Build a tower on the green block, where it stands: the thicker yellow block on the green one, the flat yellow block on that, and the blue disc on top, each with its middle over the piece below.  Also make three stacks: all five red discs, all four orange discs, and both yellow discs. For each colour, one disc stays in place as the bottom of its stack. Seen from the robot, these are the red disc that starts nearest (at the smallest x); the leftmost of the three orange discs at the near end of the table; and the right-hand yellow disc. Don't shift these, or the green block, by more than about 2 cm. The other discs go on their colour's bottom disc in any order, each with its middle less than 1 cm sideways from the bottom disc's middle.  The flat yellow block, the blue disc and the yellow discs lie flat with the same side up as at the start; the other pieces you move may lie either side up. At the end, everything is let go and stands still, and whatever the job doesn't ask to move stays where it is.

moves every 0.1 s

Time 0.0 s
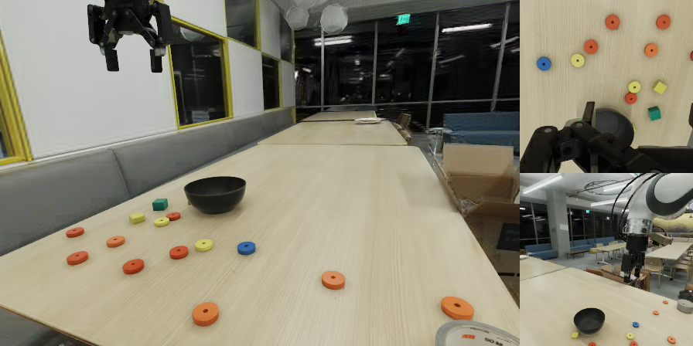C516 R448492377493600506405491530084e434410255

R491511504500500500476
R482522507499499499476
R473531512499499499480
R469537515500500499489
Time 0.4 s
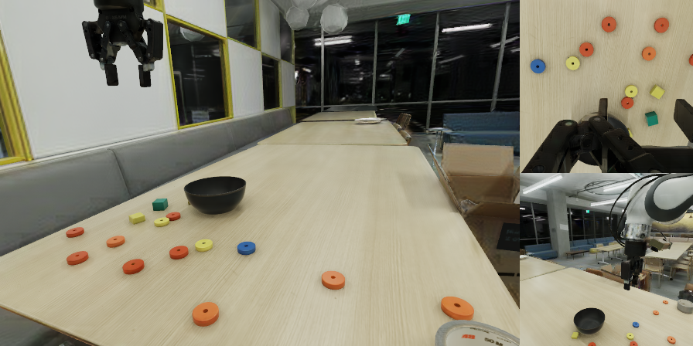C516 R443498378493600505405492529061e434410257

R468538517500500499500
R470538517
R471537517500500499500
R471537517
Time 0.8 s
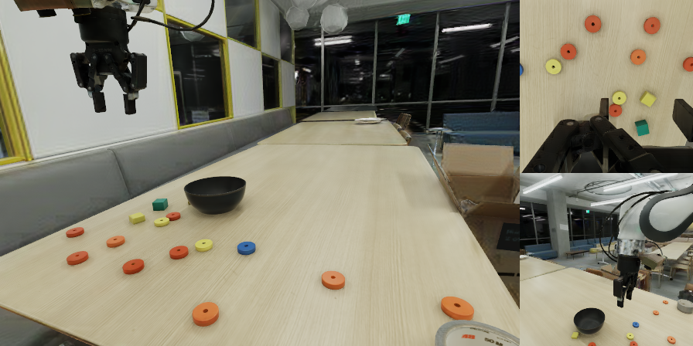C516 R434509382493600504404492528060e434410263

R471537517499500498500
R472537517
R472537518
R471538519500500497500
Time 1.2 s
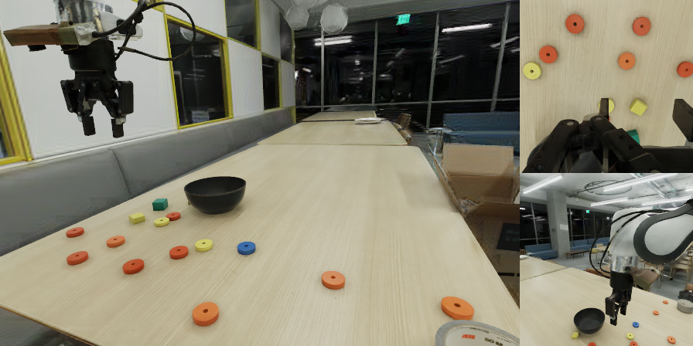C516 R425519385494600503404494527060e435411271

R471538519
R470537519500500498500
R470537520499500498500
R470536521
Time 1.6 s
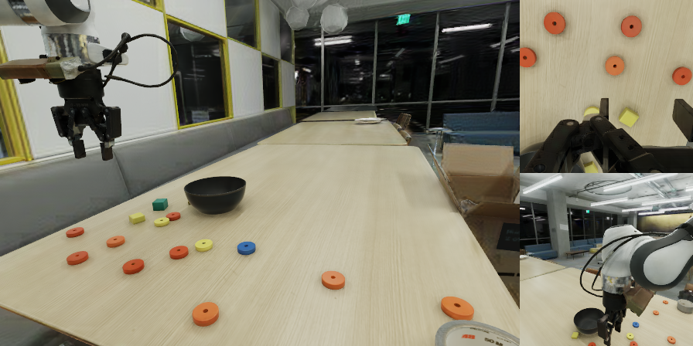C516 R416531388497600502404496527060e436413280

R469536523500500499500
R468536524500499499500
R468536524
R468536524
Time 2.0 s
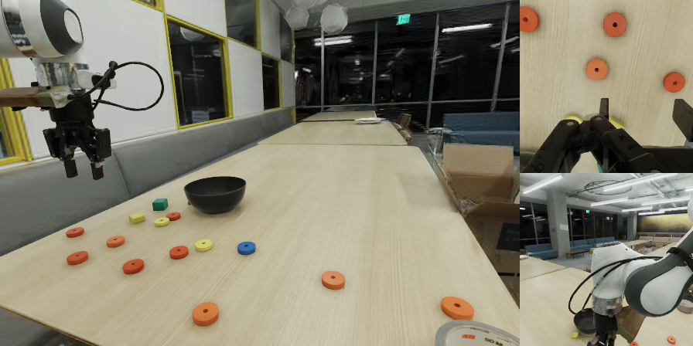C516 R407541391498600501403497525060e436416290

R467537524499500499500
R467537524
R467538525
R467538526500500499500
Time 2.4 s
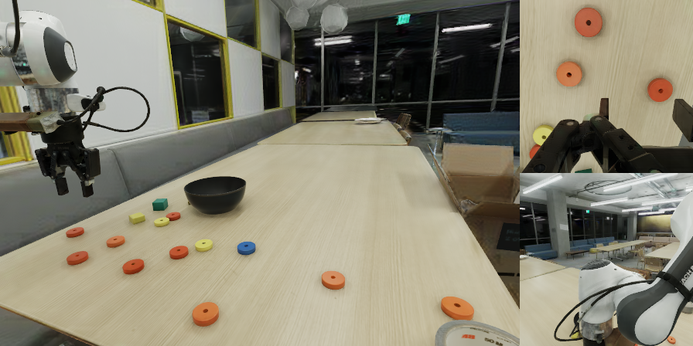C516 R398552395498600500403499524060e436422301

R478528522
R481527521
R484524520
R484523519501500498500
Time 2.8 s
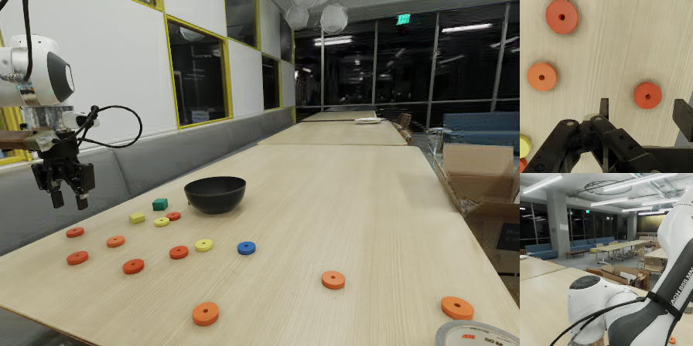C516 R392560398499600499403499524060e434427309

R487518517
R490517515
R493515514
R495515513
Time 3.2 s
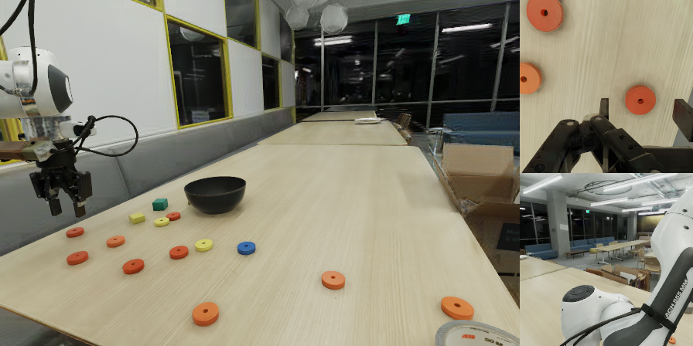C516 R389564399499600498403500523060e433430313

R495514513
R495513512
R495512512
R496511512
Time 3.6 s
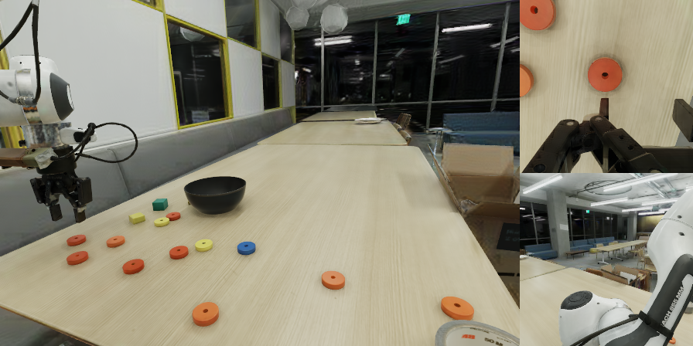C516 R388567399499600498403500523060e432432315

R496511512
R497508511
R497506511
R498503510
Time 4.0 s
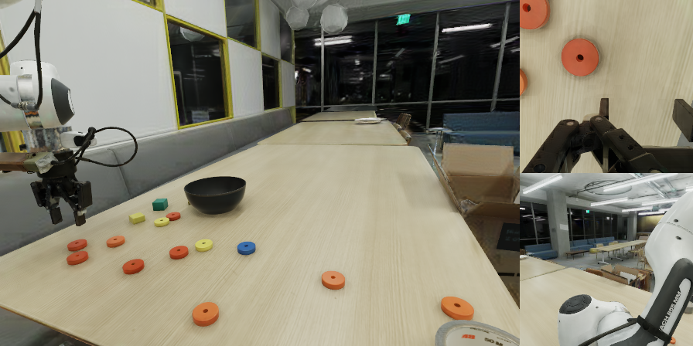C516 R387570400499600498403500523060e432434317

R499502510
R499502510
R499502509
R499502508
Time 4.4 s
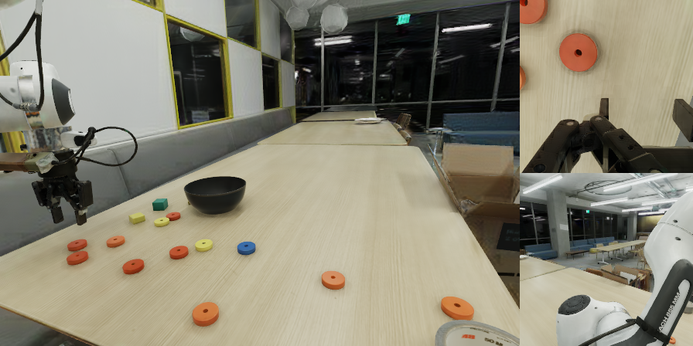C516 R387570401500600499403500524060e432434317

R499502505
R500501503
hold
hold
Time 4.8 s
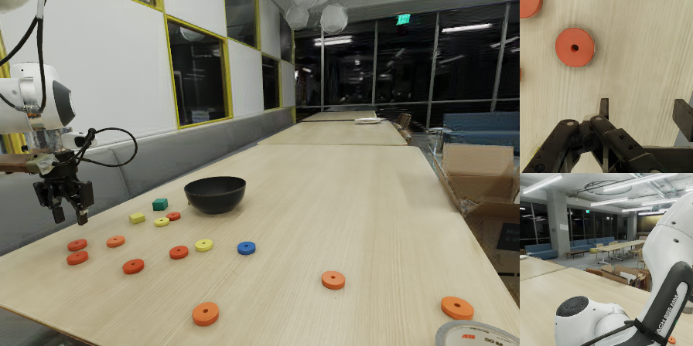C516 R387570403500600500403500524060e431435318

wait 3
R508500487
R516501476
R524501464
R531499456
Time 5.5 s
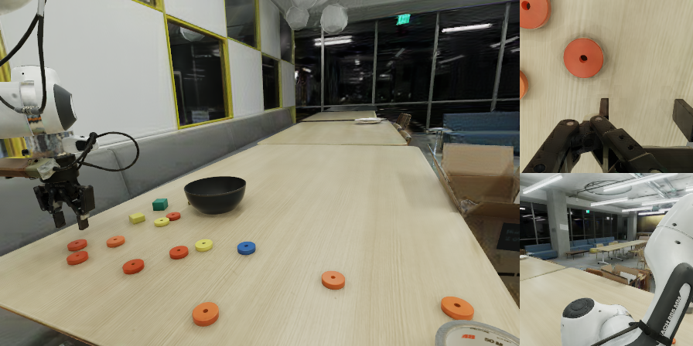C516 R389572400500600500403500524060e432434317

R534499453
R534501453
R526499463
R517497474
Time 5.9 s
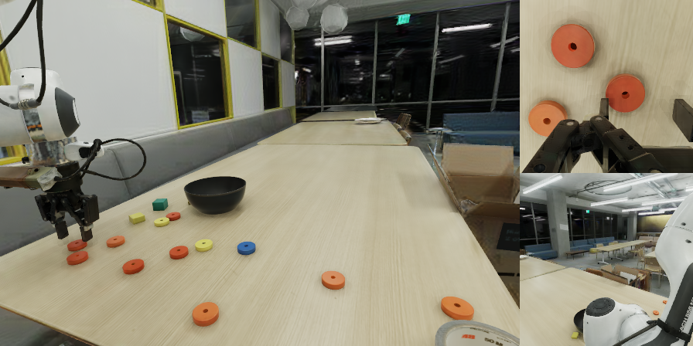C516 R396574390500600500403500526060e434430313

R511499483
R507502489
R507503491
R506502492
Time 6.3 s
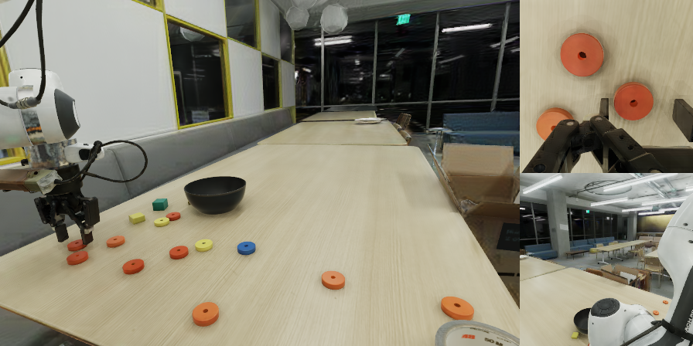C516 R398575388500600500403500525060e434429312

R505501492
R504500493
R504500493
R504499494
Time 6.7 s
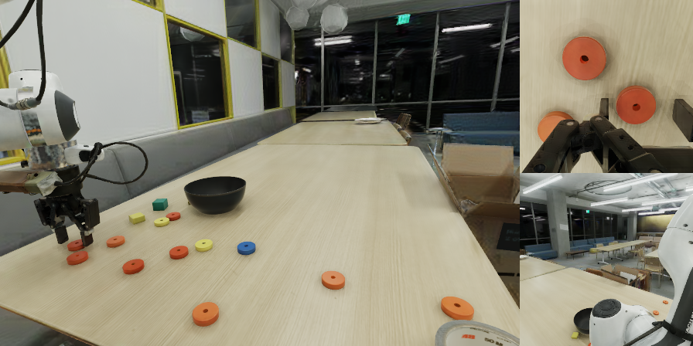C516 R398576387500600500403500525060e435429312

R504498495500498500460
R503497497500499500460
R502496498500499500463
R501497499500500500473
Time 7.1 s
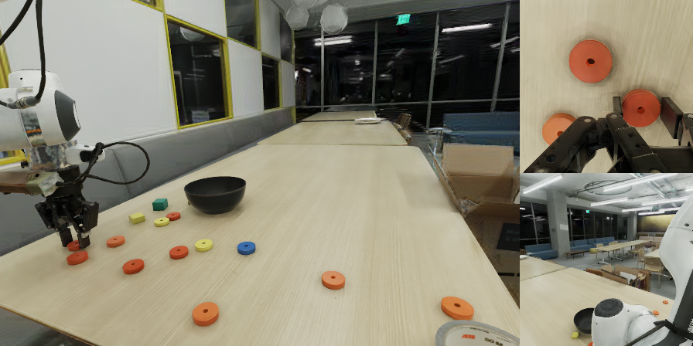C516 R399576386500600500403500523037e435428311

R500487500500500501482
R499478500500500501484
R503478496499500501484
R506481492498501500484
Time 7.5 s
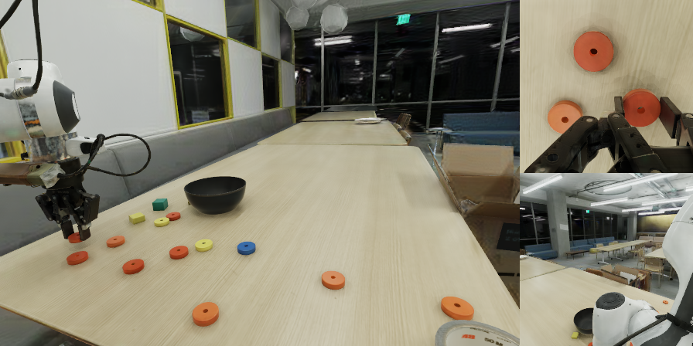C516 R400571387500600502403499523036e435426308

R508488488
R507492488497501500490
R506495488497501500490
R505495489497501501490
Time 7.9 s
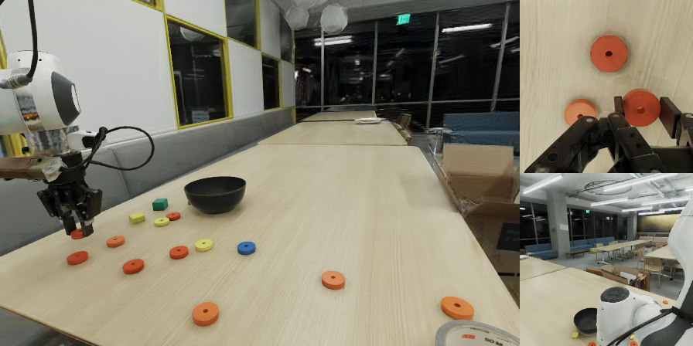C516 R403568385501600502403500523036e436424305

R504495490497501501490
R503496492497501501490
R501497494
R498498495
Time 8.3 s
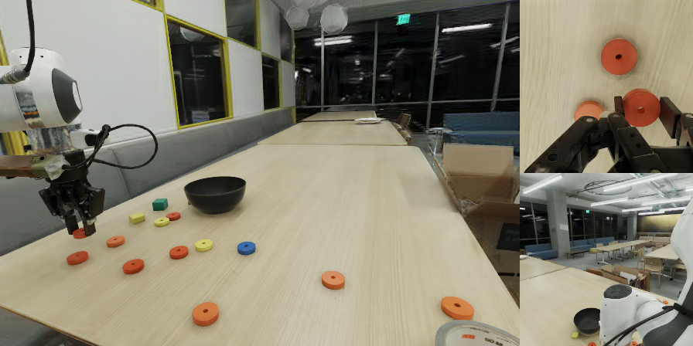C516 R405567384501600502403500523036e437423303

R497499496
R496499496
R497499497
R498499498
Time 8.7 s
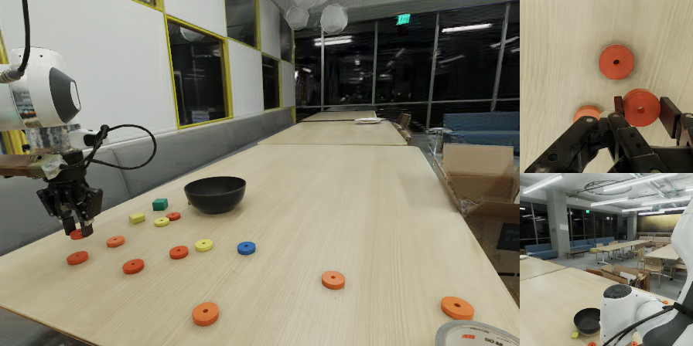C516 R404567382500600500403500523036e437422303

hold
hold
R500500502
R500500503
R500500503
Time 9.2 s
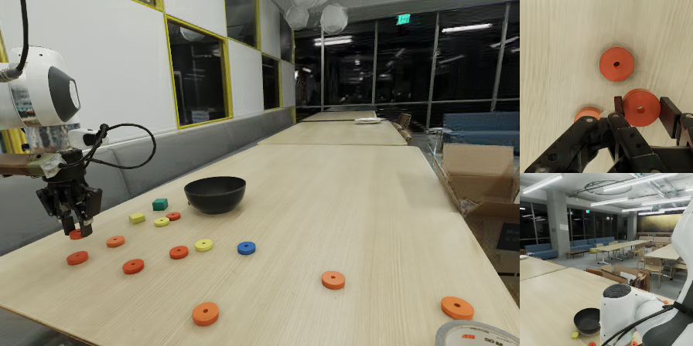C516 R404567382500600500403500523036e437422302

R500500502
hold
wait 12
R512500494
R524499487500502500490
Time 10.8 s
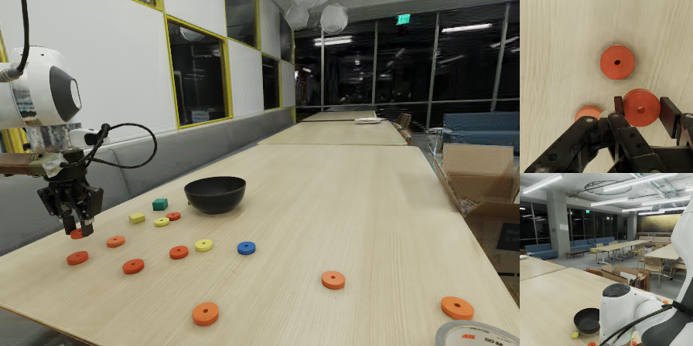C516 R405567382500600499403500524036e437422302

R535499479
R542497473501503499490
R543493470502503499490
R543491469503503499490
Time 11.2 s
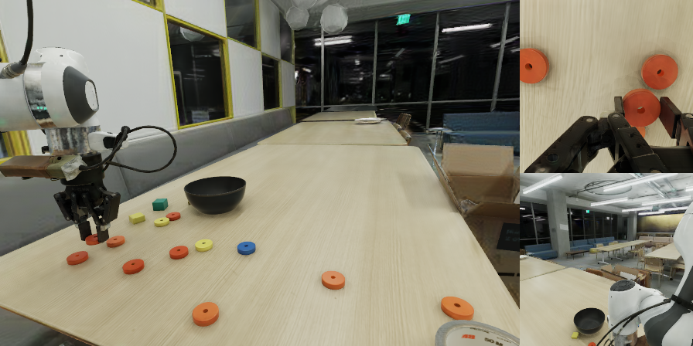C516 R416568377500600496404501527036e440420299

R543490469504503500490
R543490469504503500490
R542492470504503499490
R539493472504502499490
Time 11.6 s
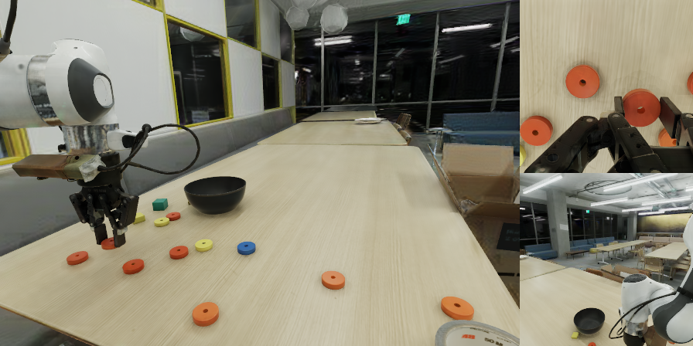C516 R429567369499600496404500529036e442417293

R531494477505502499490
R525498481505502499490
R520502484504501499490
R517504485504501499490
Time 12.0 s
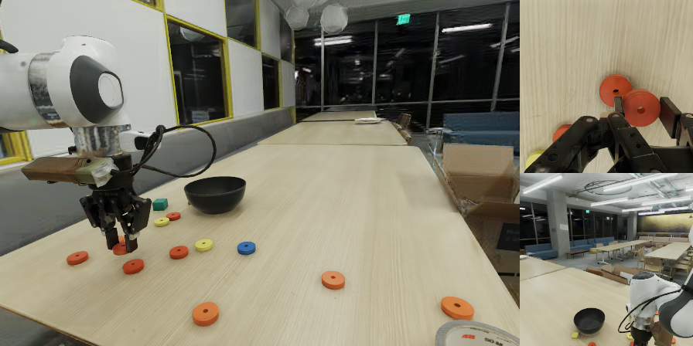C516 R436568365499600497405500531036e442416290

R515504488504501499490
R514504490504501499490
R510502492504501499490
R507503494503500499490
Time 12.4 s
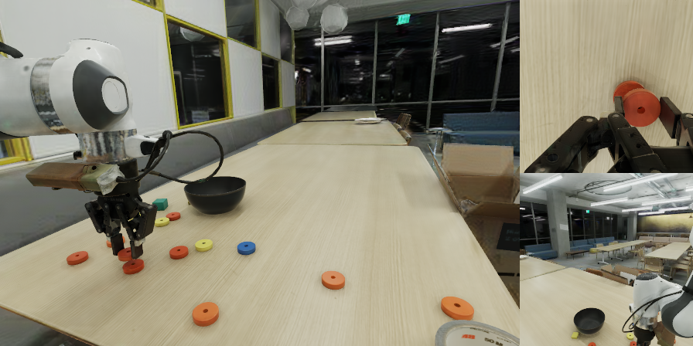C516 R438569363499600497405500532036e443416290

R505505496503500499490
R504507497503500499490
R504510498503500499490
R504509498503500499490
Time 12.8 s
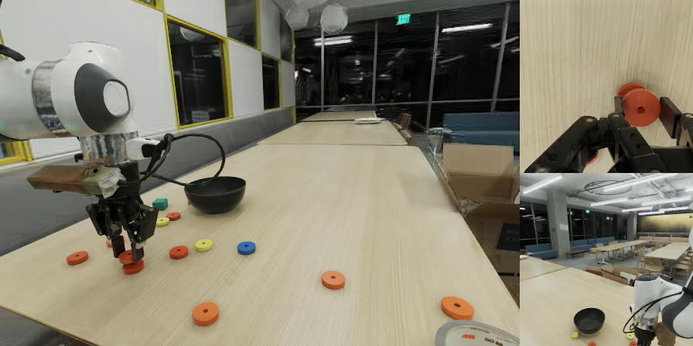C516 R439571362499600497405500532036e443416290

R503507498503500498490
R502504498503500498490
R502502499503500498490
R501501499504501499490
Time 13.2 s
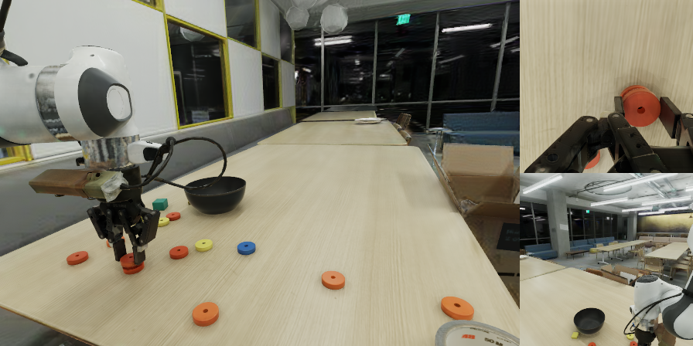C516 R439572362499600497405500531036e444417291

R501501499504501499490
R500502498
R500501497
hold
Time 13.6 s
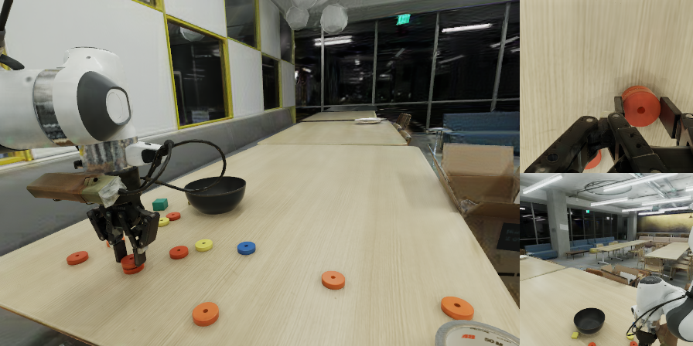C516 R440572362500600500405500532036e444417291

hold
hold
R500498501
hold
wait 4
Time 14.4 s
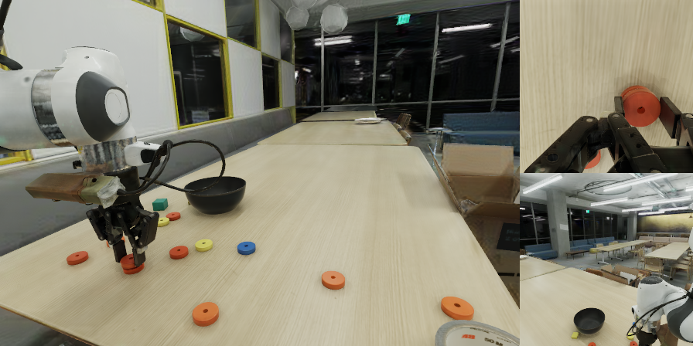C516 R439572362500600500405500532036e444417291

hold
hold
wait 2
R500500499499500500525
R500501499499500500525
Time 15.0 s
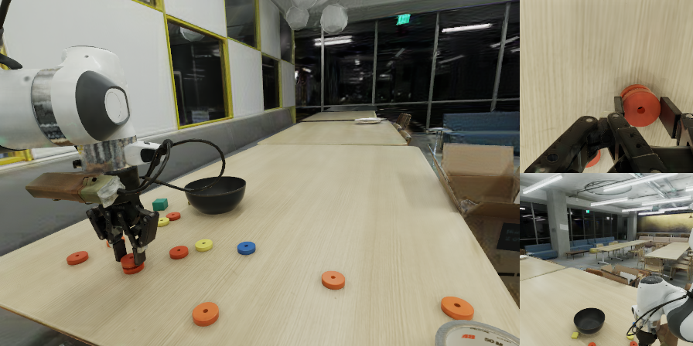C516 R439572362500600501405500532040e444417291

R500501499499500500524
R500501499499500500516
R500489499499500500507
R500478499
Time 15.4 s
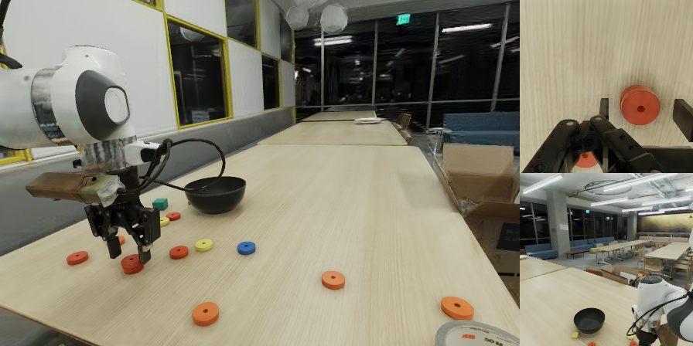C516 R440572362500600500405500532060e443416290

R510476505499504500500
R519477511500507500500
R528486517500509501500
R534496520500511501500
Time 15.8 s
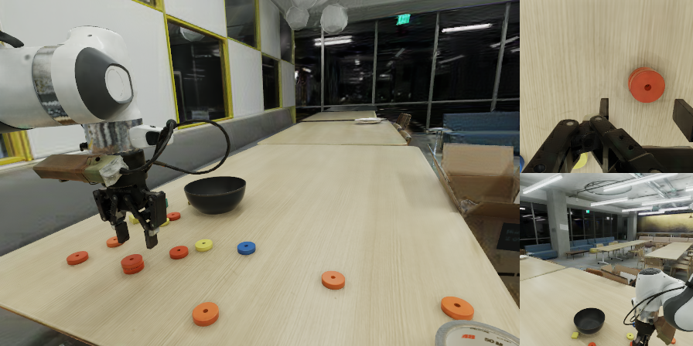C516 R445565364501600501408501538060e443414286

R526501516499509502500
R523507516499508502500
R519511516498508502500
R518513516498508502500
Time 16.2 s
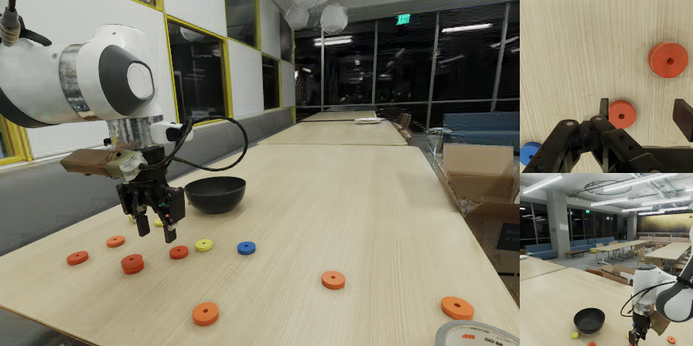C516 R452565367501600501411501546060e445415287

R514512514498506502500
R512514512499505501500
R510515511499505501500
R509515510499504501500
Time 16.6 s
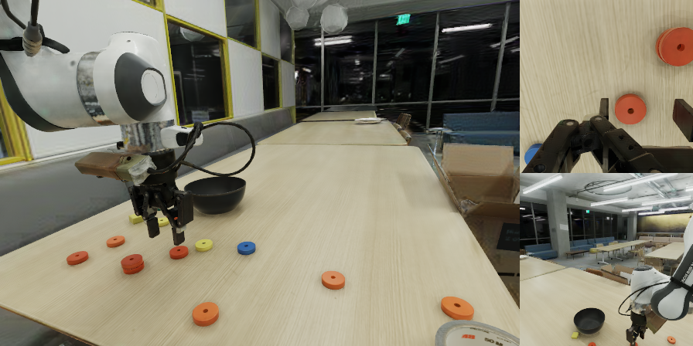C516 R455567369501600500414501550060e446417290

R509515511500504501500
R509514511500504501500
R509514511500503501500
R508515512501503501500
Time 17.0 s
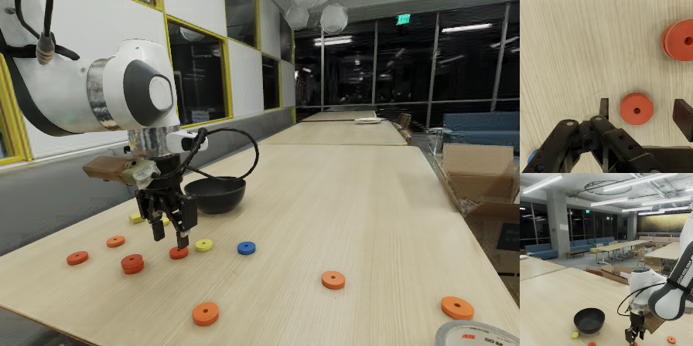C516 R456569370500600499416501554060e448418293

R507513511
R505510510
R504508510
R504507510
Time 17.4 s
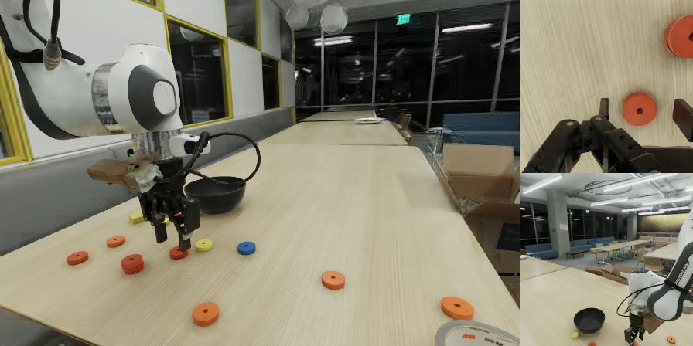C516 R457571370500600498416501555060e449419295

R504506509
R504506509
R503506507
R502505505
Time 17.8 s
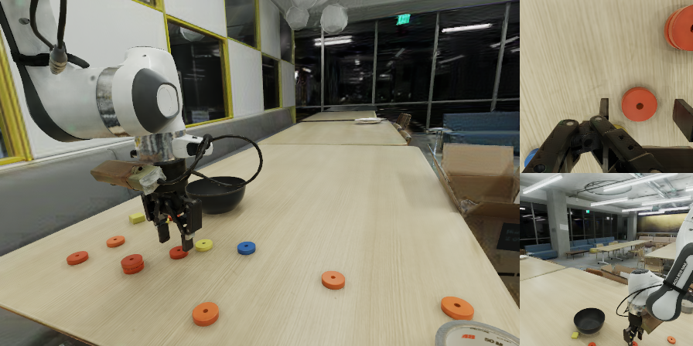C516 R458572372500600500417500555060e449420296

R501503503
hold
hold
R499498499
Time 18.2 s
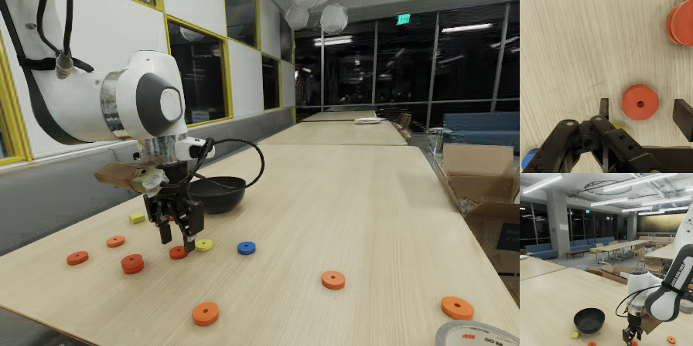C516 R458573373499600500417500555060e450420297

R499498499
R499498499
R499498499
R499498499
R500498499
R500498499
R500498498
R500498498
R500498498
R500499498
R500499498
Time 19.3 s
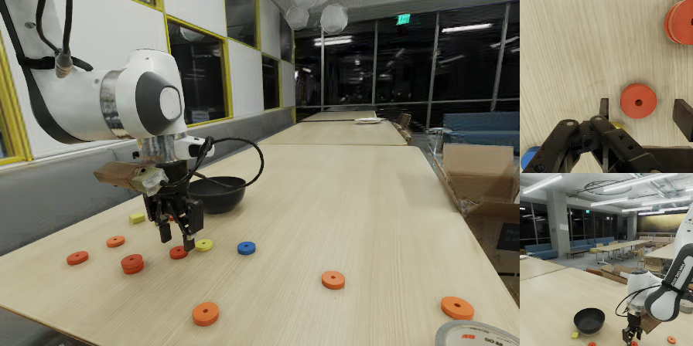C516 R458572373500600500417499555060e450420297

R500500497
R500500497
R499500497
R499500498
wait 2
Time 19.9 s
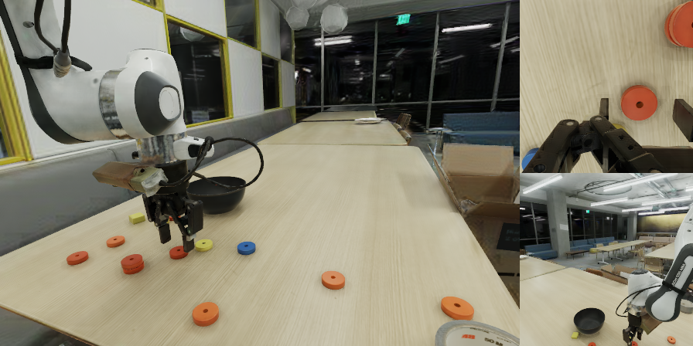C516 R458572372500600500417500555060e450420297

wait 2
R500506500
R500513500
R500512501
R500511502
R501510504
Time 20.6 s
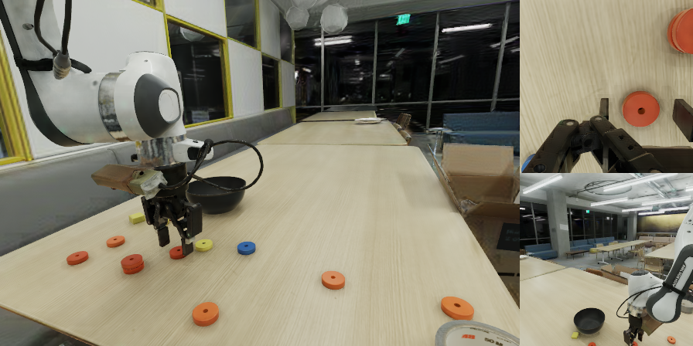C516 R458573371499600499416500555060e450420297

R501508505
R501508505
R501507505
R501507504
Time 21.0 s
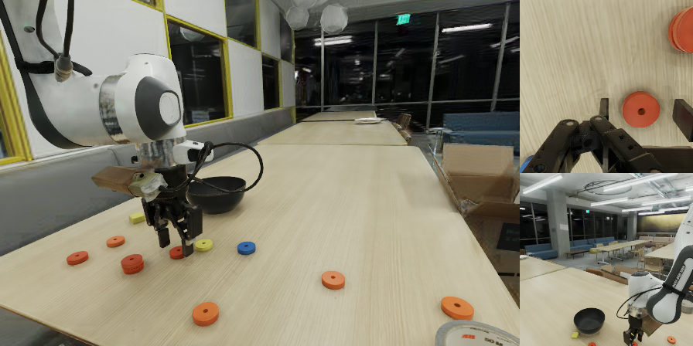C516 R458574372499600500416500555060e451421298

R501505504
R501503504500500499460
R500501504500500499460
R499499504500500500463
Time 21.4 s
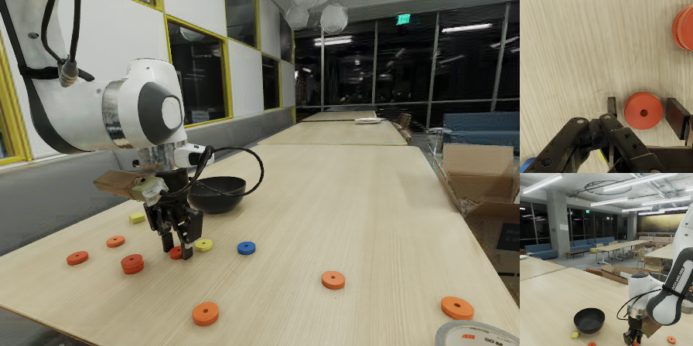C516 R458576372500600500417500555043e451422299

R499499502500500500473
R500488501500500500482
R500477499499500500484
R492471494499500500484
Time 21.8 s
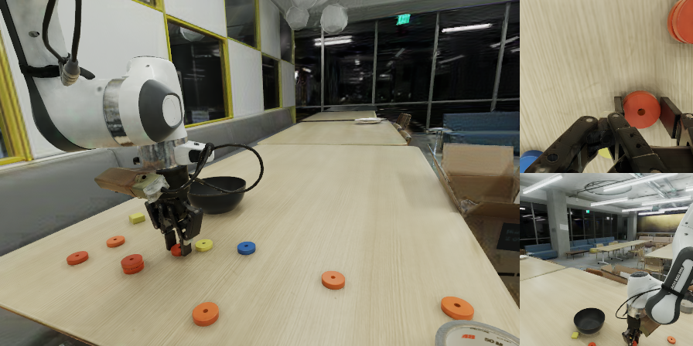C516 R458574374500600501417500555036e450421299

R483468486499500500484
R482474484
R486481482
R492488483
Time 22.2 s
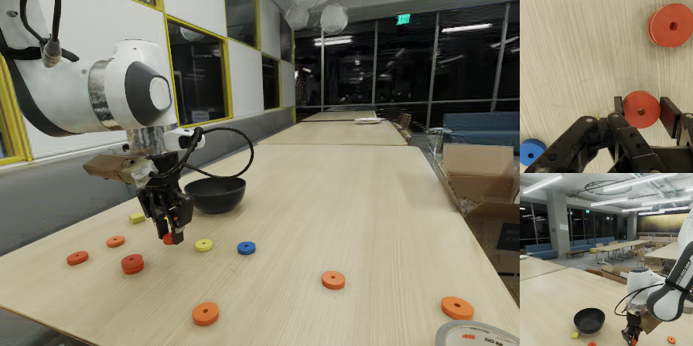C516 R455568374501600502416500554036e448418294

R496492484497501501490
R497494486497502501490
R497495487498501501490
R497495489
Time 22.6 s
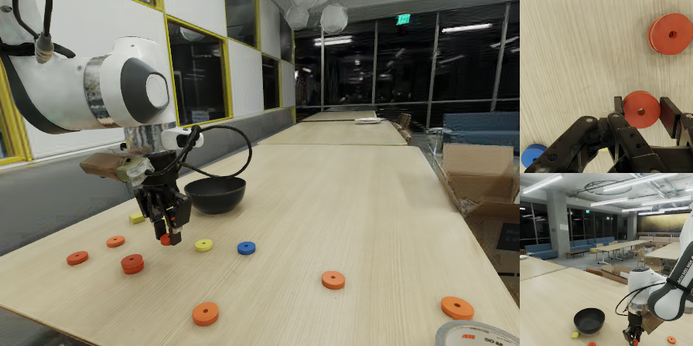C516 R454568372501600501417500556036e447418293

R498495492
R500497495
R501498498
R502500500
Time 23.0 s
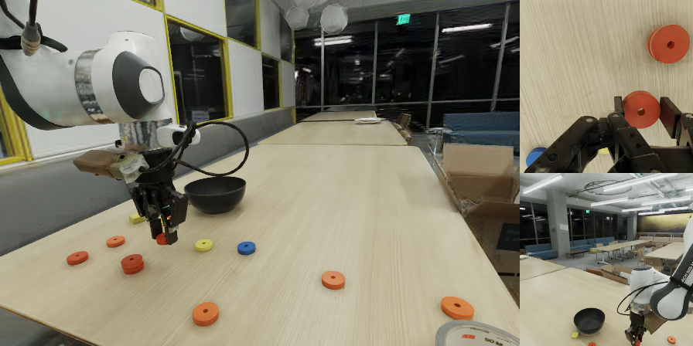C516 R453566370500600500417500556036e446416290

R502502501
R501502502
R500502502
R499502502
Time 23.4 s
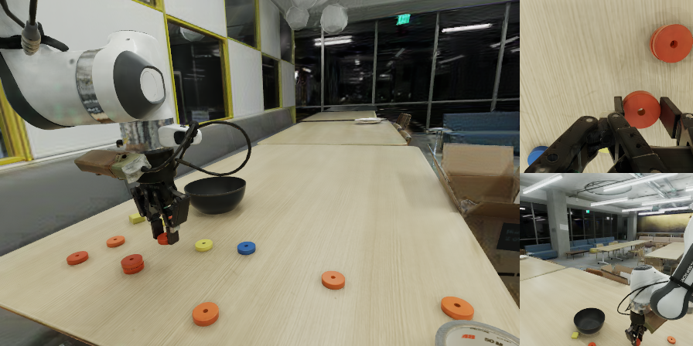C516 R454566370500600500416500555036e446416290

R499502502
R499502502
R500502502
R500502502
R500502502
R500502502
R500501503
R500500503
R500500503
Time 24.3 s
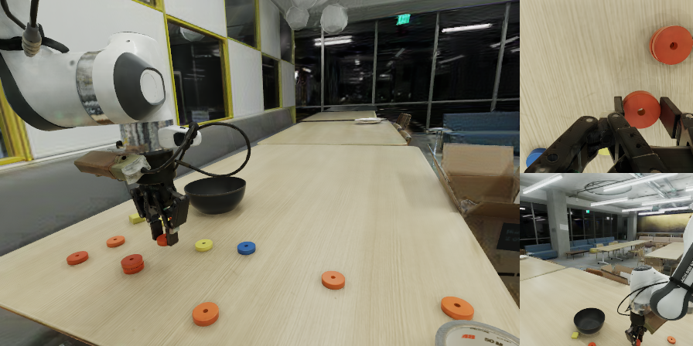C516 R454567370500600500416500555036e446417291

R500500503
hold
hold
hold
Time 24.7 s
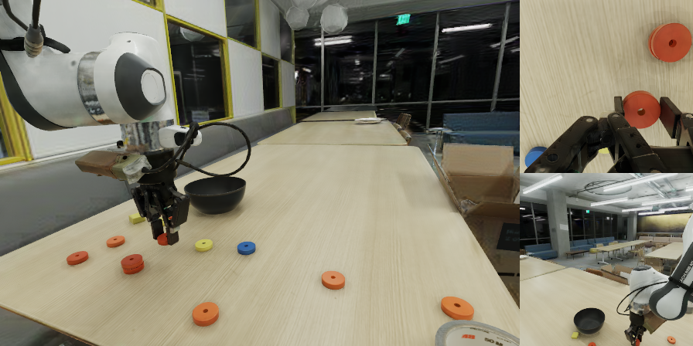C516 R454567370500600500416500555036e446417291

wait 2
R490497494
R480494487
R471491481
R468489477
R474488477
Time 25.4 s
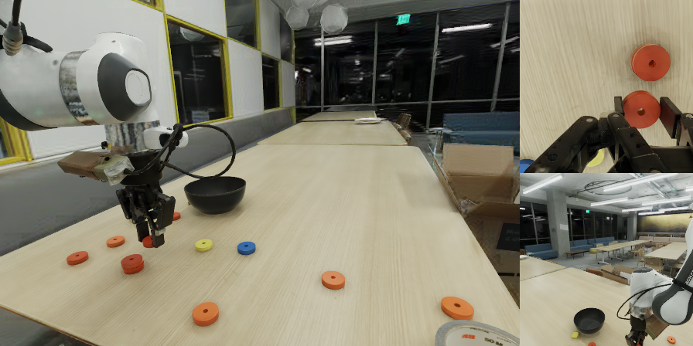C516 R446567368499600499416499554036e444416290

R479492478
R484497480
R487500482
R489502485
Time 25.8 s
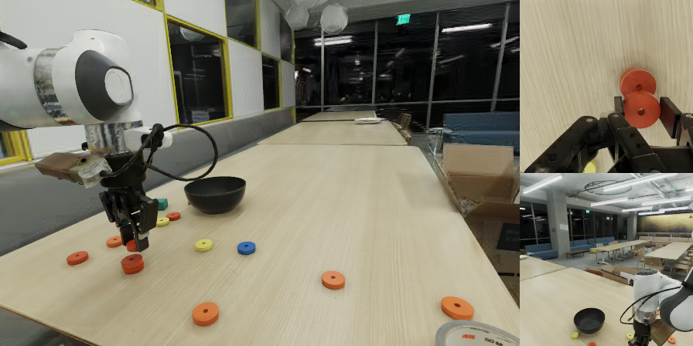C516 R441566364499600499416500554036e442415287

R492501487
R495502490
R497504492
R498506493
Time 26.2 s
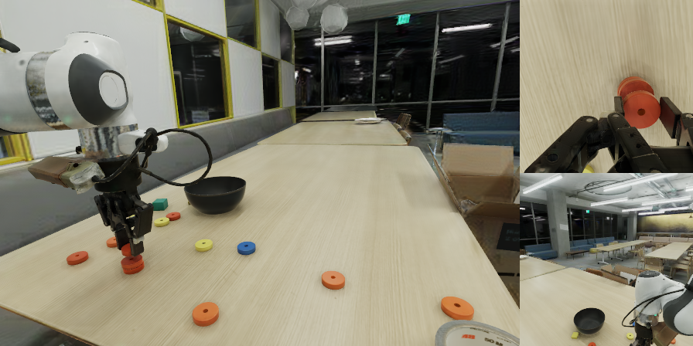C516 R440568363499600499416500555036e442415287

R499509494
R499508494
R499506495
R500503495
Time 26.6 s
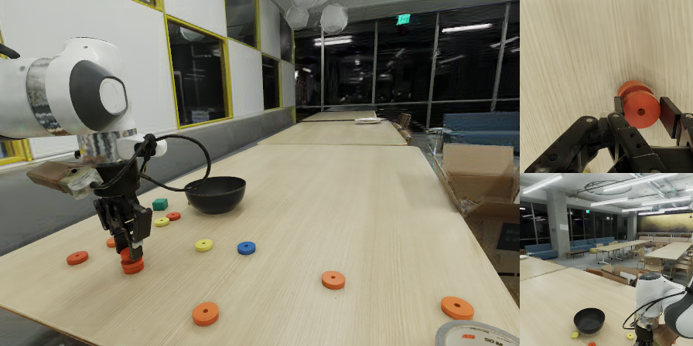C516 R439569362499600499416499555036e443416289

R501501496
R501501496
R501501496
R501501496
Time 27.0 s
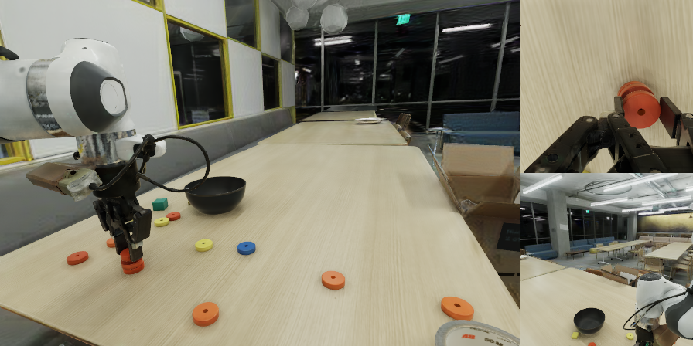C516 R439570362500600500416500555036e443416289

R501500496
R501499497
R501498499
R501498500
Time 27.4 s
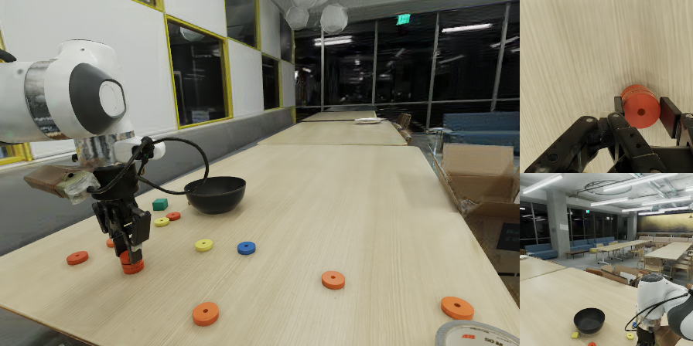C516 R439570361500600500417500555036e442416289

R500498500
R500498500
R500498500
hold
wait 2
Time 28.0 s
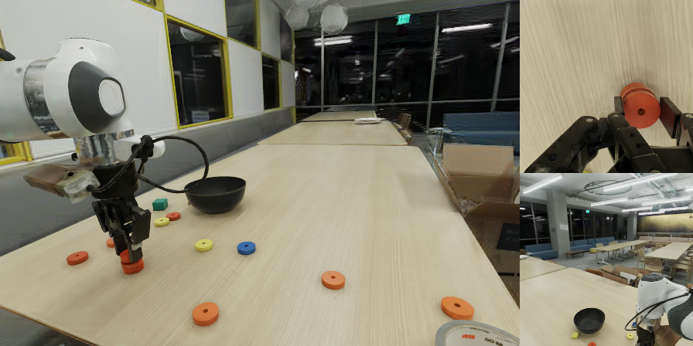C516 R439570362500600501416500555036e442415288

hold
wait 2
R500500500499500500522
R500500500499500500522
R500500500499500500521
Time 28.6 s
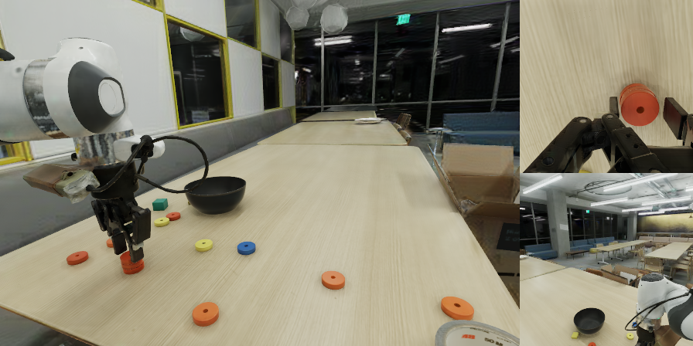C516 R439570361500600501416500555044e442415288

R500500500499500500513
R500489500499500500505
R500478500
R496475510499493501500
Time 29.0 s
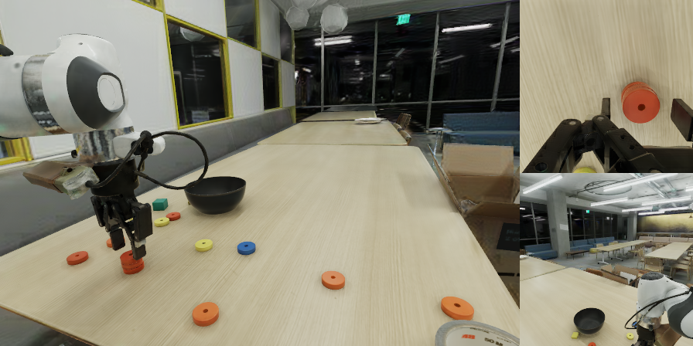C516 R440567361501600500416501555058e442415286

R491475521500484501500
R486484531500477501500
R483493537499475502500
R482501540498473502500
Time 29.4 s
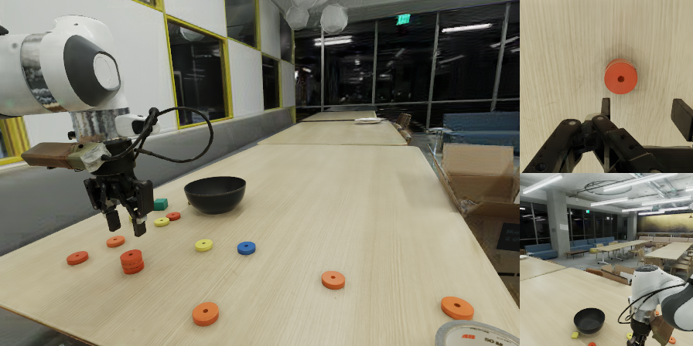C516 R437561369502600502407501537058e440414285

R483507543497473502500
R483511545497472502500
R483513546497472502500
R483513547498472501500
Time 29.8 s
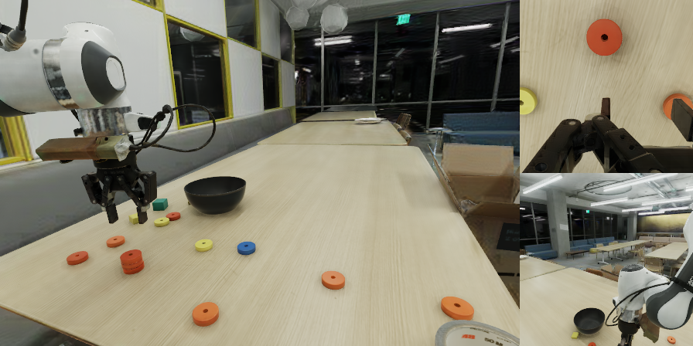C516 R433561380501600502401501511058e442417292

R483512547498471501500
R483512547498471501500
R483511547497471502500
R483511547497472502500
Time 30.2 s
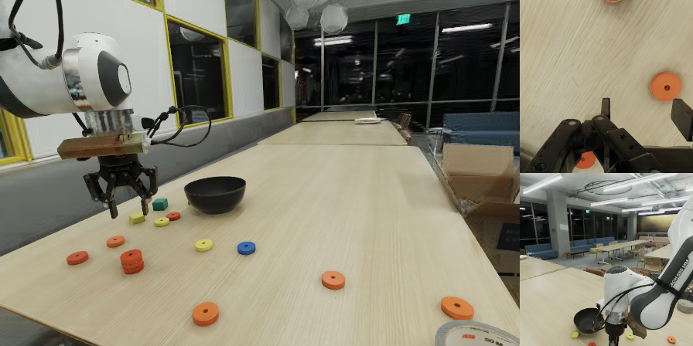C516 R429562391502600501401502484058e443422301

R483511548498472502500
R483511548498472502500
R483512548498472502500
R487511537498479502500
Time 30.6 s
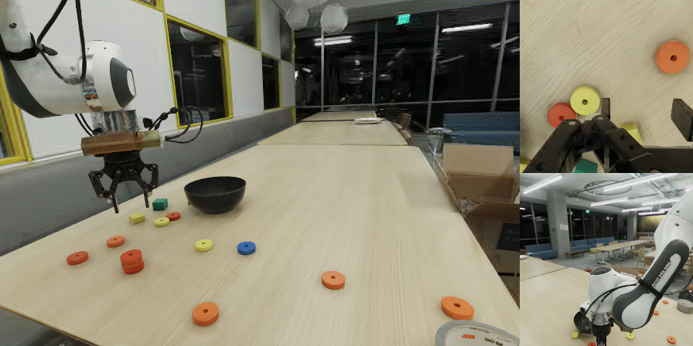C516 R425563402501600501409502458058e445427309

R487512535498481502500
R488512532499482501500
R488511531499482501500
R490510525499486502500
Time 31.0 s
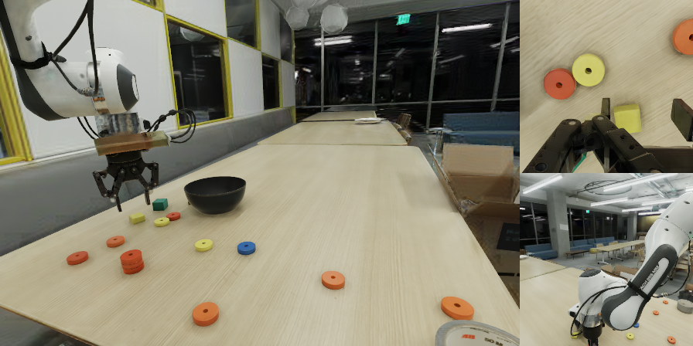C516 R422565409502600501417502444058e446432314

R491512521498488502500
R493513518498489502500
R494514516499490502500
R494514515499490502500
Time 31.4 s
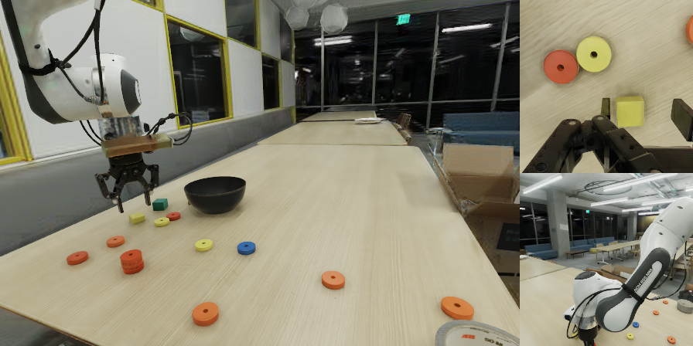C516 R421567413501600500422501437058e446435317

R494513514499490501500
R494512514499490501500
R493512514499491502500
R494510512499493502500
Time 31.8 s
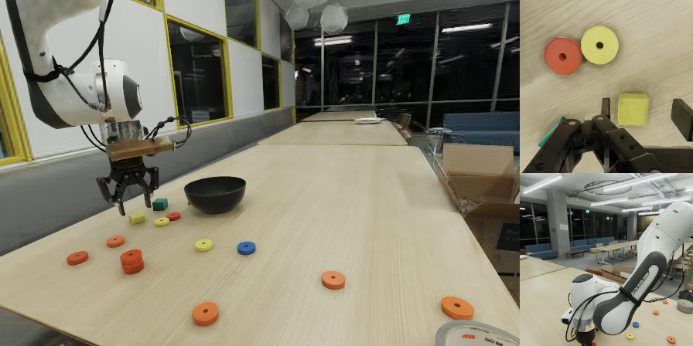C516 R421569414502600500427501432058e446437319

R495508510499495502500
R496506509499496502500
R496504508499497501500
R496504507
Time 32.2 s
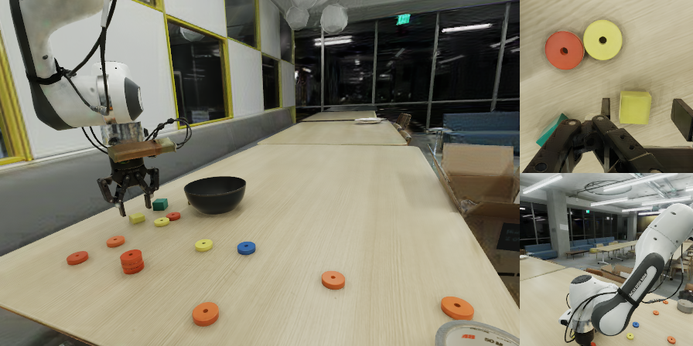C516 R420570415501600500429501430058e447438321

R497504506
R498504504
R499502503
R500501501
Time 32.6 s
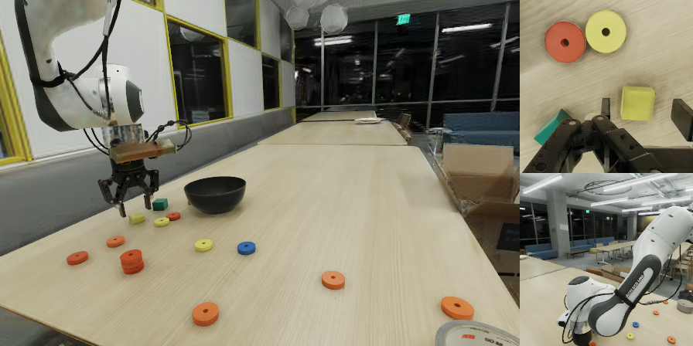C516 R419571417500600499430500429058e447440322

hold
R501498499
R501498499
R501498499
R501499498
R501499498
R501499498
R501499498
R501499498
R501499498
R500499498
R500499498
R500499498
R500499498
R501499498
R501499498
R500508499500503500500
R499516500500507500500
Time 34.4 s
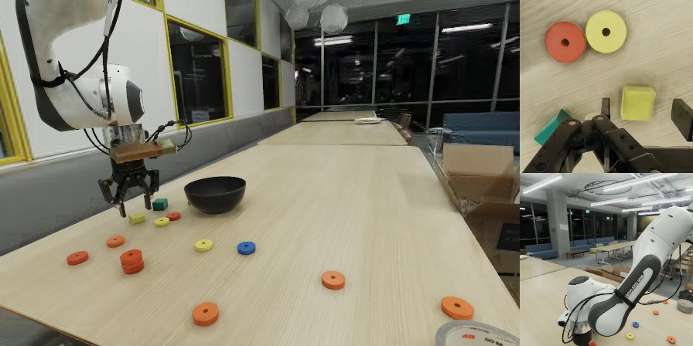C516 R419572416500600499429500429058e447440322

R499516501501507500500
R499514504501505500500
R498511507502503500500
R498509508502502501500
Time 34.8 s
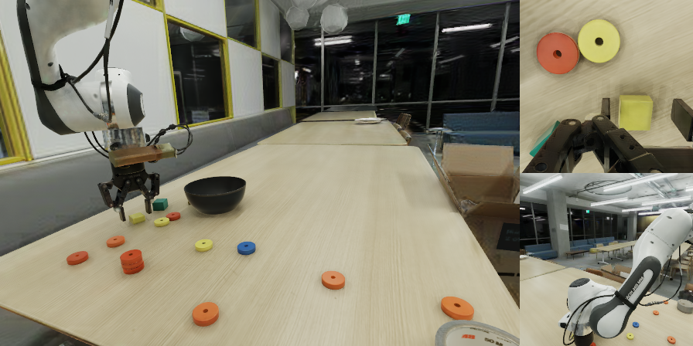C516 R420573415500600498427499432058e447441323

R497508508502502501500
R497508508502502501500
R497507508502502500500
R498505507
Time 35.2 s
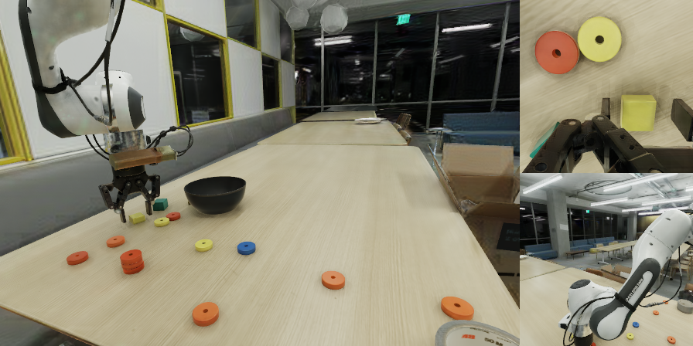C516 R419575416500600499426499433058e447441323

R498503506501501500460
R499500505501500500460
R500499504500500500460
R501499502500500500470
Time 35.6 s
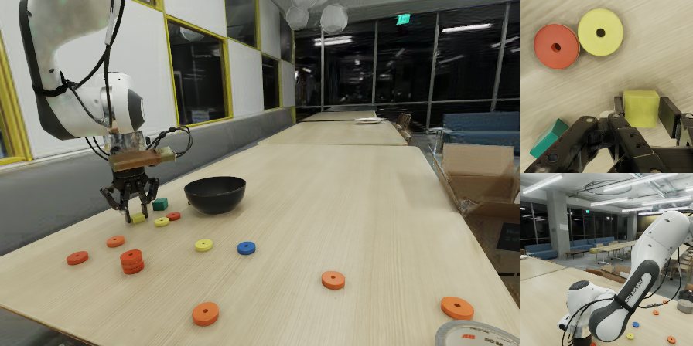C516 R419575417500600500426500433033e447442324

R501489500500500500479
R501478499500500500484
R504472507499500500484
R508468513499500500484
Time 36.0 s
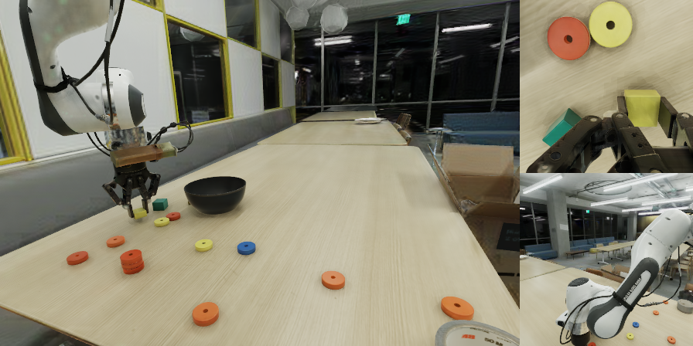C516 R420572420500600502425502434031e446442323

R506474508
R503482501497499501490
R500490494496498501490
R498494491496498502490
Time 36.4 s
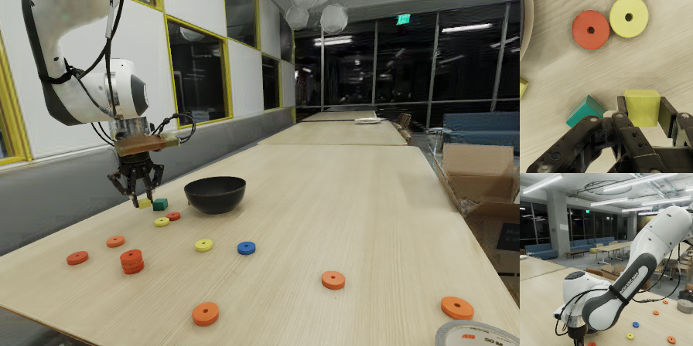C516 R422568424502600503425503434031e446441323

R498494491497498502490
R497494491497498502490
R498494493497499502490
R500494494
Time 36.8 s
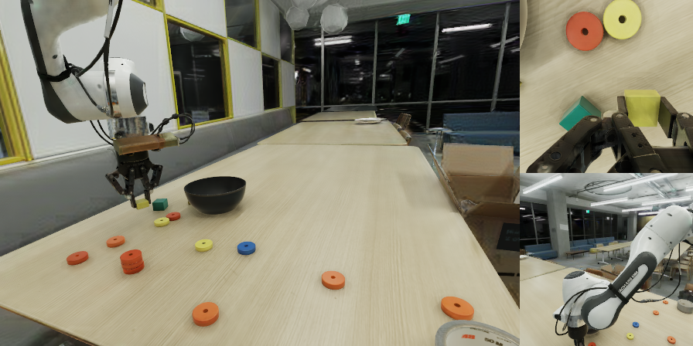C516 R421567422500600500426500433031e447441323

R501496497
R501498498
hold
hold
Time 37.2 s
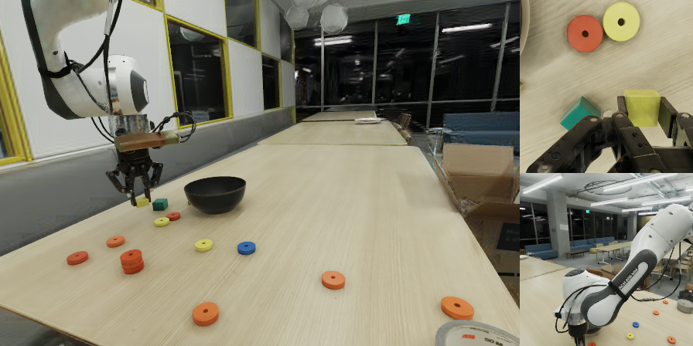C516 R421566422500600499426500433031e447440322

hold
hold
hold
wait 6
R503498506501507500490
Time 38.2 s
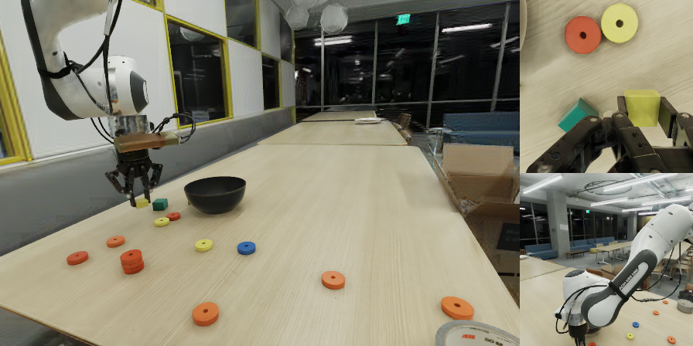C516 R421566421500600499425499433031e447440322

R505496512501515500490
R508495518501521499490
R509493523501524499490
R509494525500525499490
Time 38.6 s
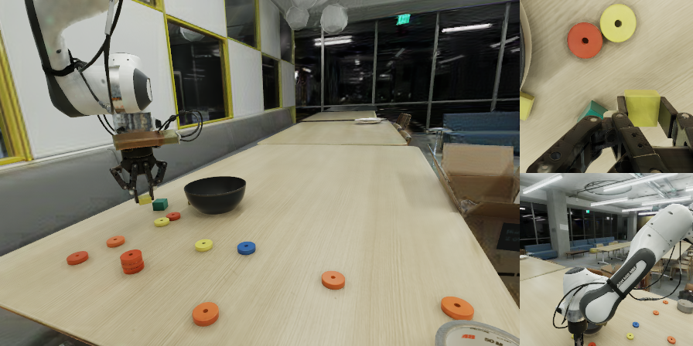C516 R423564424499600500414499449031e447440323

R507495525499525499490
R506498526499525499490
R506500527499525499490
R506504528499525499490
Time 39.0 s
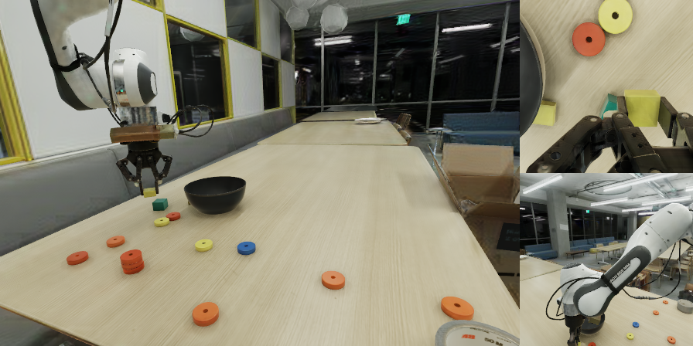C516 R425562429499600500404499471031e446442324

R507506528499525499490
R505507523499519499490
R504511520499517499490
R502513518499517499490
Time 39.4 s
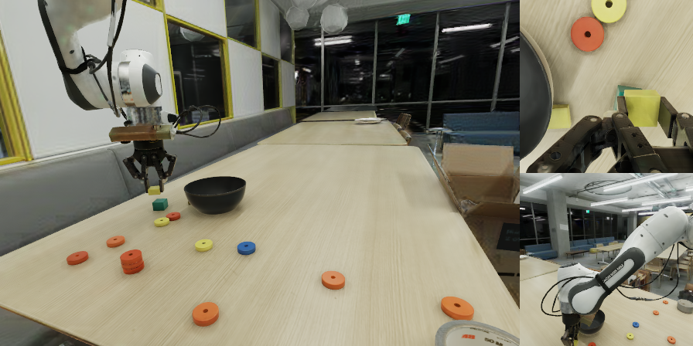C516 R427562434498600500400498490031e445445326

R502514516499516498490
R501512514499512498490
R501512512499507498490
R500512510499504499490
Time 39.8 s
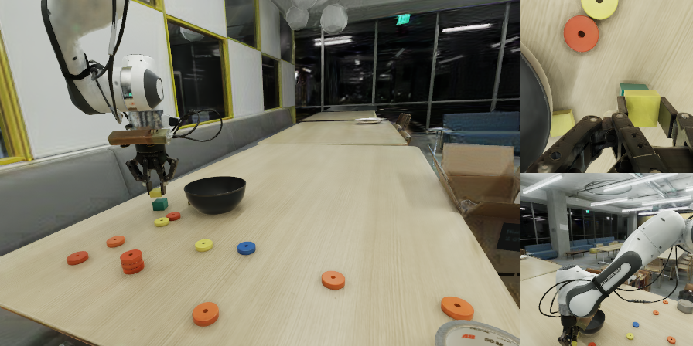C516 R427564435499600500400499500031e444447328

R501513509500503499490
R501515508
R501512509
R500510510
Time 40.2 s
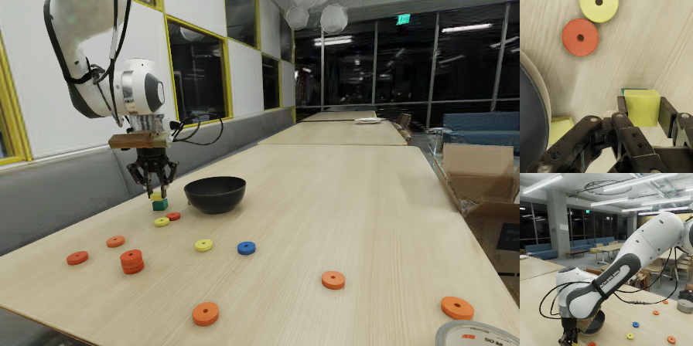C516 R428567435499600499400499501031e444448328

R500507511
R500506511
R500506512
R500506510
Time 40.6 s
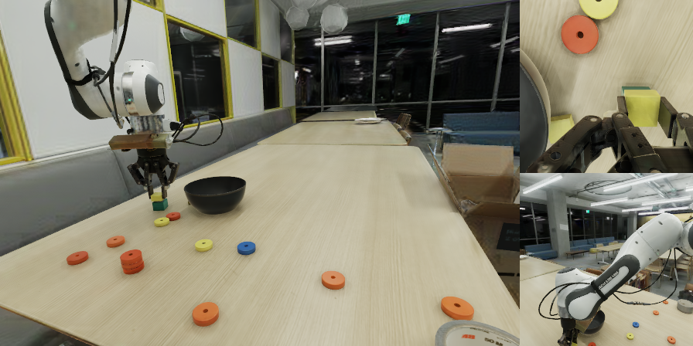C516 R428568436499600499400499502031e443449329

R500505508
R500503505
R501501503
hold
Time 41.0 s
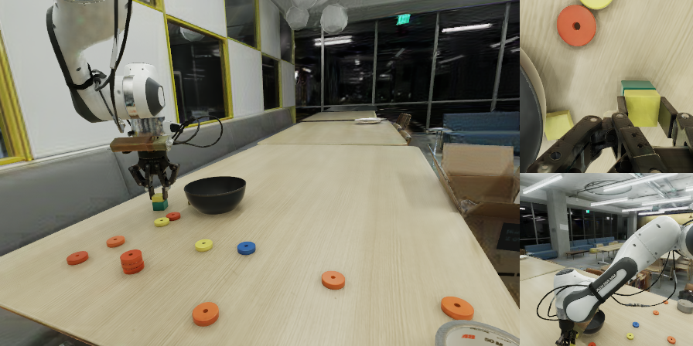C516 R427569438500600500400500503031e443451330

hold
R501499498
R500499498
R500499498
R500499498
R500499498
R500499498
R500499498
R500499498
R500499498
R500499498
R500499498
R500499498
R500499498
R500499498
R501499498499500500529
R501499498499500500529
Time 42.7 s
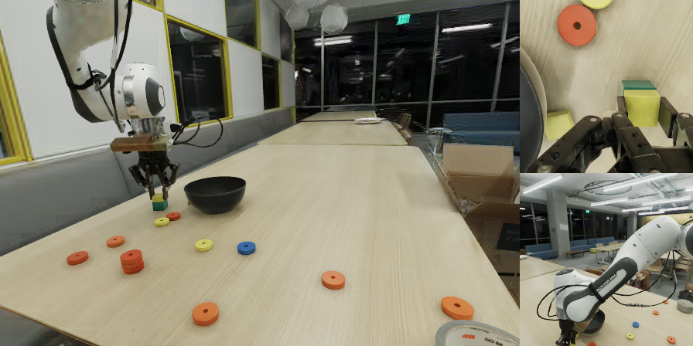C516 R427569438500600500400500503031e443451330

R501499499499500500528
R501499499499500500520
R501487498499500500511
R501475498
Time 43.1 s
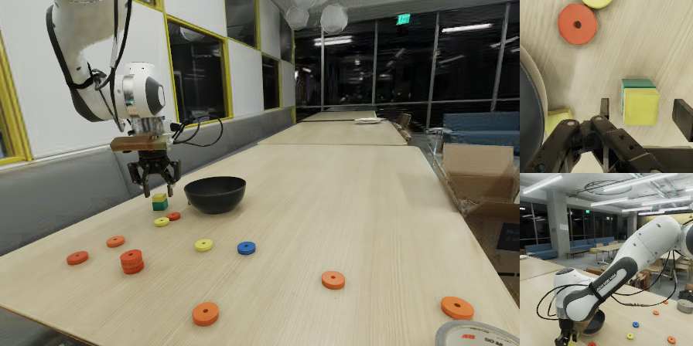C516 R428568438500600501400500503060e443450330

R506473502497492499500
R511474504495484498500
R517483510493478497500
R521492517492475497500
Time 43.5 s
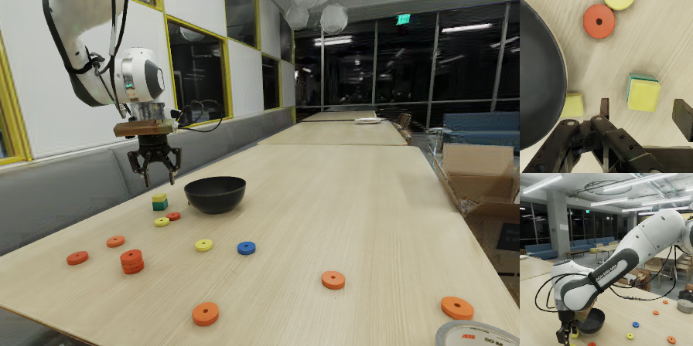C516 R430560438503600498400502492060e443448328

R522501522492474498500
R521507527492473499500
R520512528492473499500
R520514529492473499500
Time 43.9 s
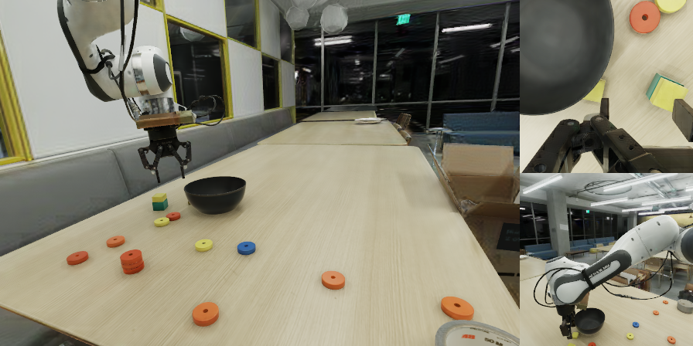C516 R438558442509599491407505462060e443456333

R520517527492473499500
R521518526493473499500
R517522521493475499500
R513524516494478499500
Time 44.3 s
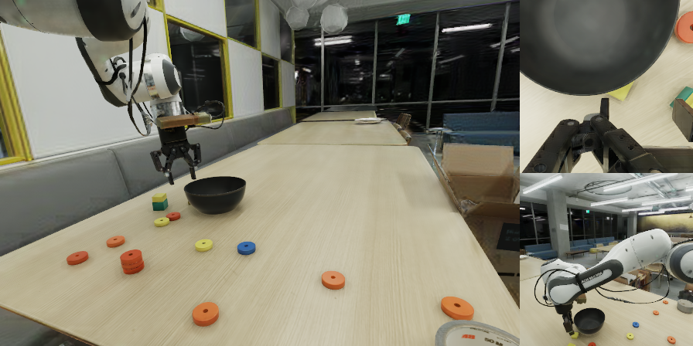C516 R444561446514598487419504442060e443467337

R508524512495481499500
R504518509497487499500
R503515507497489499500
R502512505497490499500
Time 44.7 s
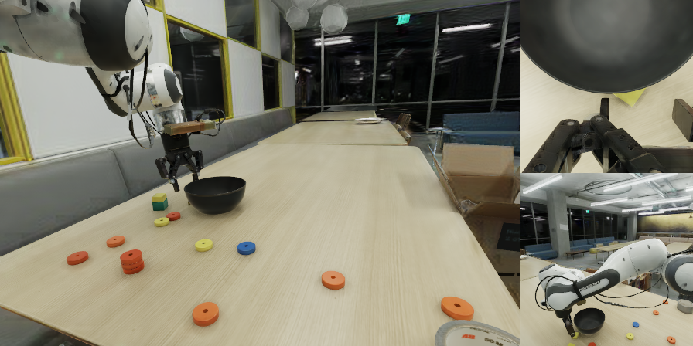C516 R446566447517597485428502430060e442475339

R503512504497489499500
R503513503497489499500
R503514502497489499500
R503513502497490499500
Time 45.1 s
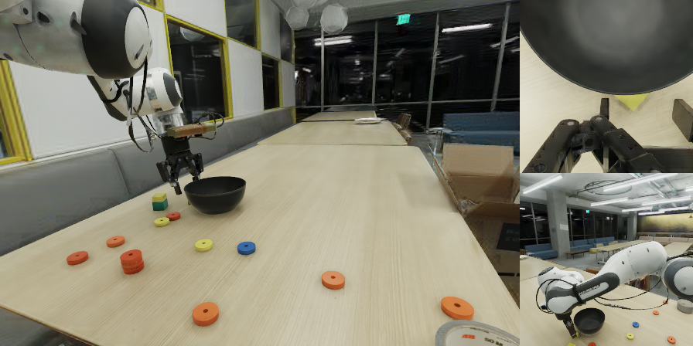C516 R447569447520597485436501423060e441478340

R502510503498493500500
R501507504499496500500
R501505505499497500500
R501505505
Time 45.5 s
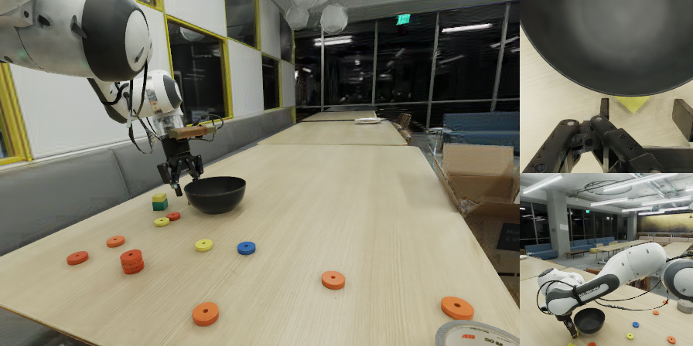C516 R447570446520597484439500421060e441479340

R501505504
R501504506
R501499507
R502493508
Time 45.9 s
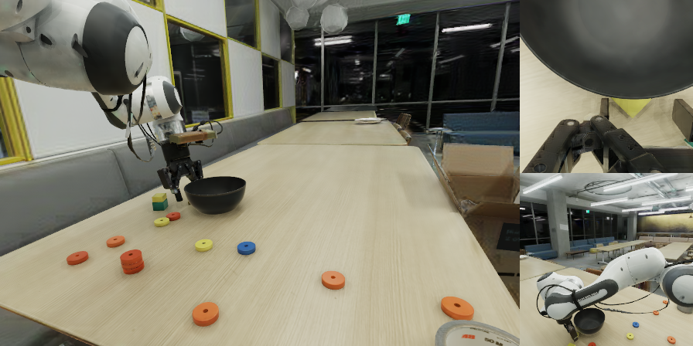C516 R446573446521596482440498420060e440482341

R502490507
R502491505
R501495502
hold
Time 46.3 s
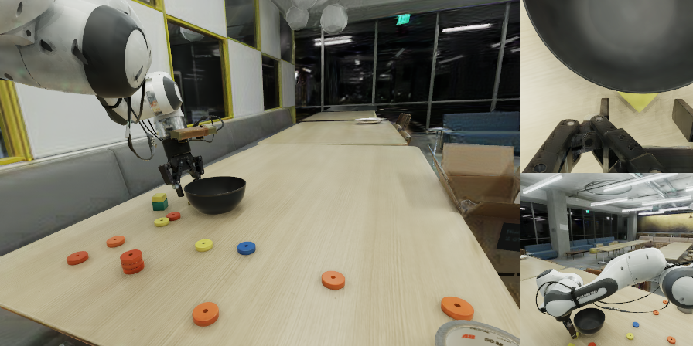C516 R447571448521596484440500420060e440483341

R499501499
R499502498
R499501498
hold
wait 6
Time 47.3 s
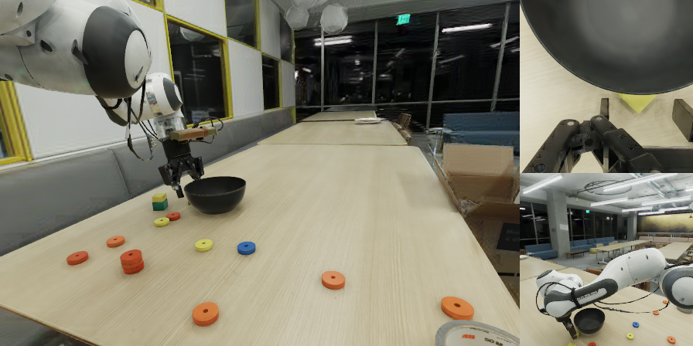C516 R447571448521596484440499420060e440483341

hold
hold
hold
R501503499500499499500
R503508498499497497500
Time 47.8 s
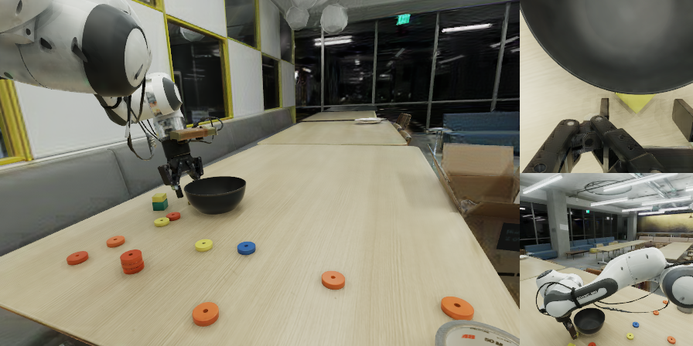C516 R447571447521596483441499420060e440483341

R505511498498497497500
R506513499499497496500
R506511500499497497500
R506510500500498497500
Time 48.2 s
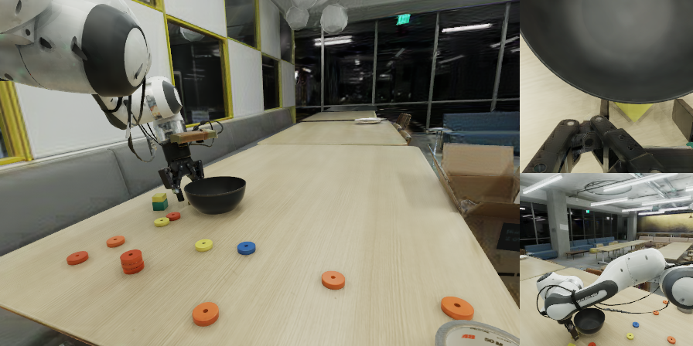C516 R448574446523596482441498419060e440483341

R505508502500498498500
R504506503
R503505504
R503505504
R503505504
R503505504
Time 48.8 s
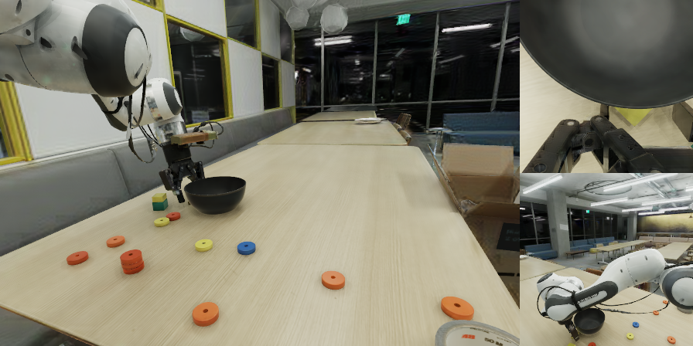C516 R448574445523595481441498419060e440483341

R503505504501498498460
R503504505501498498460
R501502504501499499460
R500500504501499500468
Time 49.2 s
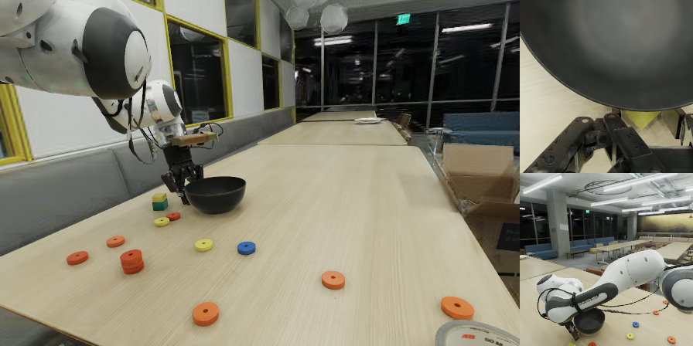C516 R449575445525595482443499418042e439484341

R495497503501500500473
R489494503501500500473
R482482503500500500473
R476471502
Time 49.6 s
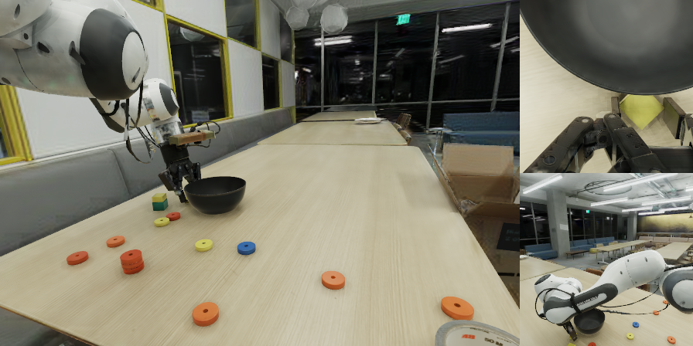C516 R447574447525595483444500417042e439484341

R481474499
R488482496
R496490493498503500490
R500494492498503501490
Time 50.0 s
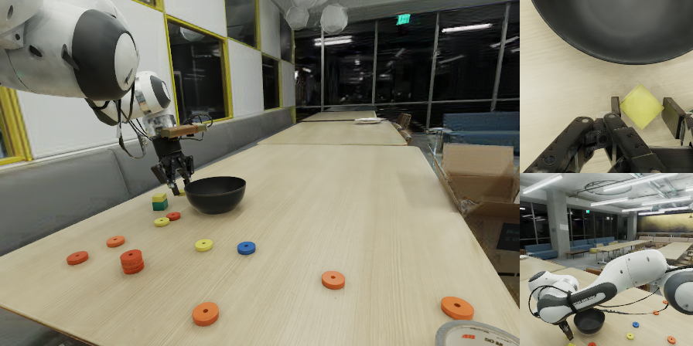C516 R442569449526596485445502417042e436484341

R501495492498503501490
R501495492498503501490
R500495492498503501490
R499495493498502501490
R497496494
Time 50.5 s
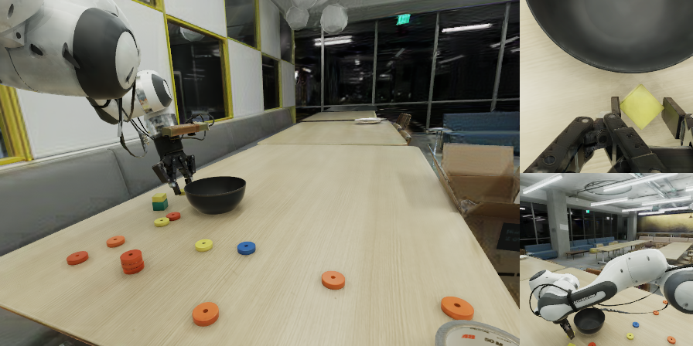C516 R443568448526595484443501418042e436484341

R496498495
R496500496
R498501498
hold
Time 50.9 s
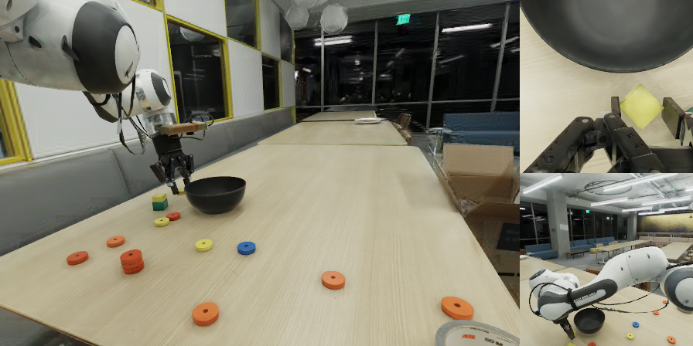C516 R442568446525595482443500418042e436482341

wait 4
R498491500
R496482499
R491476495500503500490
R487472491500506500490
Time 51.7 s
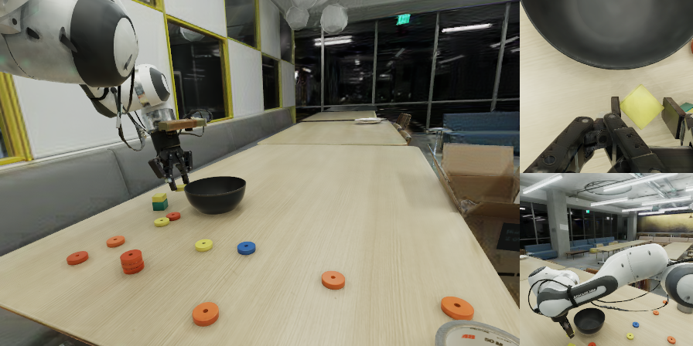C516 R441565447524596483442500418042e436480340

R482477486499508499490
R478483482499509499490
R476492480499510498490
R476498480499509498490
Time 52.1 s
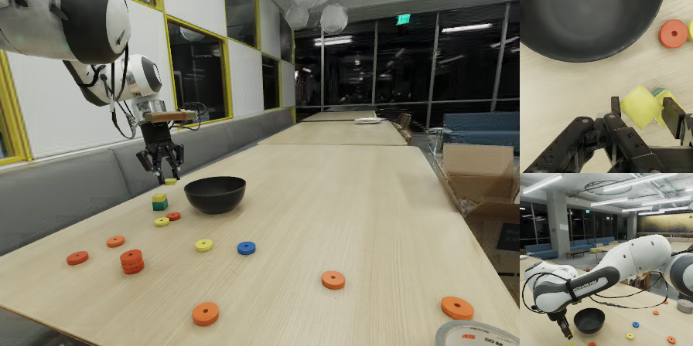C516 R434559442521596480434499425042e436472339

R483500484499507498490
R487504488500506498490
R490507492501506499490
R491508494501505499490
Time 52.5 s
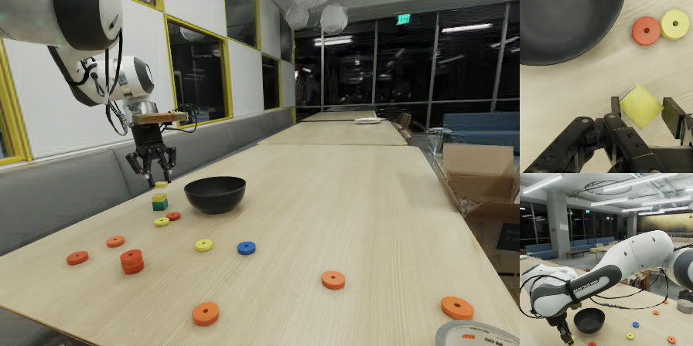C516 R430559438521595477430498429042e435469338

R492508497502504499490
R494506500502503499490
R496506502
R498507503
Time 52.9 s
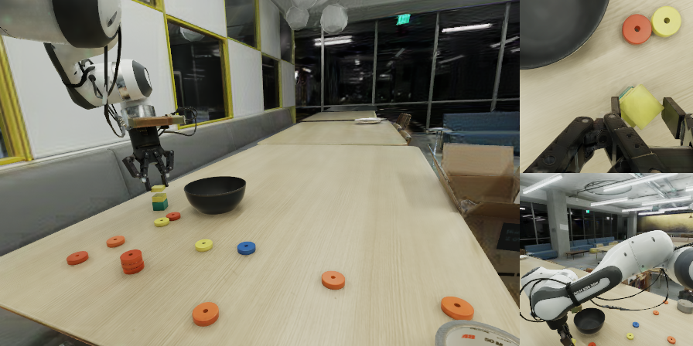C516 R428562436520595476427498431042e435468338

R499507504
R500509505
R500509505
R500508506
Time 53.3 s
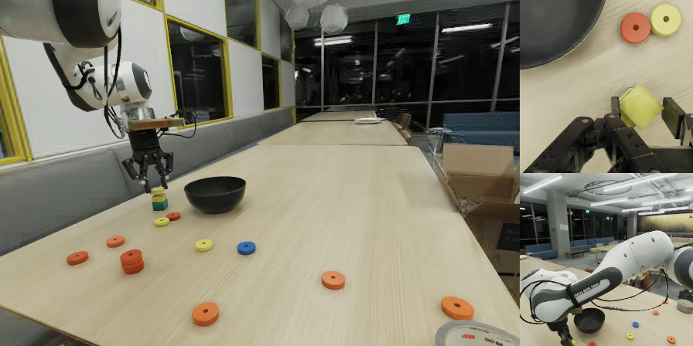C516 R427563436520595476427498431042e435468338

R501507506
R501505507
R501505507
R501505507
R501505507
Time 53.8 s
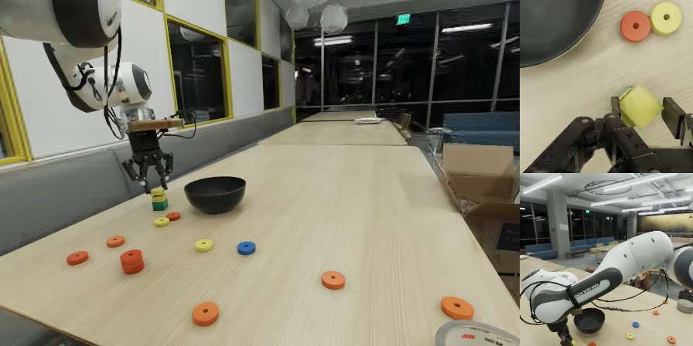C516 R427563436520595476427498432042e435468338

R502504506
R502504504
R501503503
R499502502
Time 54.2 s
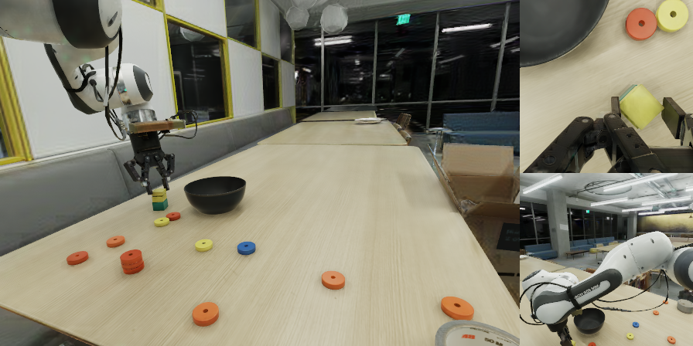C516 R428564437520595478427500432042e435469338

hold
hold
hold
hold
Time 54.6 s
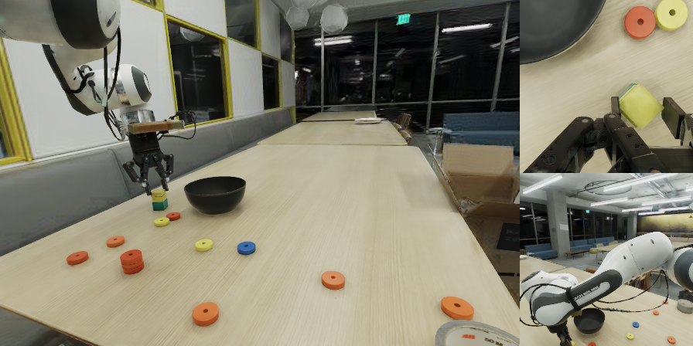C516 R427565437521595478427500431042e434469338

R501499501
hold
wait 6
R500501500500500500523
R500502500500500500523
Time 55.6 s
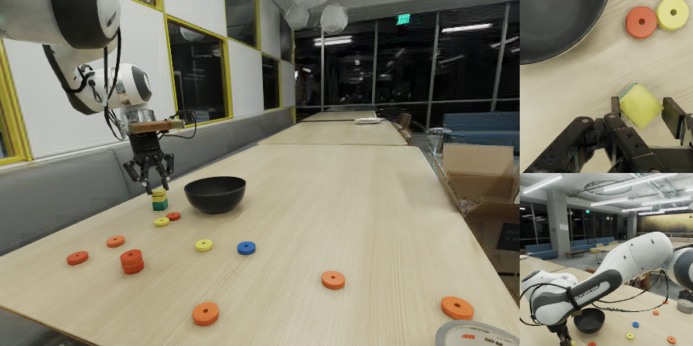C516 R428564437521595478427500432045e434469338

R500502500500500500523
R500501500500500500516
R500489500500500500507
R500477501
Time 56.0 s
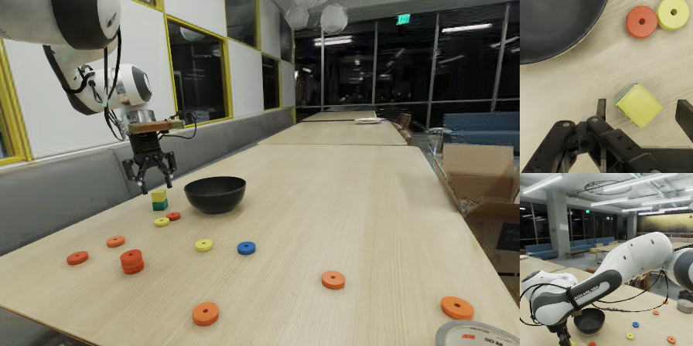C516 R428564438521595478427500432065e434469338

R502476493501507502500
R504479484502514503500
R507487474503520504500
R510494468504523504500
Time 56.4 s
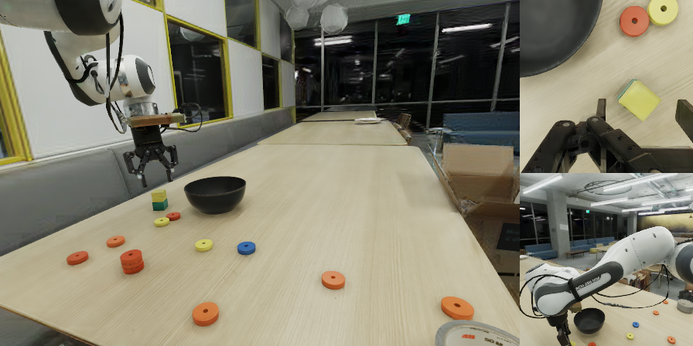C516 R428560438515597480418501442065e436464336

R510500463504524504500
R509502459504525504500
R508503457505525503500
R507502455505524502500
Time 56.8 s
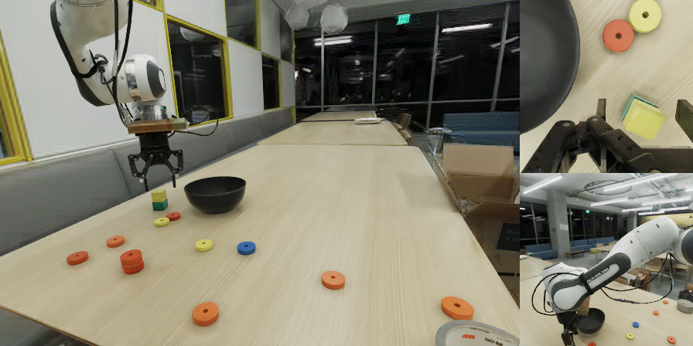C516 R431562434507598483407500462065e441455333

R507502454506524501500
R508502454506524501500
R509502454506525501500
R509503454506525500500
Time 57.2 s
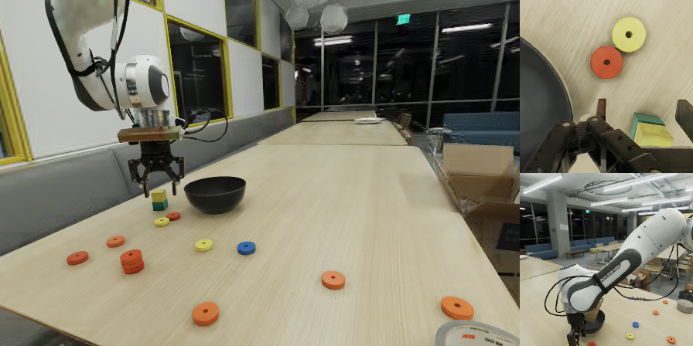C516 R433565427500599490400499490065e444445326

R510504454506525500500
R509505455506525499500
R506502461504517499500
R505502464503516499500
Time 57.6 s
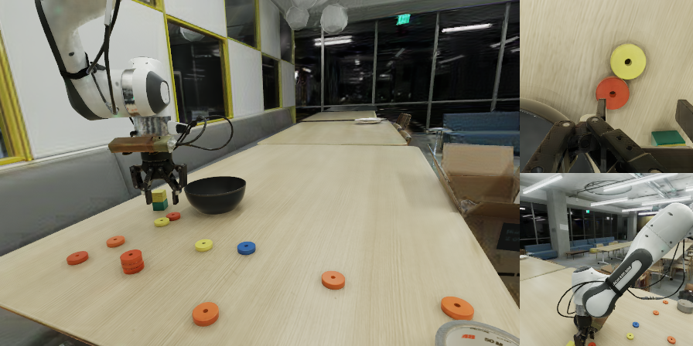C516 R436568420499600496401500513065e445439322

R503502468503515499500
R503503470503515499500
R502502473502511499500
R501502475501509499500
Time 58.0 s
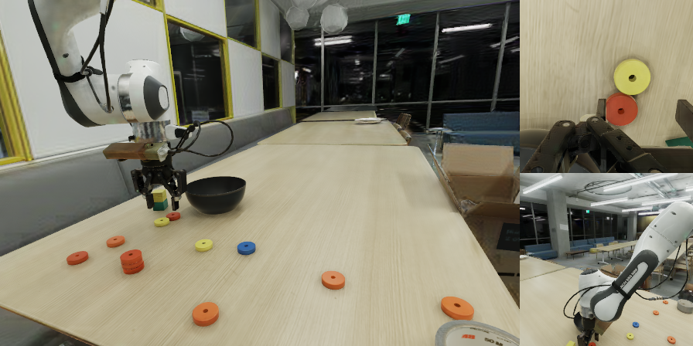C516 R437570417499600499403499526065e444437320

R500503478500509499500
R500504479500509499500
R499505480500509500500
R499506480500510500500
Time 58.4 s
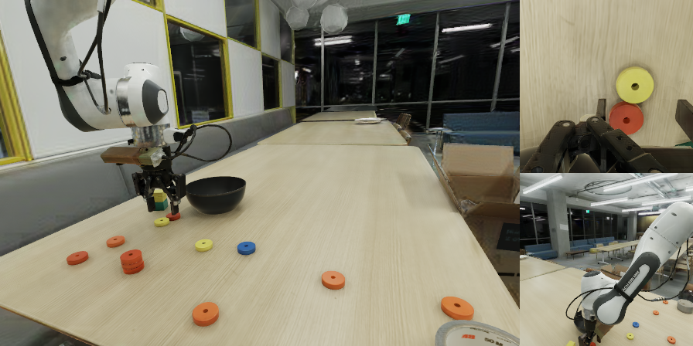C516 R438572415500600500407499536065e444436319

R499504481500507500500
R499502483499504499500
R499500484
R498499485
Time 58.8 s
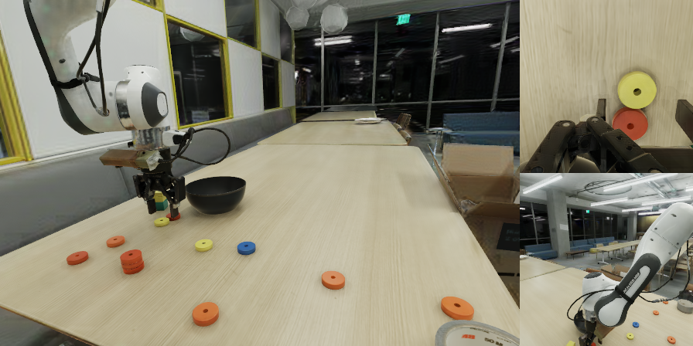C516 R438573414500600500408500540065e443436319

R498499485
R499499485
R499498486
R500497490
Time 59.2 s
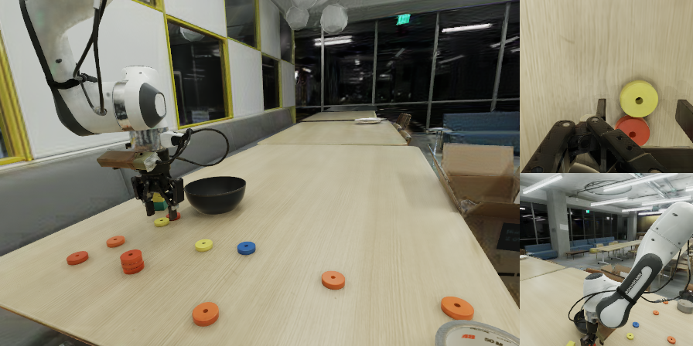C516 R437573412500600499408500540065e443435319

R500497494
R500498497
hold
hold
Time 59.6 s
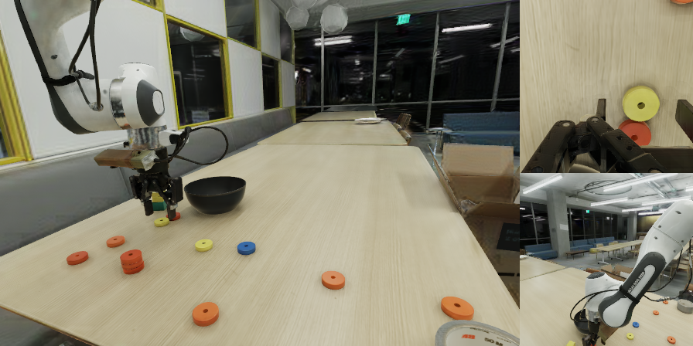C516 R437572410500600499408501540065e443434317

R500501502
R500501502
R500501502
R500501502
R500501502
R500501502
R500501502
R500501502
R500501502
R500501502
R500501502
R500501502
R500501502
R500501502
R500501502
R500502501
hold
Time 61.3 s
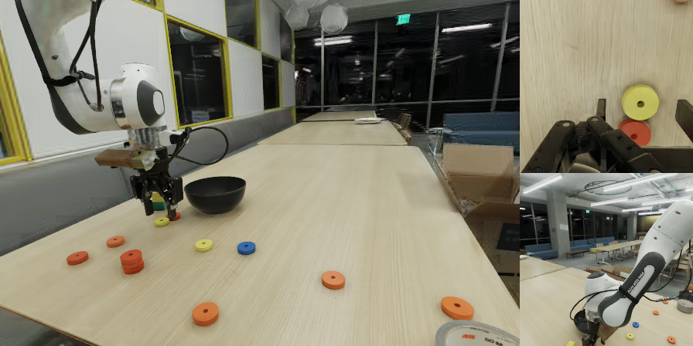C516 R437573410500600500408500540065e443434317

hold
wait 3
R499505500
R498512500
R498511501
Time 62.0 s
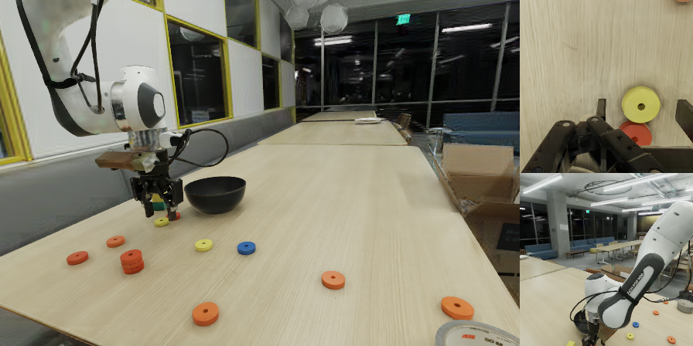C516 R437574410500600499408500540065e443435318

R499509501
R499504502
R500501502
hold
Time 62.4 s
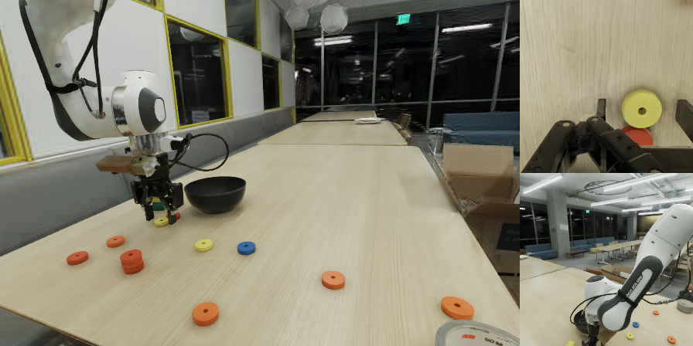C516 R437576410500600499408500540065e443436319

hold
hold
hold
R500500500500500500460
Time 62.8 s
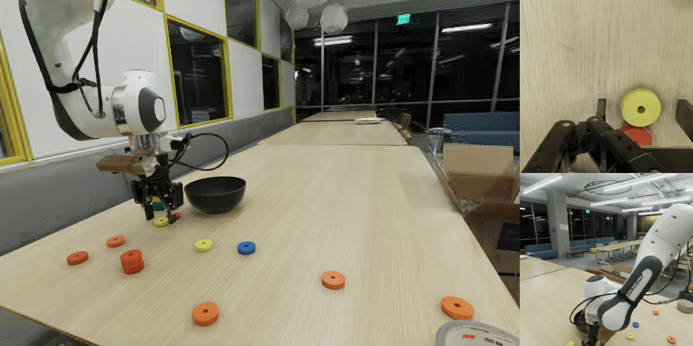C516 R437576411500600499408500540063e443436319

R500501500500500500460
R500501499500500500460
R500501499500500500468
R500489499500500500478
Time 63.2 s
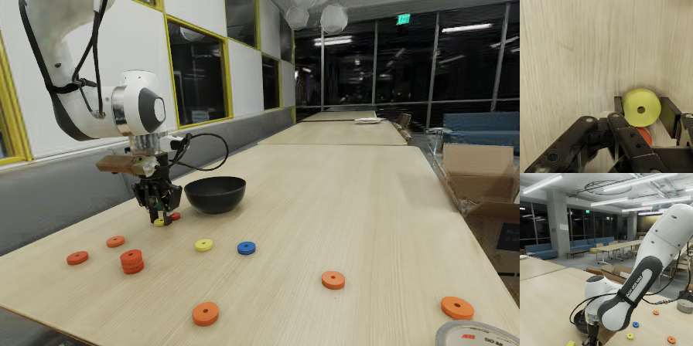C516 R437576411500600499408500540036e443436319

R500478499500500500484
R504477496500500500484
R506478491500500500484
R508482485
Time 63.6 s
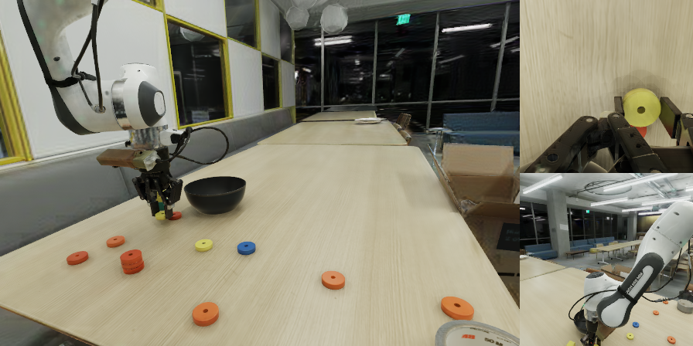C516 R438572413500600502408500540036e443435318

R508486480
R508488478
R508489478497499501490
R508489479497499501490
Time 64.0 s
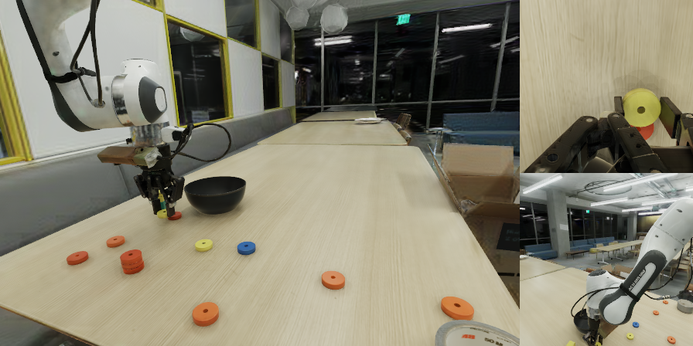C516 R440570411501600502409500541036e443433316

R507489480497499501490
R505490482
R503491483498499501490
R502492484498498501490
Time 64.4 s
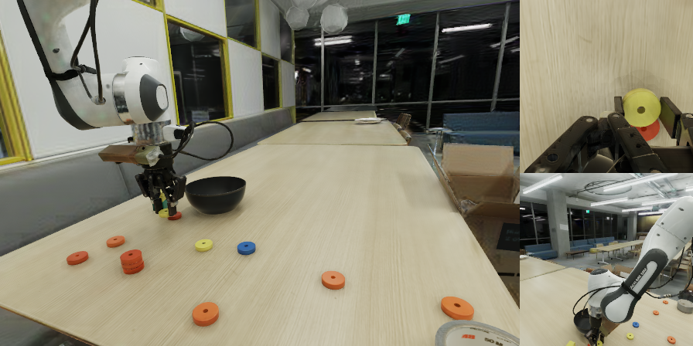C516 R441570410501600502409500541036e443432315

R501493485498498501490
R501493486498499501490
R501493486
R501494488
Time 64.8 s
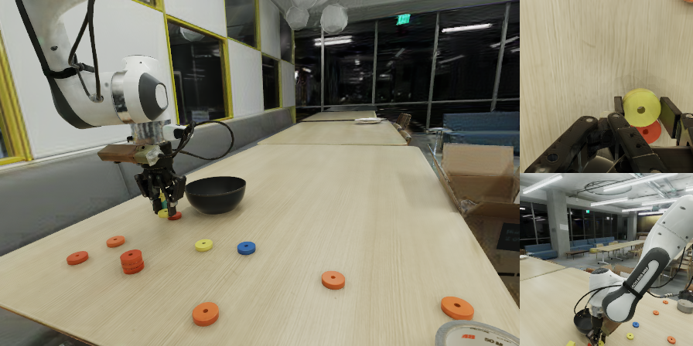C516 R441569409501600501409500541036e443431314

R501495491
R499497494
R498499498
R498501500
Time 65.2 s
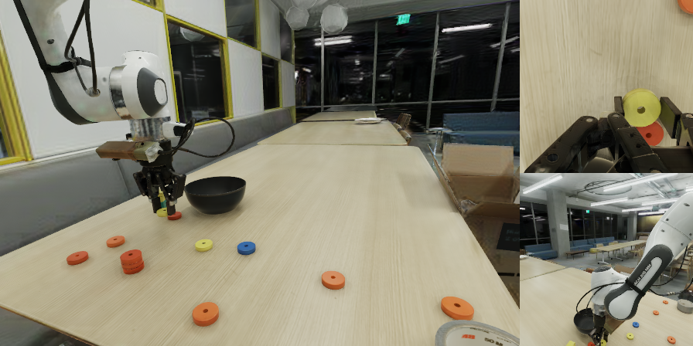C516 R441567406500600500408500540036e444430312

R499502501
R500502502
R500502502
R500502502
R500502502
R500502502
R500502502
R500502502
R500502502
R500501502
R500501503
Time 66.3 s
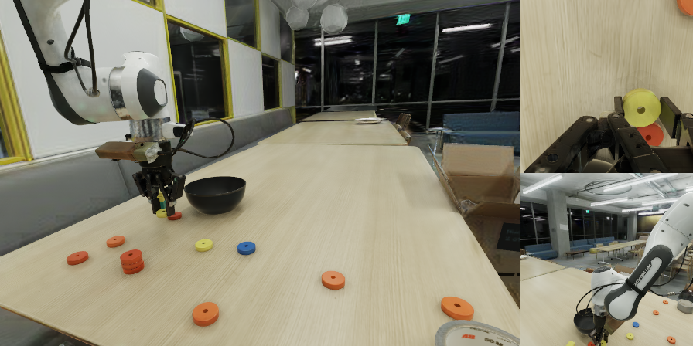C516 R441568406500600500408500540036e444430312

R500500503
R500500503
R500500503
R500500502
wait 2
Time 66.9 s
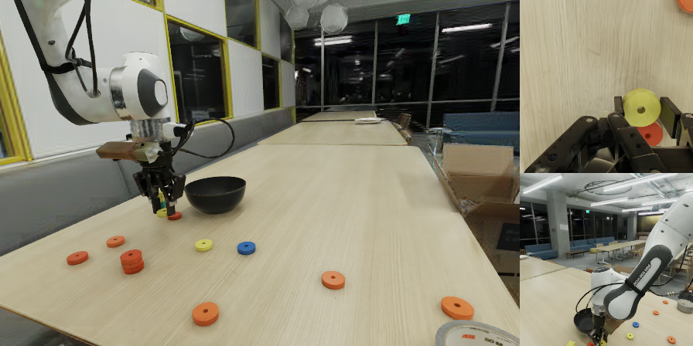C516 R441568406500600500408500540036e444430313

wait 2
R510499490
R519498481
R528497471
R532495463
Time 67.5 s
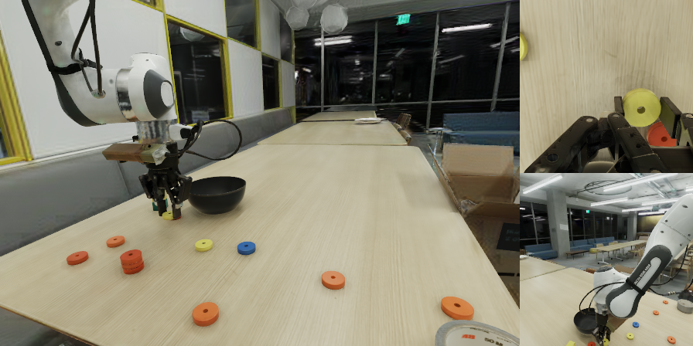C516 R447569403500600499409500541036e446429312

R533492460
R532490458
R531490458
R531490457
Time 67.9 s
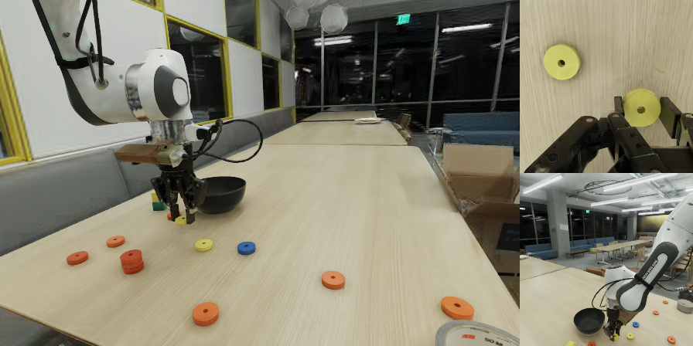C516 R457568394499600498409500541036e449426307

R530491458
R528492461
R521493467
R516497472
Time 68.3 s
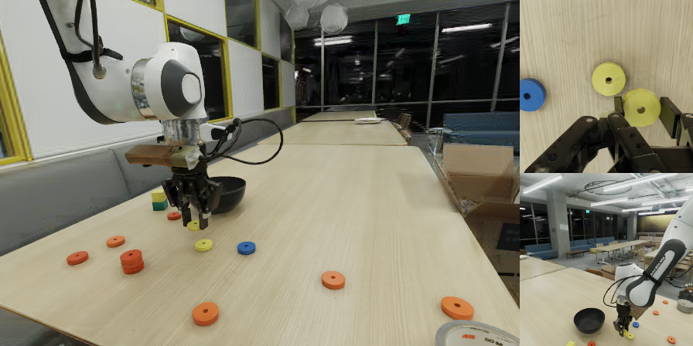C516 R465568385499600498409500541036e451423302

R512501477
R510503480
R509504482
R509503484
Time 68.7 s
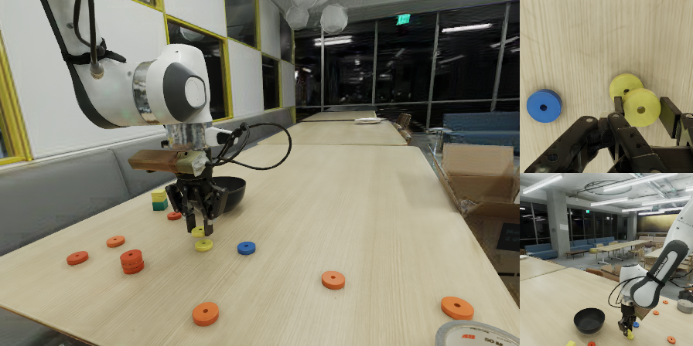C516 R468570381499600498409500541036e451422300

R506501487
R504502490
R502503492
R501506493
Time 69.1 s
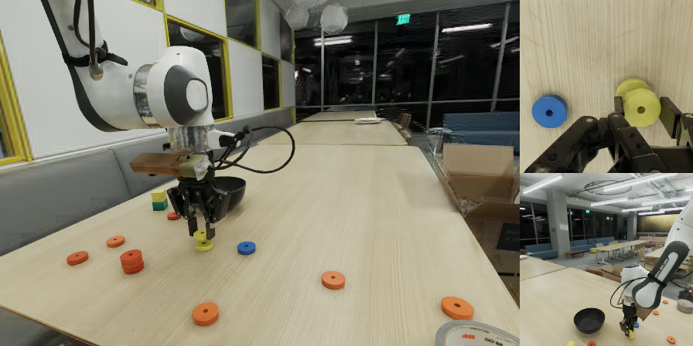C516 R469571380499600498409500541036e452422300

R501508494
R502507495
R502506495
R502503495
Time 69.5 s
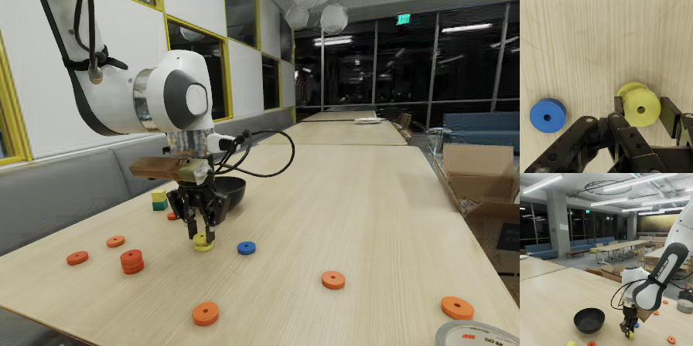C516 R469572379499600498409500541036e452423301

R502502496
R502501496
R502501496
R502501495
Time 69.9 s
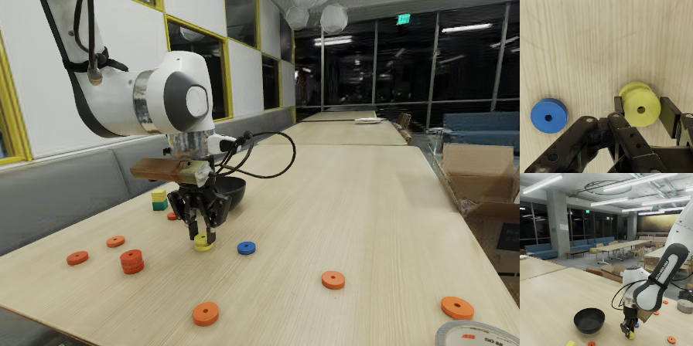C516 R469573379500600500409500541036e452423301

R501500496
R499499498
R498497499
R498497499
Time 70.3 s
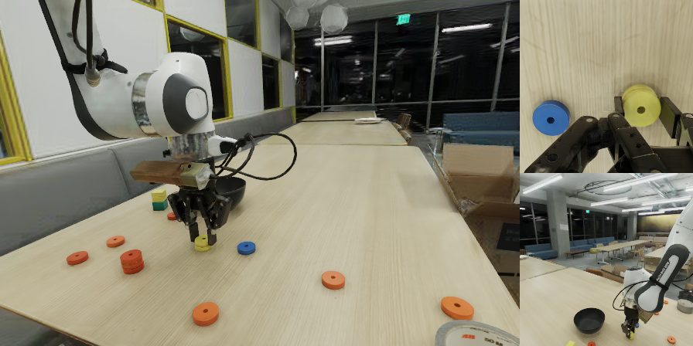C516 R470573379500600500408500540036e452423301

R499498499
R500498499
R500498500
hold
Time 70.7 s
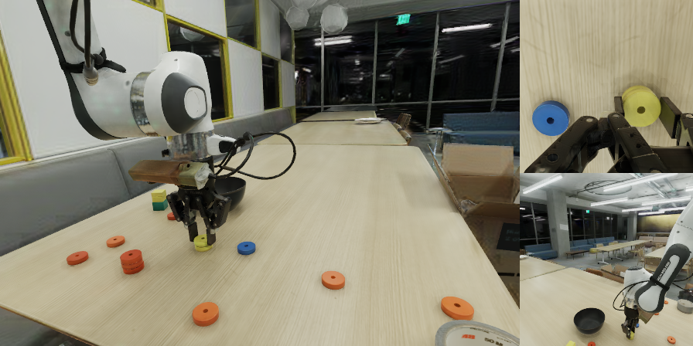C516 R469573378500600500408500540036e452423301

hold
hold
hold
hold
R500500499499500500525
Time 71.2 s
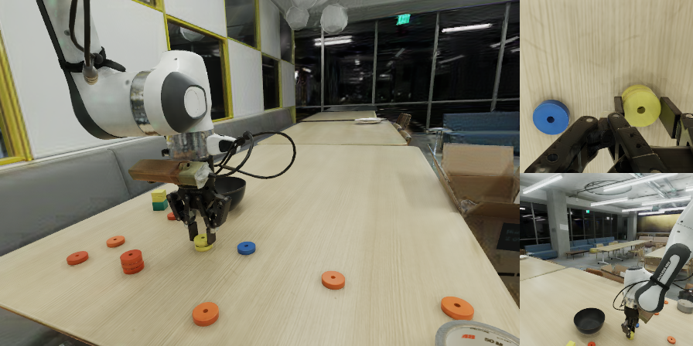C516 R469572378500600500408500540036e452422301

R500500500499500500525
R500500500499500500524
R500500499499500500522
R500489499499500500513
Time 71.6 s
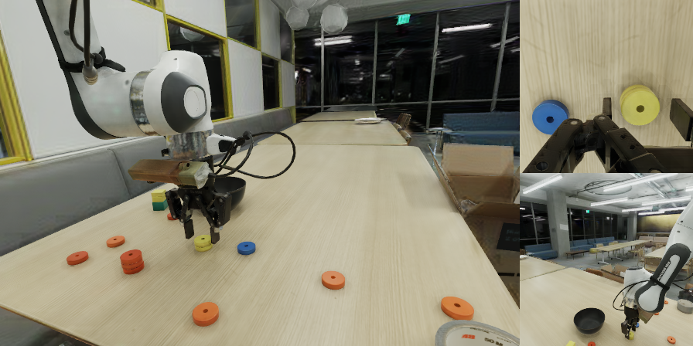C516 R469572378500600500408500540058e451422300

R500478499499500500505
R512476497
R523477495
R535487491
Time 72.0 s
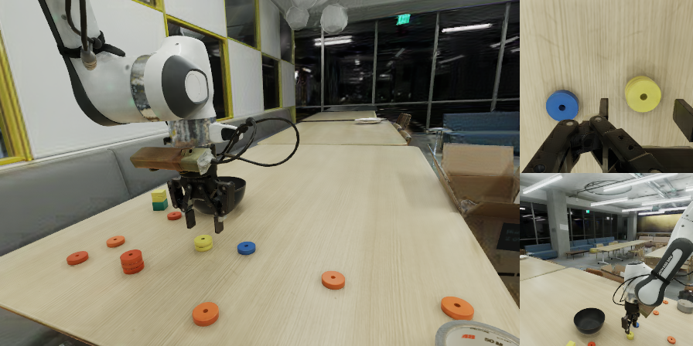C516 R472566378501600500409501540061e451420297

R542496489
R532501491
R528505493
R523507496
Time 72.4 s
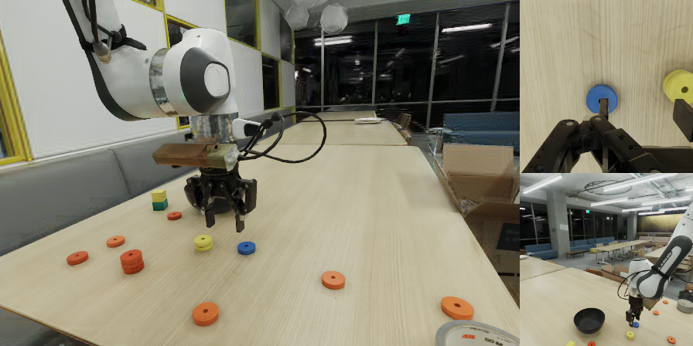C516 R483566375501600500409501541061e453420295

R522509497
R519509499
R516512501
R514514503
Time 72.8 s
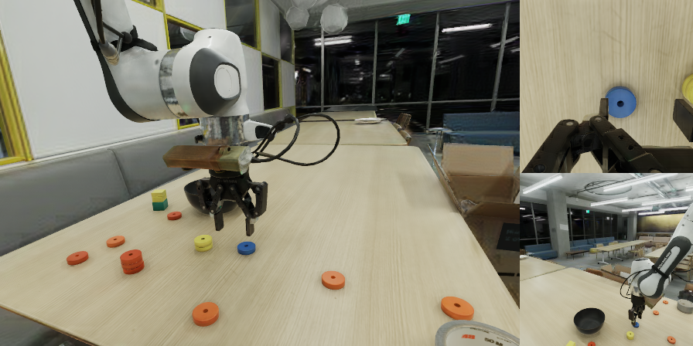C516 R487566373501600500409501541061e454420295

R513515505
R512515506
R513515507
R513514508
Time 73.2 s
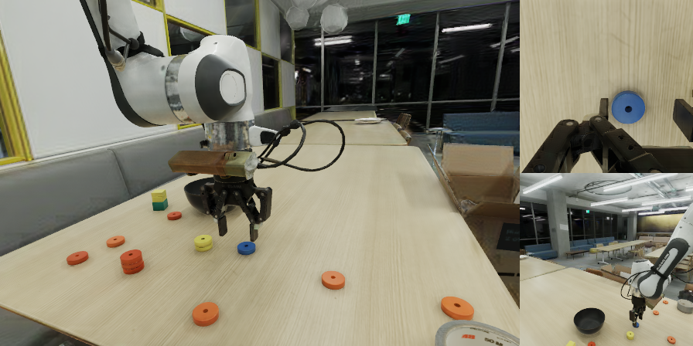C516 R489569371500600498409501541061e456421296

R513514508
R512513508
R510511509
R508509509
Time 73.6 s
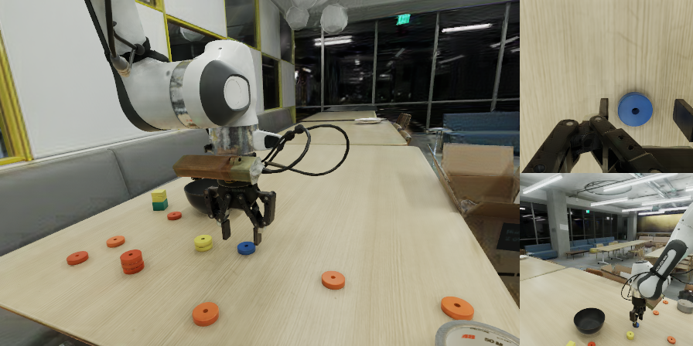C516 R490571371500600498409501541061e457422298

R507507509
R507507509
R507506509
R506506507
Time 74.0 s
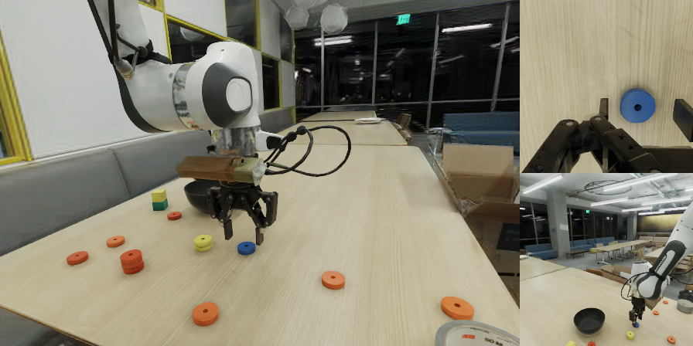C516 R491571372500600499408501540061e458423299

R504505505
R501503504
R498501502
R498499501
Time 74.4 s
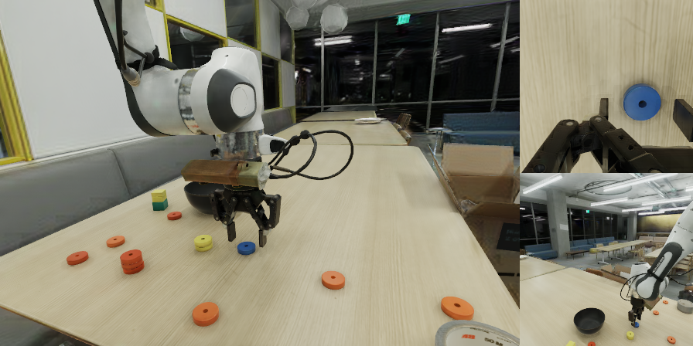C516 R492573374500600499408500540061e459424300

R498498500
R499498499
R500498499
R500498498
R500498498
R499498499
R499498499
R499498499
R499498499
R499498499
R499499498
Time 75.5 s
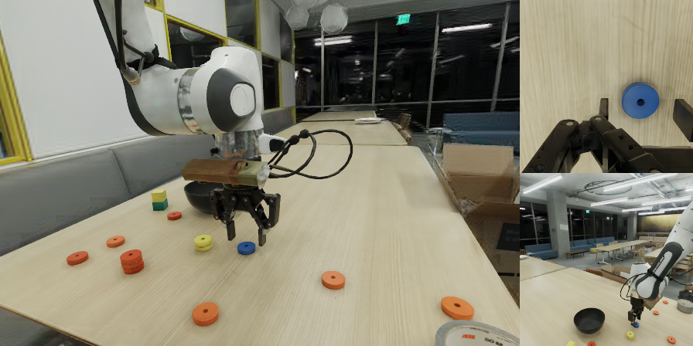C516 R492573374500600500408500540061e459424300

R499499498
R499500498
R499500498
R499500497
R498506498
R497512499
R498511500
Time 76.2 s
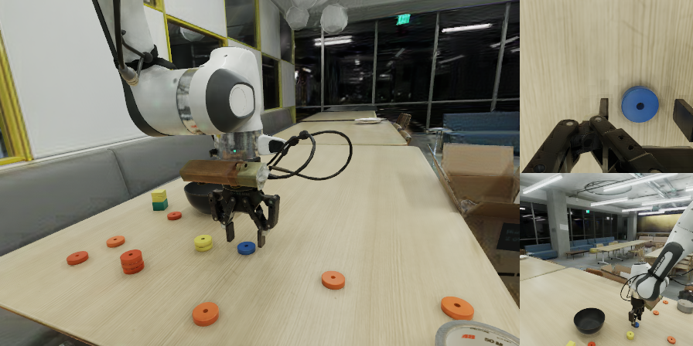C516 R492573373500600499408500540061e459424300

R499510502
R500509504
R501508504
R501507504
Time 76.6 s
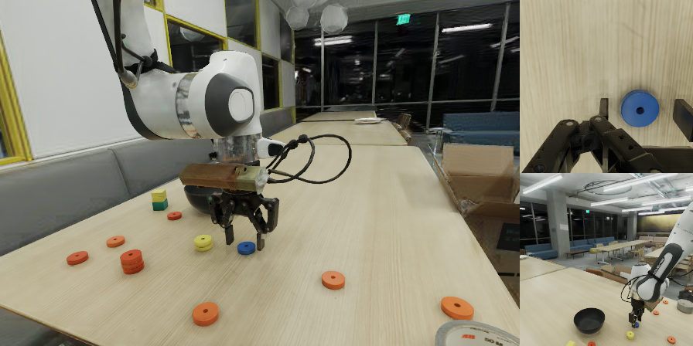C516 R491575373500600499408500540061e459424301

R501504503
R501502503
R501500504
R501499504500500500460
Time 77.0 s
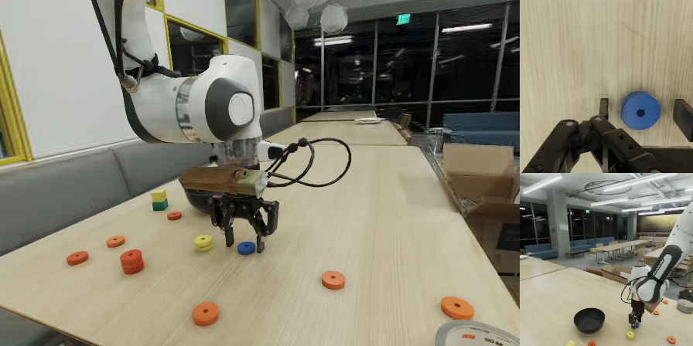C516 R491576373500600500408500540059e459425302

R501499503500500500460
R501500501500500500463
R500500499500500500472
R500489499500500500482
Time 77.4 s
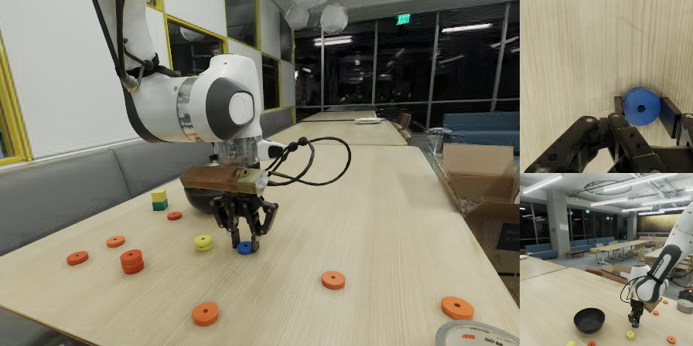C516 R491575374500600500408500540036e459425301

R500478499500500500484
R496466503499500500484
R490456505499500501484
R489462502
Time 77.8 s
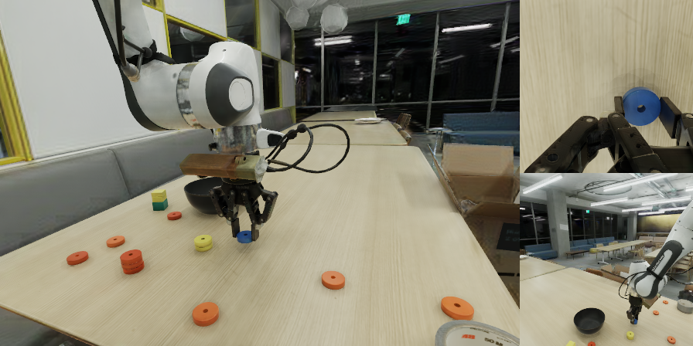C516 R492571376501600501408500540036e458423300

R491473498
R494485494
R496493491
R496496491
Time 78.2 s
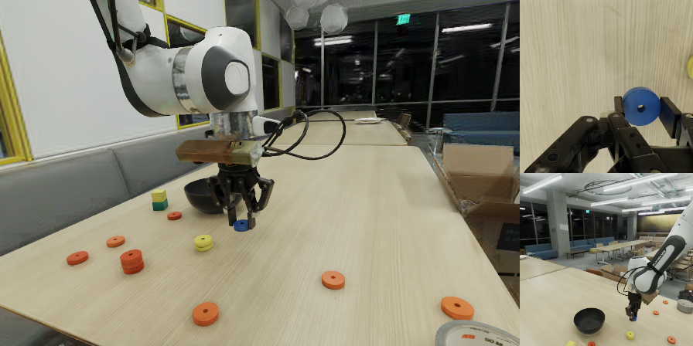C516 R490565378500600501408500540036e456421297

R497496492
R498495494
R498496496
R499497497
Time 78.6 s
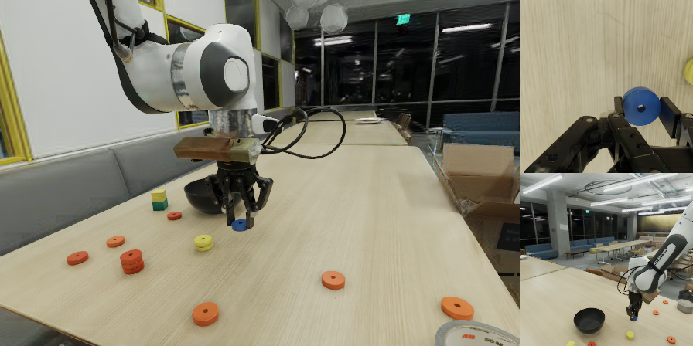C516 R489564376500600500408500540036e456421296

R499499498
hold
hold
hold
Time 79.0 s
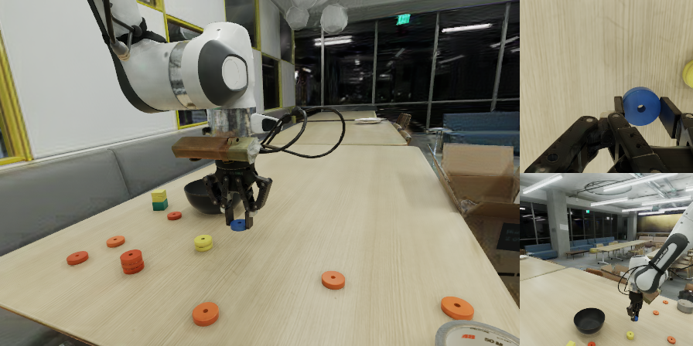C516 R489564376500600500408500540036e455420295

hold
hold
R501501501
R501501501
R501501501
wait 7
R493493509
R486485517
R477483526
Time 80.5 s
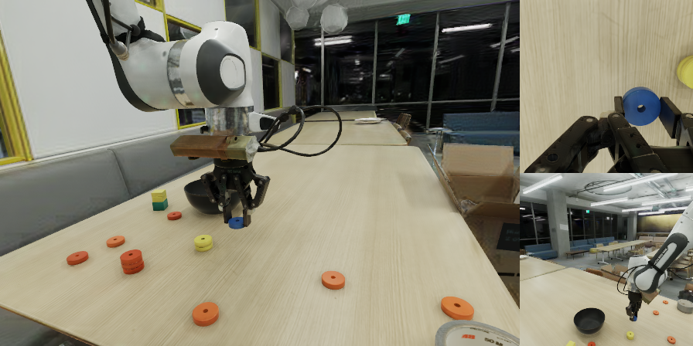C516 R487562378499600501408499539036e455420295

R470483531
R466486533
R465489533
R467492533498502499490
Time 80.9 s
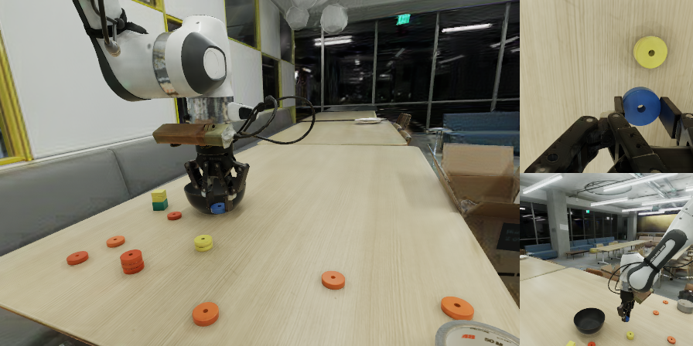C516 R477558387499600502408498538036e452420296

R468495534497502499490
R470497535497502499490
R471498536497502498490
R472499536497502498490
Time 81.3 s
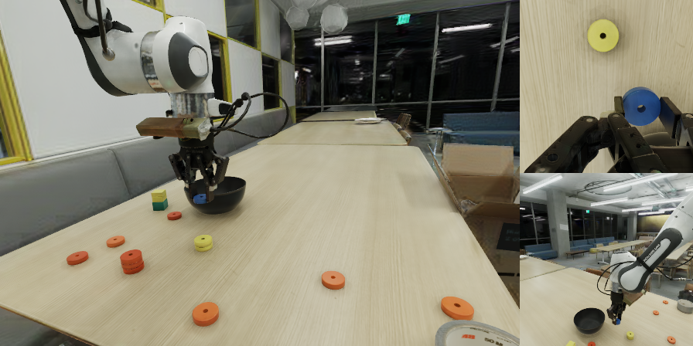C516 R466556397498600502408497539036e450422300

R472499536497502498490
R472498537497502497490
R472498537497501497490
R472498538497501497490
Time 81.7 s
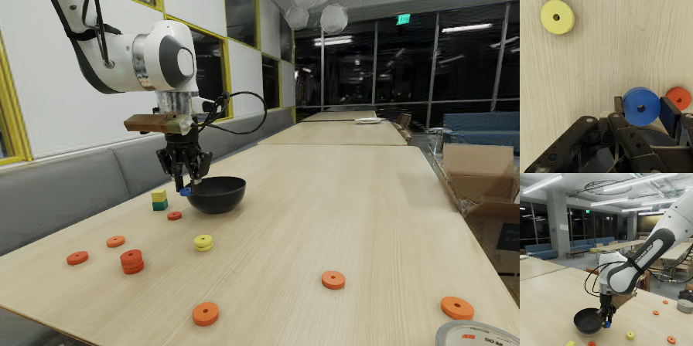C516 R456554407497600502408497539036e448425306

R472498538498501497490
R473498538498502497490
R473498538498502497490
R473498538497502496490
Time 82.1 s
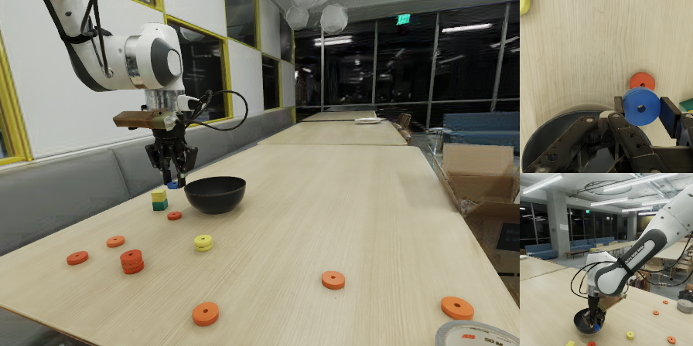C516 R446553417497600502408496539036e446429311

R472498538497502496490
R472499539498502496490
R472499540498501496490
R473502539498501496490
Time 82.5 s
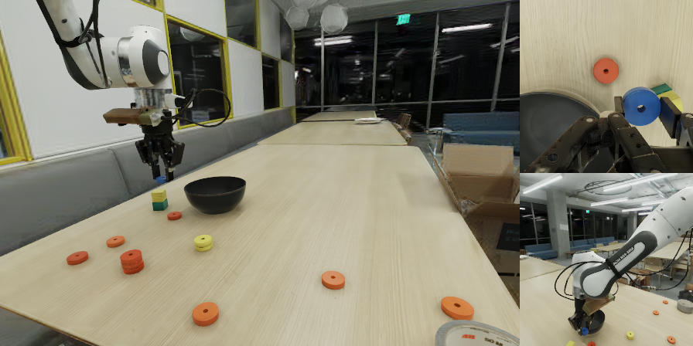C516 R436552426496600502408496538036e443434317

R476505537498502496490
R483506530498502496490
R489513523498502496490
R494516518498502496490
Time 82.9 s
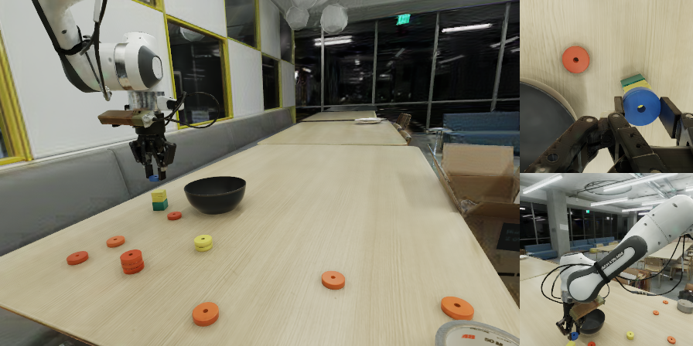C516 R429553434496600501408496539036e441440323

R497518514498502495490
R498516512499502495490
R498513511499501495490
R500508509499501495490
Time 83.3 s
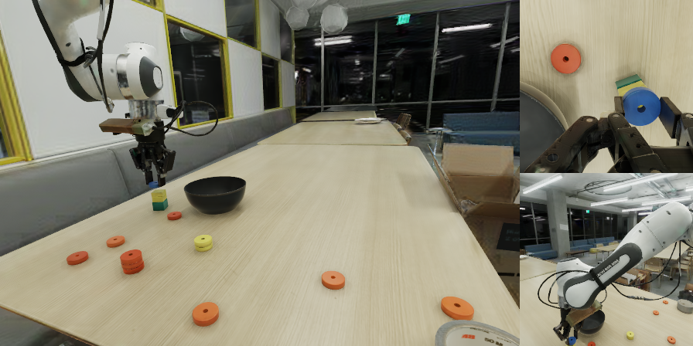C516 R427558436496600500408496539036e440444326

R501507508499501495490
R502508507499502496490
R503509506499502496490
R503510505500502495490
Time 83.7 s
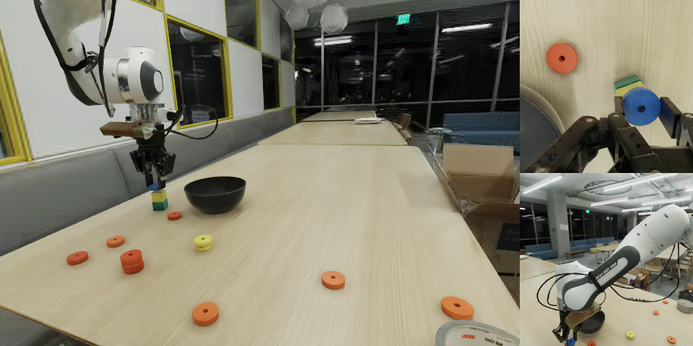C516 R427560436496600500408496539036e440445327

R503508505500502495490
R503505506500501495490
R503502507501501495490
R503501507501501495490
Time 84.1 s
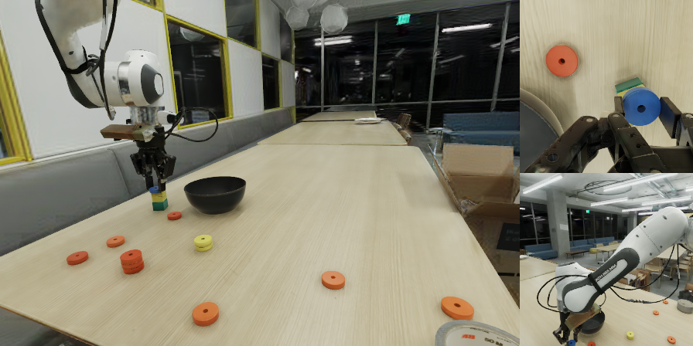C516 R427562436496600499408497539036e440446327

R503501507501501496490
R503501507501501496490
R502501506501501496490
R502501504500501497490
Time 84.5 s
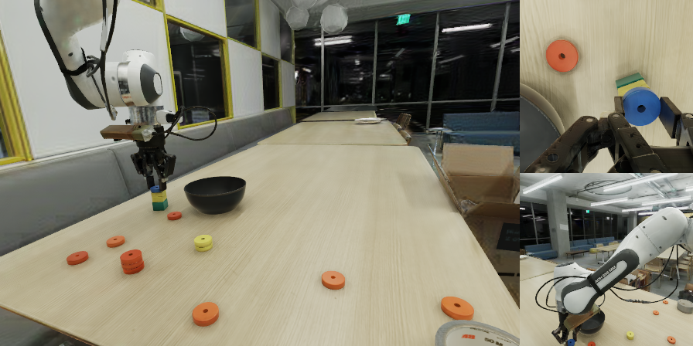C516 R427562437499600500408499539036e440447328

R501501502
hold
R502500499
R502499498
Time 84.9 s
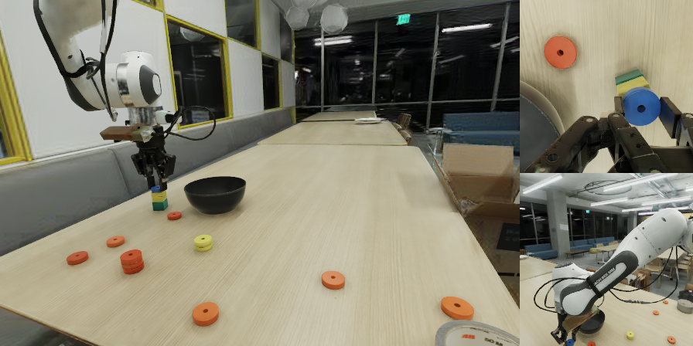C516 R427562438500600500408500540036e439448328

R501499497
R500499497
R500499498
R500499498
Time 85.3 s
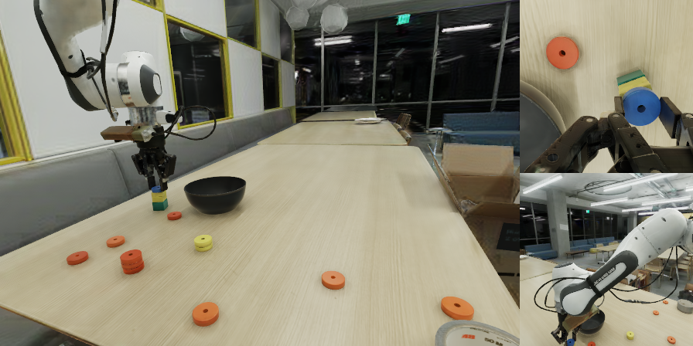C516 R428562438500600500408500540036e439448328

hold
hold
hold
R499500499500500500525
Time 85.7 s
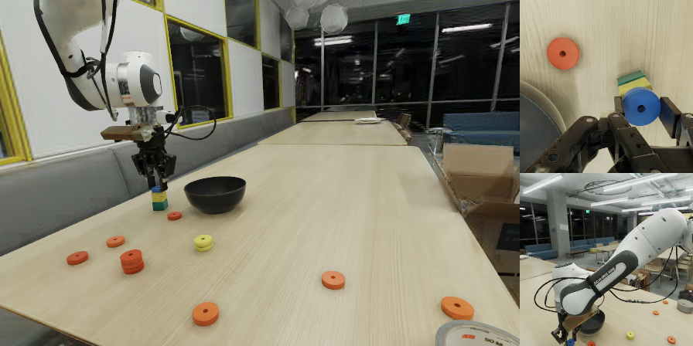C516 R428562438500600500408500540036e439448328

R499500499500500500525
R499500499500500500524
R499500499500500500516
R499489499500500500507
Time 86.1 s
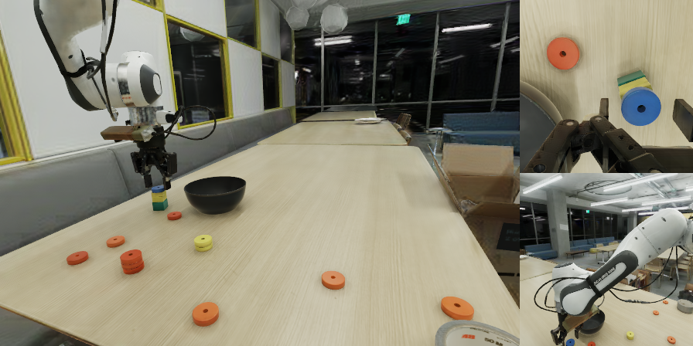C516 R428562438500600500408500540061e439448328

R499477499
R506474490500506500500
R512475480500512501500
R519487468500518501494
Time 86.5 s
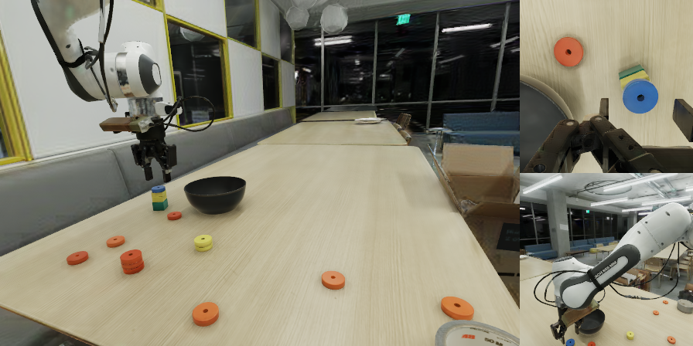C516 R429556437501600500411501546059e439444326

R524498458500520501494
R525507454500522501500
R523512454502522502500
R520518458502522502500
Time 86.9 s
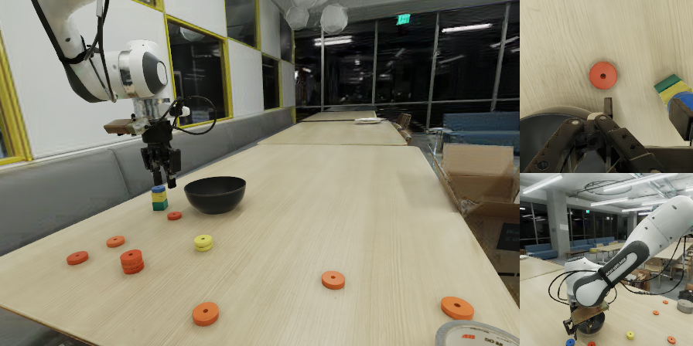C516 R437559426502600497422503563054e441438321

R516520463503521502500
R511517472503517502500
R506516482503511502500
R503515489503506502500
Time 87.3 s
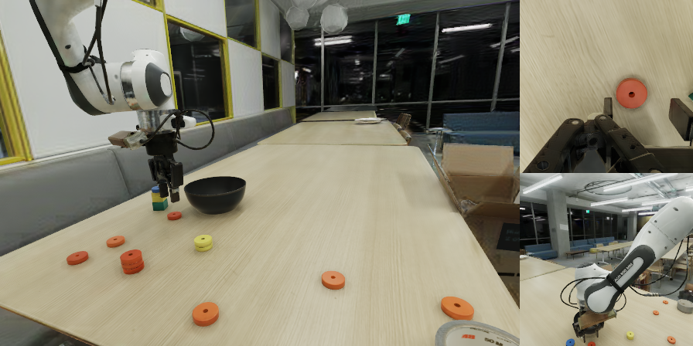C516 R441565420502600497432503573054e441436319

R502514494503504502500
R501514497503503502500
R501512499503503502500
R501513501503502502500
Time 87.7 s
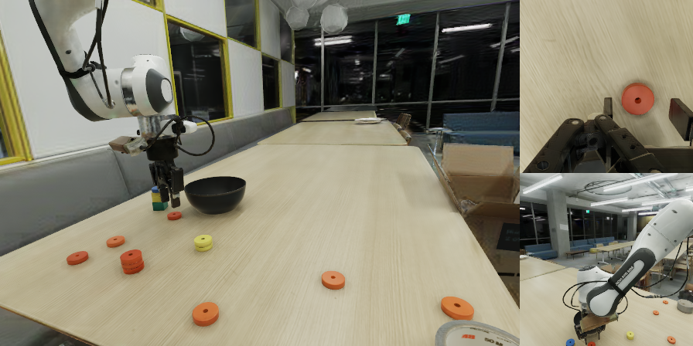C516 R442567418502600498432503574054e441437320

R501513501503502502500
R501514501502502502500
R501514501502502502500
R501513502503502502500
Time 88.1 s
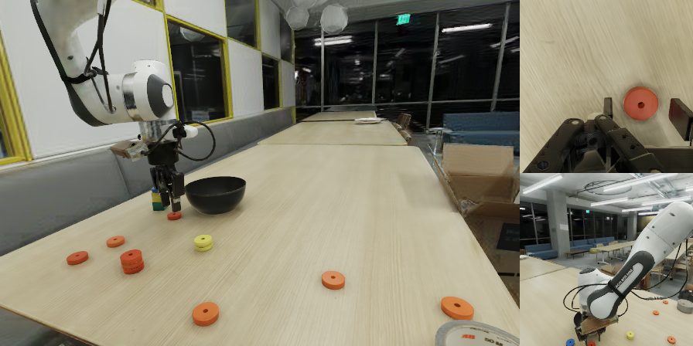C516 R442570418502600497433503574054e442438321

R501510503503502502500
R501508503503502502500
R501505503503502502500
R501504503503502502500
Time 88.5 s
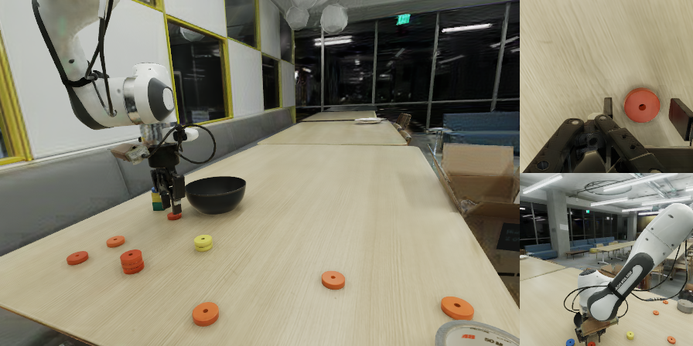C516 R442571418502600497433503574054e442438321

R500504503503502502500
R500504503503502502500
R501504501
R501503499
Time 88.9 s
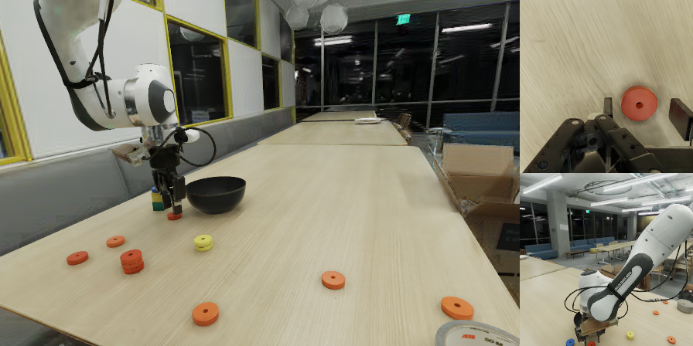C516 R442572419500600500434500575054e442439322

R500502498
hold
hold
hold
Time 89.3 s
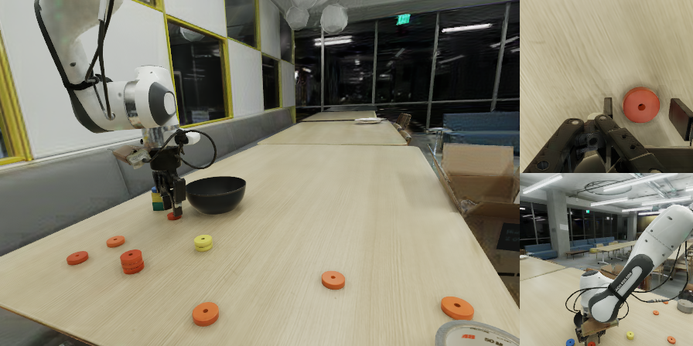C516 R442573419500600500434500575054e442439322

R500498500
R500498500
hold
hold
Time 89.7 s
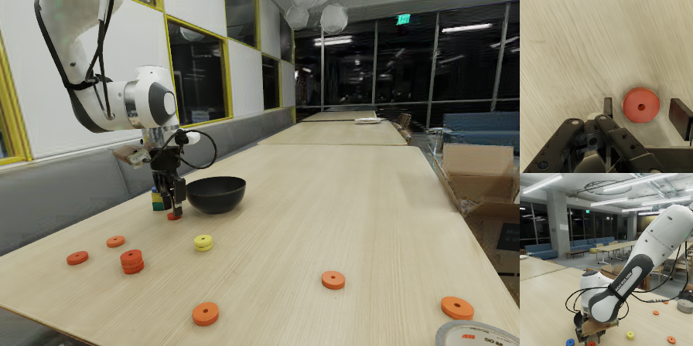C516 R442573419500600500434500575054e442439322

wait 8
R500501500
R500502502
R500502502
R500502502
R500505502
R500507502
R500510502
R500512502
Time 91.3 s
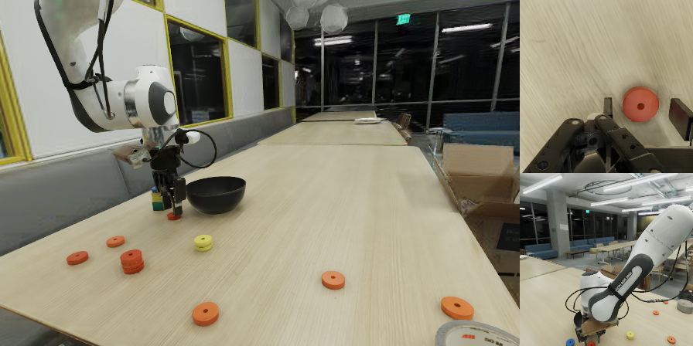C516 R442573419500600500434500575054e442439322

R500511502
R500509503
R500507505
R500506505
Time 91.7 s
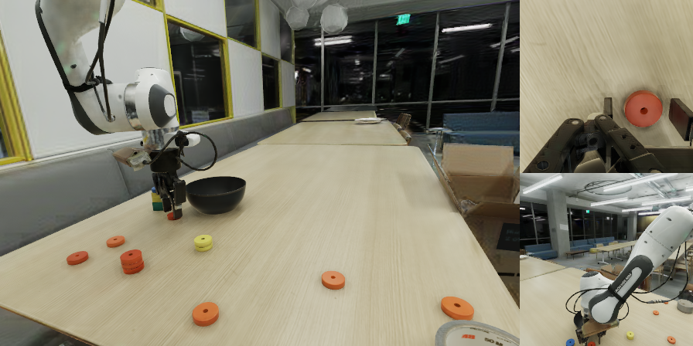C516 R442574418500600500434500575054e442439322

R500506505
R500505506
R501504506500500500466
R501503505500500500466
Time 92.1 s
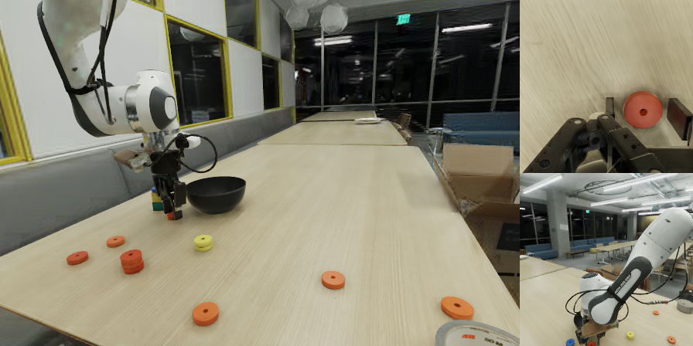C516 R442575419500600500434500575046e442440323

R501501503500500500469
R500500501500500500479
R499493499500500500484
R498486498500500500484
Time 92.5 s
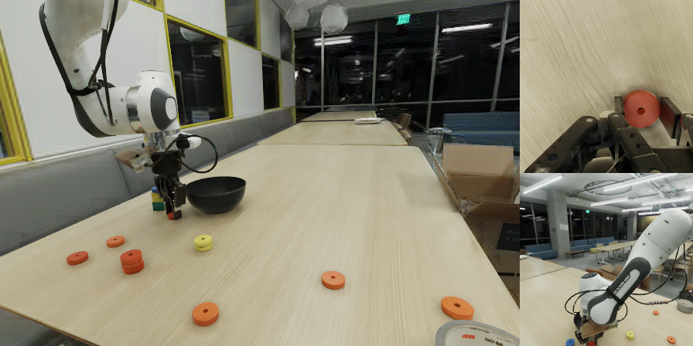C516 R442576420500600500434500575036e442441323

R495475496500500500484
R493465493
R493469491
R493476488
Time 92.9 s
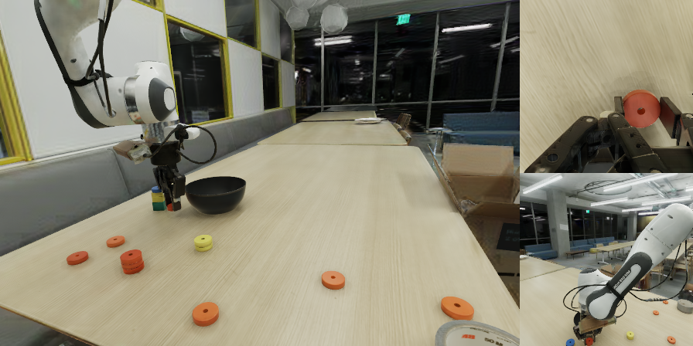C516 R442570422500600502434498575036e442439322

R495485486
R496492485497500500490
R496495485497500500490
R496494487
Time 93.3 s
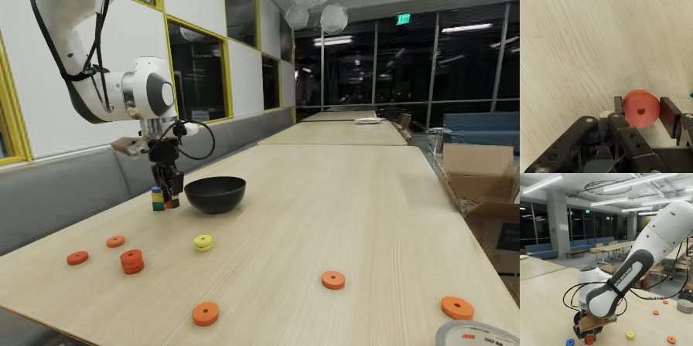C516 R441568421500600501433499575036e441437320

R497494491
R498495494
R500497497
hold
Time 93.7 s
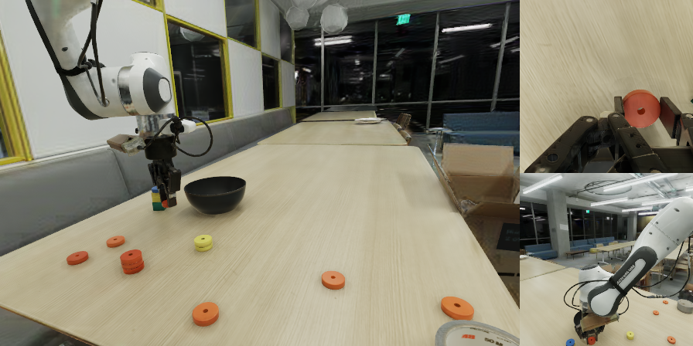C516 R440566418500600500433500574036e441435319

R500502501
R500502502
R500502503
R500502503
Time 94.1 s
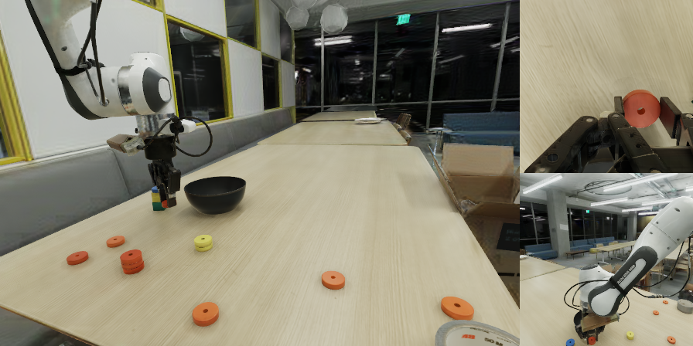C516 R440566418500600500434500575036e441435318

R500502503
R500502503
R500502503
R500502503
R500502503
R500502503
R500501503
R500501503
R500500503
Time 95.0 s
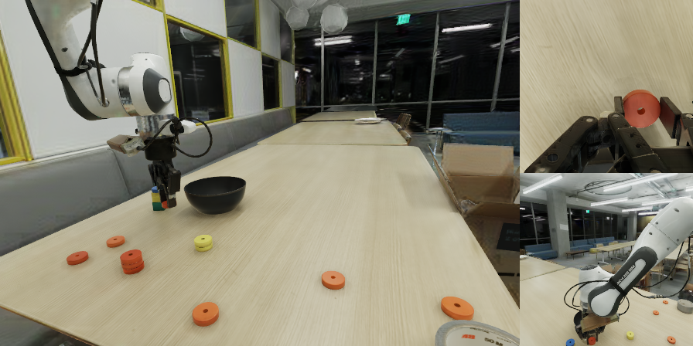C516 R440567418500600500434500575036e441435319

R500500503
R500500502
hold
hold
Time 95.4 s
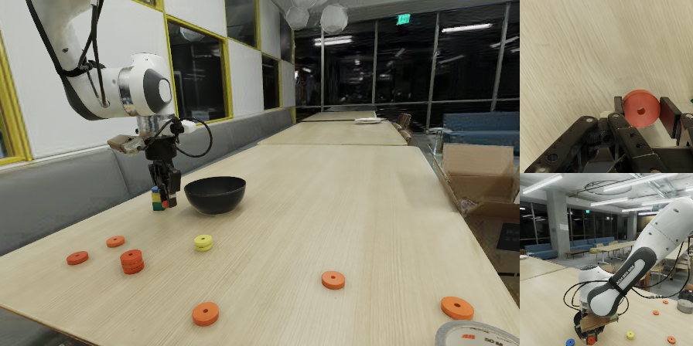C516 R440567419500600500434500575036e441435319

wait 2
R501498485500498500490
R500497471500495500490
R500495456500493500490
R501491446501491500490
R502487440501490500490
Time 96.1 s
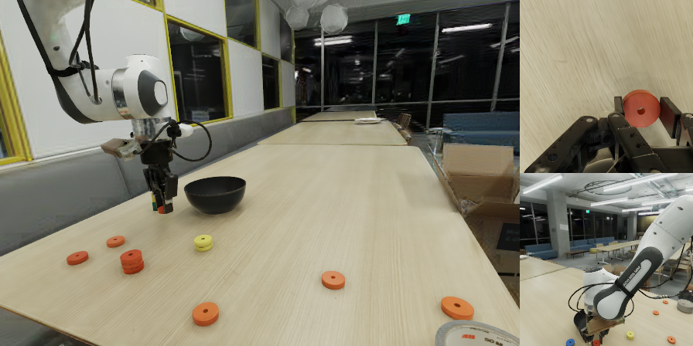C516 R439568411500600499431501572036e441432315

R503485437501489500490
R503485436501489500490
R503485436502489499490
R503486436502489499490
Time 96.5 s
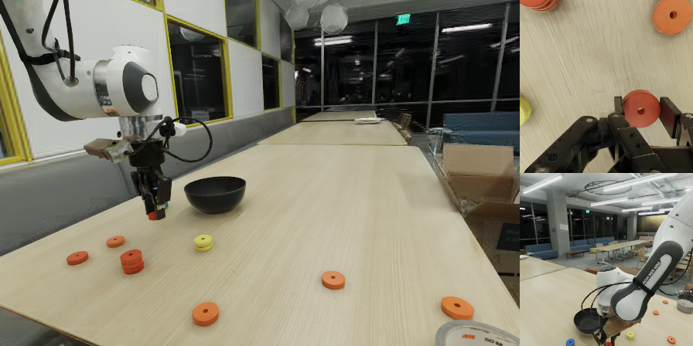C516 R439566398499600498425501567036e441426308

R503487436502489499490
R504487436502488499490
R505487436502488499490
R505488438502489500490
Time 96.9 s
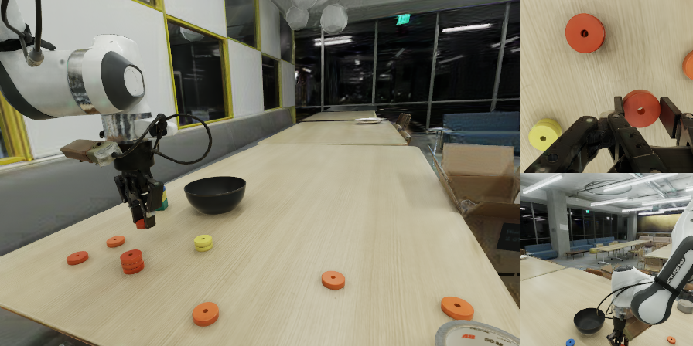C516 R439564381500600498419501559036e441419296

R504489442502490500490
R504491452502492500490
R503496459502493500490
R502501465502493500490
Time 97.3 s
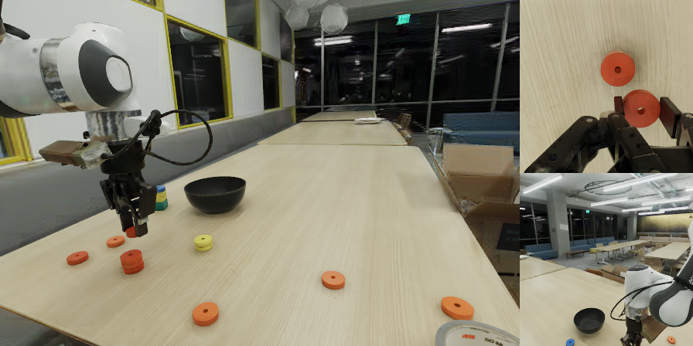C516 R439562370500600498415501553036e440415288

R502504469502494500490
R502505473502495500490
R503504477502495500490
R503501482502496500490
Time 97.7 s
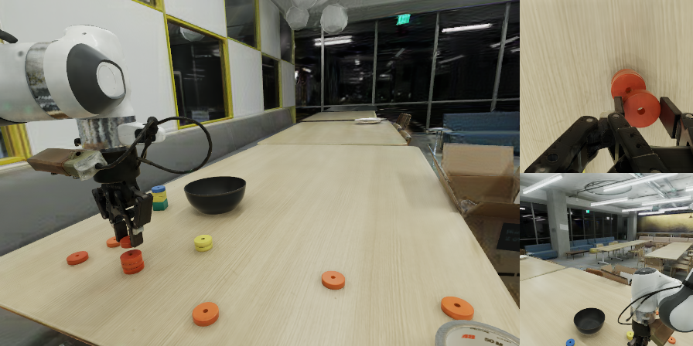C516 R439564365500600498414501550036e440415286

R503502486502497500490
R503504488502497500490
R504506490502497500490
R504508490502497500490
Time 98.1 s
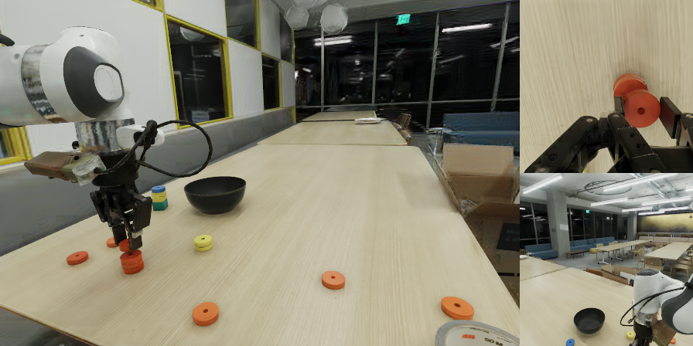C516 R439565364500600499413501550036e440414286

R504507491
R503506492
R503505492
R503504493
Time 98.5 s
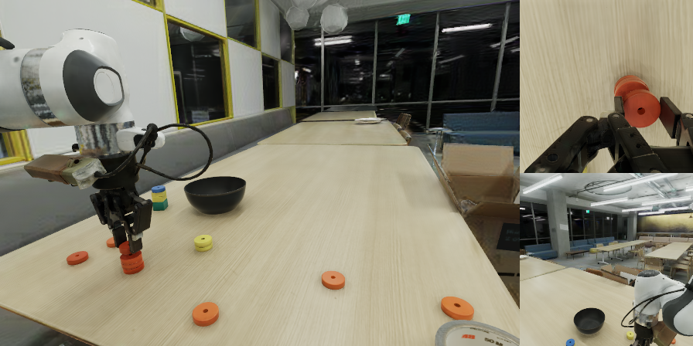C516 R439566363500600499413500549036e440415286

R503503493
R503503493
R503503493
R503501495
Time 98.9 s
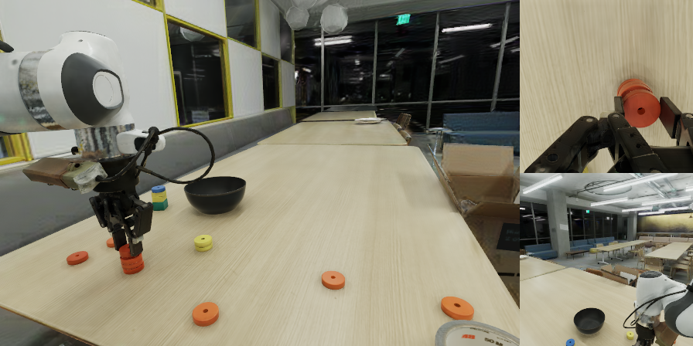C516 R439567362500600500412500548036e440415286

R502500497
R501498499
R500498500
R500498500
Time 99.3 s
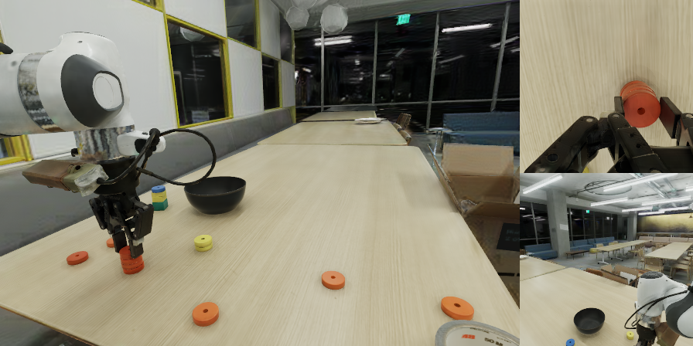C516 R440568362500600500412500547036e440415286

R500498500
R500498500
R500498500
hold
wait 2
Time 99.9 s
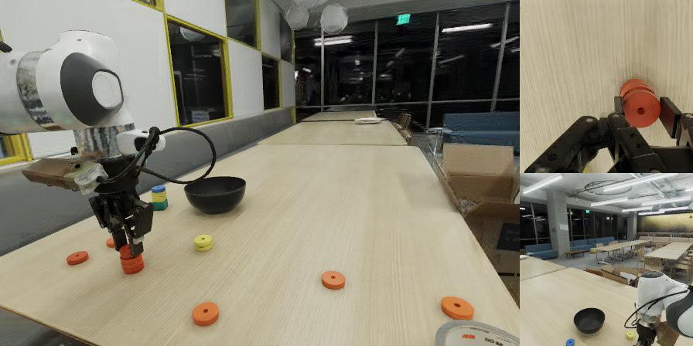C516 R440567362500600501412500547036e440414286

hold
hold
R500500499499501500525
R500500499499501500525
R500500499499501500524
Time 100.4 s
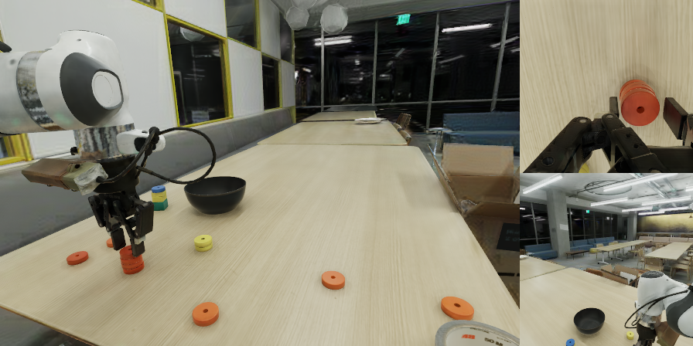C516 R440567362500600500412500547049e440414286

R500500500499501500516
R500489500499501500507
R500478500
R489477504500498500500
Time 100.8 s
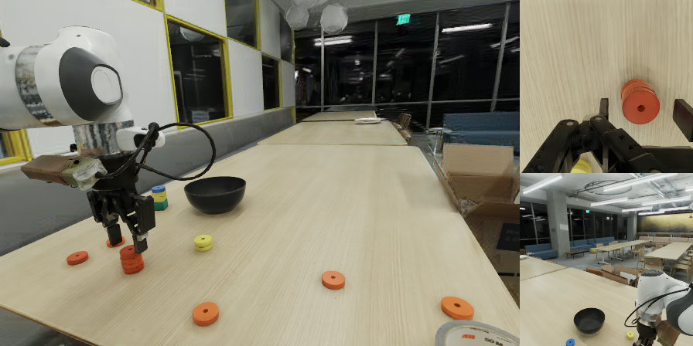C516 R440565361501600500412501547061e440414284

R477479508500496501500
R466490511500494501500
R459500513499493501500
R456507515499493501500
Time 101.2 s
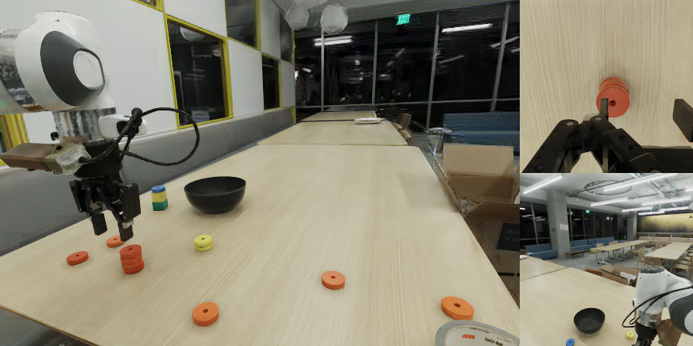C516 R432561363501600501409500541061e438413281

R456511517498492501500
R457515519498492501500
R458517520498492501500
R470515517498495501500
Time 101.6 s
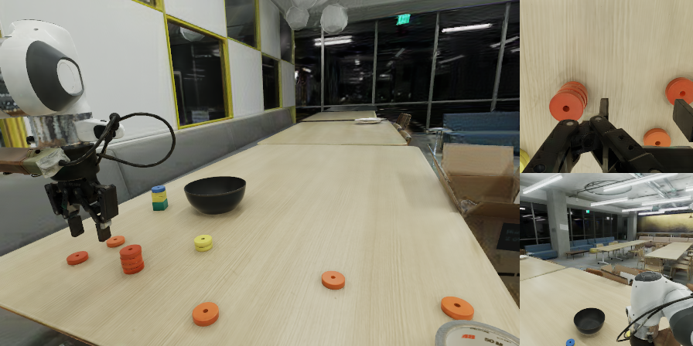C516 R420563366500600501406500533061e436414285

R472516516498495501500
R475516516499495500500
R474515515499495500500
R478513513499497501500
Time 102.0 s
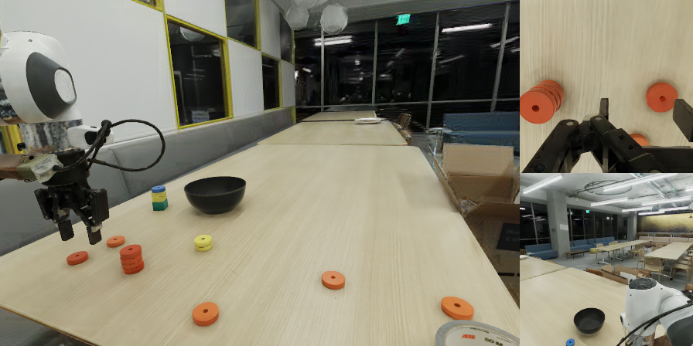C516 R414565368501600500404501529061e435416290

R482515512499497501500
R486516512
R487516511500498501500
R487516511500498501500
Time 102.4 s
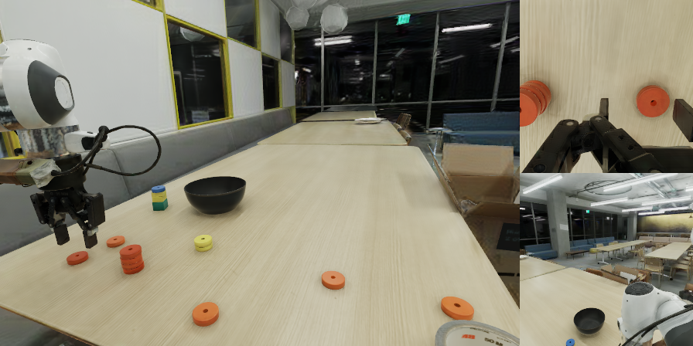C516 R412567369501600499404501526061e435417293

R487516511
R487515511501498501500
R487515511
R489513511
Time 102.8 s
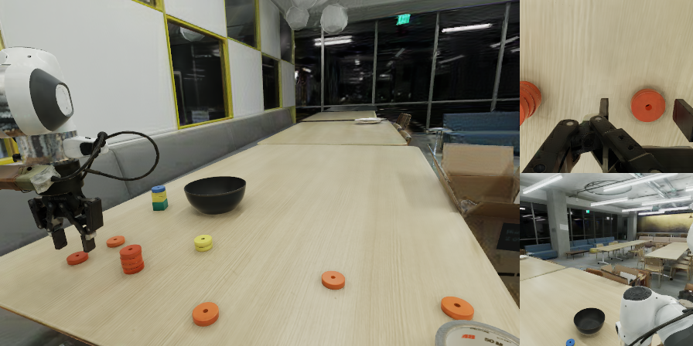C516 R410570369501600499403501524061e434419296

R491511510
R492509510
R493508510
R494507510
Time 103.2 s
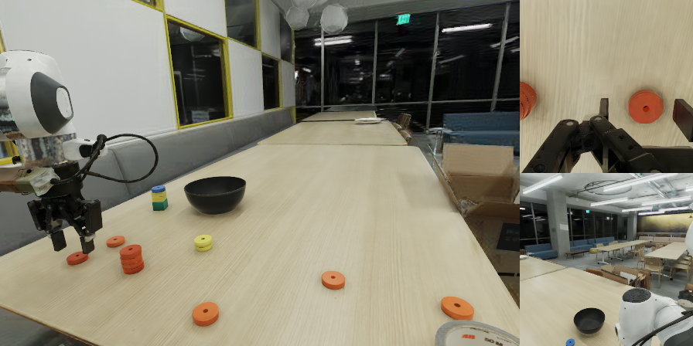C516 R409571370500600499403501524061e434419297

R494507509
R495507508
R497506505
R499503503
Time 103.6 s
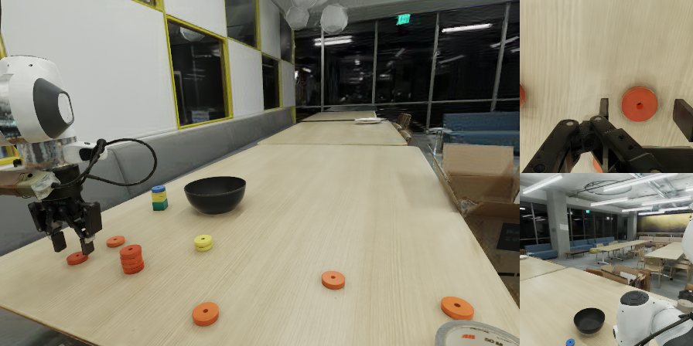C516 R408573372500600500403500524061e434421299

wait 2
R501498500
R500498499
R500498499
R500498499
R501498499
R501498499
R501498499
R501498499
R501498499
R501498499
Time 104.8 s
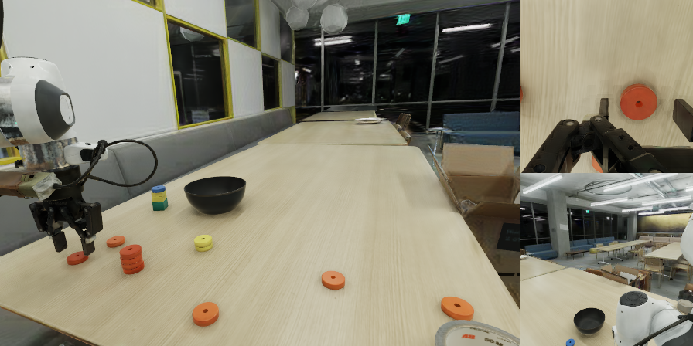C516 R407573373500600500403500524061e434421300

R501499498
R501500498
R501500497
R501500497
R501500497
R501506497
R501512498
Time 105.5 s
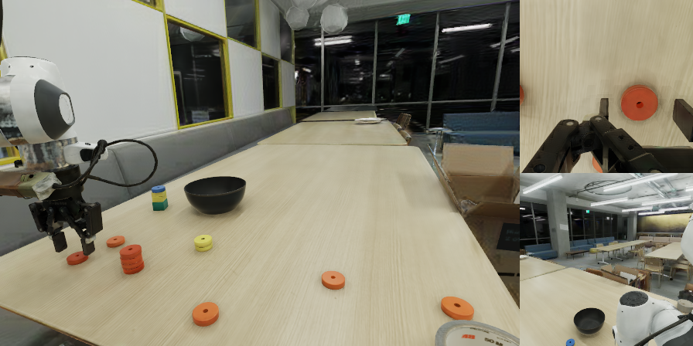C516 R408573372500600500403500524061e434421300

R500511499
R498510501
R497508502
R496507503
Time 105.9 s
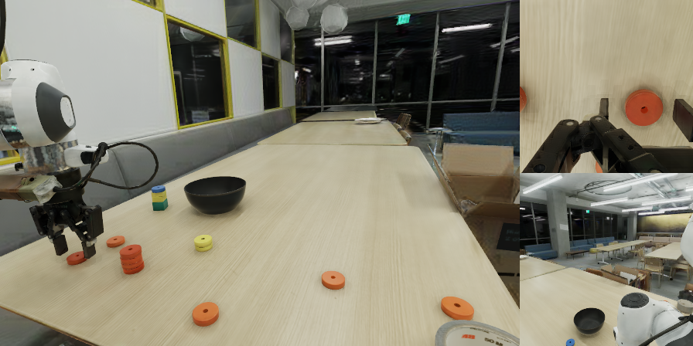C516 R408574371500600499403500524061e434421301

R497506503
R498504503
R499502503
R500500503
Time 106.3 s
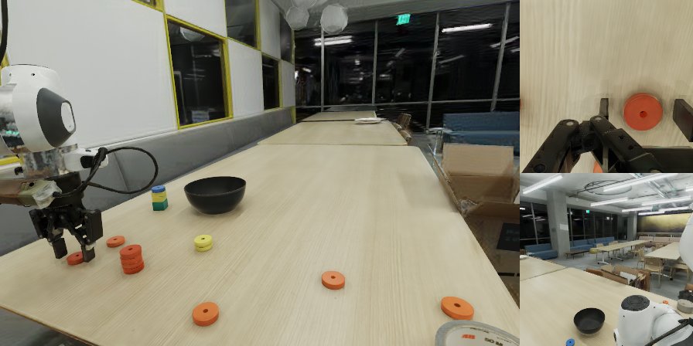C516 R408576371500600500403500524061e433422302

R500499503500499500460
R500499503500499500460
R500500502500499500463
R500500501500499500473
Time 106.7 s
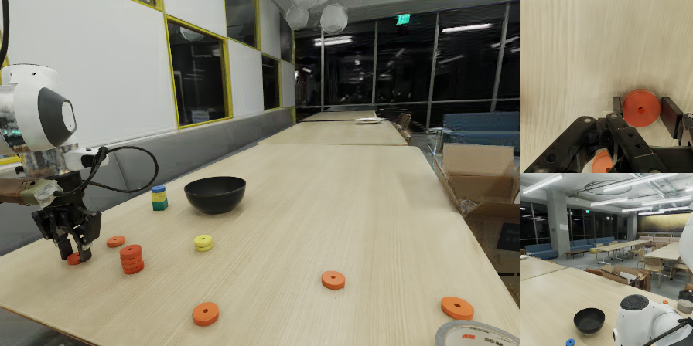C516 R408575372500600500403500524037e433422302

R500490500500499500482
R500479499499499500484
R510472496499499500484
R519467490499499500484
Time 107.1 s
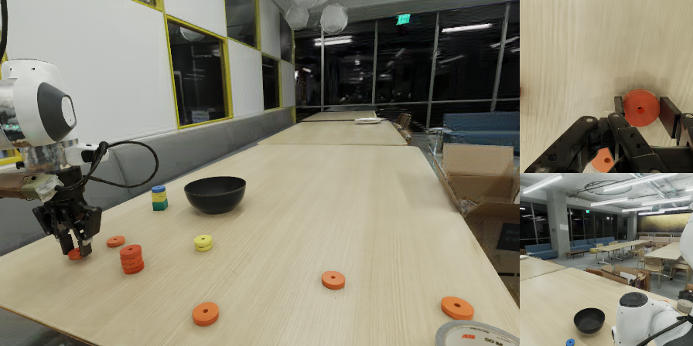C516 R408572374500600501403500524036e434421300

R518472489
R514480486
R507488484
R503492484
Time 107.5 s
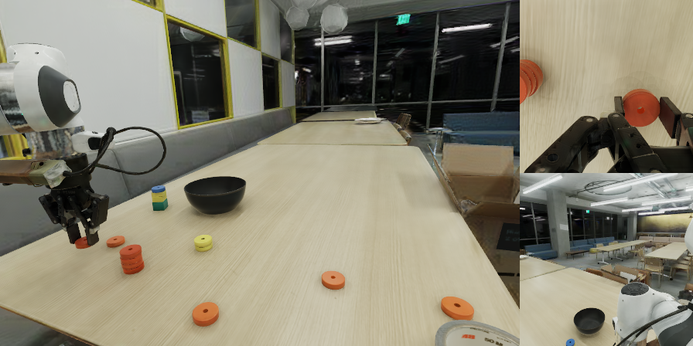C516 R412568374500600502403500523036e435419296

R501494486
R502494487
R502494490
R502495493
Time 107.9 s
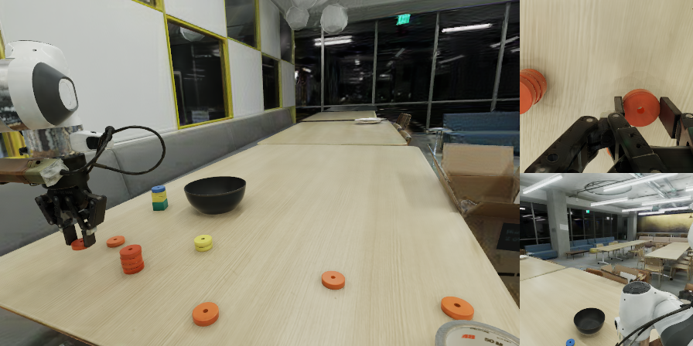C516 R412567371500600500403500523036e435418294

R502496496
R501499498
R500500500
R499502501
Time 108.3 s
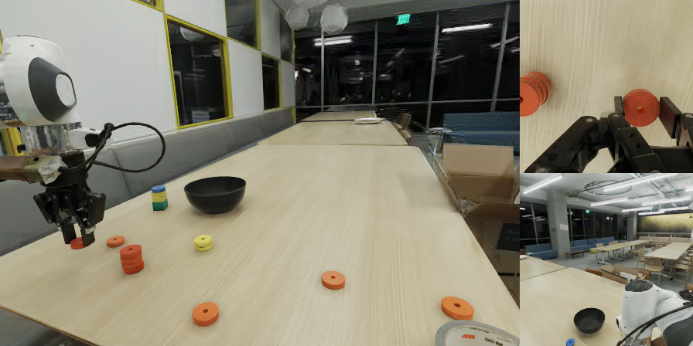C516 R412566370500600500403500523036e435417292

R499502502
R499502502
R499502502
R499502502
R499502502
R499502502
R499502502
R499502502
R499501502
R499501502
R499500503
R499500503
R499500502
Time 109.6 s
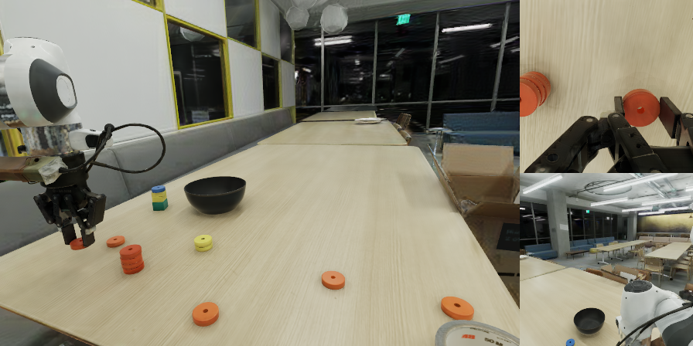C516 R412566370500600500403500523036e435417293

hold
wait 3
R512496496
R523492492
R534488489
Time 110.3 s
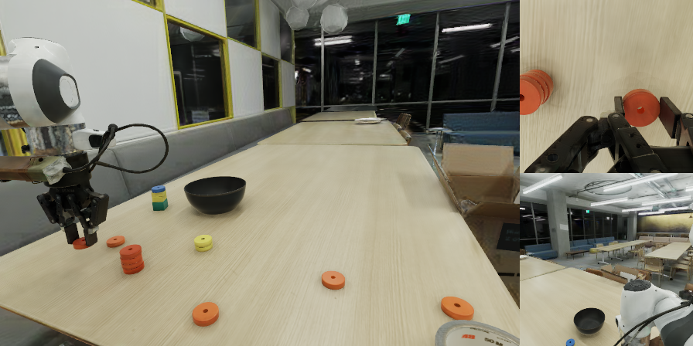C516 R414566371499600500403499523036e436417292

R541485484
R544482480
R543480477
R541480476
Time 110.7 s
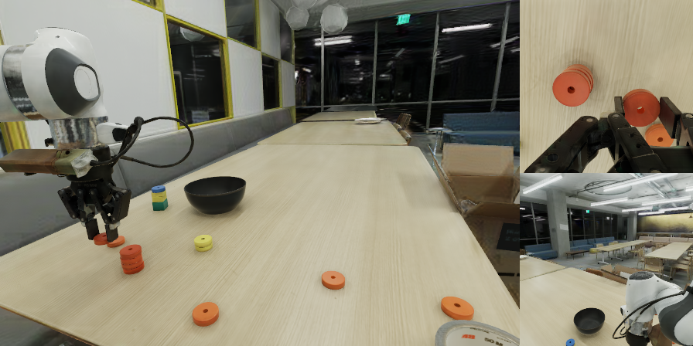C516 R425564369499600500403499524036e438415289

R538482477
R530485479
R525492480
R521497482
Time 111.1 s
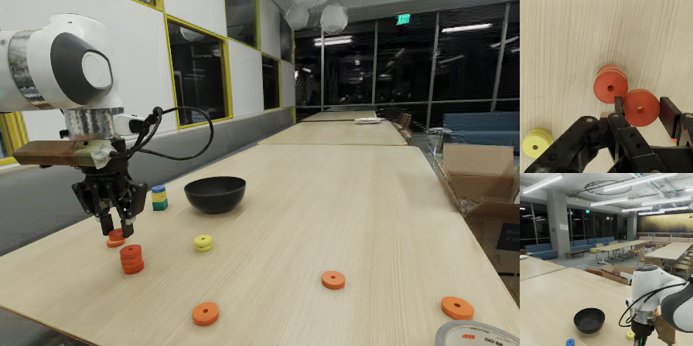C516 R434561366499600500403499524036e439413283

R519500483
R517501486
R514500488
R509502490
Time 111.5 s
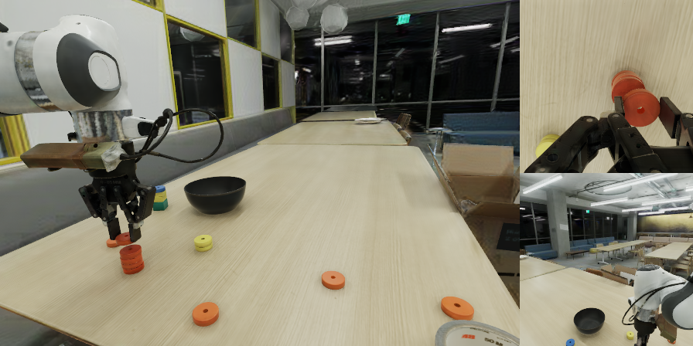C516 R438562363499600499403500523036e440413282

R506504492
R504506493
R504508495
R504508496
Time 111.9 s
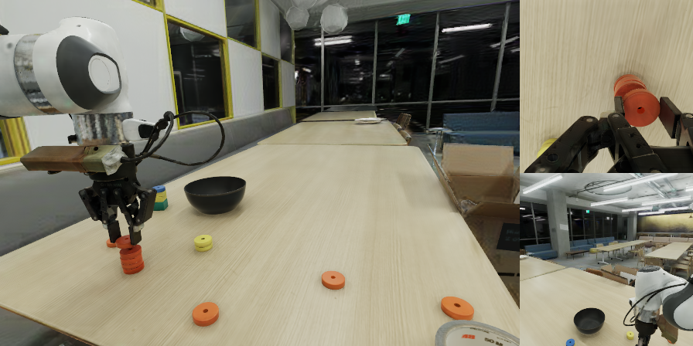C516 R439563362499600498403500524036e440413282

R504506496
R505504497
R505503497
R505502497
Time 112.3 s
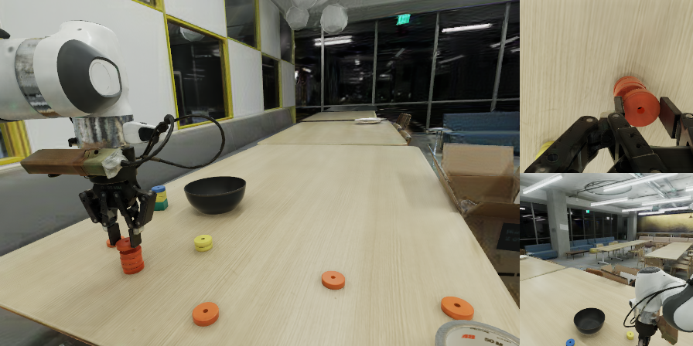C516 R439564362499600499403500524036e440414283

R505502497
R504501497
R503501497
R502500498
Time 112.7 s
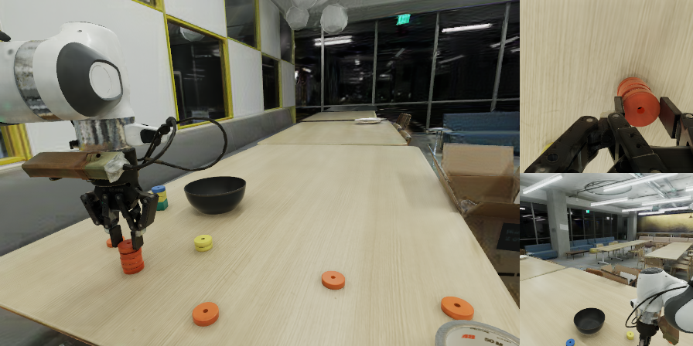C516 R440564362499600500403499523036e440414283

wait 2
R500498500
R500498500
R500498500
R500498500
R500498500
hold
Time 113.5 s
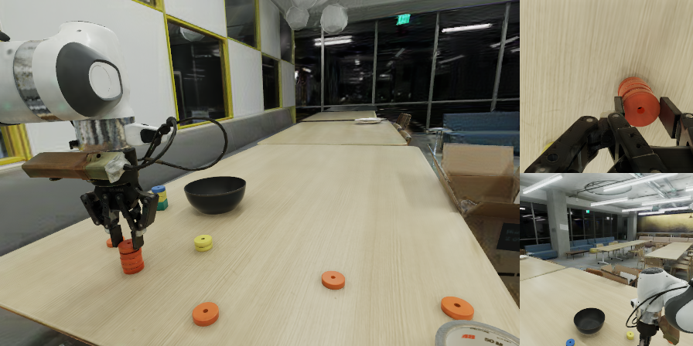C516 R440564362499600500403499523036e440414283

hold
hold
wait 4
R500500499500501500525
R500500499500501500525
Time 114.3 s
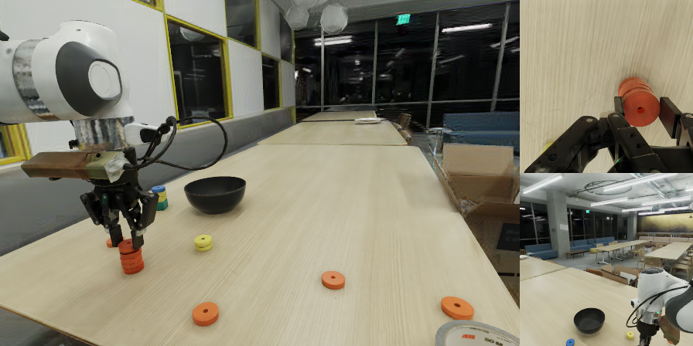C516 R440564361500600500403499523040e440413283

R500500500500501500524
R500500500500501500516
R500489500500501500507
R500478500
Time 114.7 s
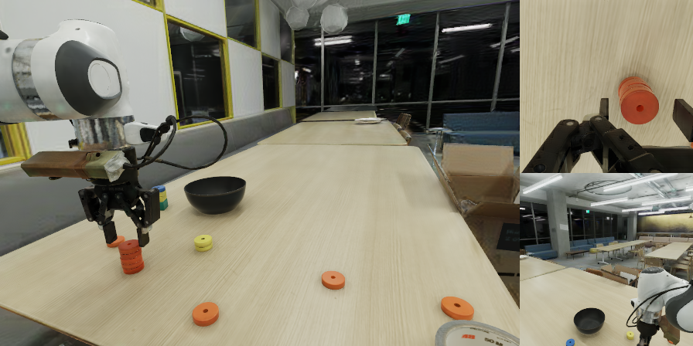C516 R440563362500600501403500523060e440413282

R493476508
R485478517
R476490526
R470502532
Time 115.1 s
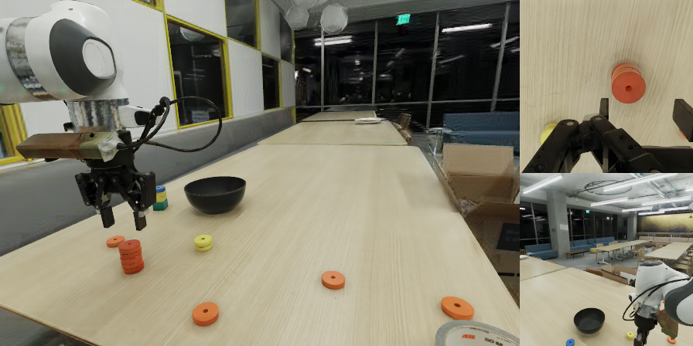C516 R438557365501600502403500523060e439412278

R468512535
R468519537497500501500
R469523539496500501500
R469524541496500501500
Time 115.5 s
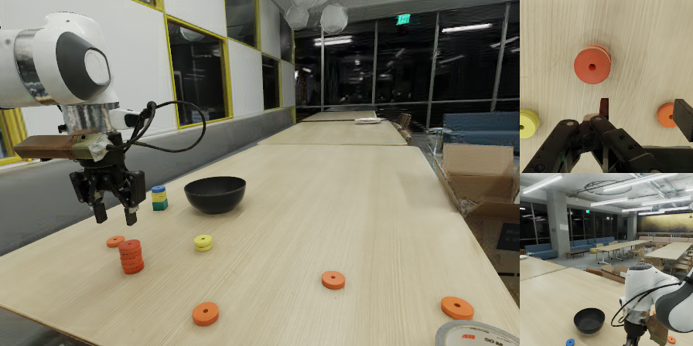C516 R430559374500600503403500523060e439415286

R476520532497500501500
R478521529
R480520526
R480519525
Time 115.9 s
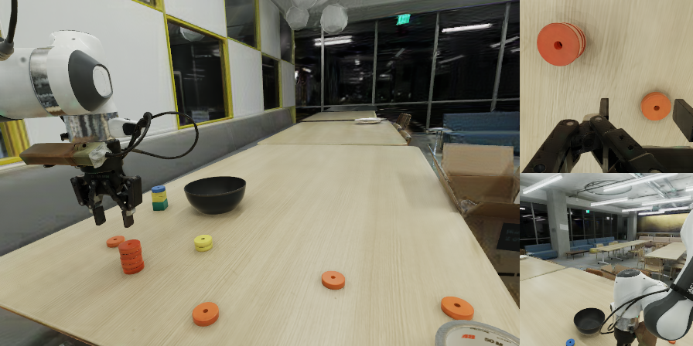C516 R425563380500600502403500523060e439418294

R484516520
R486518517
R489518514
R490518513
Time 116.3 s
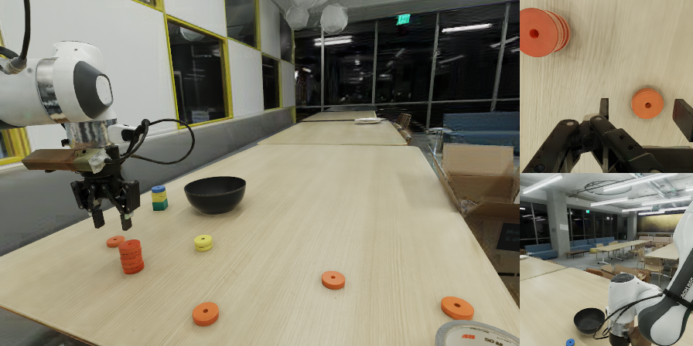C516 R422566383500600501403500523060e438421300

R491517513
R491517513
R492517513
R492517513
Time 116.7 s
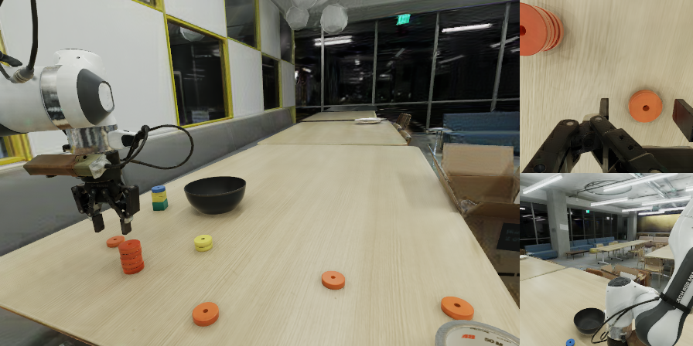C516 R421569384500600500403500523060e438422302

R492515513
R493512512
R494510511
R495508510
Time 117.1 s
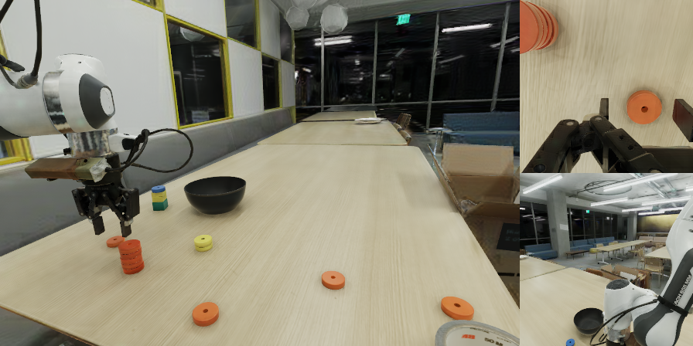C516 R420571385500600499403500523060e438423304

R495508510
R495508509
R495507508
R497506505
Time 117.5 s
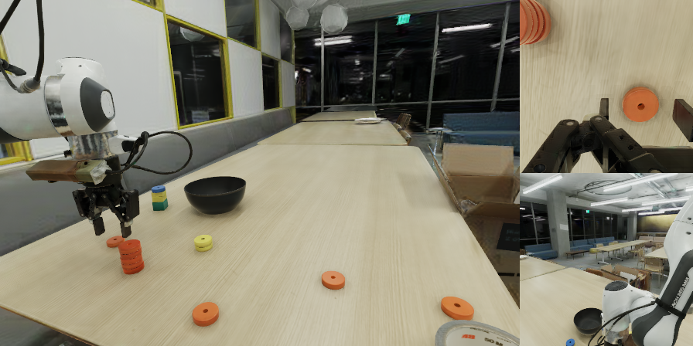C516 R419572387500600500403500523060e438424306

R499503503
hold
hold
R500498499
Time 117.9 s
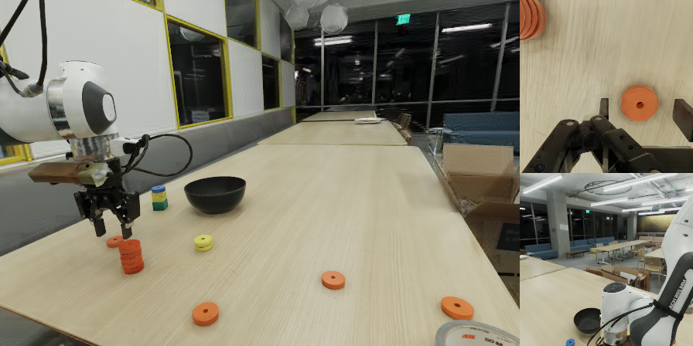C516 R419573388500600500403500523060e438425307

R500498499
R500498499
R500498499
R500498499
R500498499
R500498499
R500498499
R500498499
R500498499
R500499498
R500499498
R500500498
R500500497
R500500497
R500506497
R500512497
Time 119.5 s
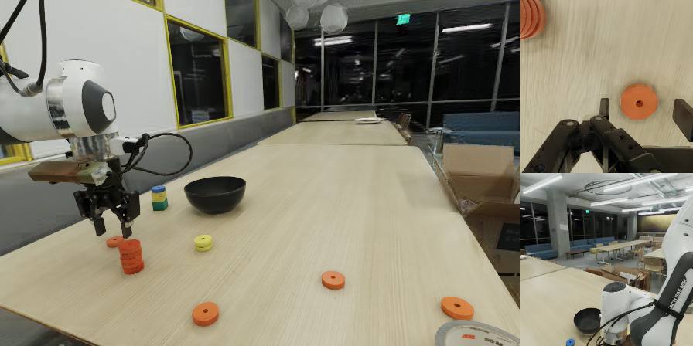C516 R419573388500600500403500523060e438425307

R500512498
R499511500
R499509502
R500507503
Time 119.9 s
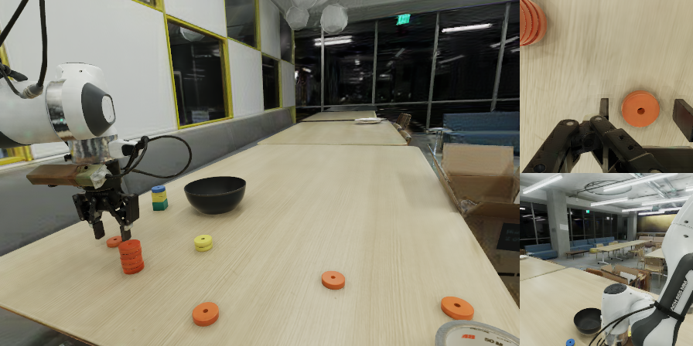C516 R419574387500600499403500523060e437425307

R500507503
R500507503
R500506503
R500505502
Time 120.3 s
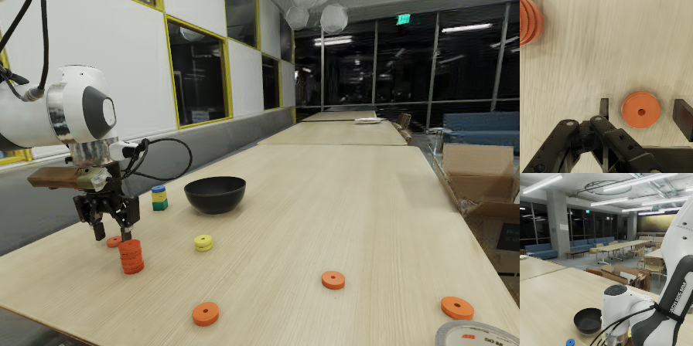C516 R419575387500600500403500523060e437426308

R500503502500500500460
R500501502500500500460
R500499502500500500463
R500498503500500500473
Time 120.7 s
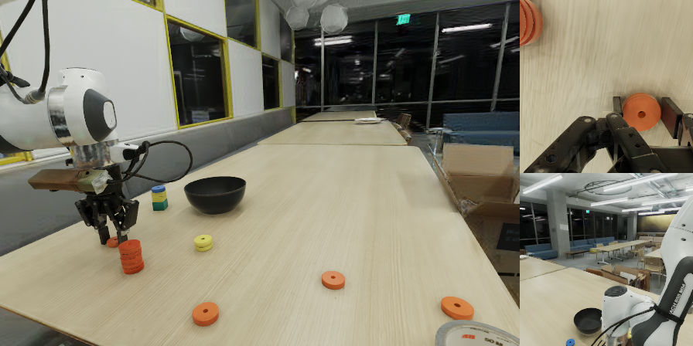C516 R419576387500600500403500523037e437426308

R500488503500500500482
R500477502500500500484
R502465498499501499484
R504454492498501499484
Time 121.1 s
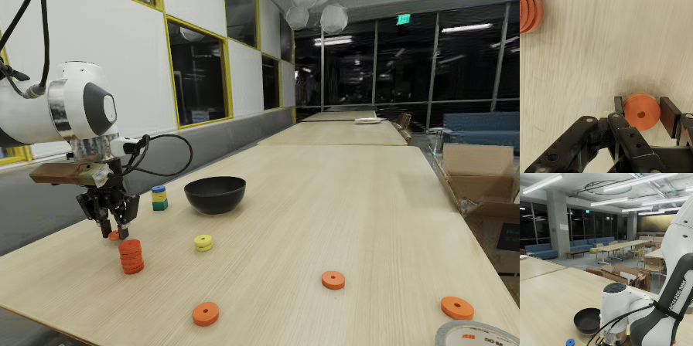C516 R420572389500600502403500523036e437425306

R511453482
R517455473
R524468463498501501490
R530479455498501502490
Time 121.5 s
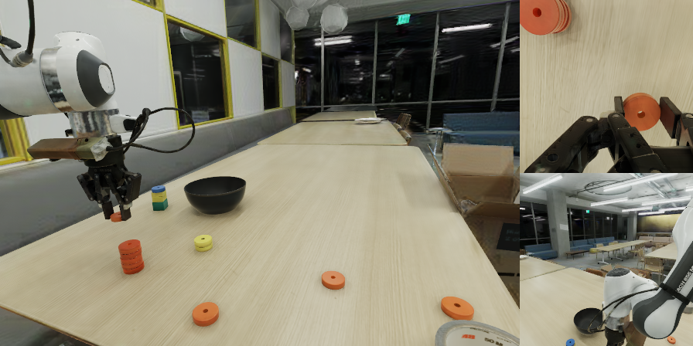C516 R424561387501600502403501526036e438419297

R533488451497500502490
R534493451
R533494453499500502490
R533494455
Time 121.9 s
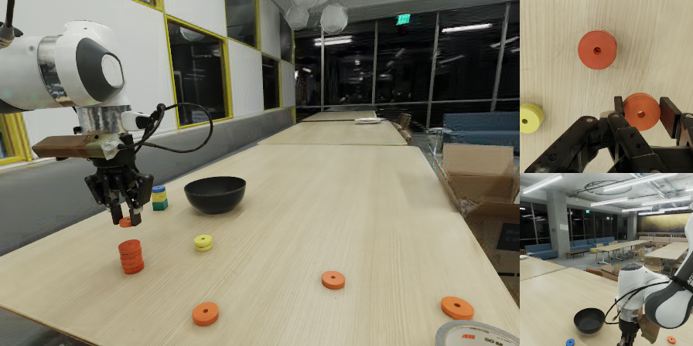C516 R435560376501600499404501527036e440416289

R530494458
R527494462500500501490
R522495467
R514495475
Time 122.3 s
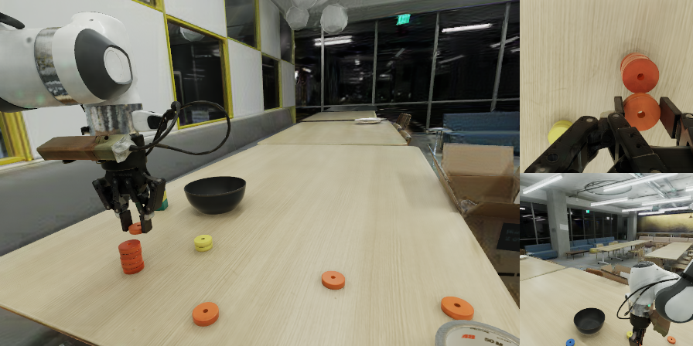C516 R442560368501600499404502528036e440414284

R511496478
R510496480
R510497481
R510497483
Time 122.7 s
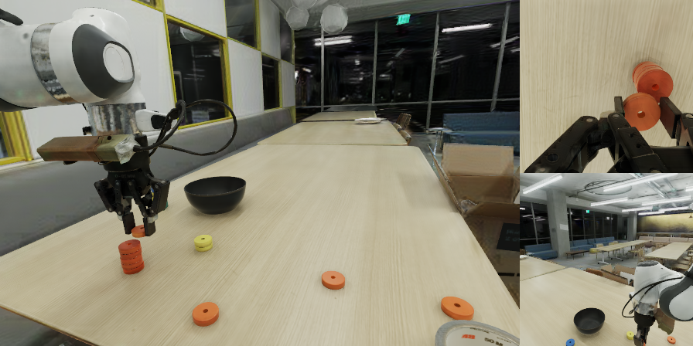C516 R445559364502600499404502528036e441413281

R509497484
R509497484
R508497484501500502490
R508497485
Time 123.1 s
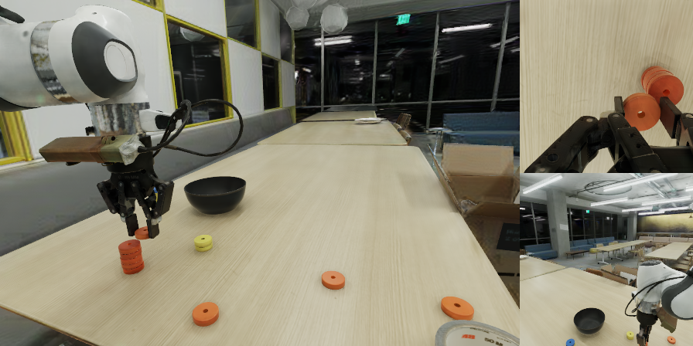C516 R448559362501600499404502528036e441412279

R506497487
R504497489
R502497490
R501498491
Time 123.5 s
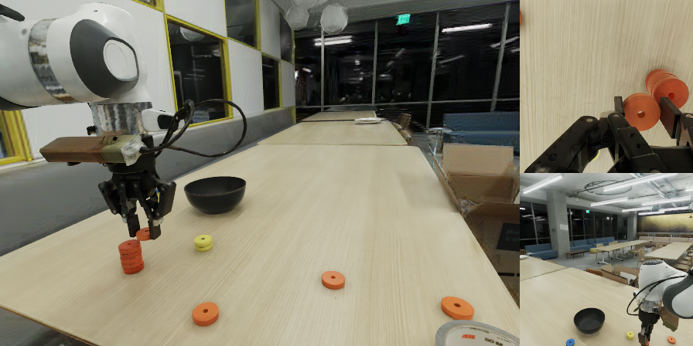C516 R449559360501600499404501528036e441412277

R501498493
R500498495
R499499498
R498499500
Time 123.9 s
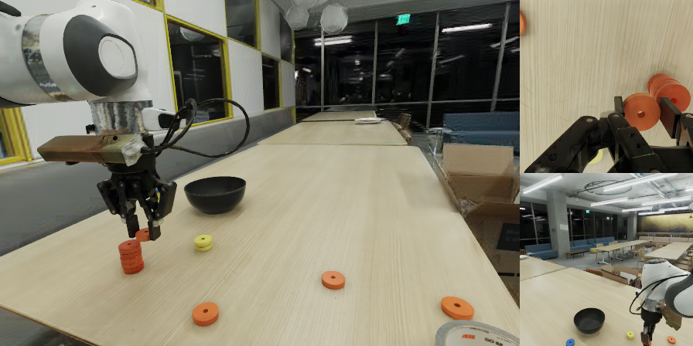C516 R449559358500600500404500528036e441412275

R498500501
hold
hold
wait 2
R509503492
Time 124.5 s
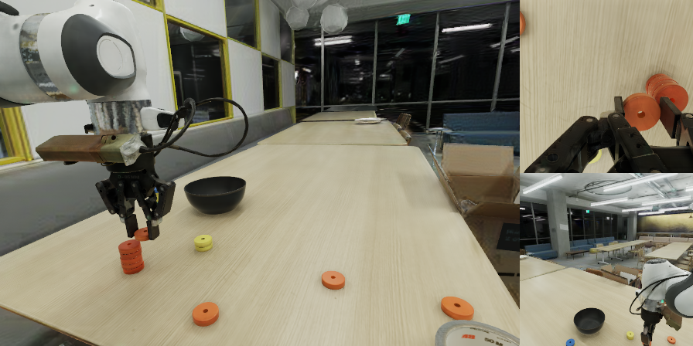C516 R449558358500600500404500528036e440412275

R518505483
R526507474500501500490
R530507470
R530505468
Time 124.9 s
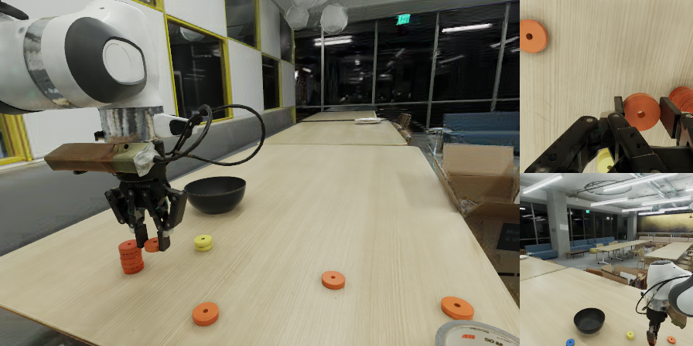C516 R455561353500600499404500528036e441411274

R529504468501501500490
R529504468
R529504468501501500490
R529504468
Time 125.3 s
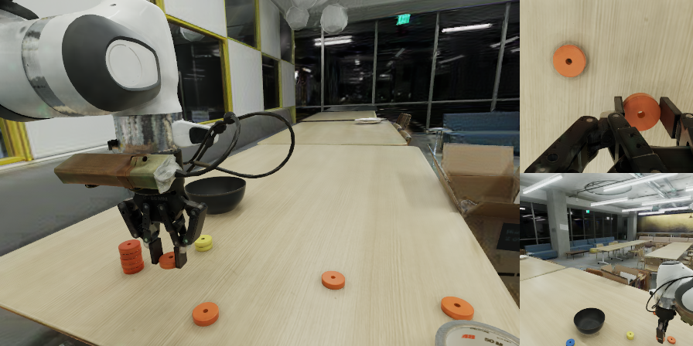C516 R465563343499600499405499530036e443411270

R529504469501501499490
R528505470
R527506472
R521505478
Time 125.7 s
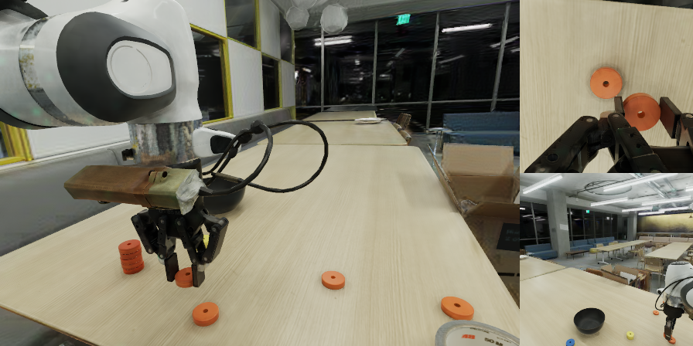C516 R473565334499600500405499532036e444411268

R517507482
R513509486500499499490
R511511488
R510512490
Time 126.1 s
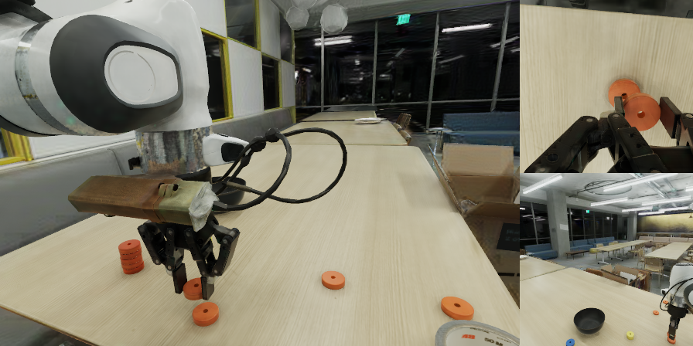C516 R476567330499600501405499533036e445411267

R509512492
R508513494
R506514496
R505515498
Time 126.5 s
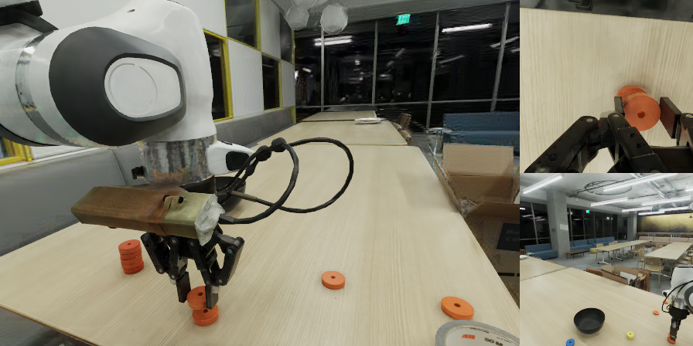C516 R478569329500600501405499532036e446411270

R504515498
R503512499
R503509500
R503506500
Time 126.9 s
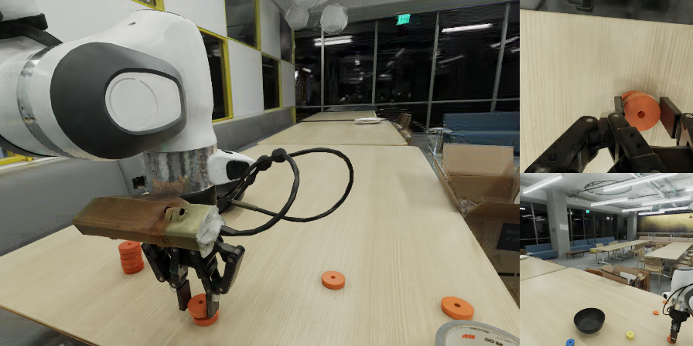C516 R478572328500600500405500532036e448412273

R503504501
R503504501
R503504501
R503504502
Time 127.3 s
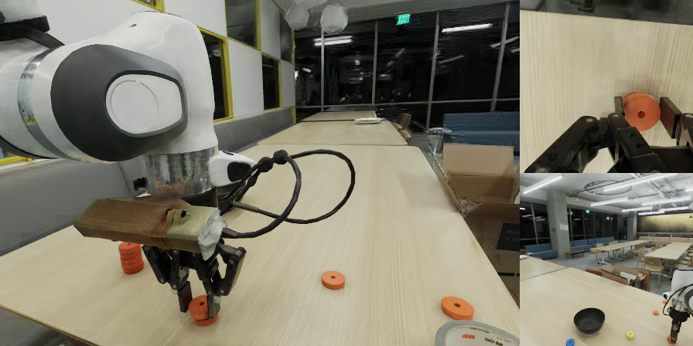C516 R478572328500600500405500532036e448412274

R502503502
R501502503
R500501503
hold
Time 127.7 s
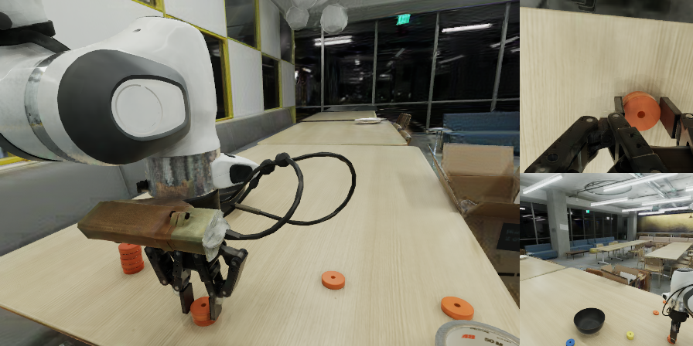C516 R479573328500600500405500531036e449412275

hold
hold
hold
hold
R500499499500501500525
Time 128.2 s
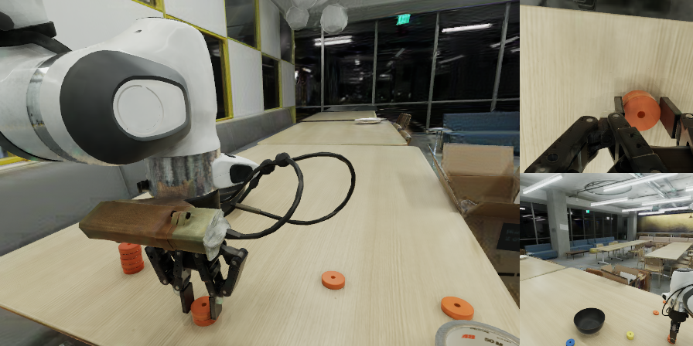C516 R479573328500600500405500531036e449412276

R500499499500501500525
R500499499500501500524
R500499500500501500516
R499488500500501500507
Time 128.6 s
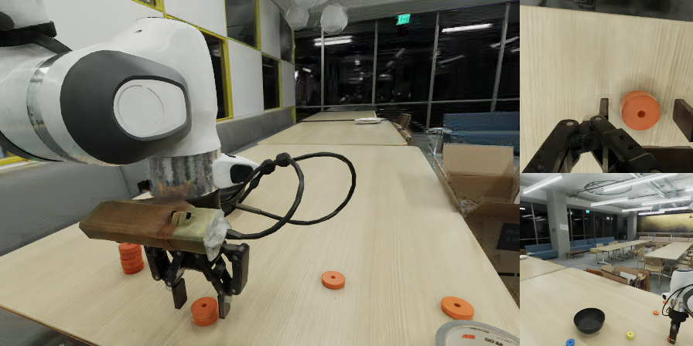C516 R479573328500600500405500531061e449412276

R499477500
R511473503
R523473505500502501500
R535480507
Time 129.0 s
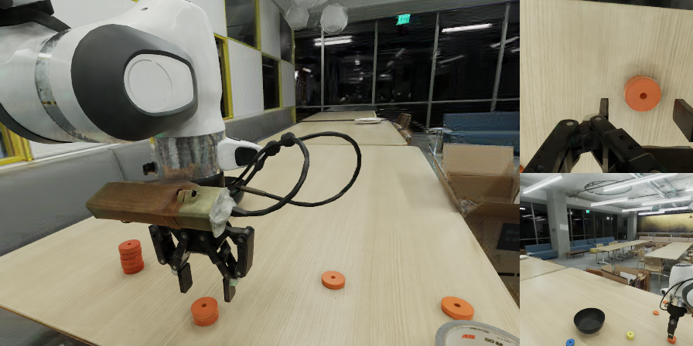C516 R481568330501600501405500532061e447411270

R541489508499502501500
R543497509
R543502510497501502500
R543506512497501502500
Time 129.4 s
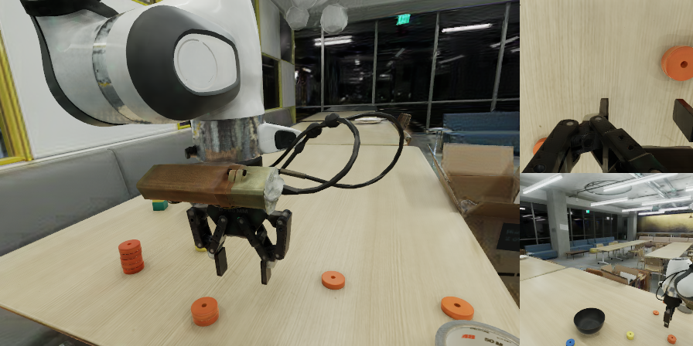C516 R495564334502600502406501535061e450412272

R543507513497502502500
R543508514498502503500
R543508514498501503500
R543508514498501503500
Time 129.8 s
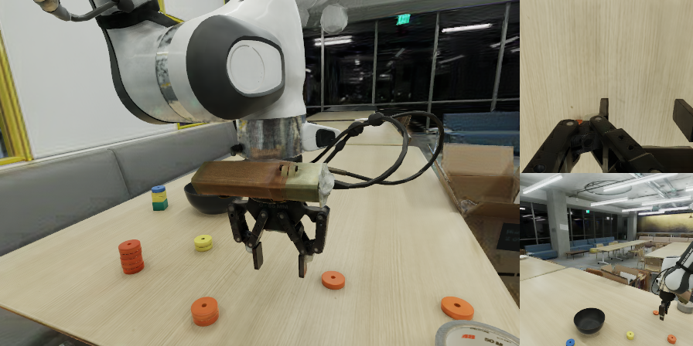C516 R508565338503600502407502537061e455414279

R542507515498501503500
R529506511498501503500
R526507511498500503500
R523507510499500504500
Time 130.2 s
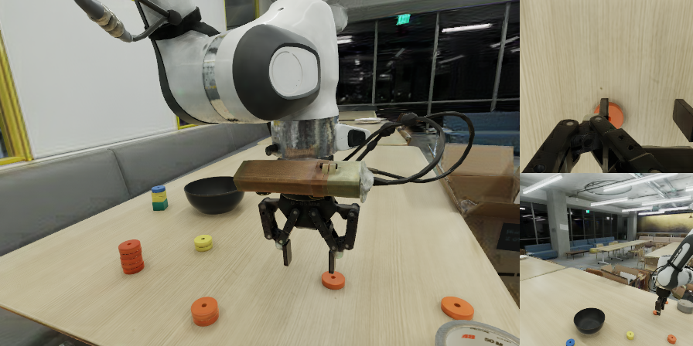C516 R518567341503600500408503539061e459417285

R522506510499500504500
R517505508500500504500
R512508507500500503500
R508509506500500504500
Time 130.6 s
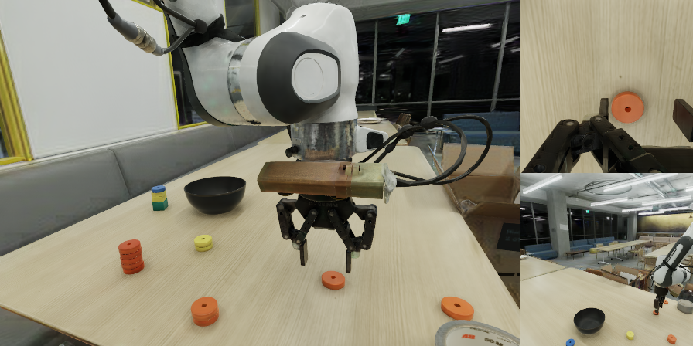C516 R524568342503600500408503539061e462419289

R505510506500500504500
R505510506500500503500
R504509507500500503500
R504509507501500503500
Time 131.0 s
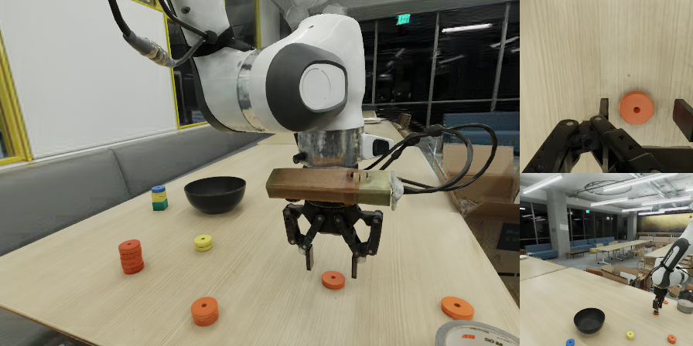C516 R527571343503600499408503540061e464421292

R504508507501500503500
R503507507501500503500
R501505506501500503500
R499503506502500503500
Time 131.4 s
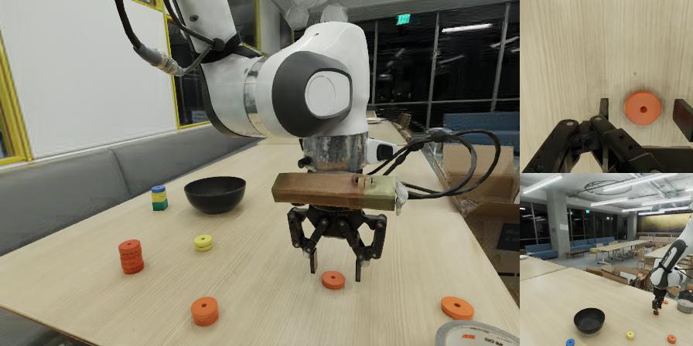C516 R528572343503600498408503540061e465423293

R498502506502500503500
R498501505502500503500
R498500505502500503500
R498500504
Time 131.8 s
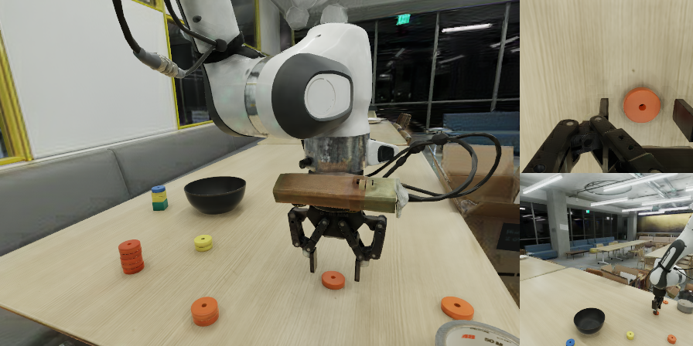C516 R528573344501600500409501540061e466423294

R498500502
R498500501
hold
hold
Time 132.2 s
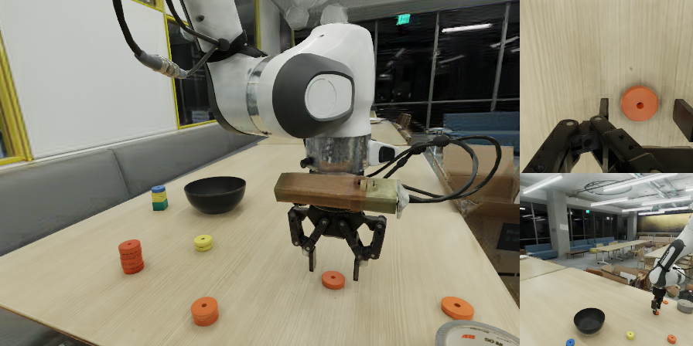C516 R528573345500600500408500540061e466423294

hold
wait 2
R500506500
R500512500
R500511501
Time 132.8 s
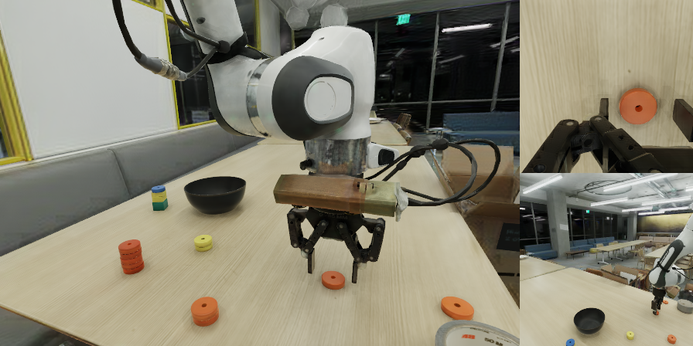C516 R527574345499600500408499540061e467424294

R502509501
R503505502
R504502502
R503500502
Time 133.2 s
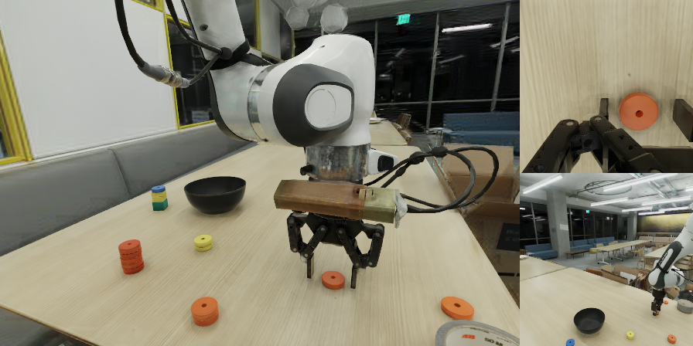C516 R527576344498600499408498540061e467425295

R503500502
R503500502501500498460
R502501501500500498460
R501501500500500499463
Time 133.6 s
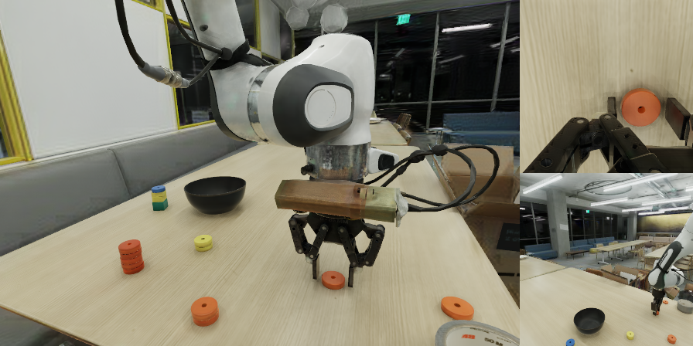C516 R528575345499600500408499540043e468425295

R500501499500500499473
R499490499500500499482
R499479499500500500484
R494477497500500500484
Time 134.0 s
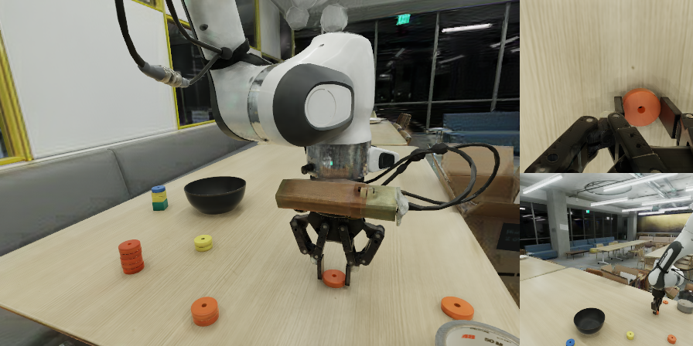C516 R528575346500600501408500540036e467424295

R490477495499500500484
R485480491
R482484489
R481486488
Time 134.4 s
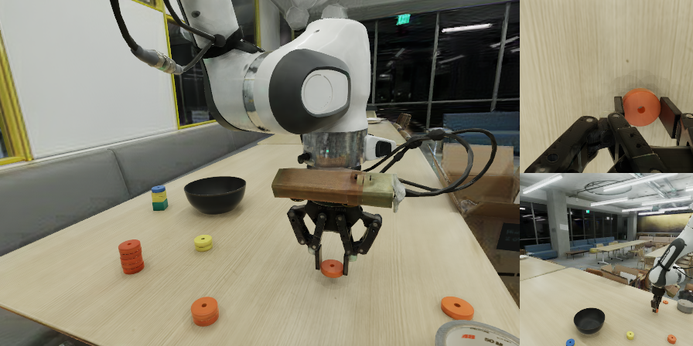C516 R527571346501600502408500540036e465422293

R482487488
R482487488
R484488488
R487489489
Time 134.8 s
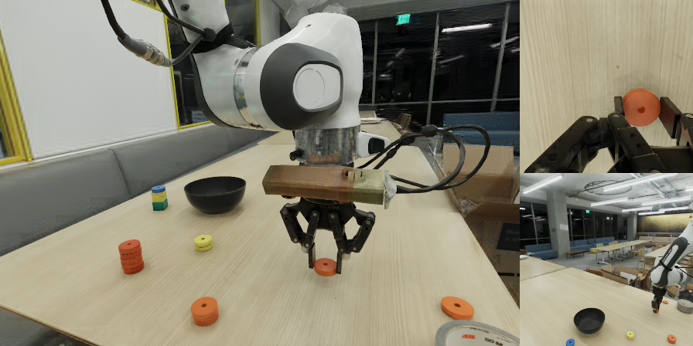C516 R525570346501600502408500539036e464421291

R490491490
R491492491
R492492491
R492493491
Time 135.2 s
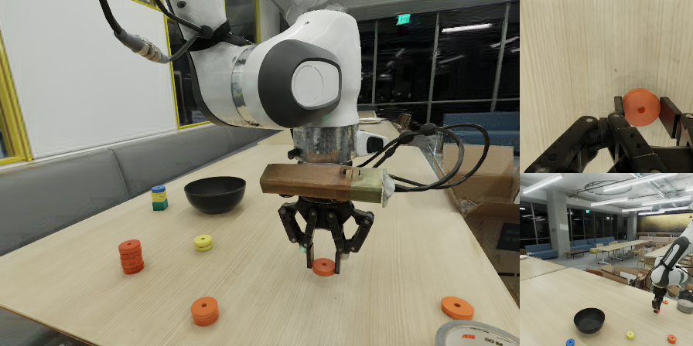C516 R524569345501600501408500540036e463420290

R493493493
R495494496
R497496498
hold
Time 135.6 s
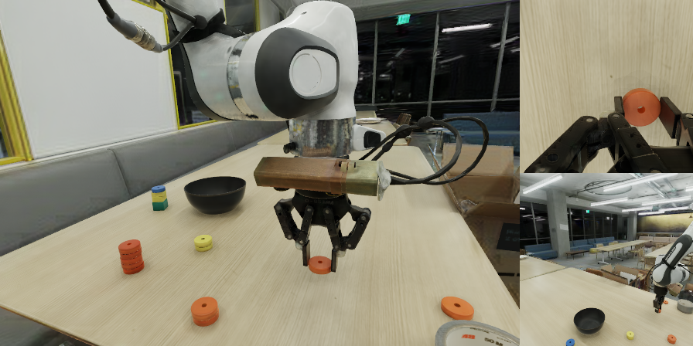C516 R522567343500600500408500540036e461419288

hold
R501502500
R501502500
R501502501
R501502501
R501502501
R501502501
R501502501
R501502501
R501502501
R502502501
R502501501
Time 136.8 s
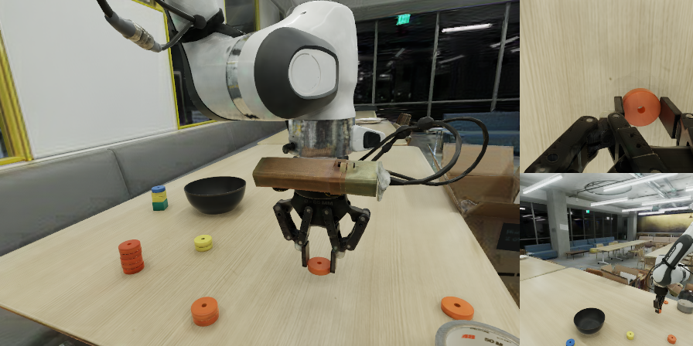C516 R522567343500600500409500540036e461419288

R502501502
R502500502
R502500502
R502500502
R489499498
R476497493500501500490
R464496489
R455493485501502500490
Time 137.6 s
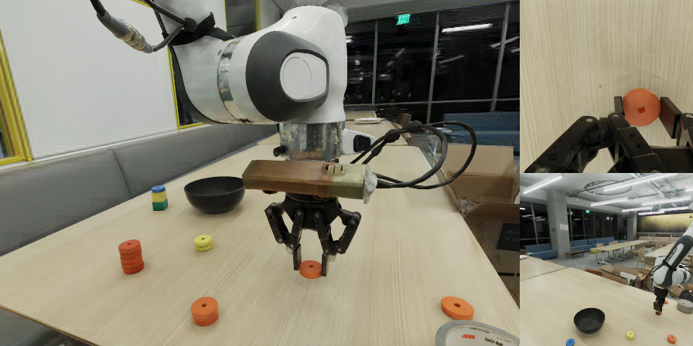C516 R517568342499600498409500541036e460418287

R452490483502503499490
R450487481503503499490
R450487480503503499490
R449487480503503499490
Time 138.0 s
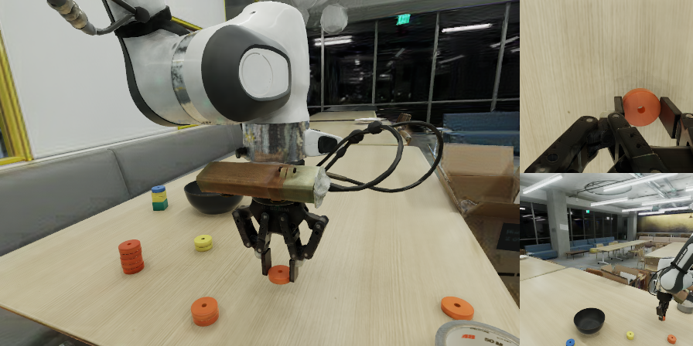C516 R505567338500600497410501543036e455415281

R449487481503503500490
R449487481503503500490
R451489482503503500490
R454490482503503499490
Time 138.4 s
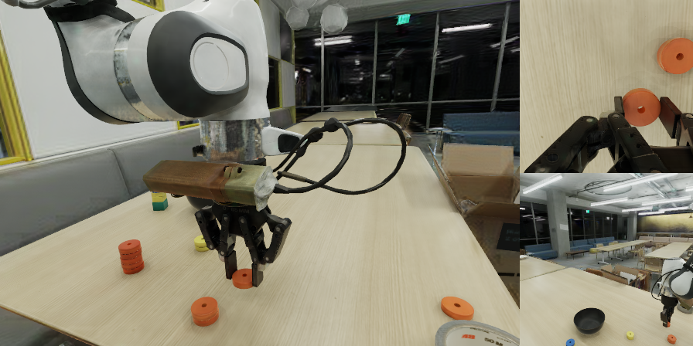C516 R492565334499600498411500545036e450412274

R463492485503503499490
R469497487502502499490
R474501489502502499490
R478504490
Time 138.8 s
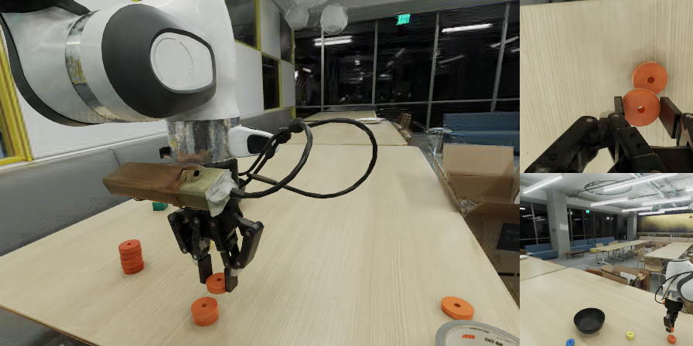C516 R484565332500600498411500547036e447411269

R480505491
R483505492
R488506494
R491507495
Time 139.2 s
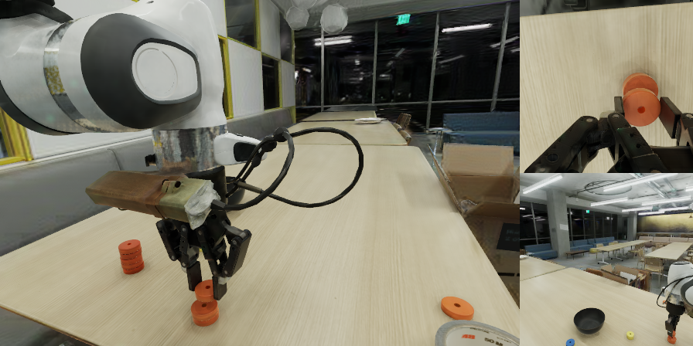C516 R481567331500600499412500547036e447411269

R493509496
R494511496
R494509496
R495507496
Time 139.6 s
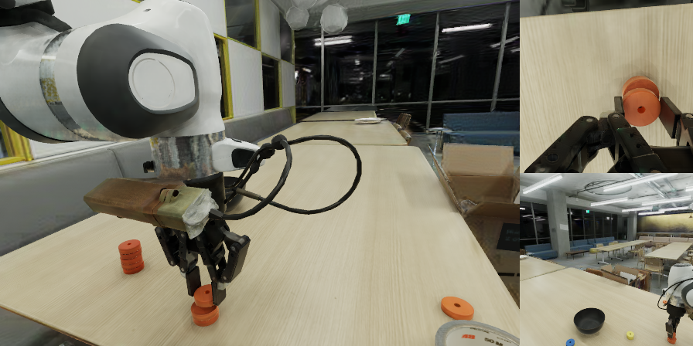C516 R480568330500600499412501547036e447411271

R495505497
R495503497
R495502498
R495502498
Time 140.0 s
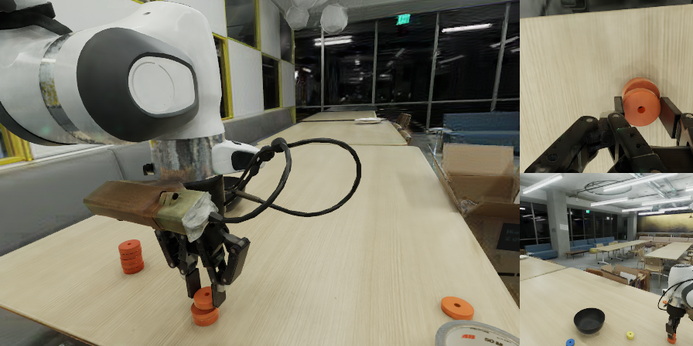C516 R480569330500600499412501547036e448412272

R495502498
R496502498
R498501499
hold
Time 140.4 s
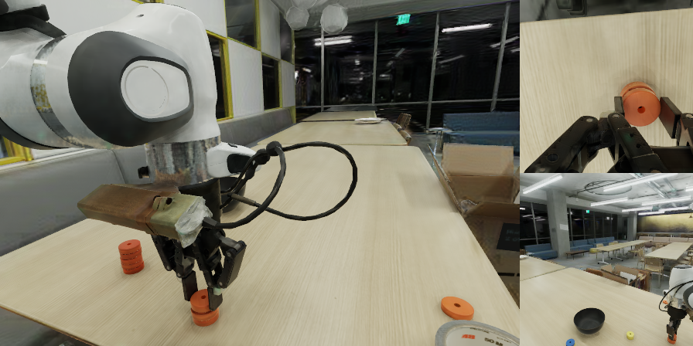C516 R479570329500600500412501547036e447411272

hold
hold
R500500500500501501525
R500500500500501500525
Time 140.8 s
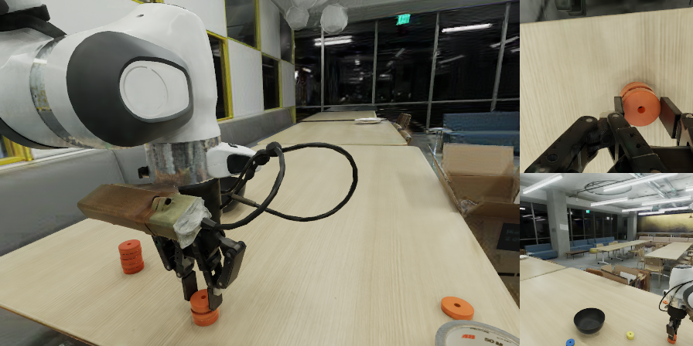C516 R479570329500600500412500548040e447411272

R500500500500500500524
R500500500500500500516
R500489500500500500507
R500477500
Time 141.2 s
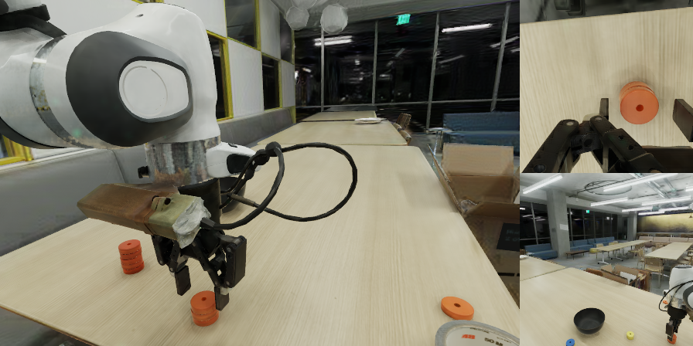C516 R479570330500600500412500548060e447411272

R514474499
R527473497
R541480495
R551488493499500500500
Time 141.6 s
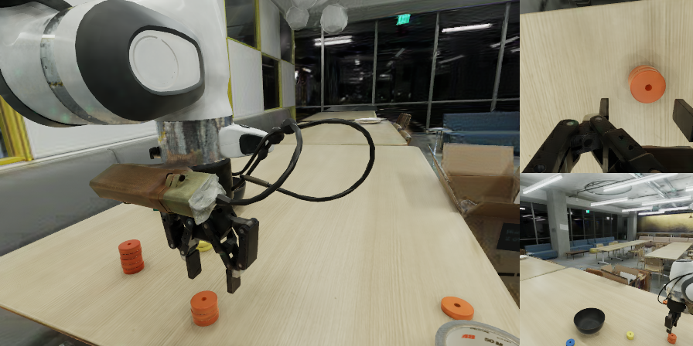C516 R485564331500600502413499549060e446411266

R555495493498500501500
R556499493497500501500
R556503494496500501500
R556505495496500501500
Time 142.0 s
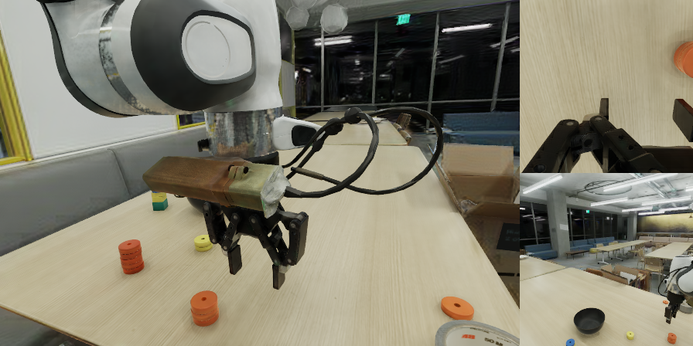C516 R500562329501600503414500551060e450411268

R555506496497500502500
R556506496497500502500
R556506496497500502500
R556506496497500502500
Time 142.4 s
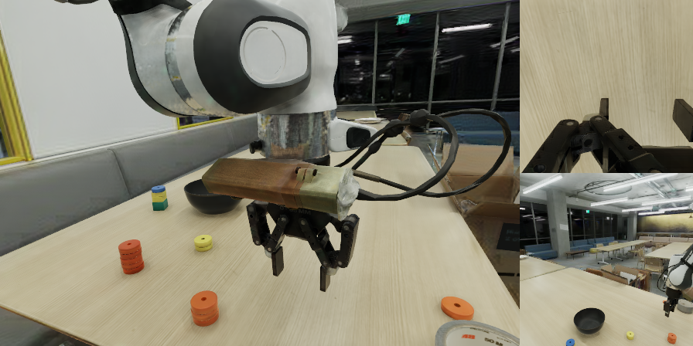C516 R513563329502600503415500552060e454413274

R556506496497500502500
R556505496497500502500
R557505496497500502500
R557505496497500502500
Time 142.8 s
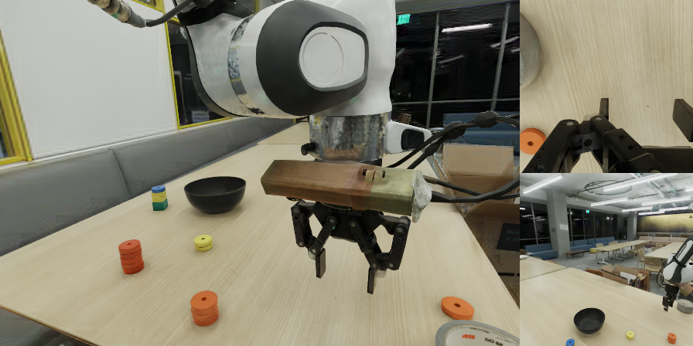C516 R529565328502600502416501554060e461417281

R557505496498500502500
R556505496498500502500
R556505496498500503500
R556504496498500503500
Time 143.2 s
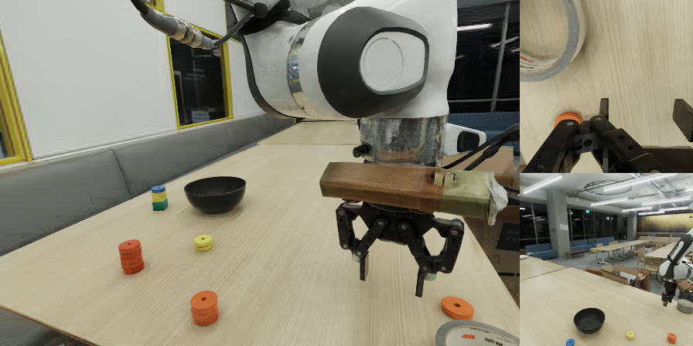C516 R544566328502600501416501555060e468421287

R542503497498499503500
R539503498
R534503499
R533503499500499502500
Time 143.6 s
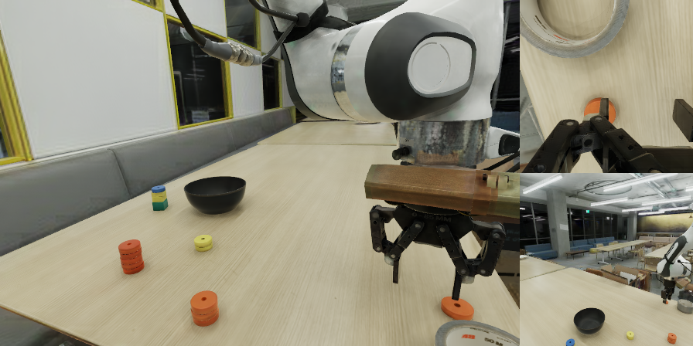C516 R553567327502600500417501555060e473424290

R527501498
R523504498
R519505498
R516506499
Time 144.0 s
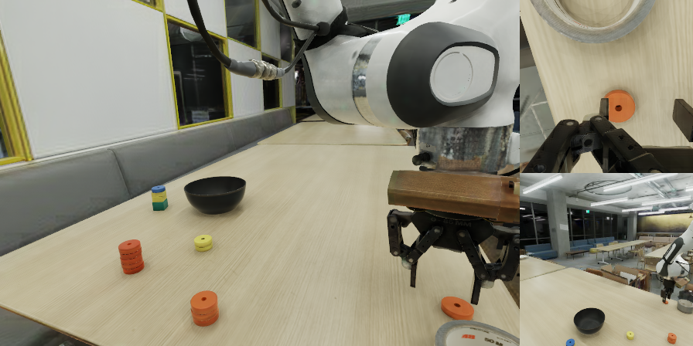C516 R560570327502600500417502555060e477428292

R515506498
R514505498500500503500
R514504498
R514503498
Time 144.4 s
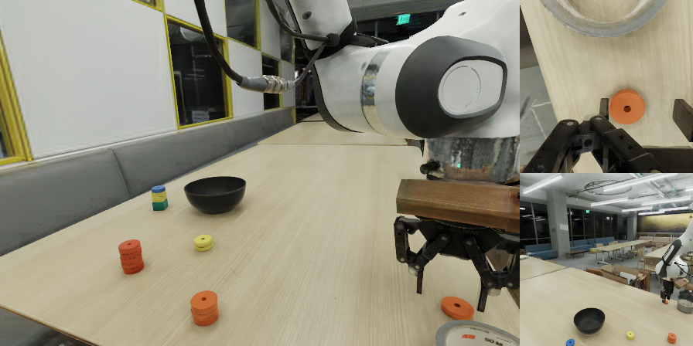C516 R562572327502600500417501556060e479430294

R513502498
R511500498
R509498498
R507497498
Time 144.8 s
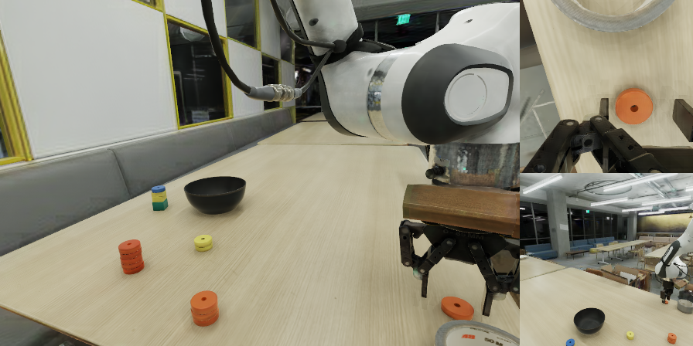C516 R564574327502600500417501556060e480431295

R506496498
R505496498
R504497499
hold
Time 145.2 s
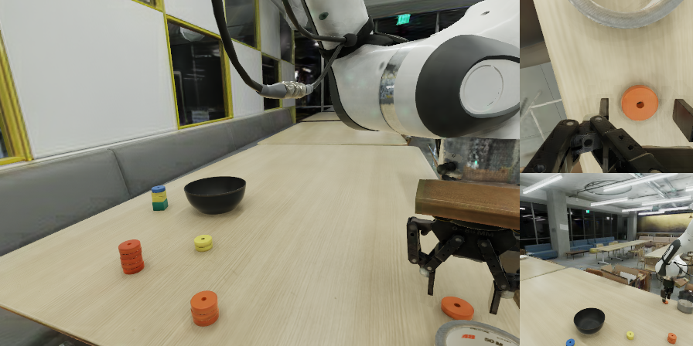C516 R565572326500600500417499555060e481431294

hold
R499501501
hold
hold
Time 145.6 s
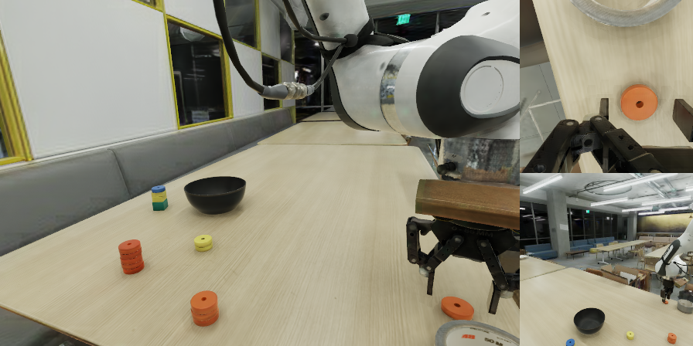C516 R565573327499600500417499555060e482432294

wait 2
R500506500
R500511500
R500511500
R502509500
R504505501
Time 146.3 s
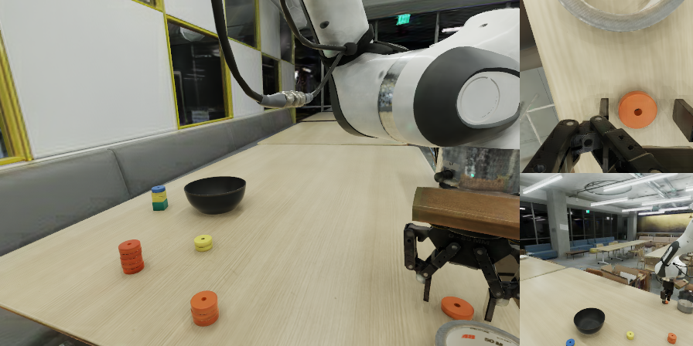C516 R564575327498600500417498556060e482433295

R505502501
R504500501
R504500501
R503501500500500498460
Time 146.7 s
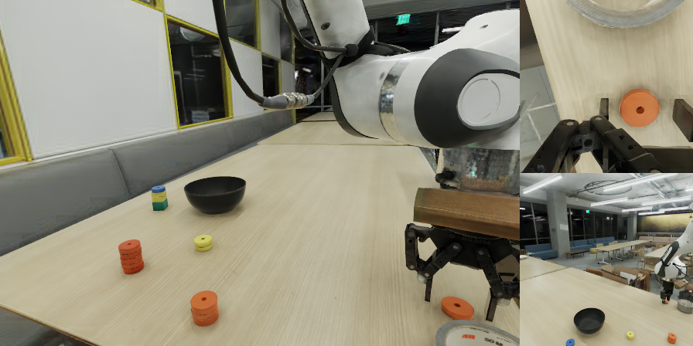C516 R565575327499600500417499555059e483433295

R502501500500500498460
R500501500500500499463
R499501499500500499473
R499490499500500500482
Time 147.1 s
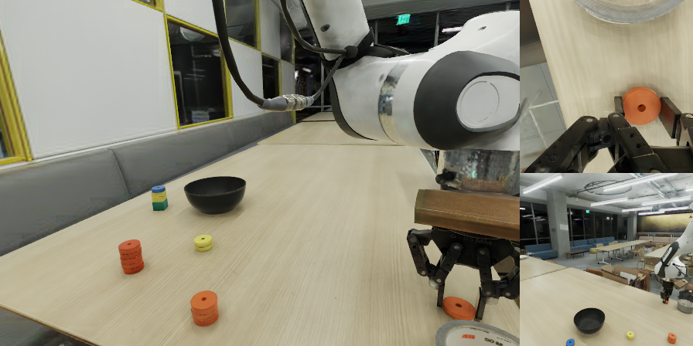C516 R566576327500600500417500555036e483433295

R498479499500500500484
R493476499500500500484
R488476498499500500484
R482480496
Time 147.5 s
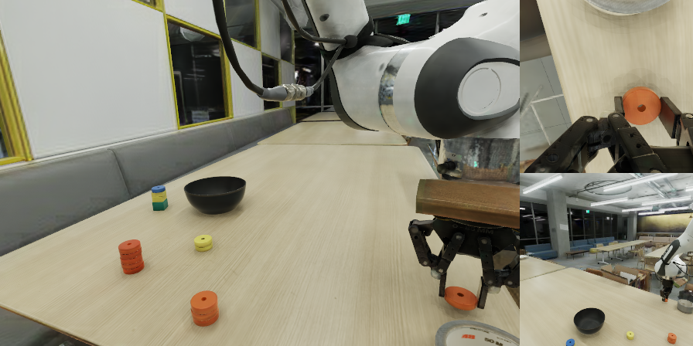C516 R566572328501600502417500555036e481432294

R478485494
R478487494498500502490
R479488493498501502490
R481487493497501501490
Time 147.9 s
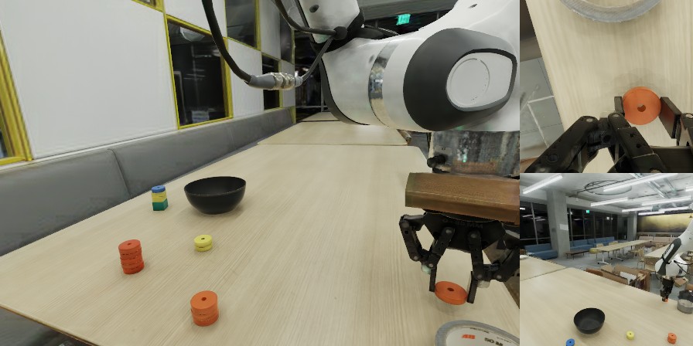C516 R563570329501600502416499554036e479430293

R481487493497501501490
R484489493497501501490
R486490493
R489491493
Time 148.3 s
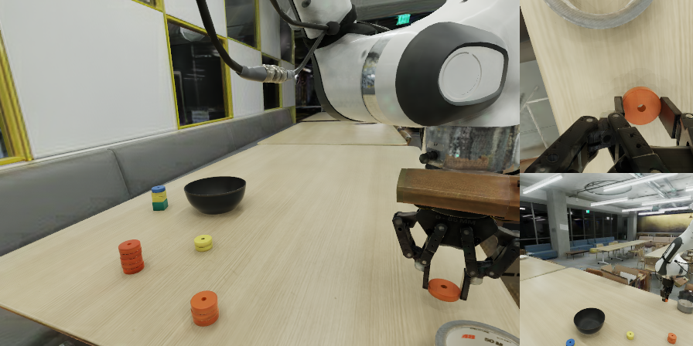C516 R561569329501600502416499554036e478428292

R491492492
R491492493
R491493493
R491493495
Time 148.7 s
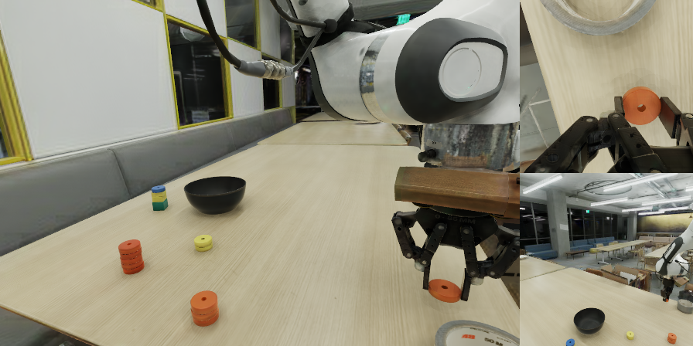C516 R561569328501600501416500555036e477428292

R493494497
R496496498
R498499499
hold
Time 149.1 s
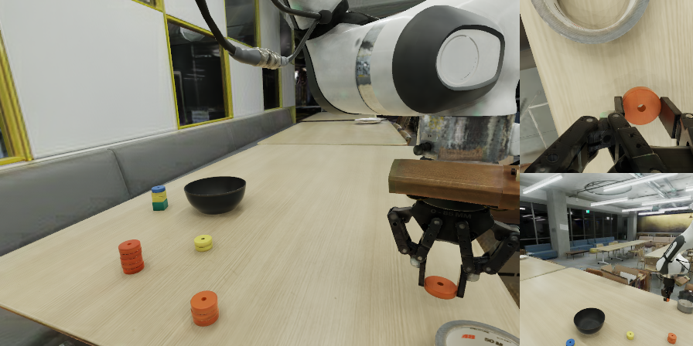C516 R558567327500600500417500555036e475426291

R501502500
R501502500
R502502500
R502502500
R502502500
R502502500
R502502500
R502502500
R502502501
R502501501
R502501501
R502500501
R502500501
R502500501
R488499502
R473497502
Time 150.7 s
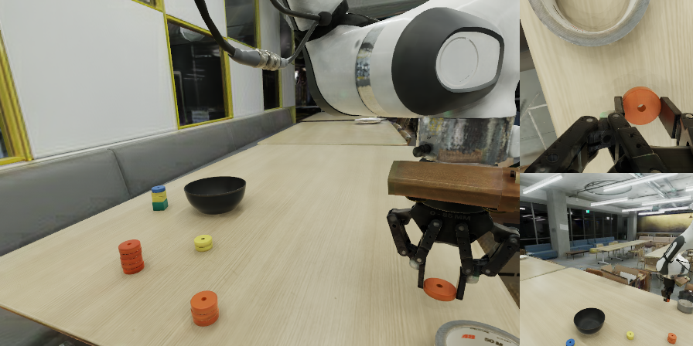C516 R558567327500600499417500555036e476426291

R458496502
R448493502
R443490501
R442487500
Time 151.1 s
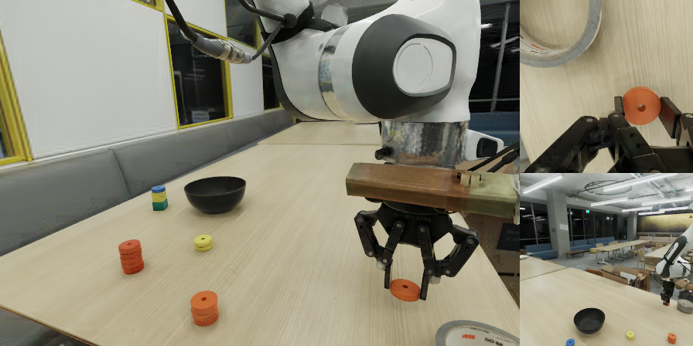C516 R548568328498600498416500555036e471424290

R441487498503501498490
R442487497503501498490
R442487496503501498490
R442488497
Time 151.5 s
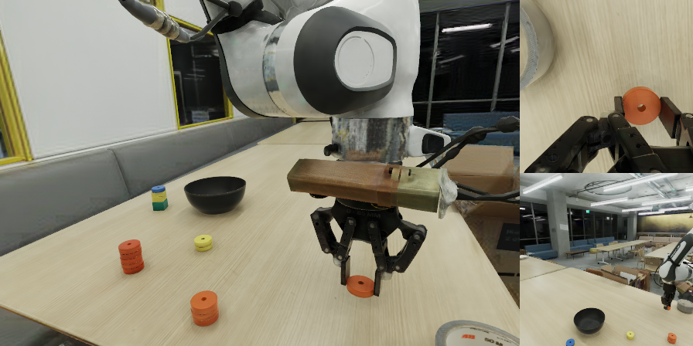C516 R531566329499600498416500555036e463418284

R441488497
R441489498
R441489498503501499490
R441489499503501499490
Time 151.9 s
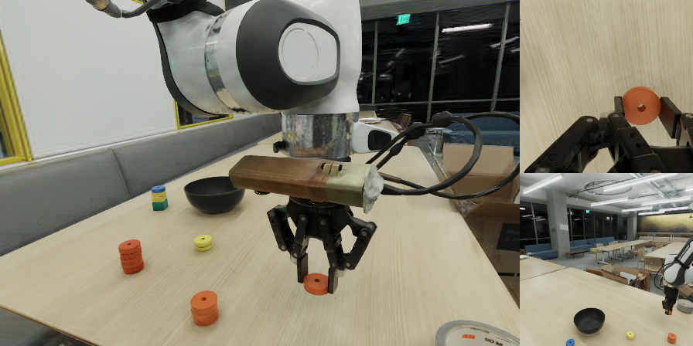C516 R516564329499600497416500555036e457415278

R442489499503501499490
R442490500503500499490
R442490499503500499490
R442491499503501499490
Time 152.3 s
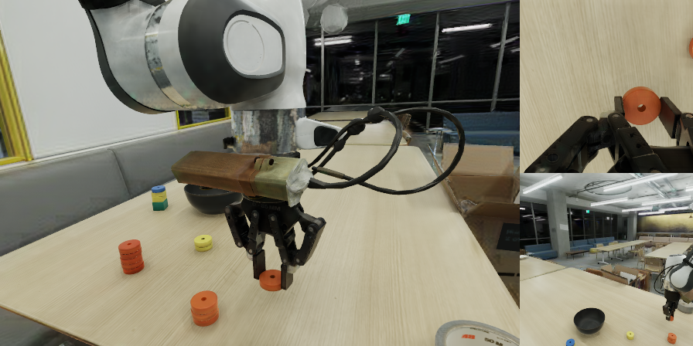C516 R501563330499600497416500555036e451412272

R444492499503501498490
R448493498503501498490
R458494498503500499490
R465499497504500499490
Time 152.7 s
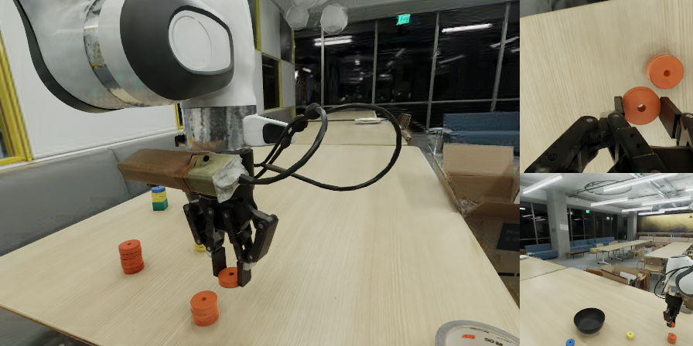C516 R489562331499600497416501555036e446411266

R471503497503501499490
R474506497503501499490
R477507497
R480506498
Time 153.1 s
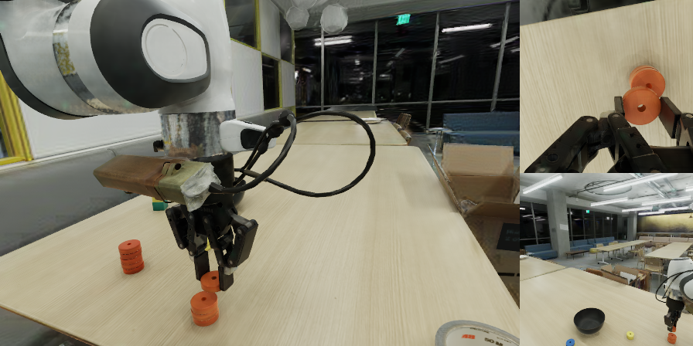C516 R483563330499600498416501555036e445411265

R484504498
R488506498
R490508498
R491510498
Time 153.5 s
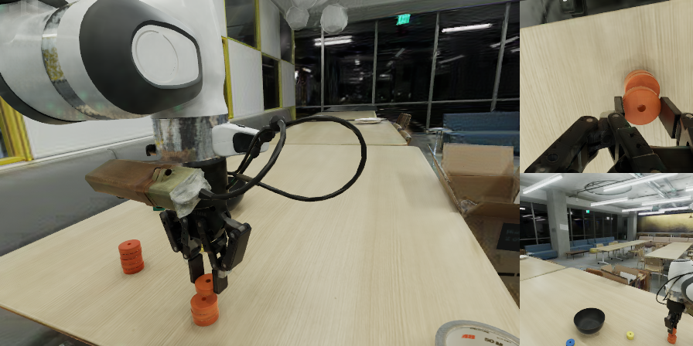C516 R481564330500600499416501555036e445411265

R492513499
R492511499
R493509499
R493506499
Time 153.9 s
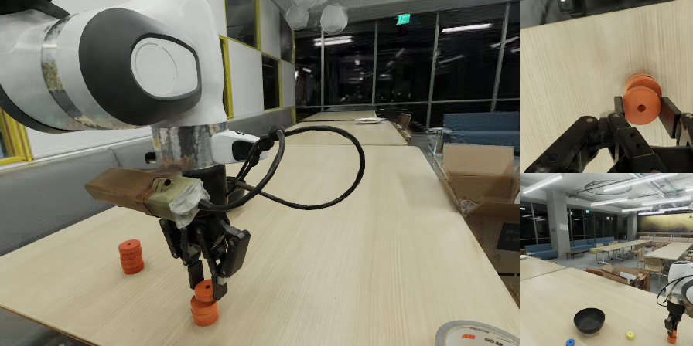C516 R481566330500600499416501555036e446411268

R493504500
R493503500
R493503500
R493503499
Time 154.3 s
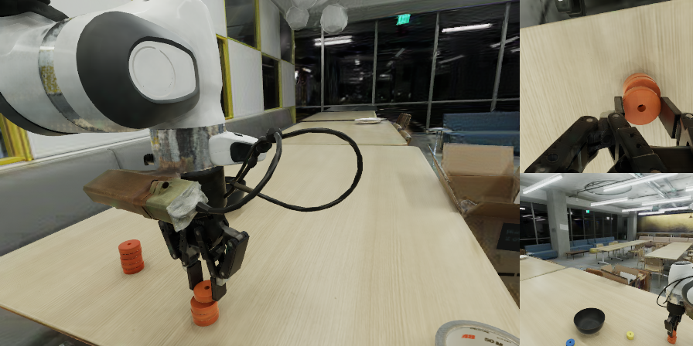C516 R480566330500600499416501555036e446411268

R495502499
R497501499
hold
hold
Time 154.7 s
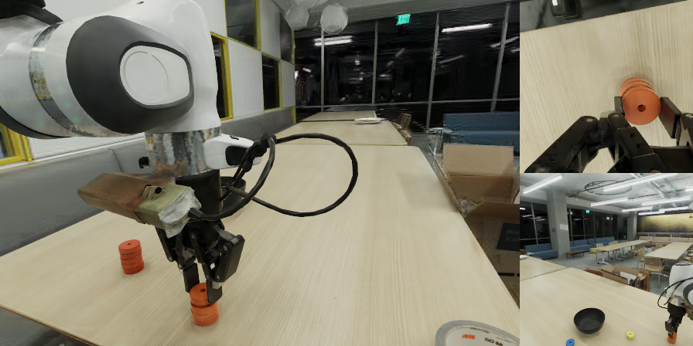C516 R479567330500600500417500556036e446411268

hold
hold
R500499500500500500525
R500500500500500500525
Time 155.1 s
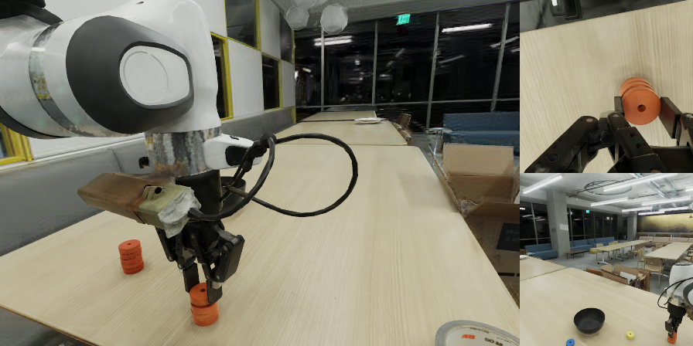C516 R479567330500600500417500556040e446411268

R500500500500500500524
R500500500500500500516
R500485500500500500507
R500470500
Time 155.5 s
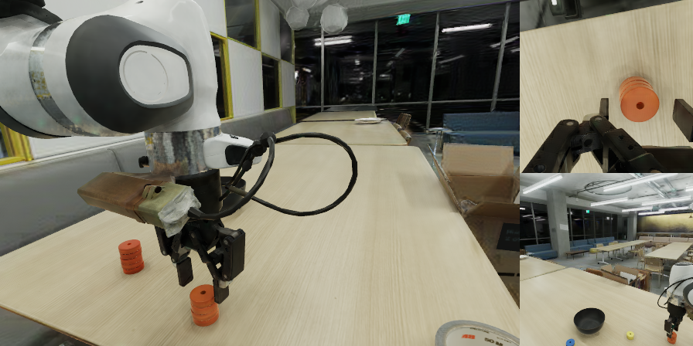C516 R479566330500600500417500556060e445411267

R499457498500500500524
R499447495500500500524
R497442490500500500521
R496442485499500500512
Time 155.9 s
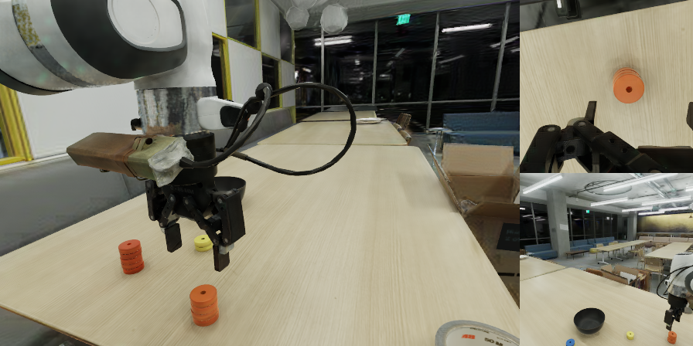C516 R478554330499600501417499555083e439410253

R497457485
R499473487
R501487488
R502496488
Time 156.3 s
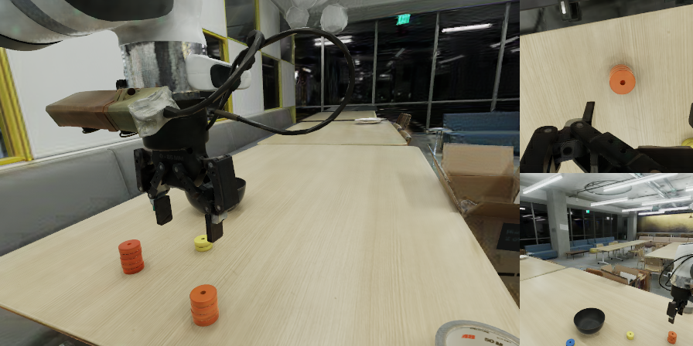C516 R477546329499600502416498555084e433412241

R503499489497501499500
R503499490497501499500
R503498493
R503498495
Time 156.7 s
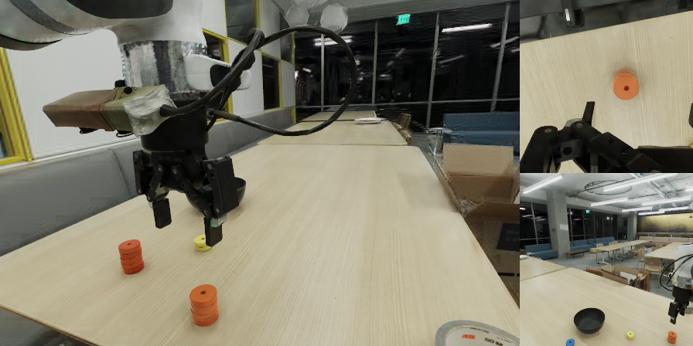C516 R477546327499600500417499556084e432413241

R502498497
R501499499
hold
hold
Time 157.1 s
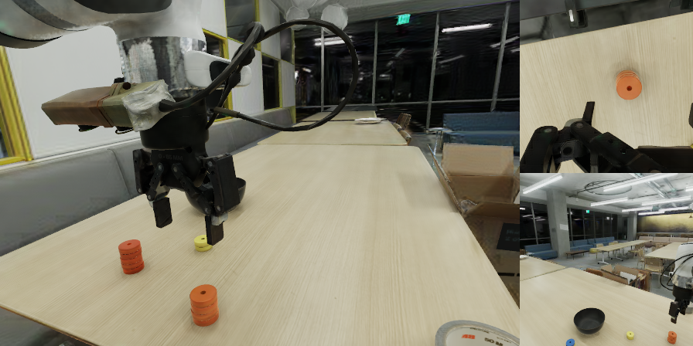C516 R478545327500600500417500556084e432413240

hold
hold
hold
hold
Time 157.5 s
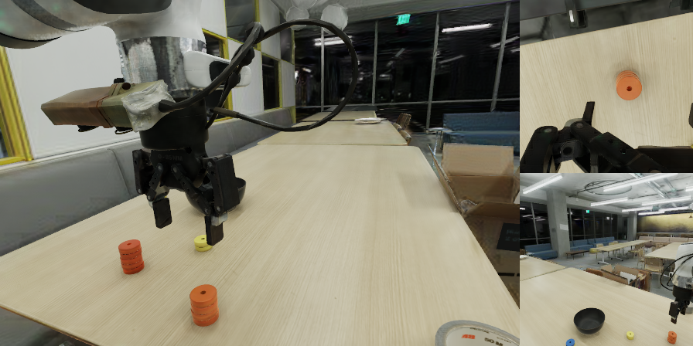C516 R478545327500600500417500556084e432413240

hold
hold
hold
hold
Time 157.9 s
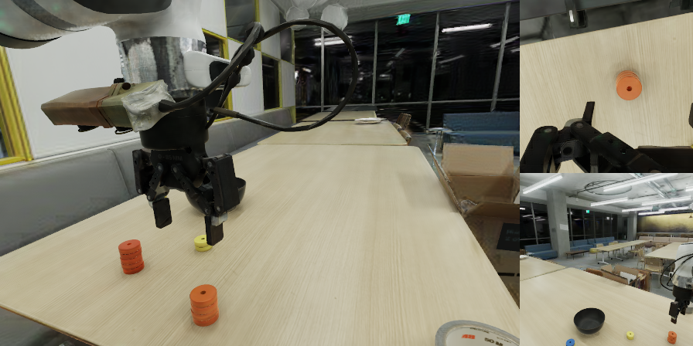C516 R478545327500600500417500556084e432413240

hold
hold
hold
hold
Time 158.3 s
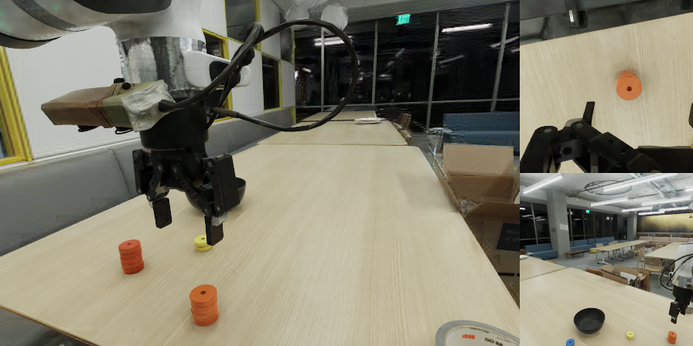C516 R478545327500600500417500556084e432413240

done
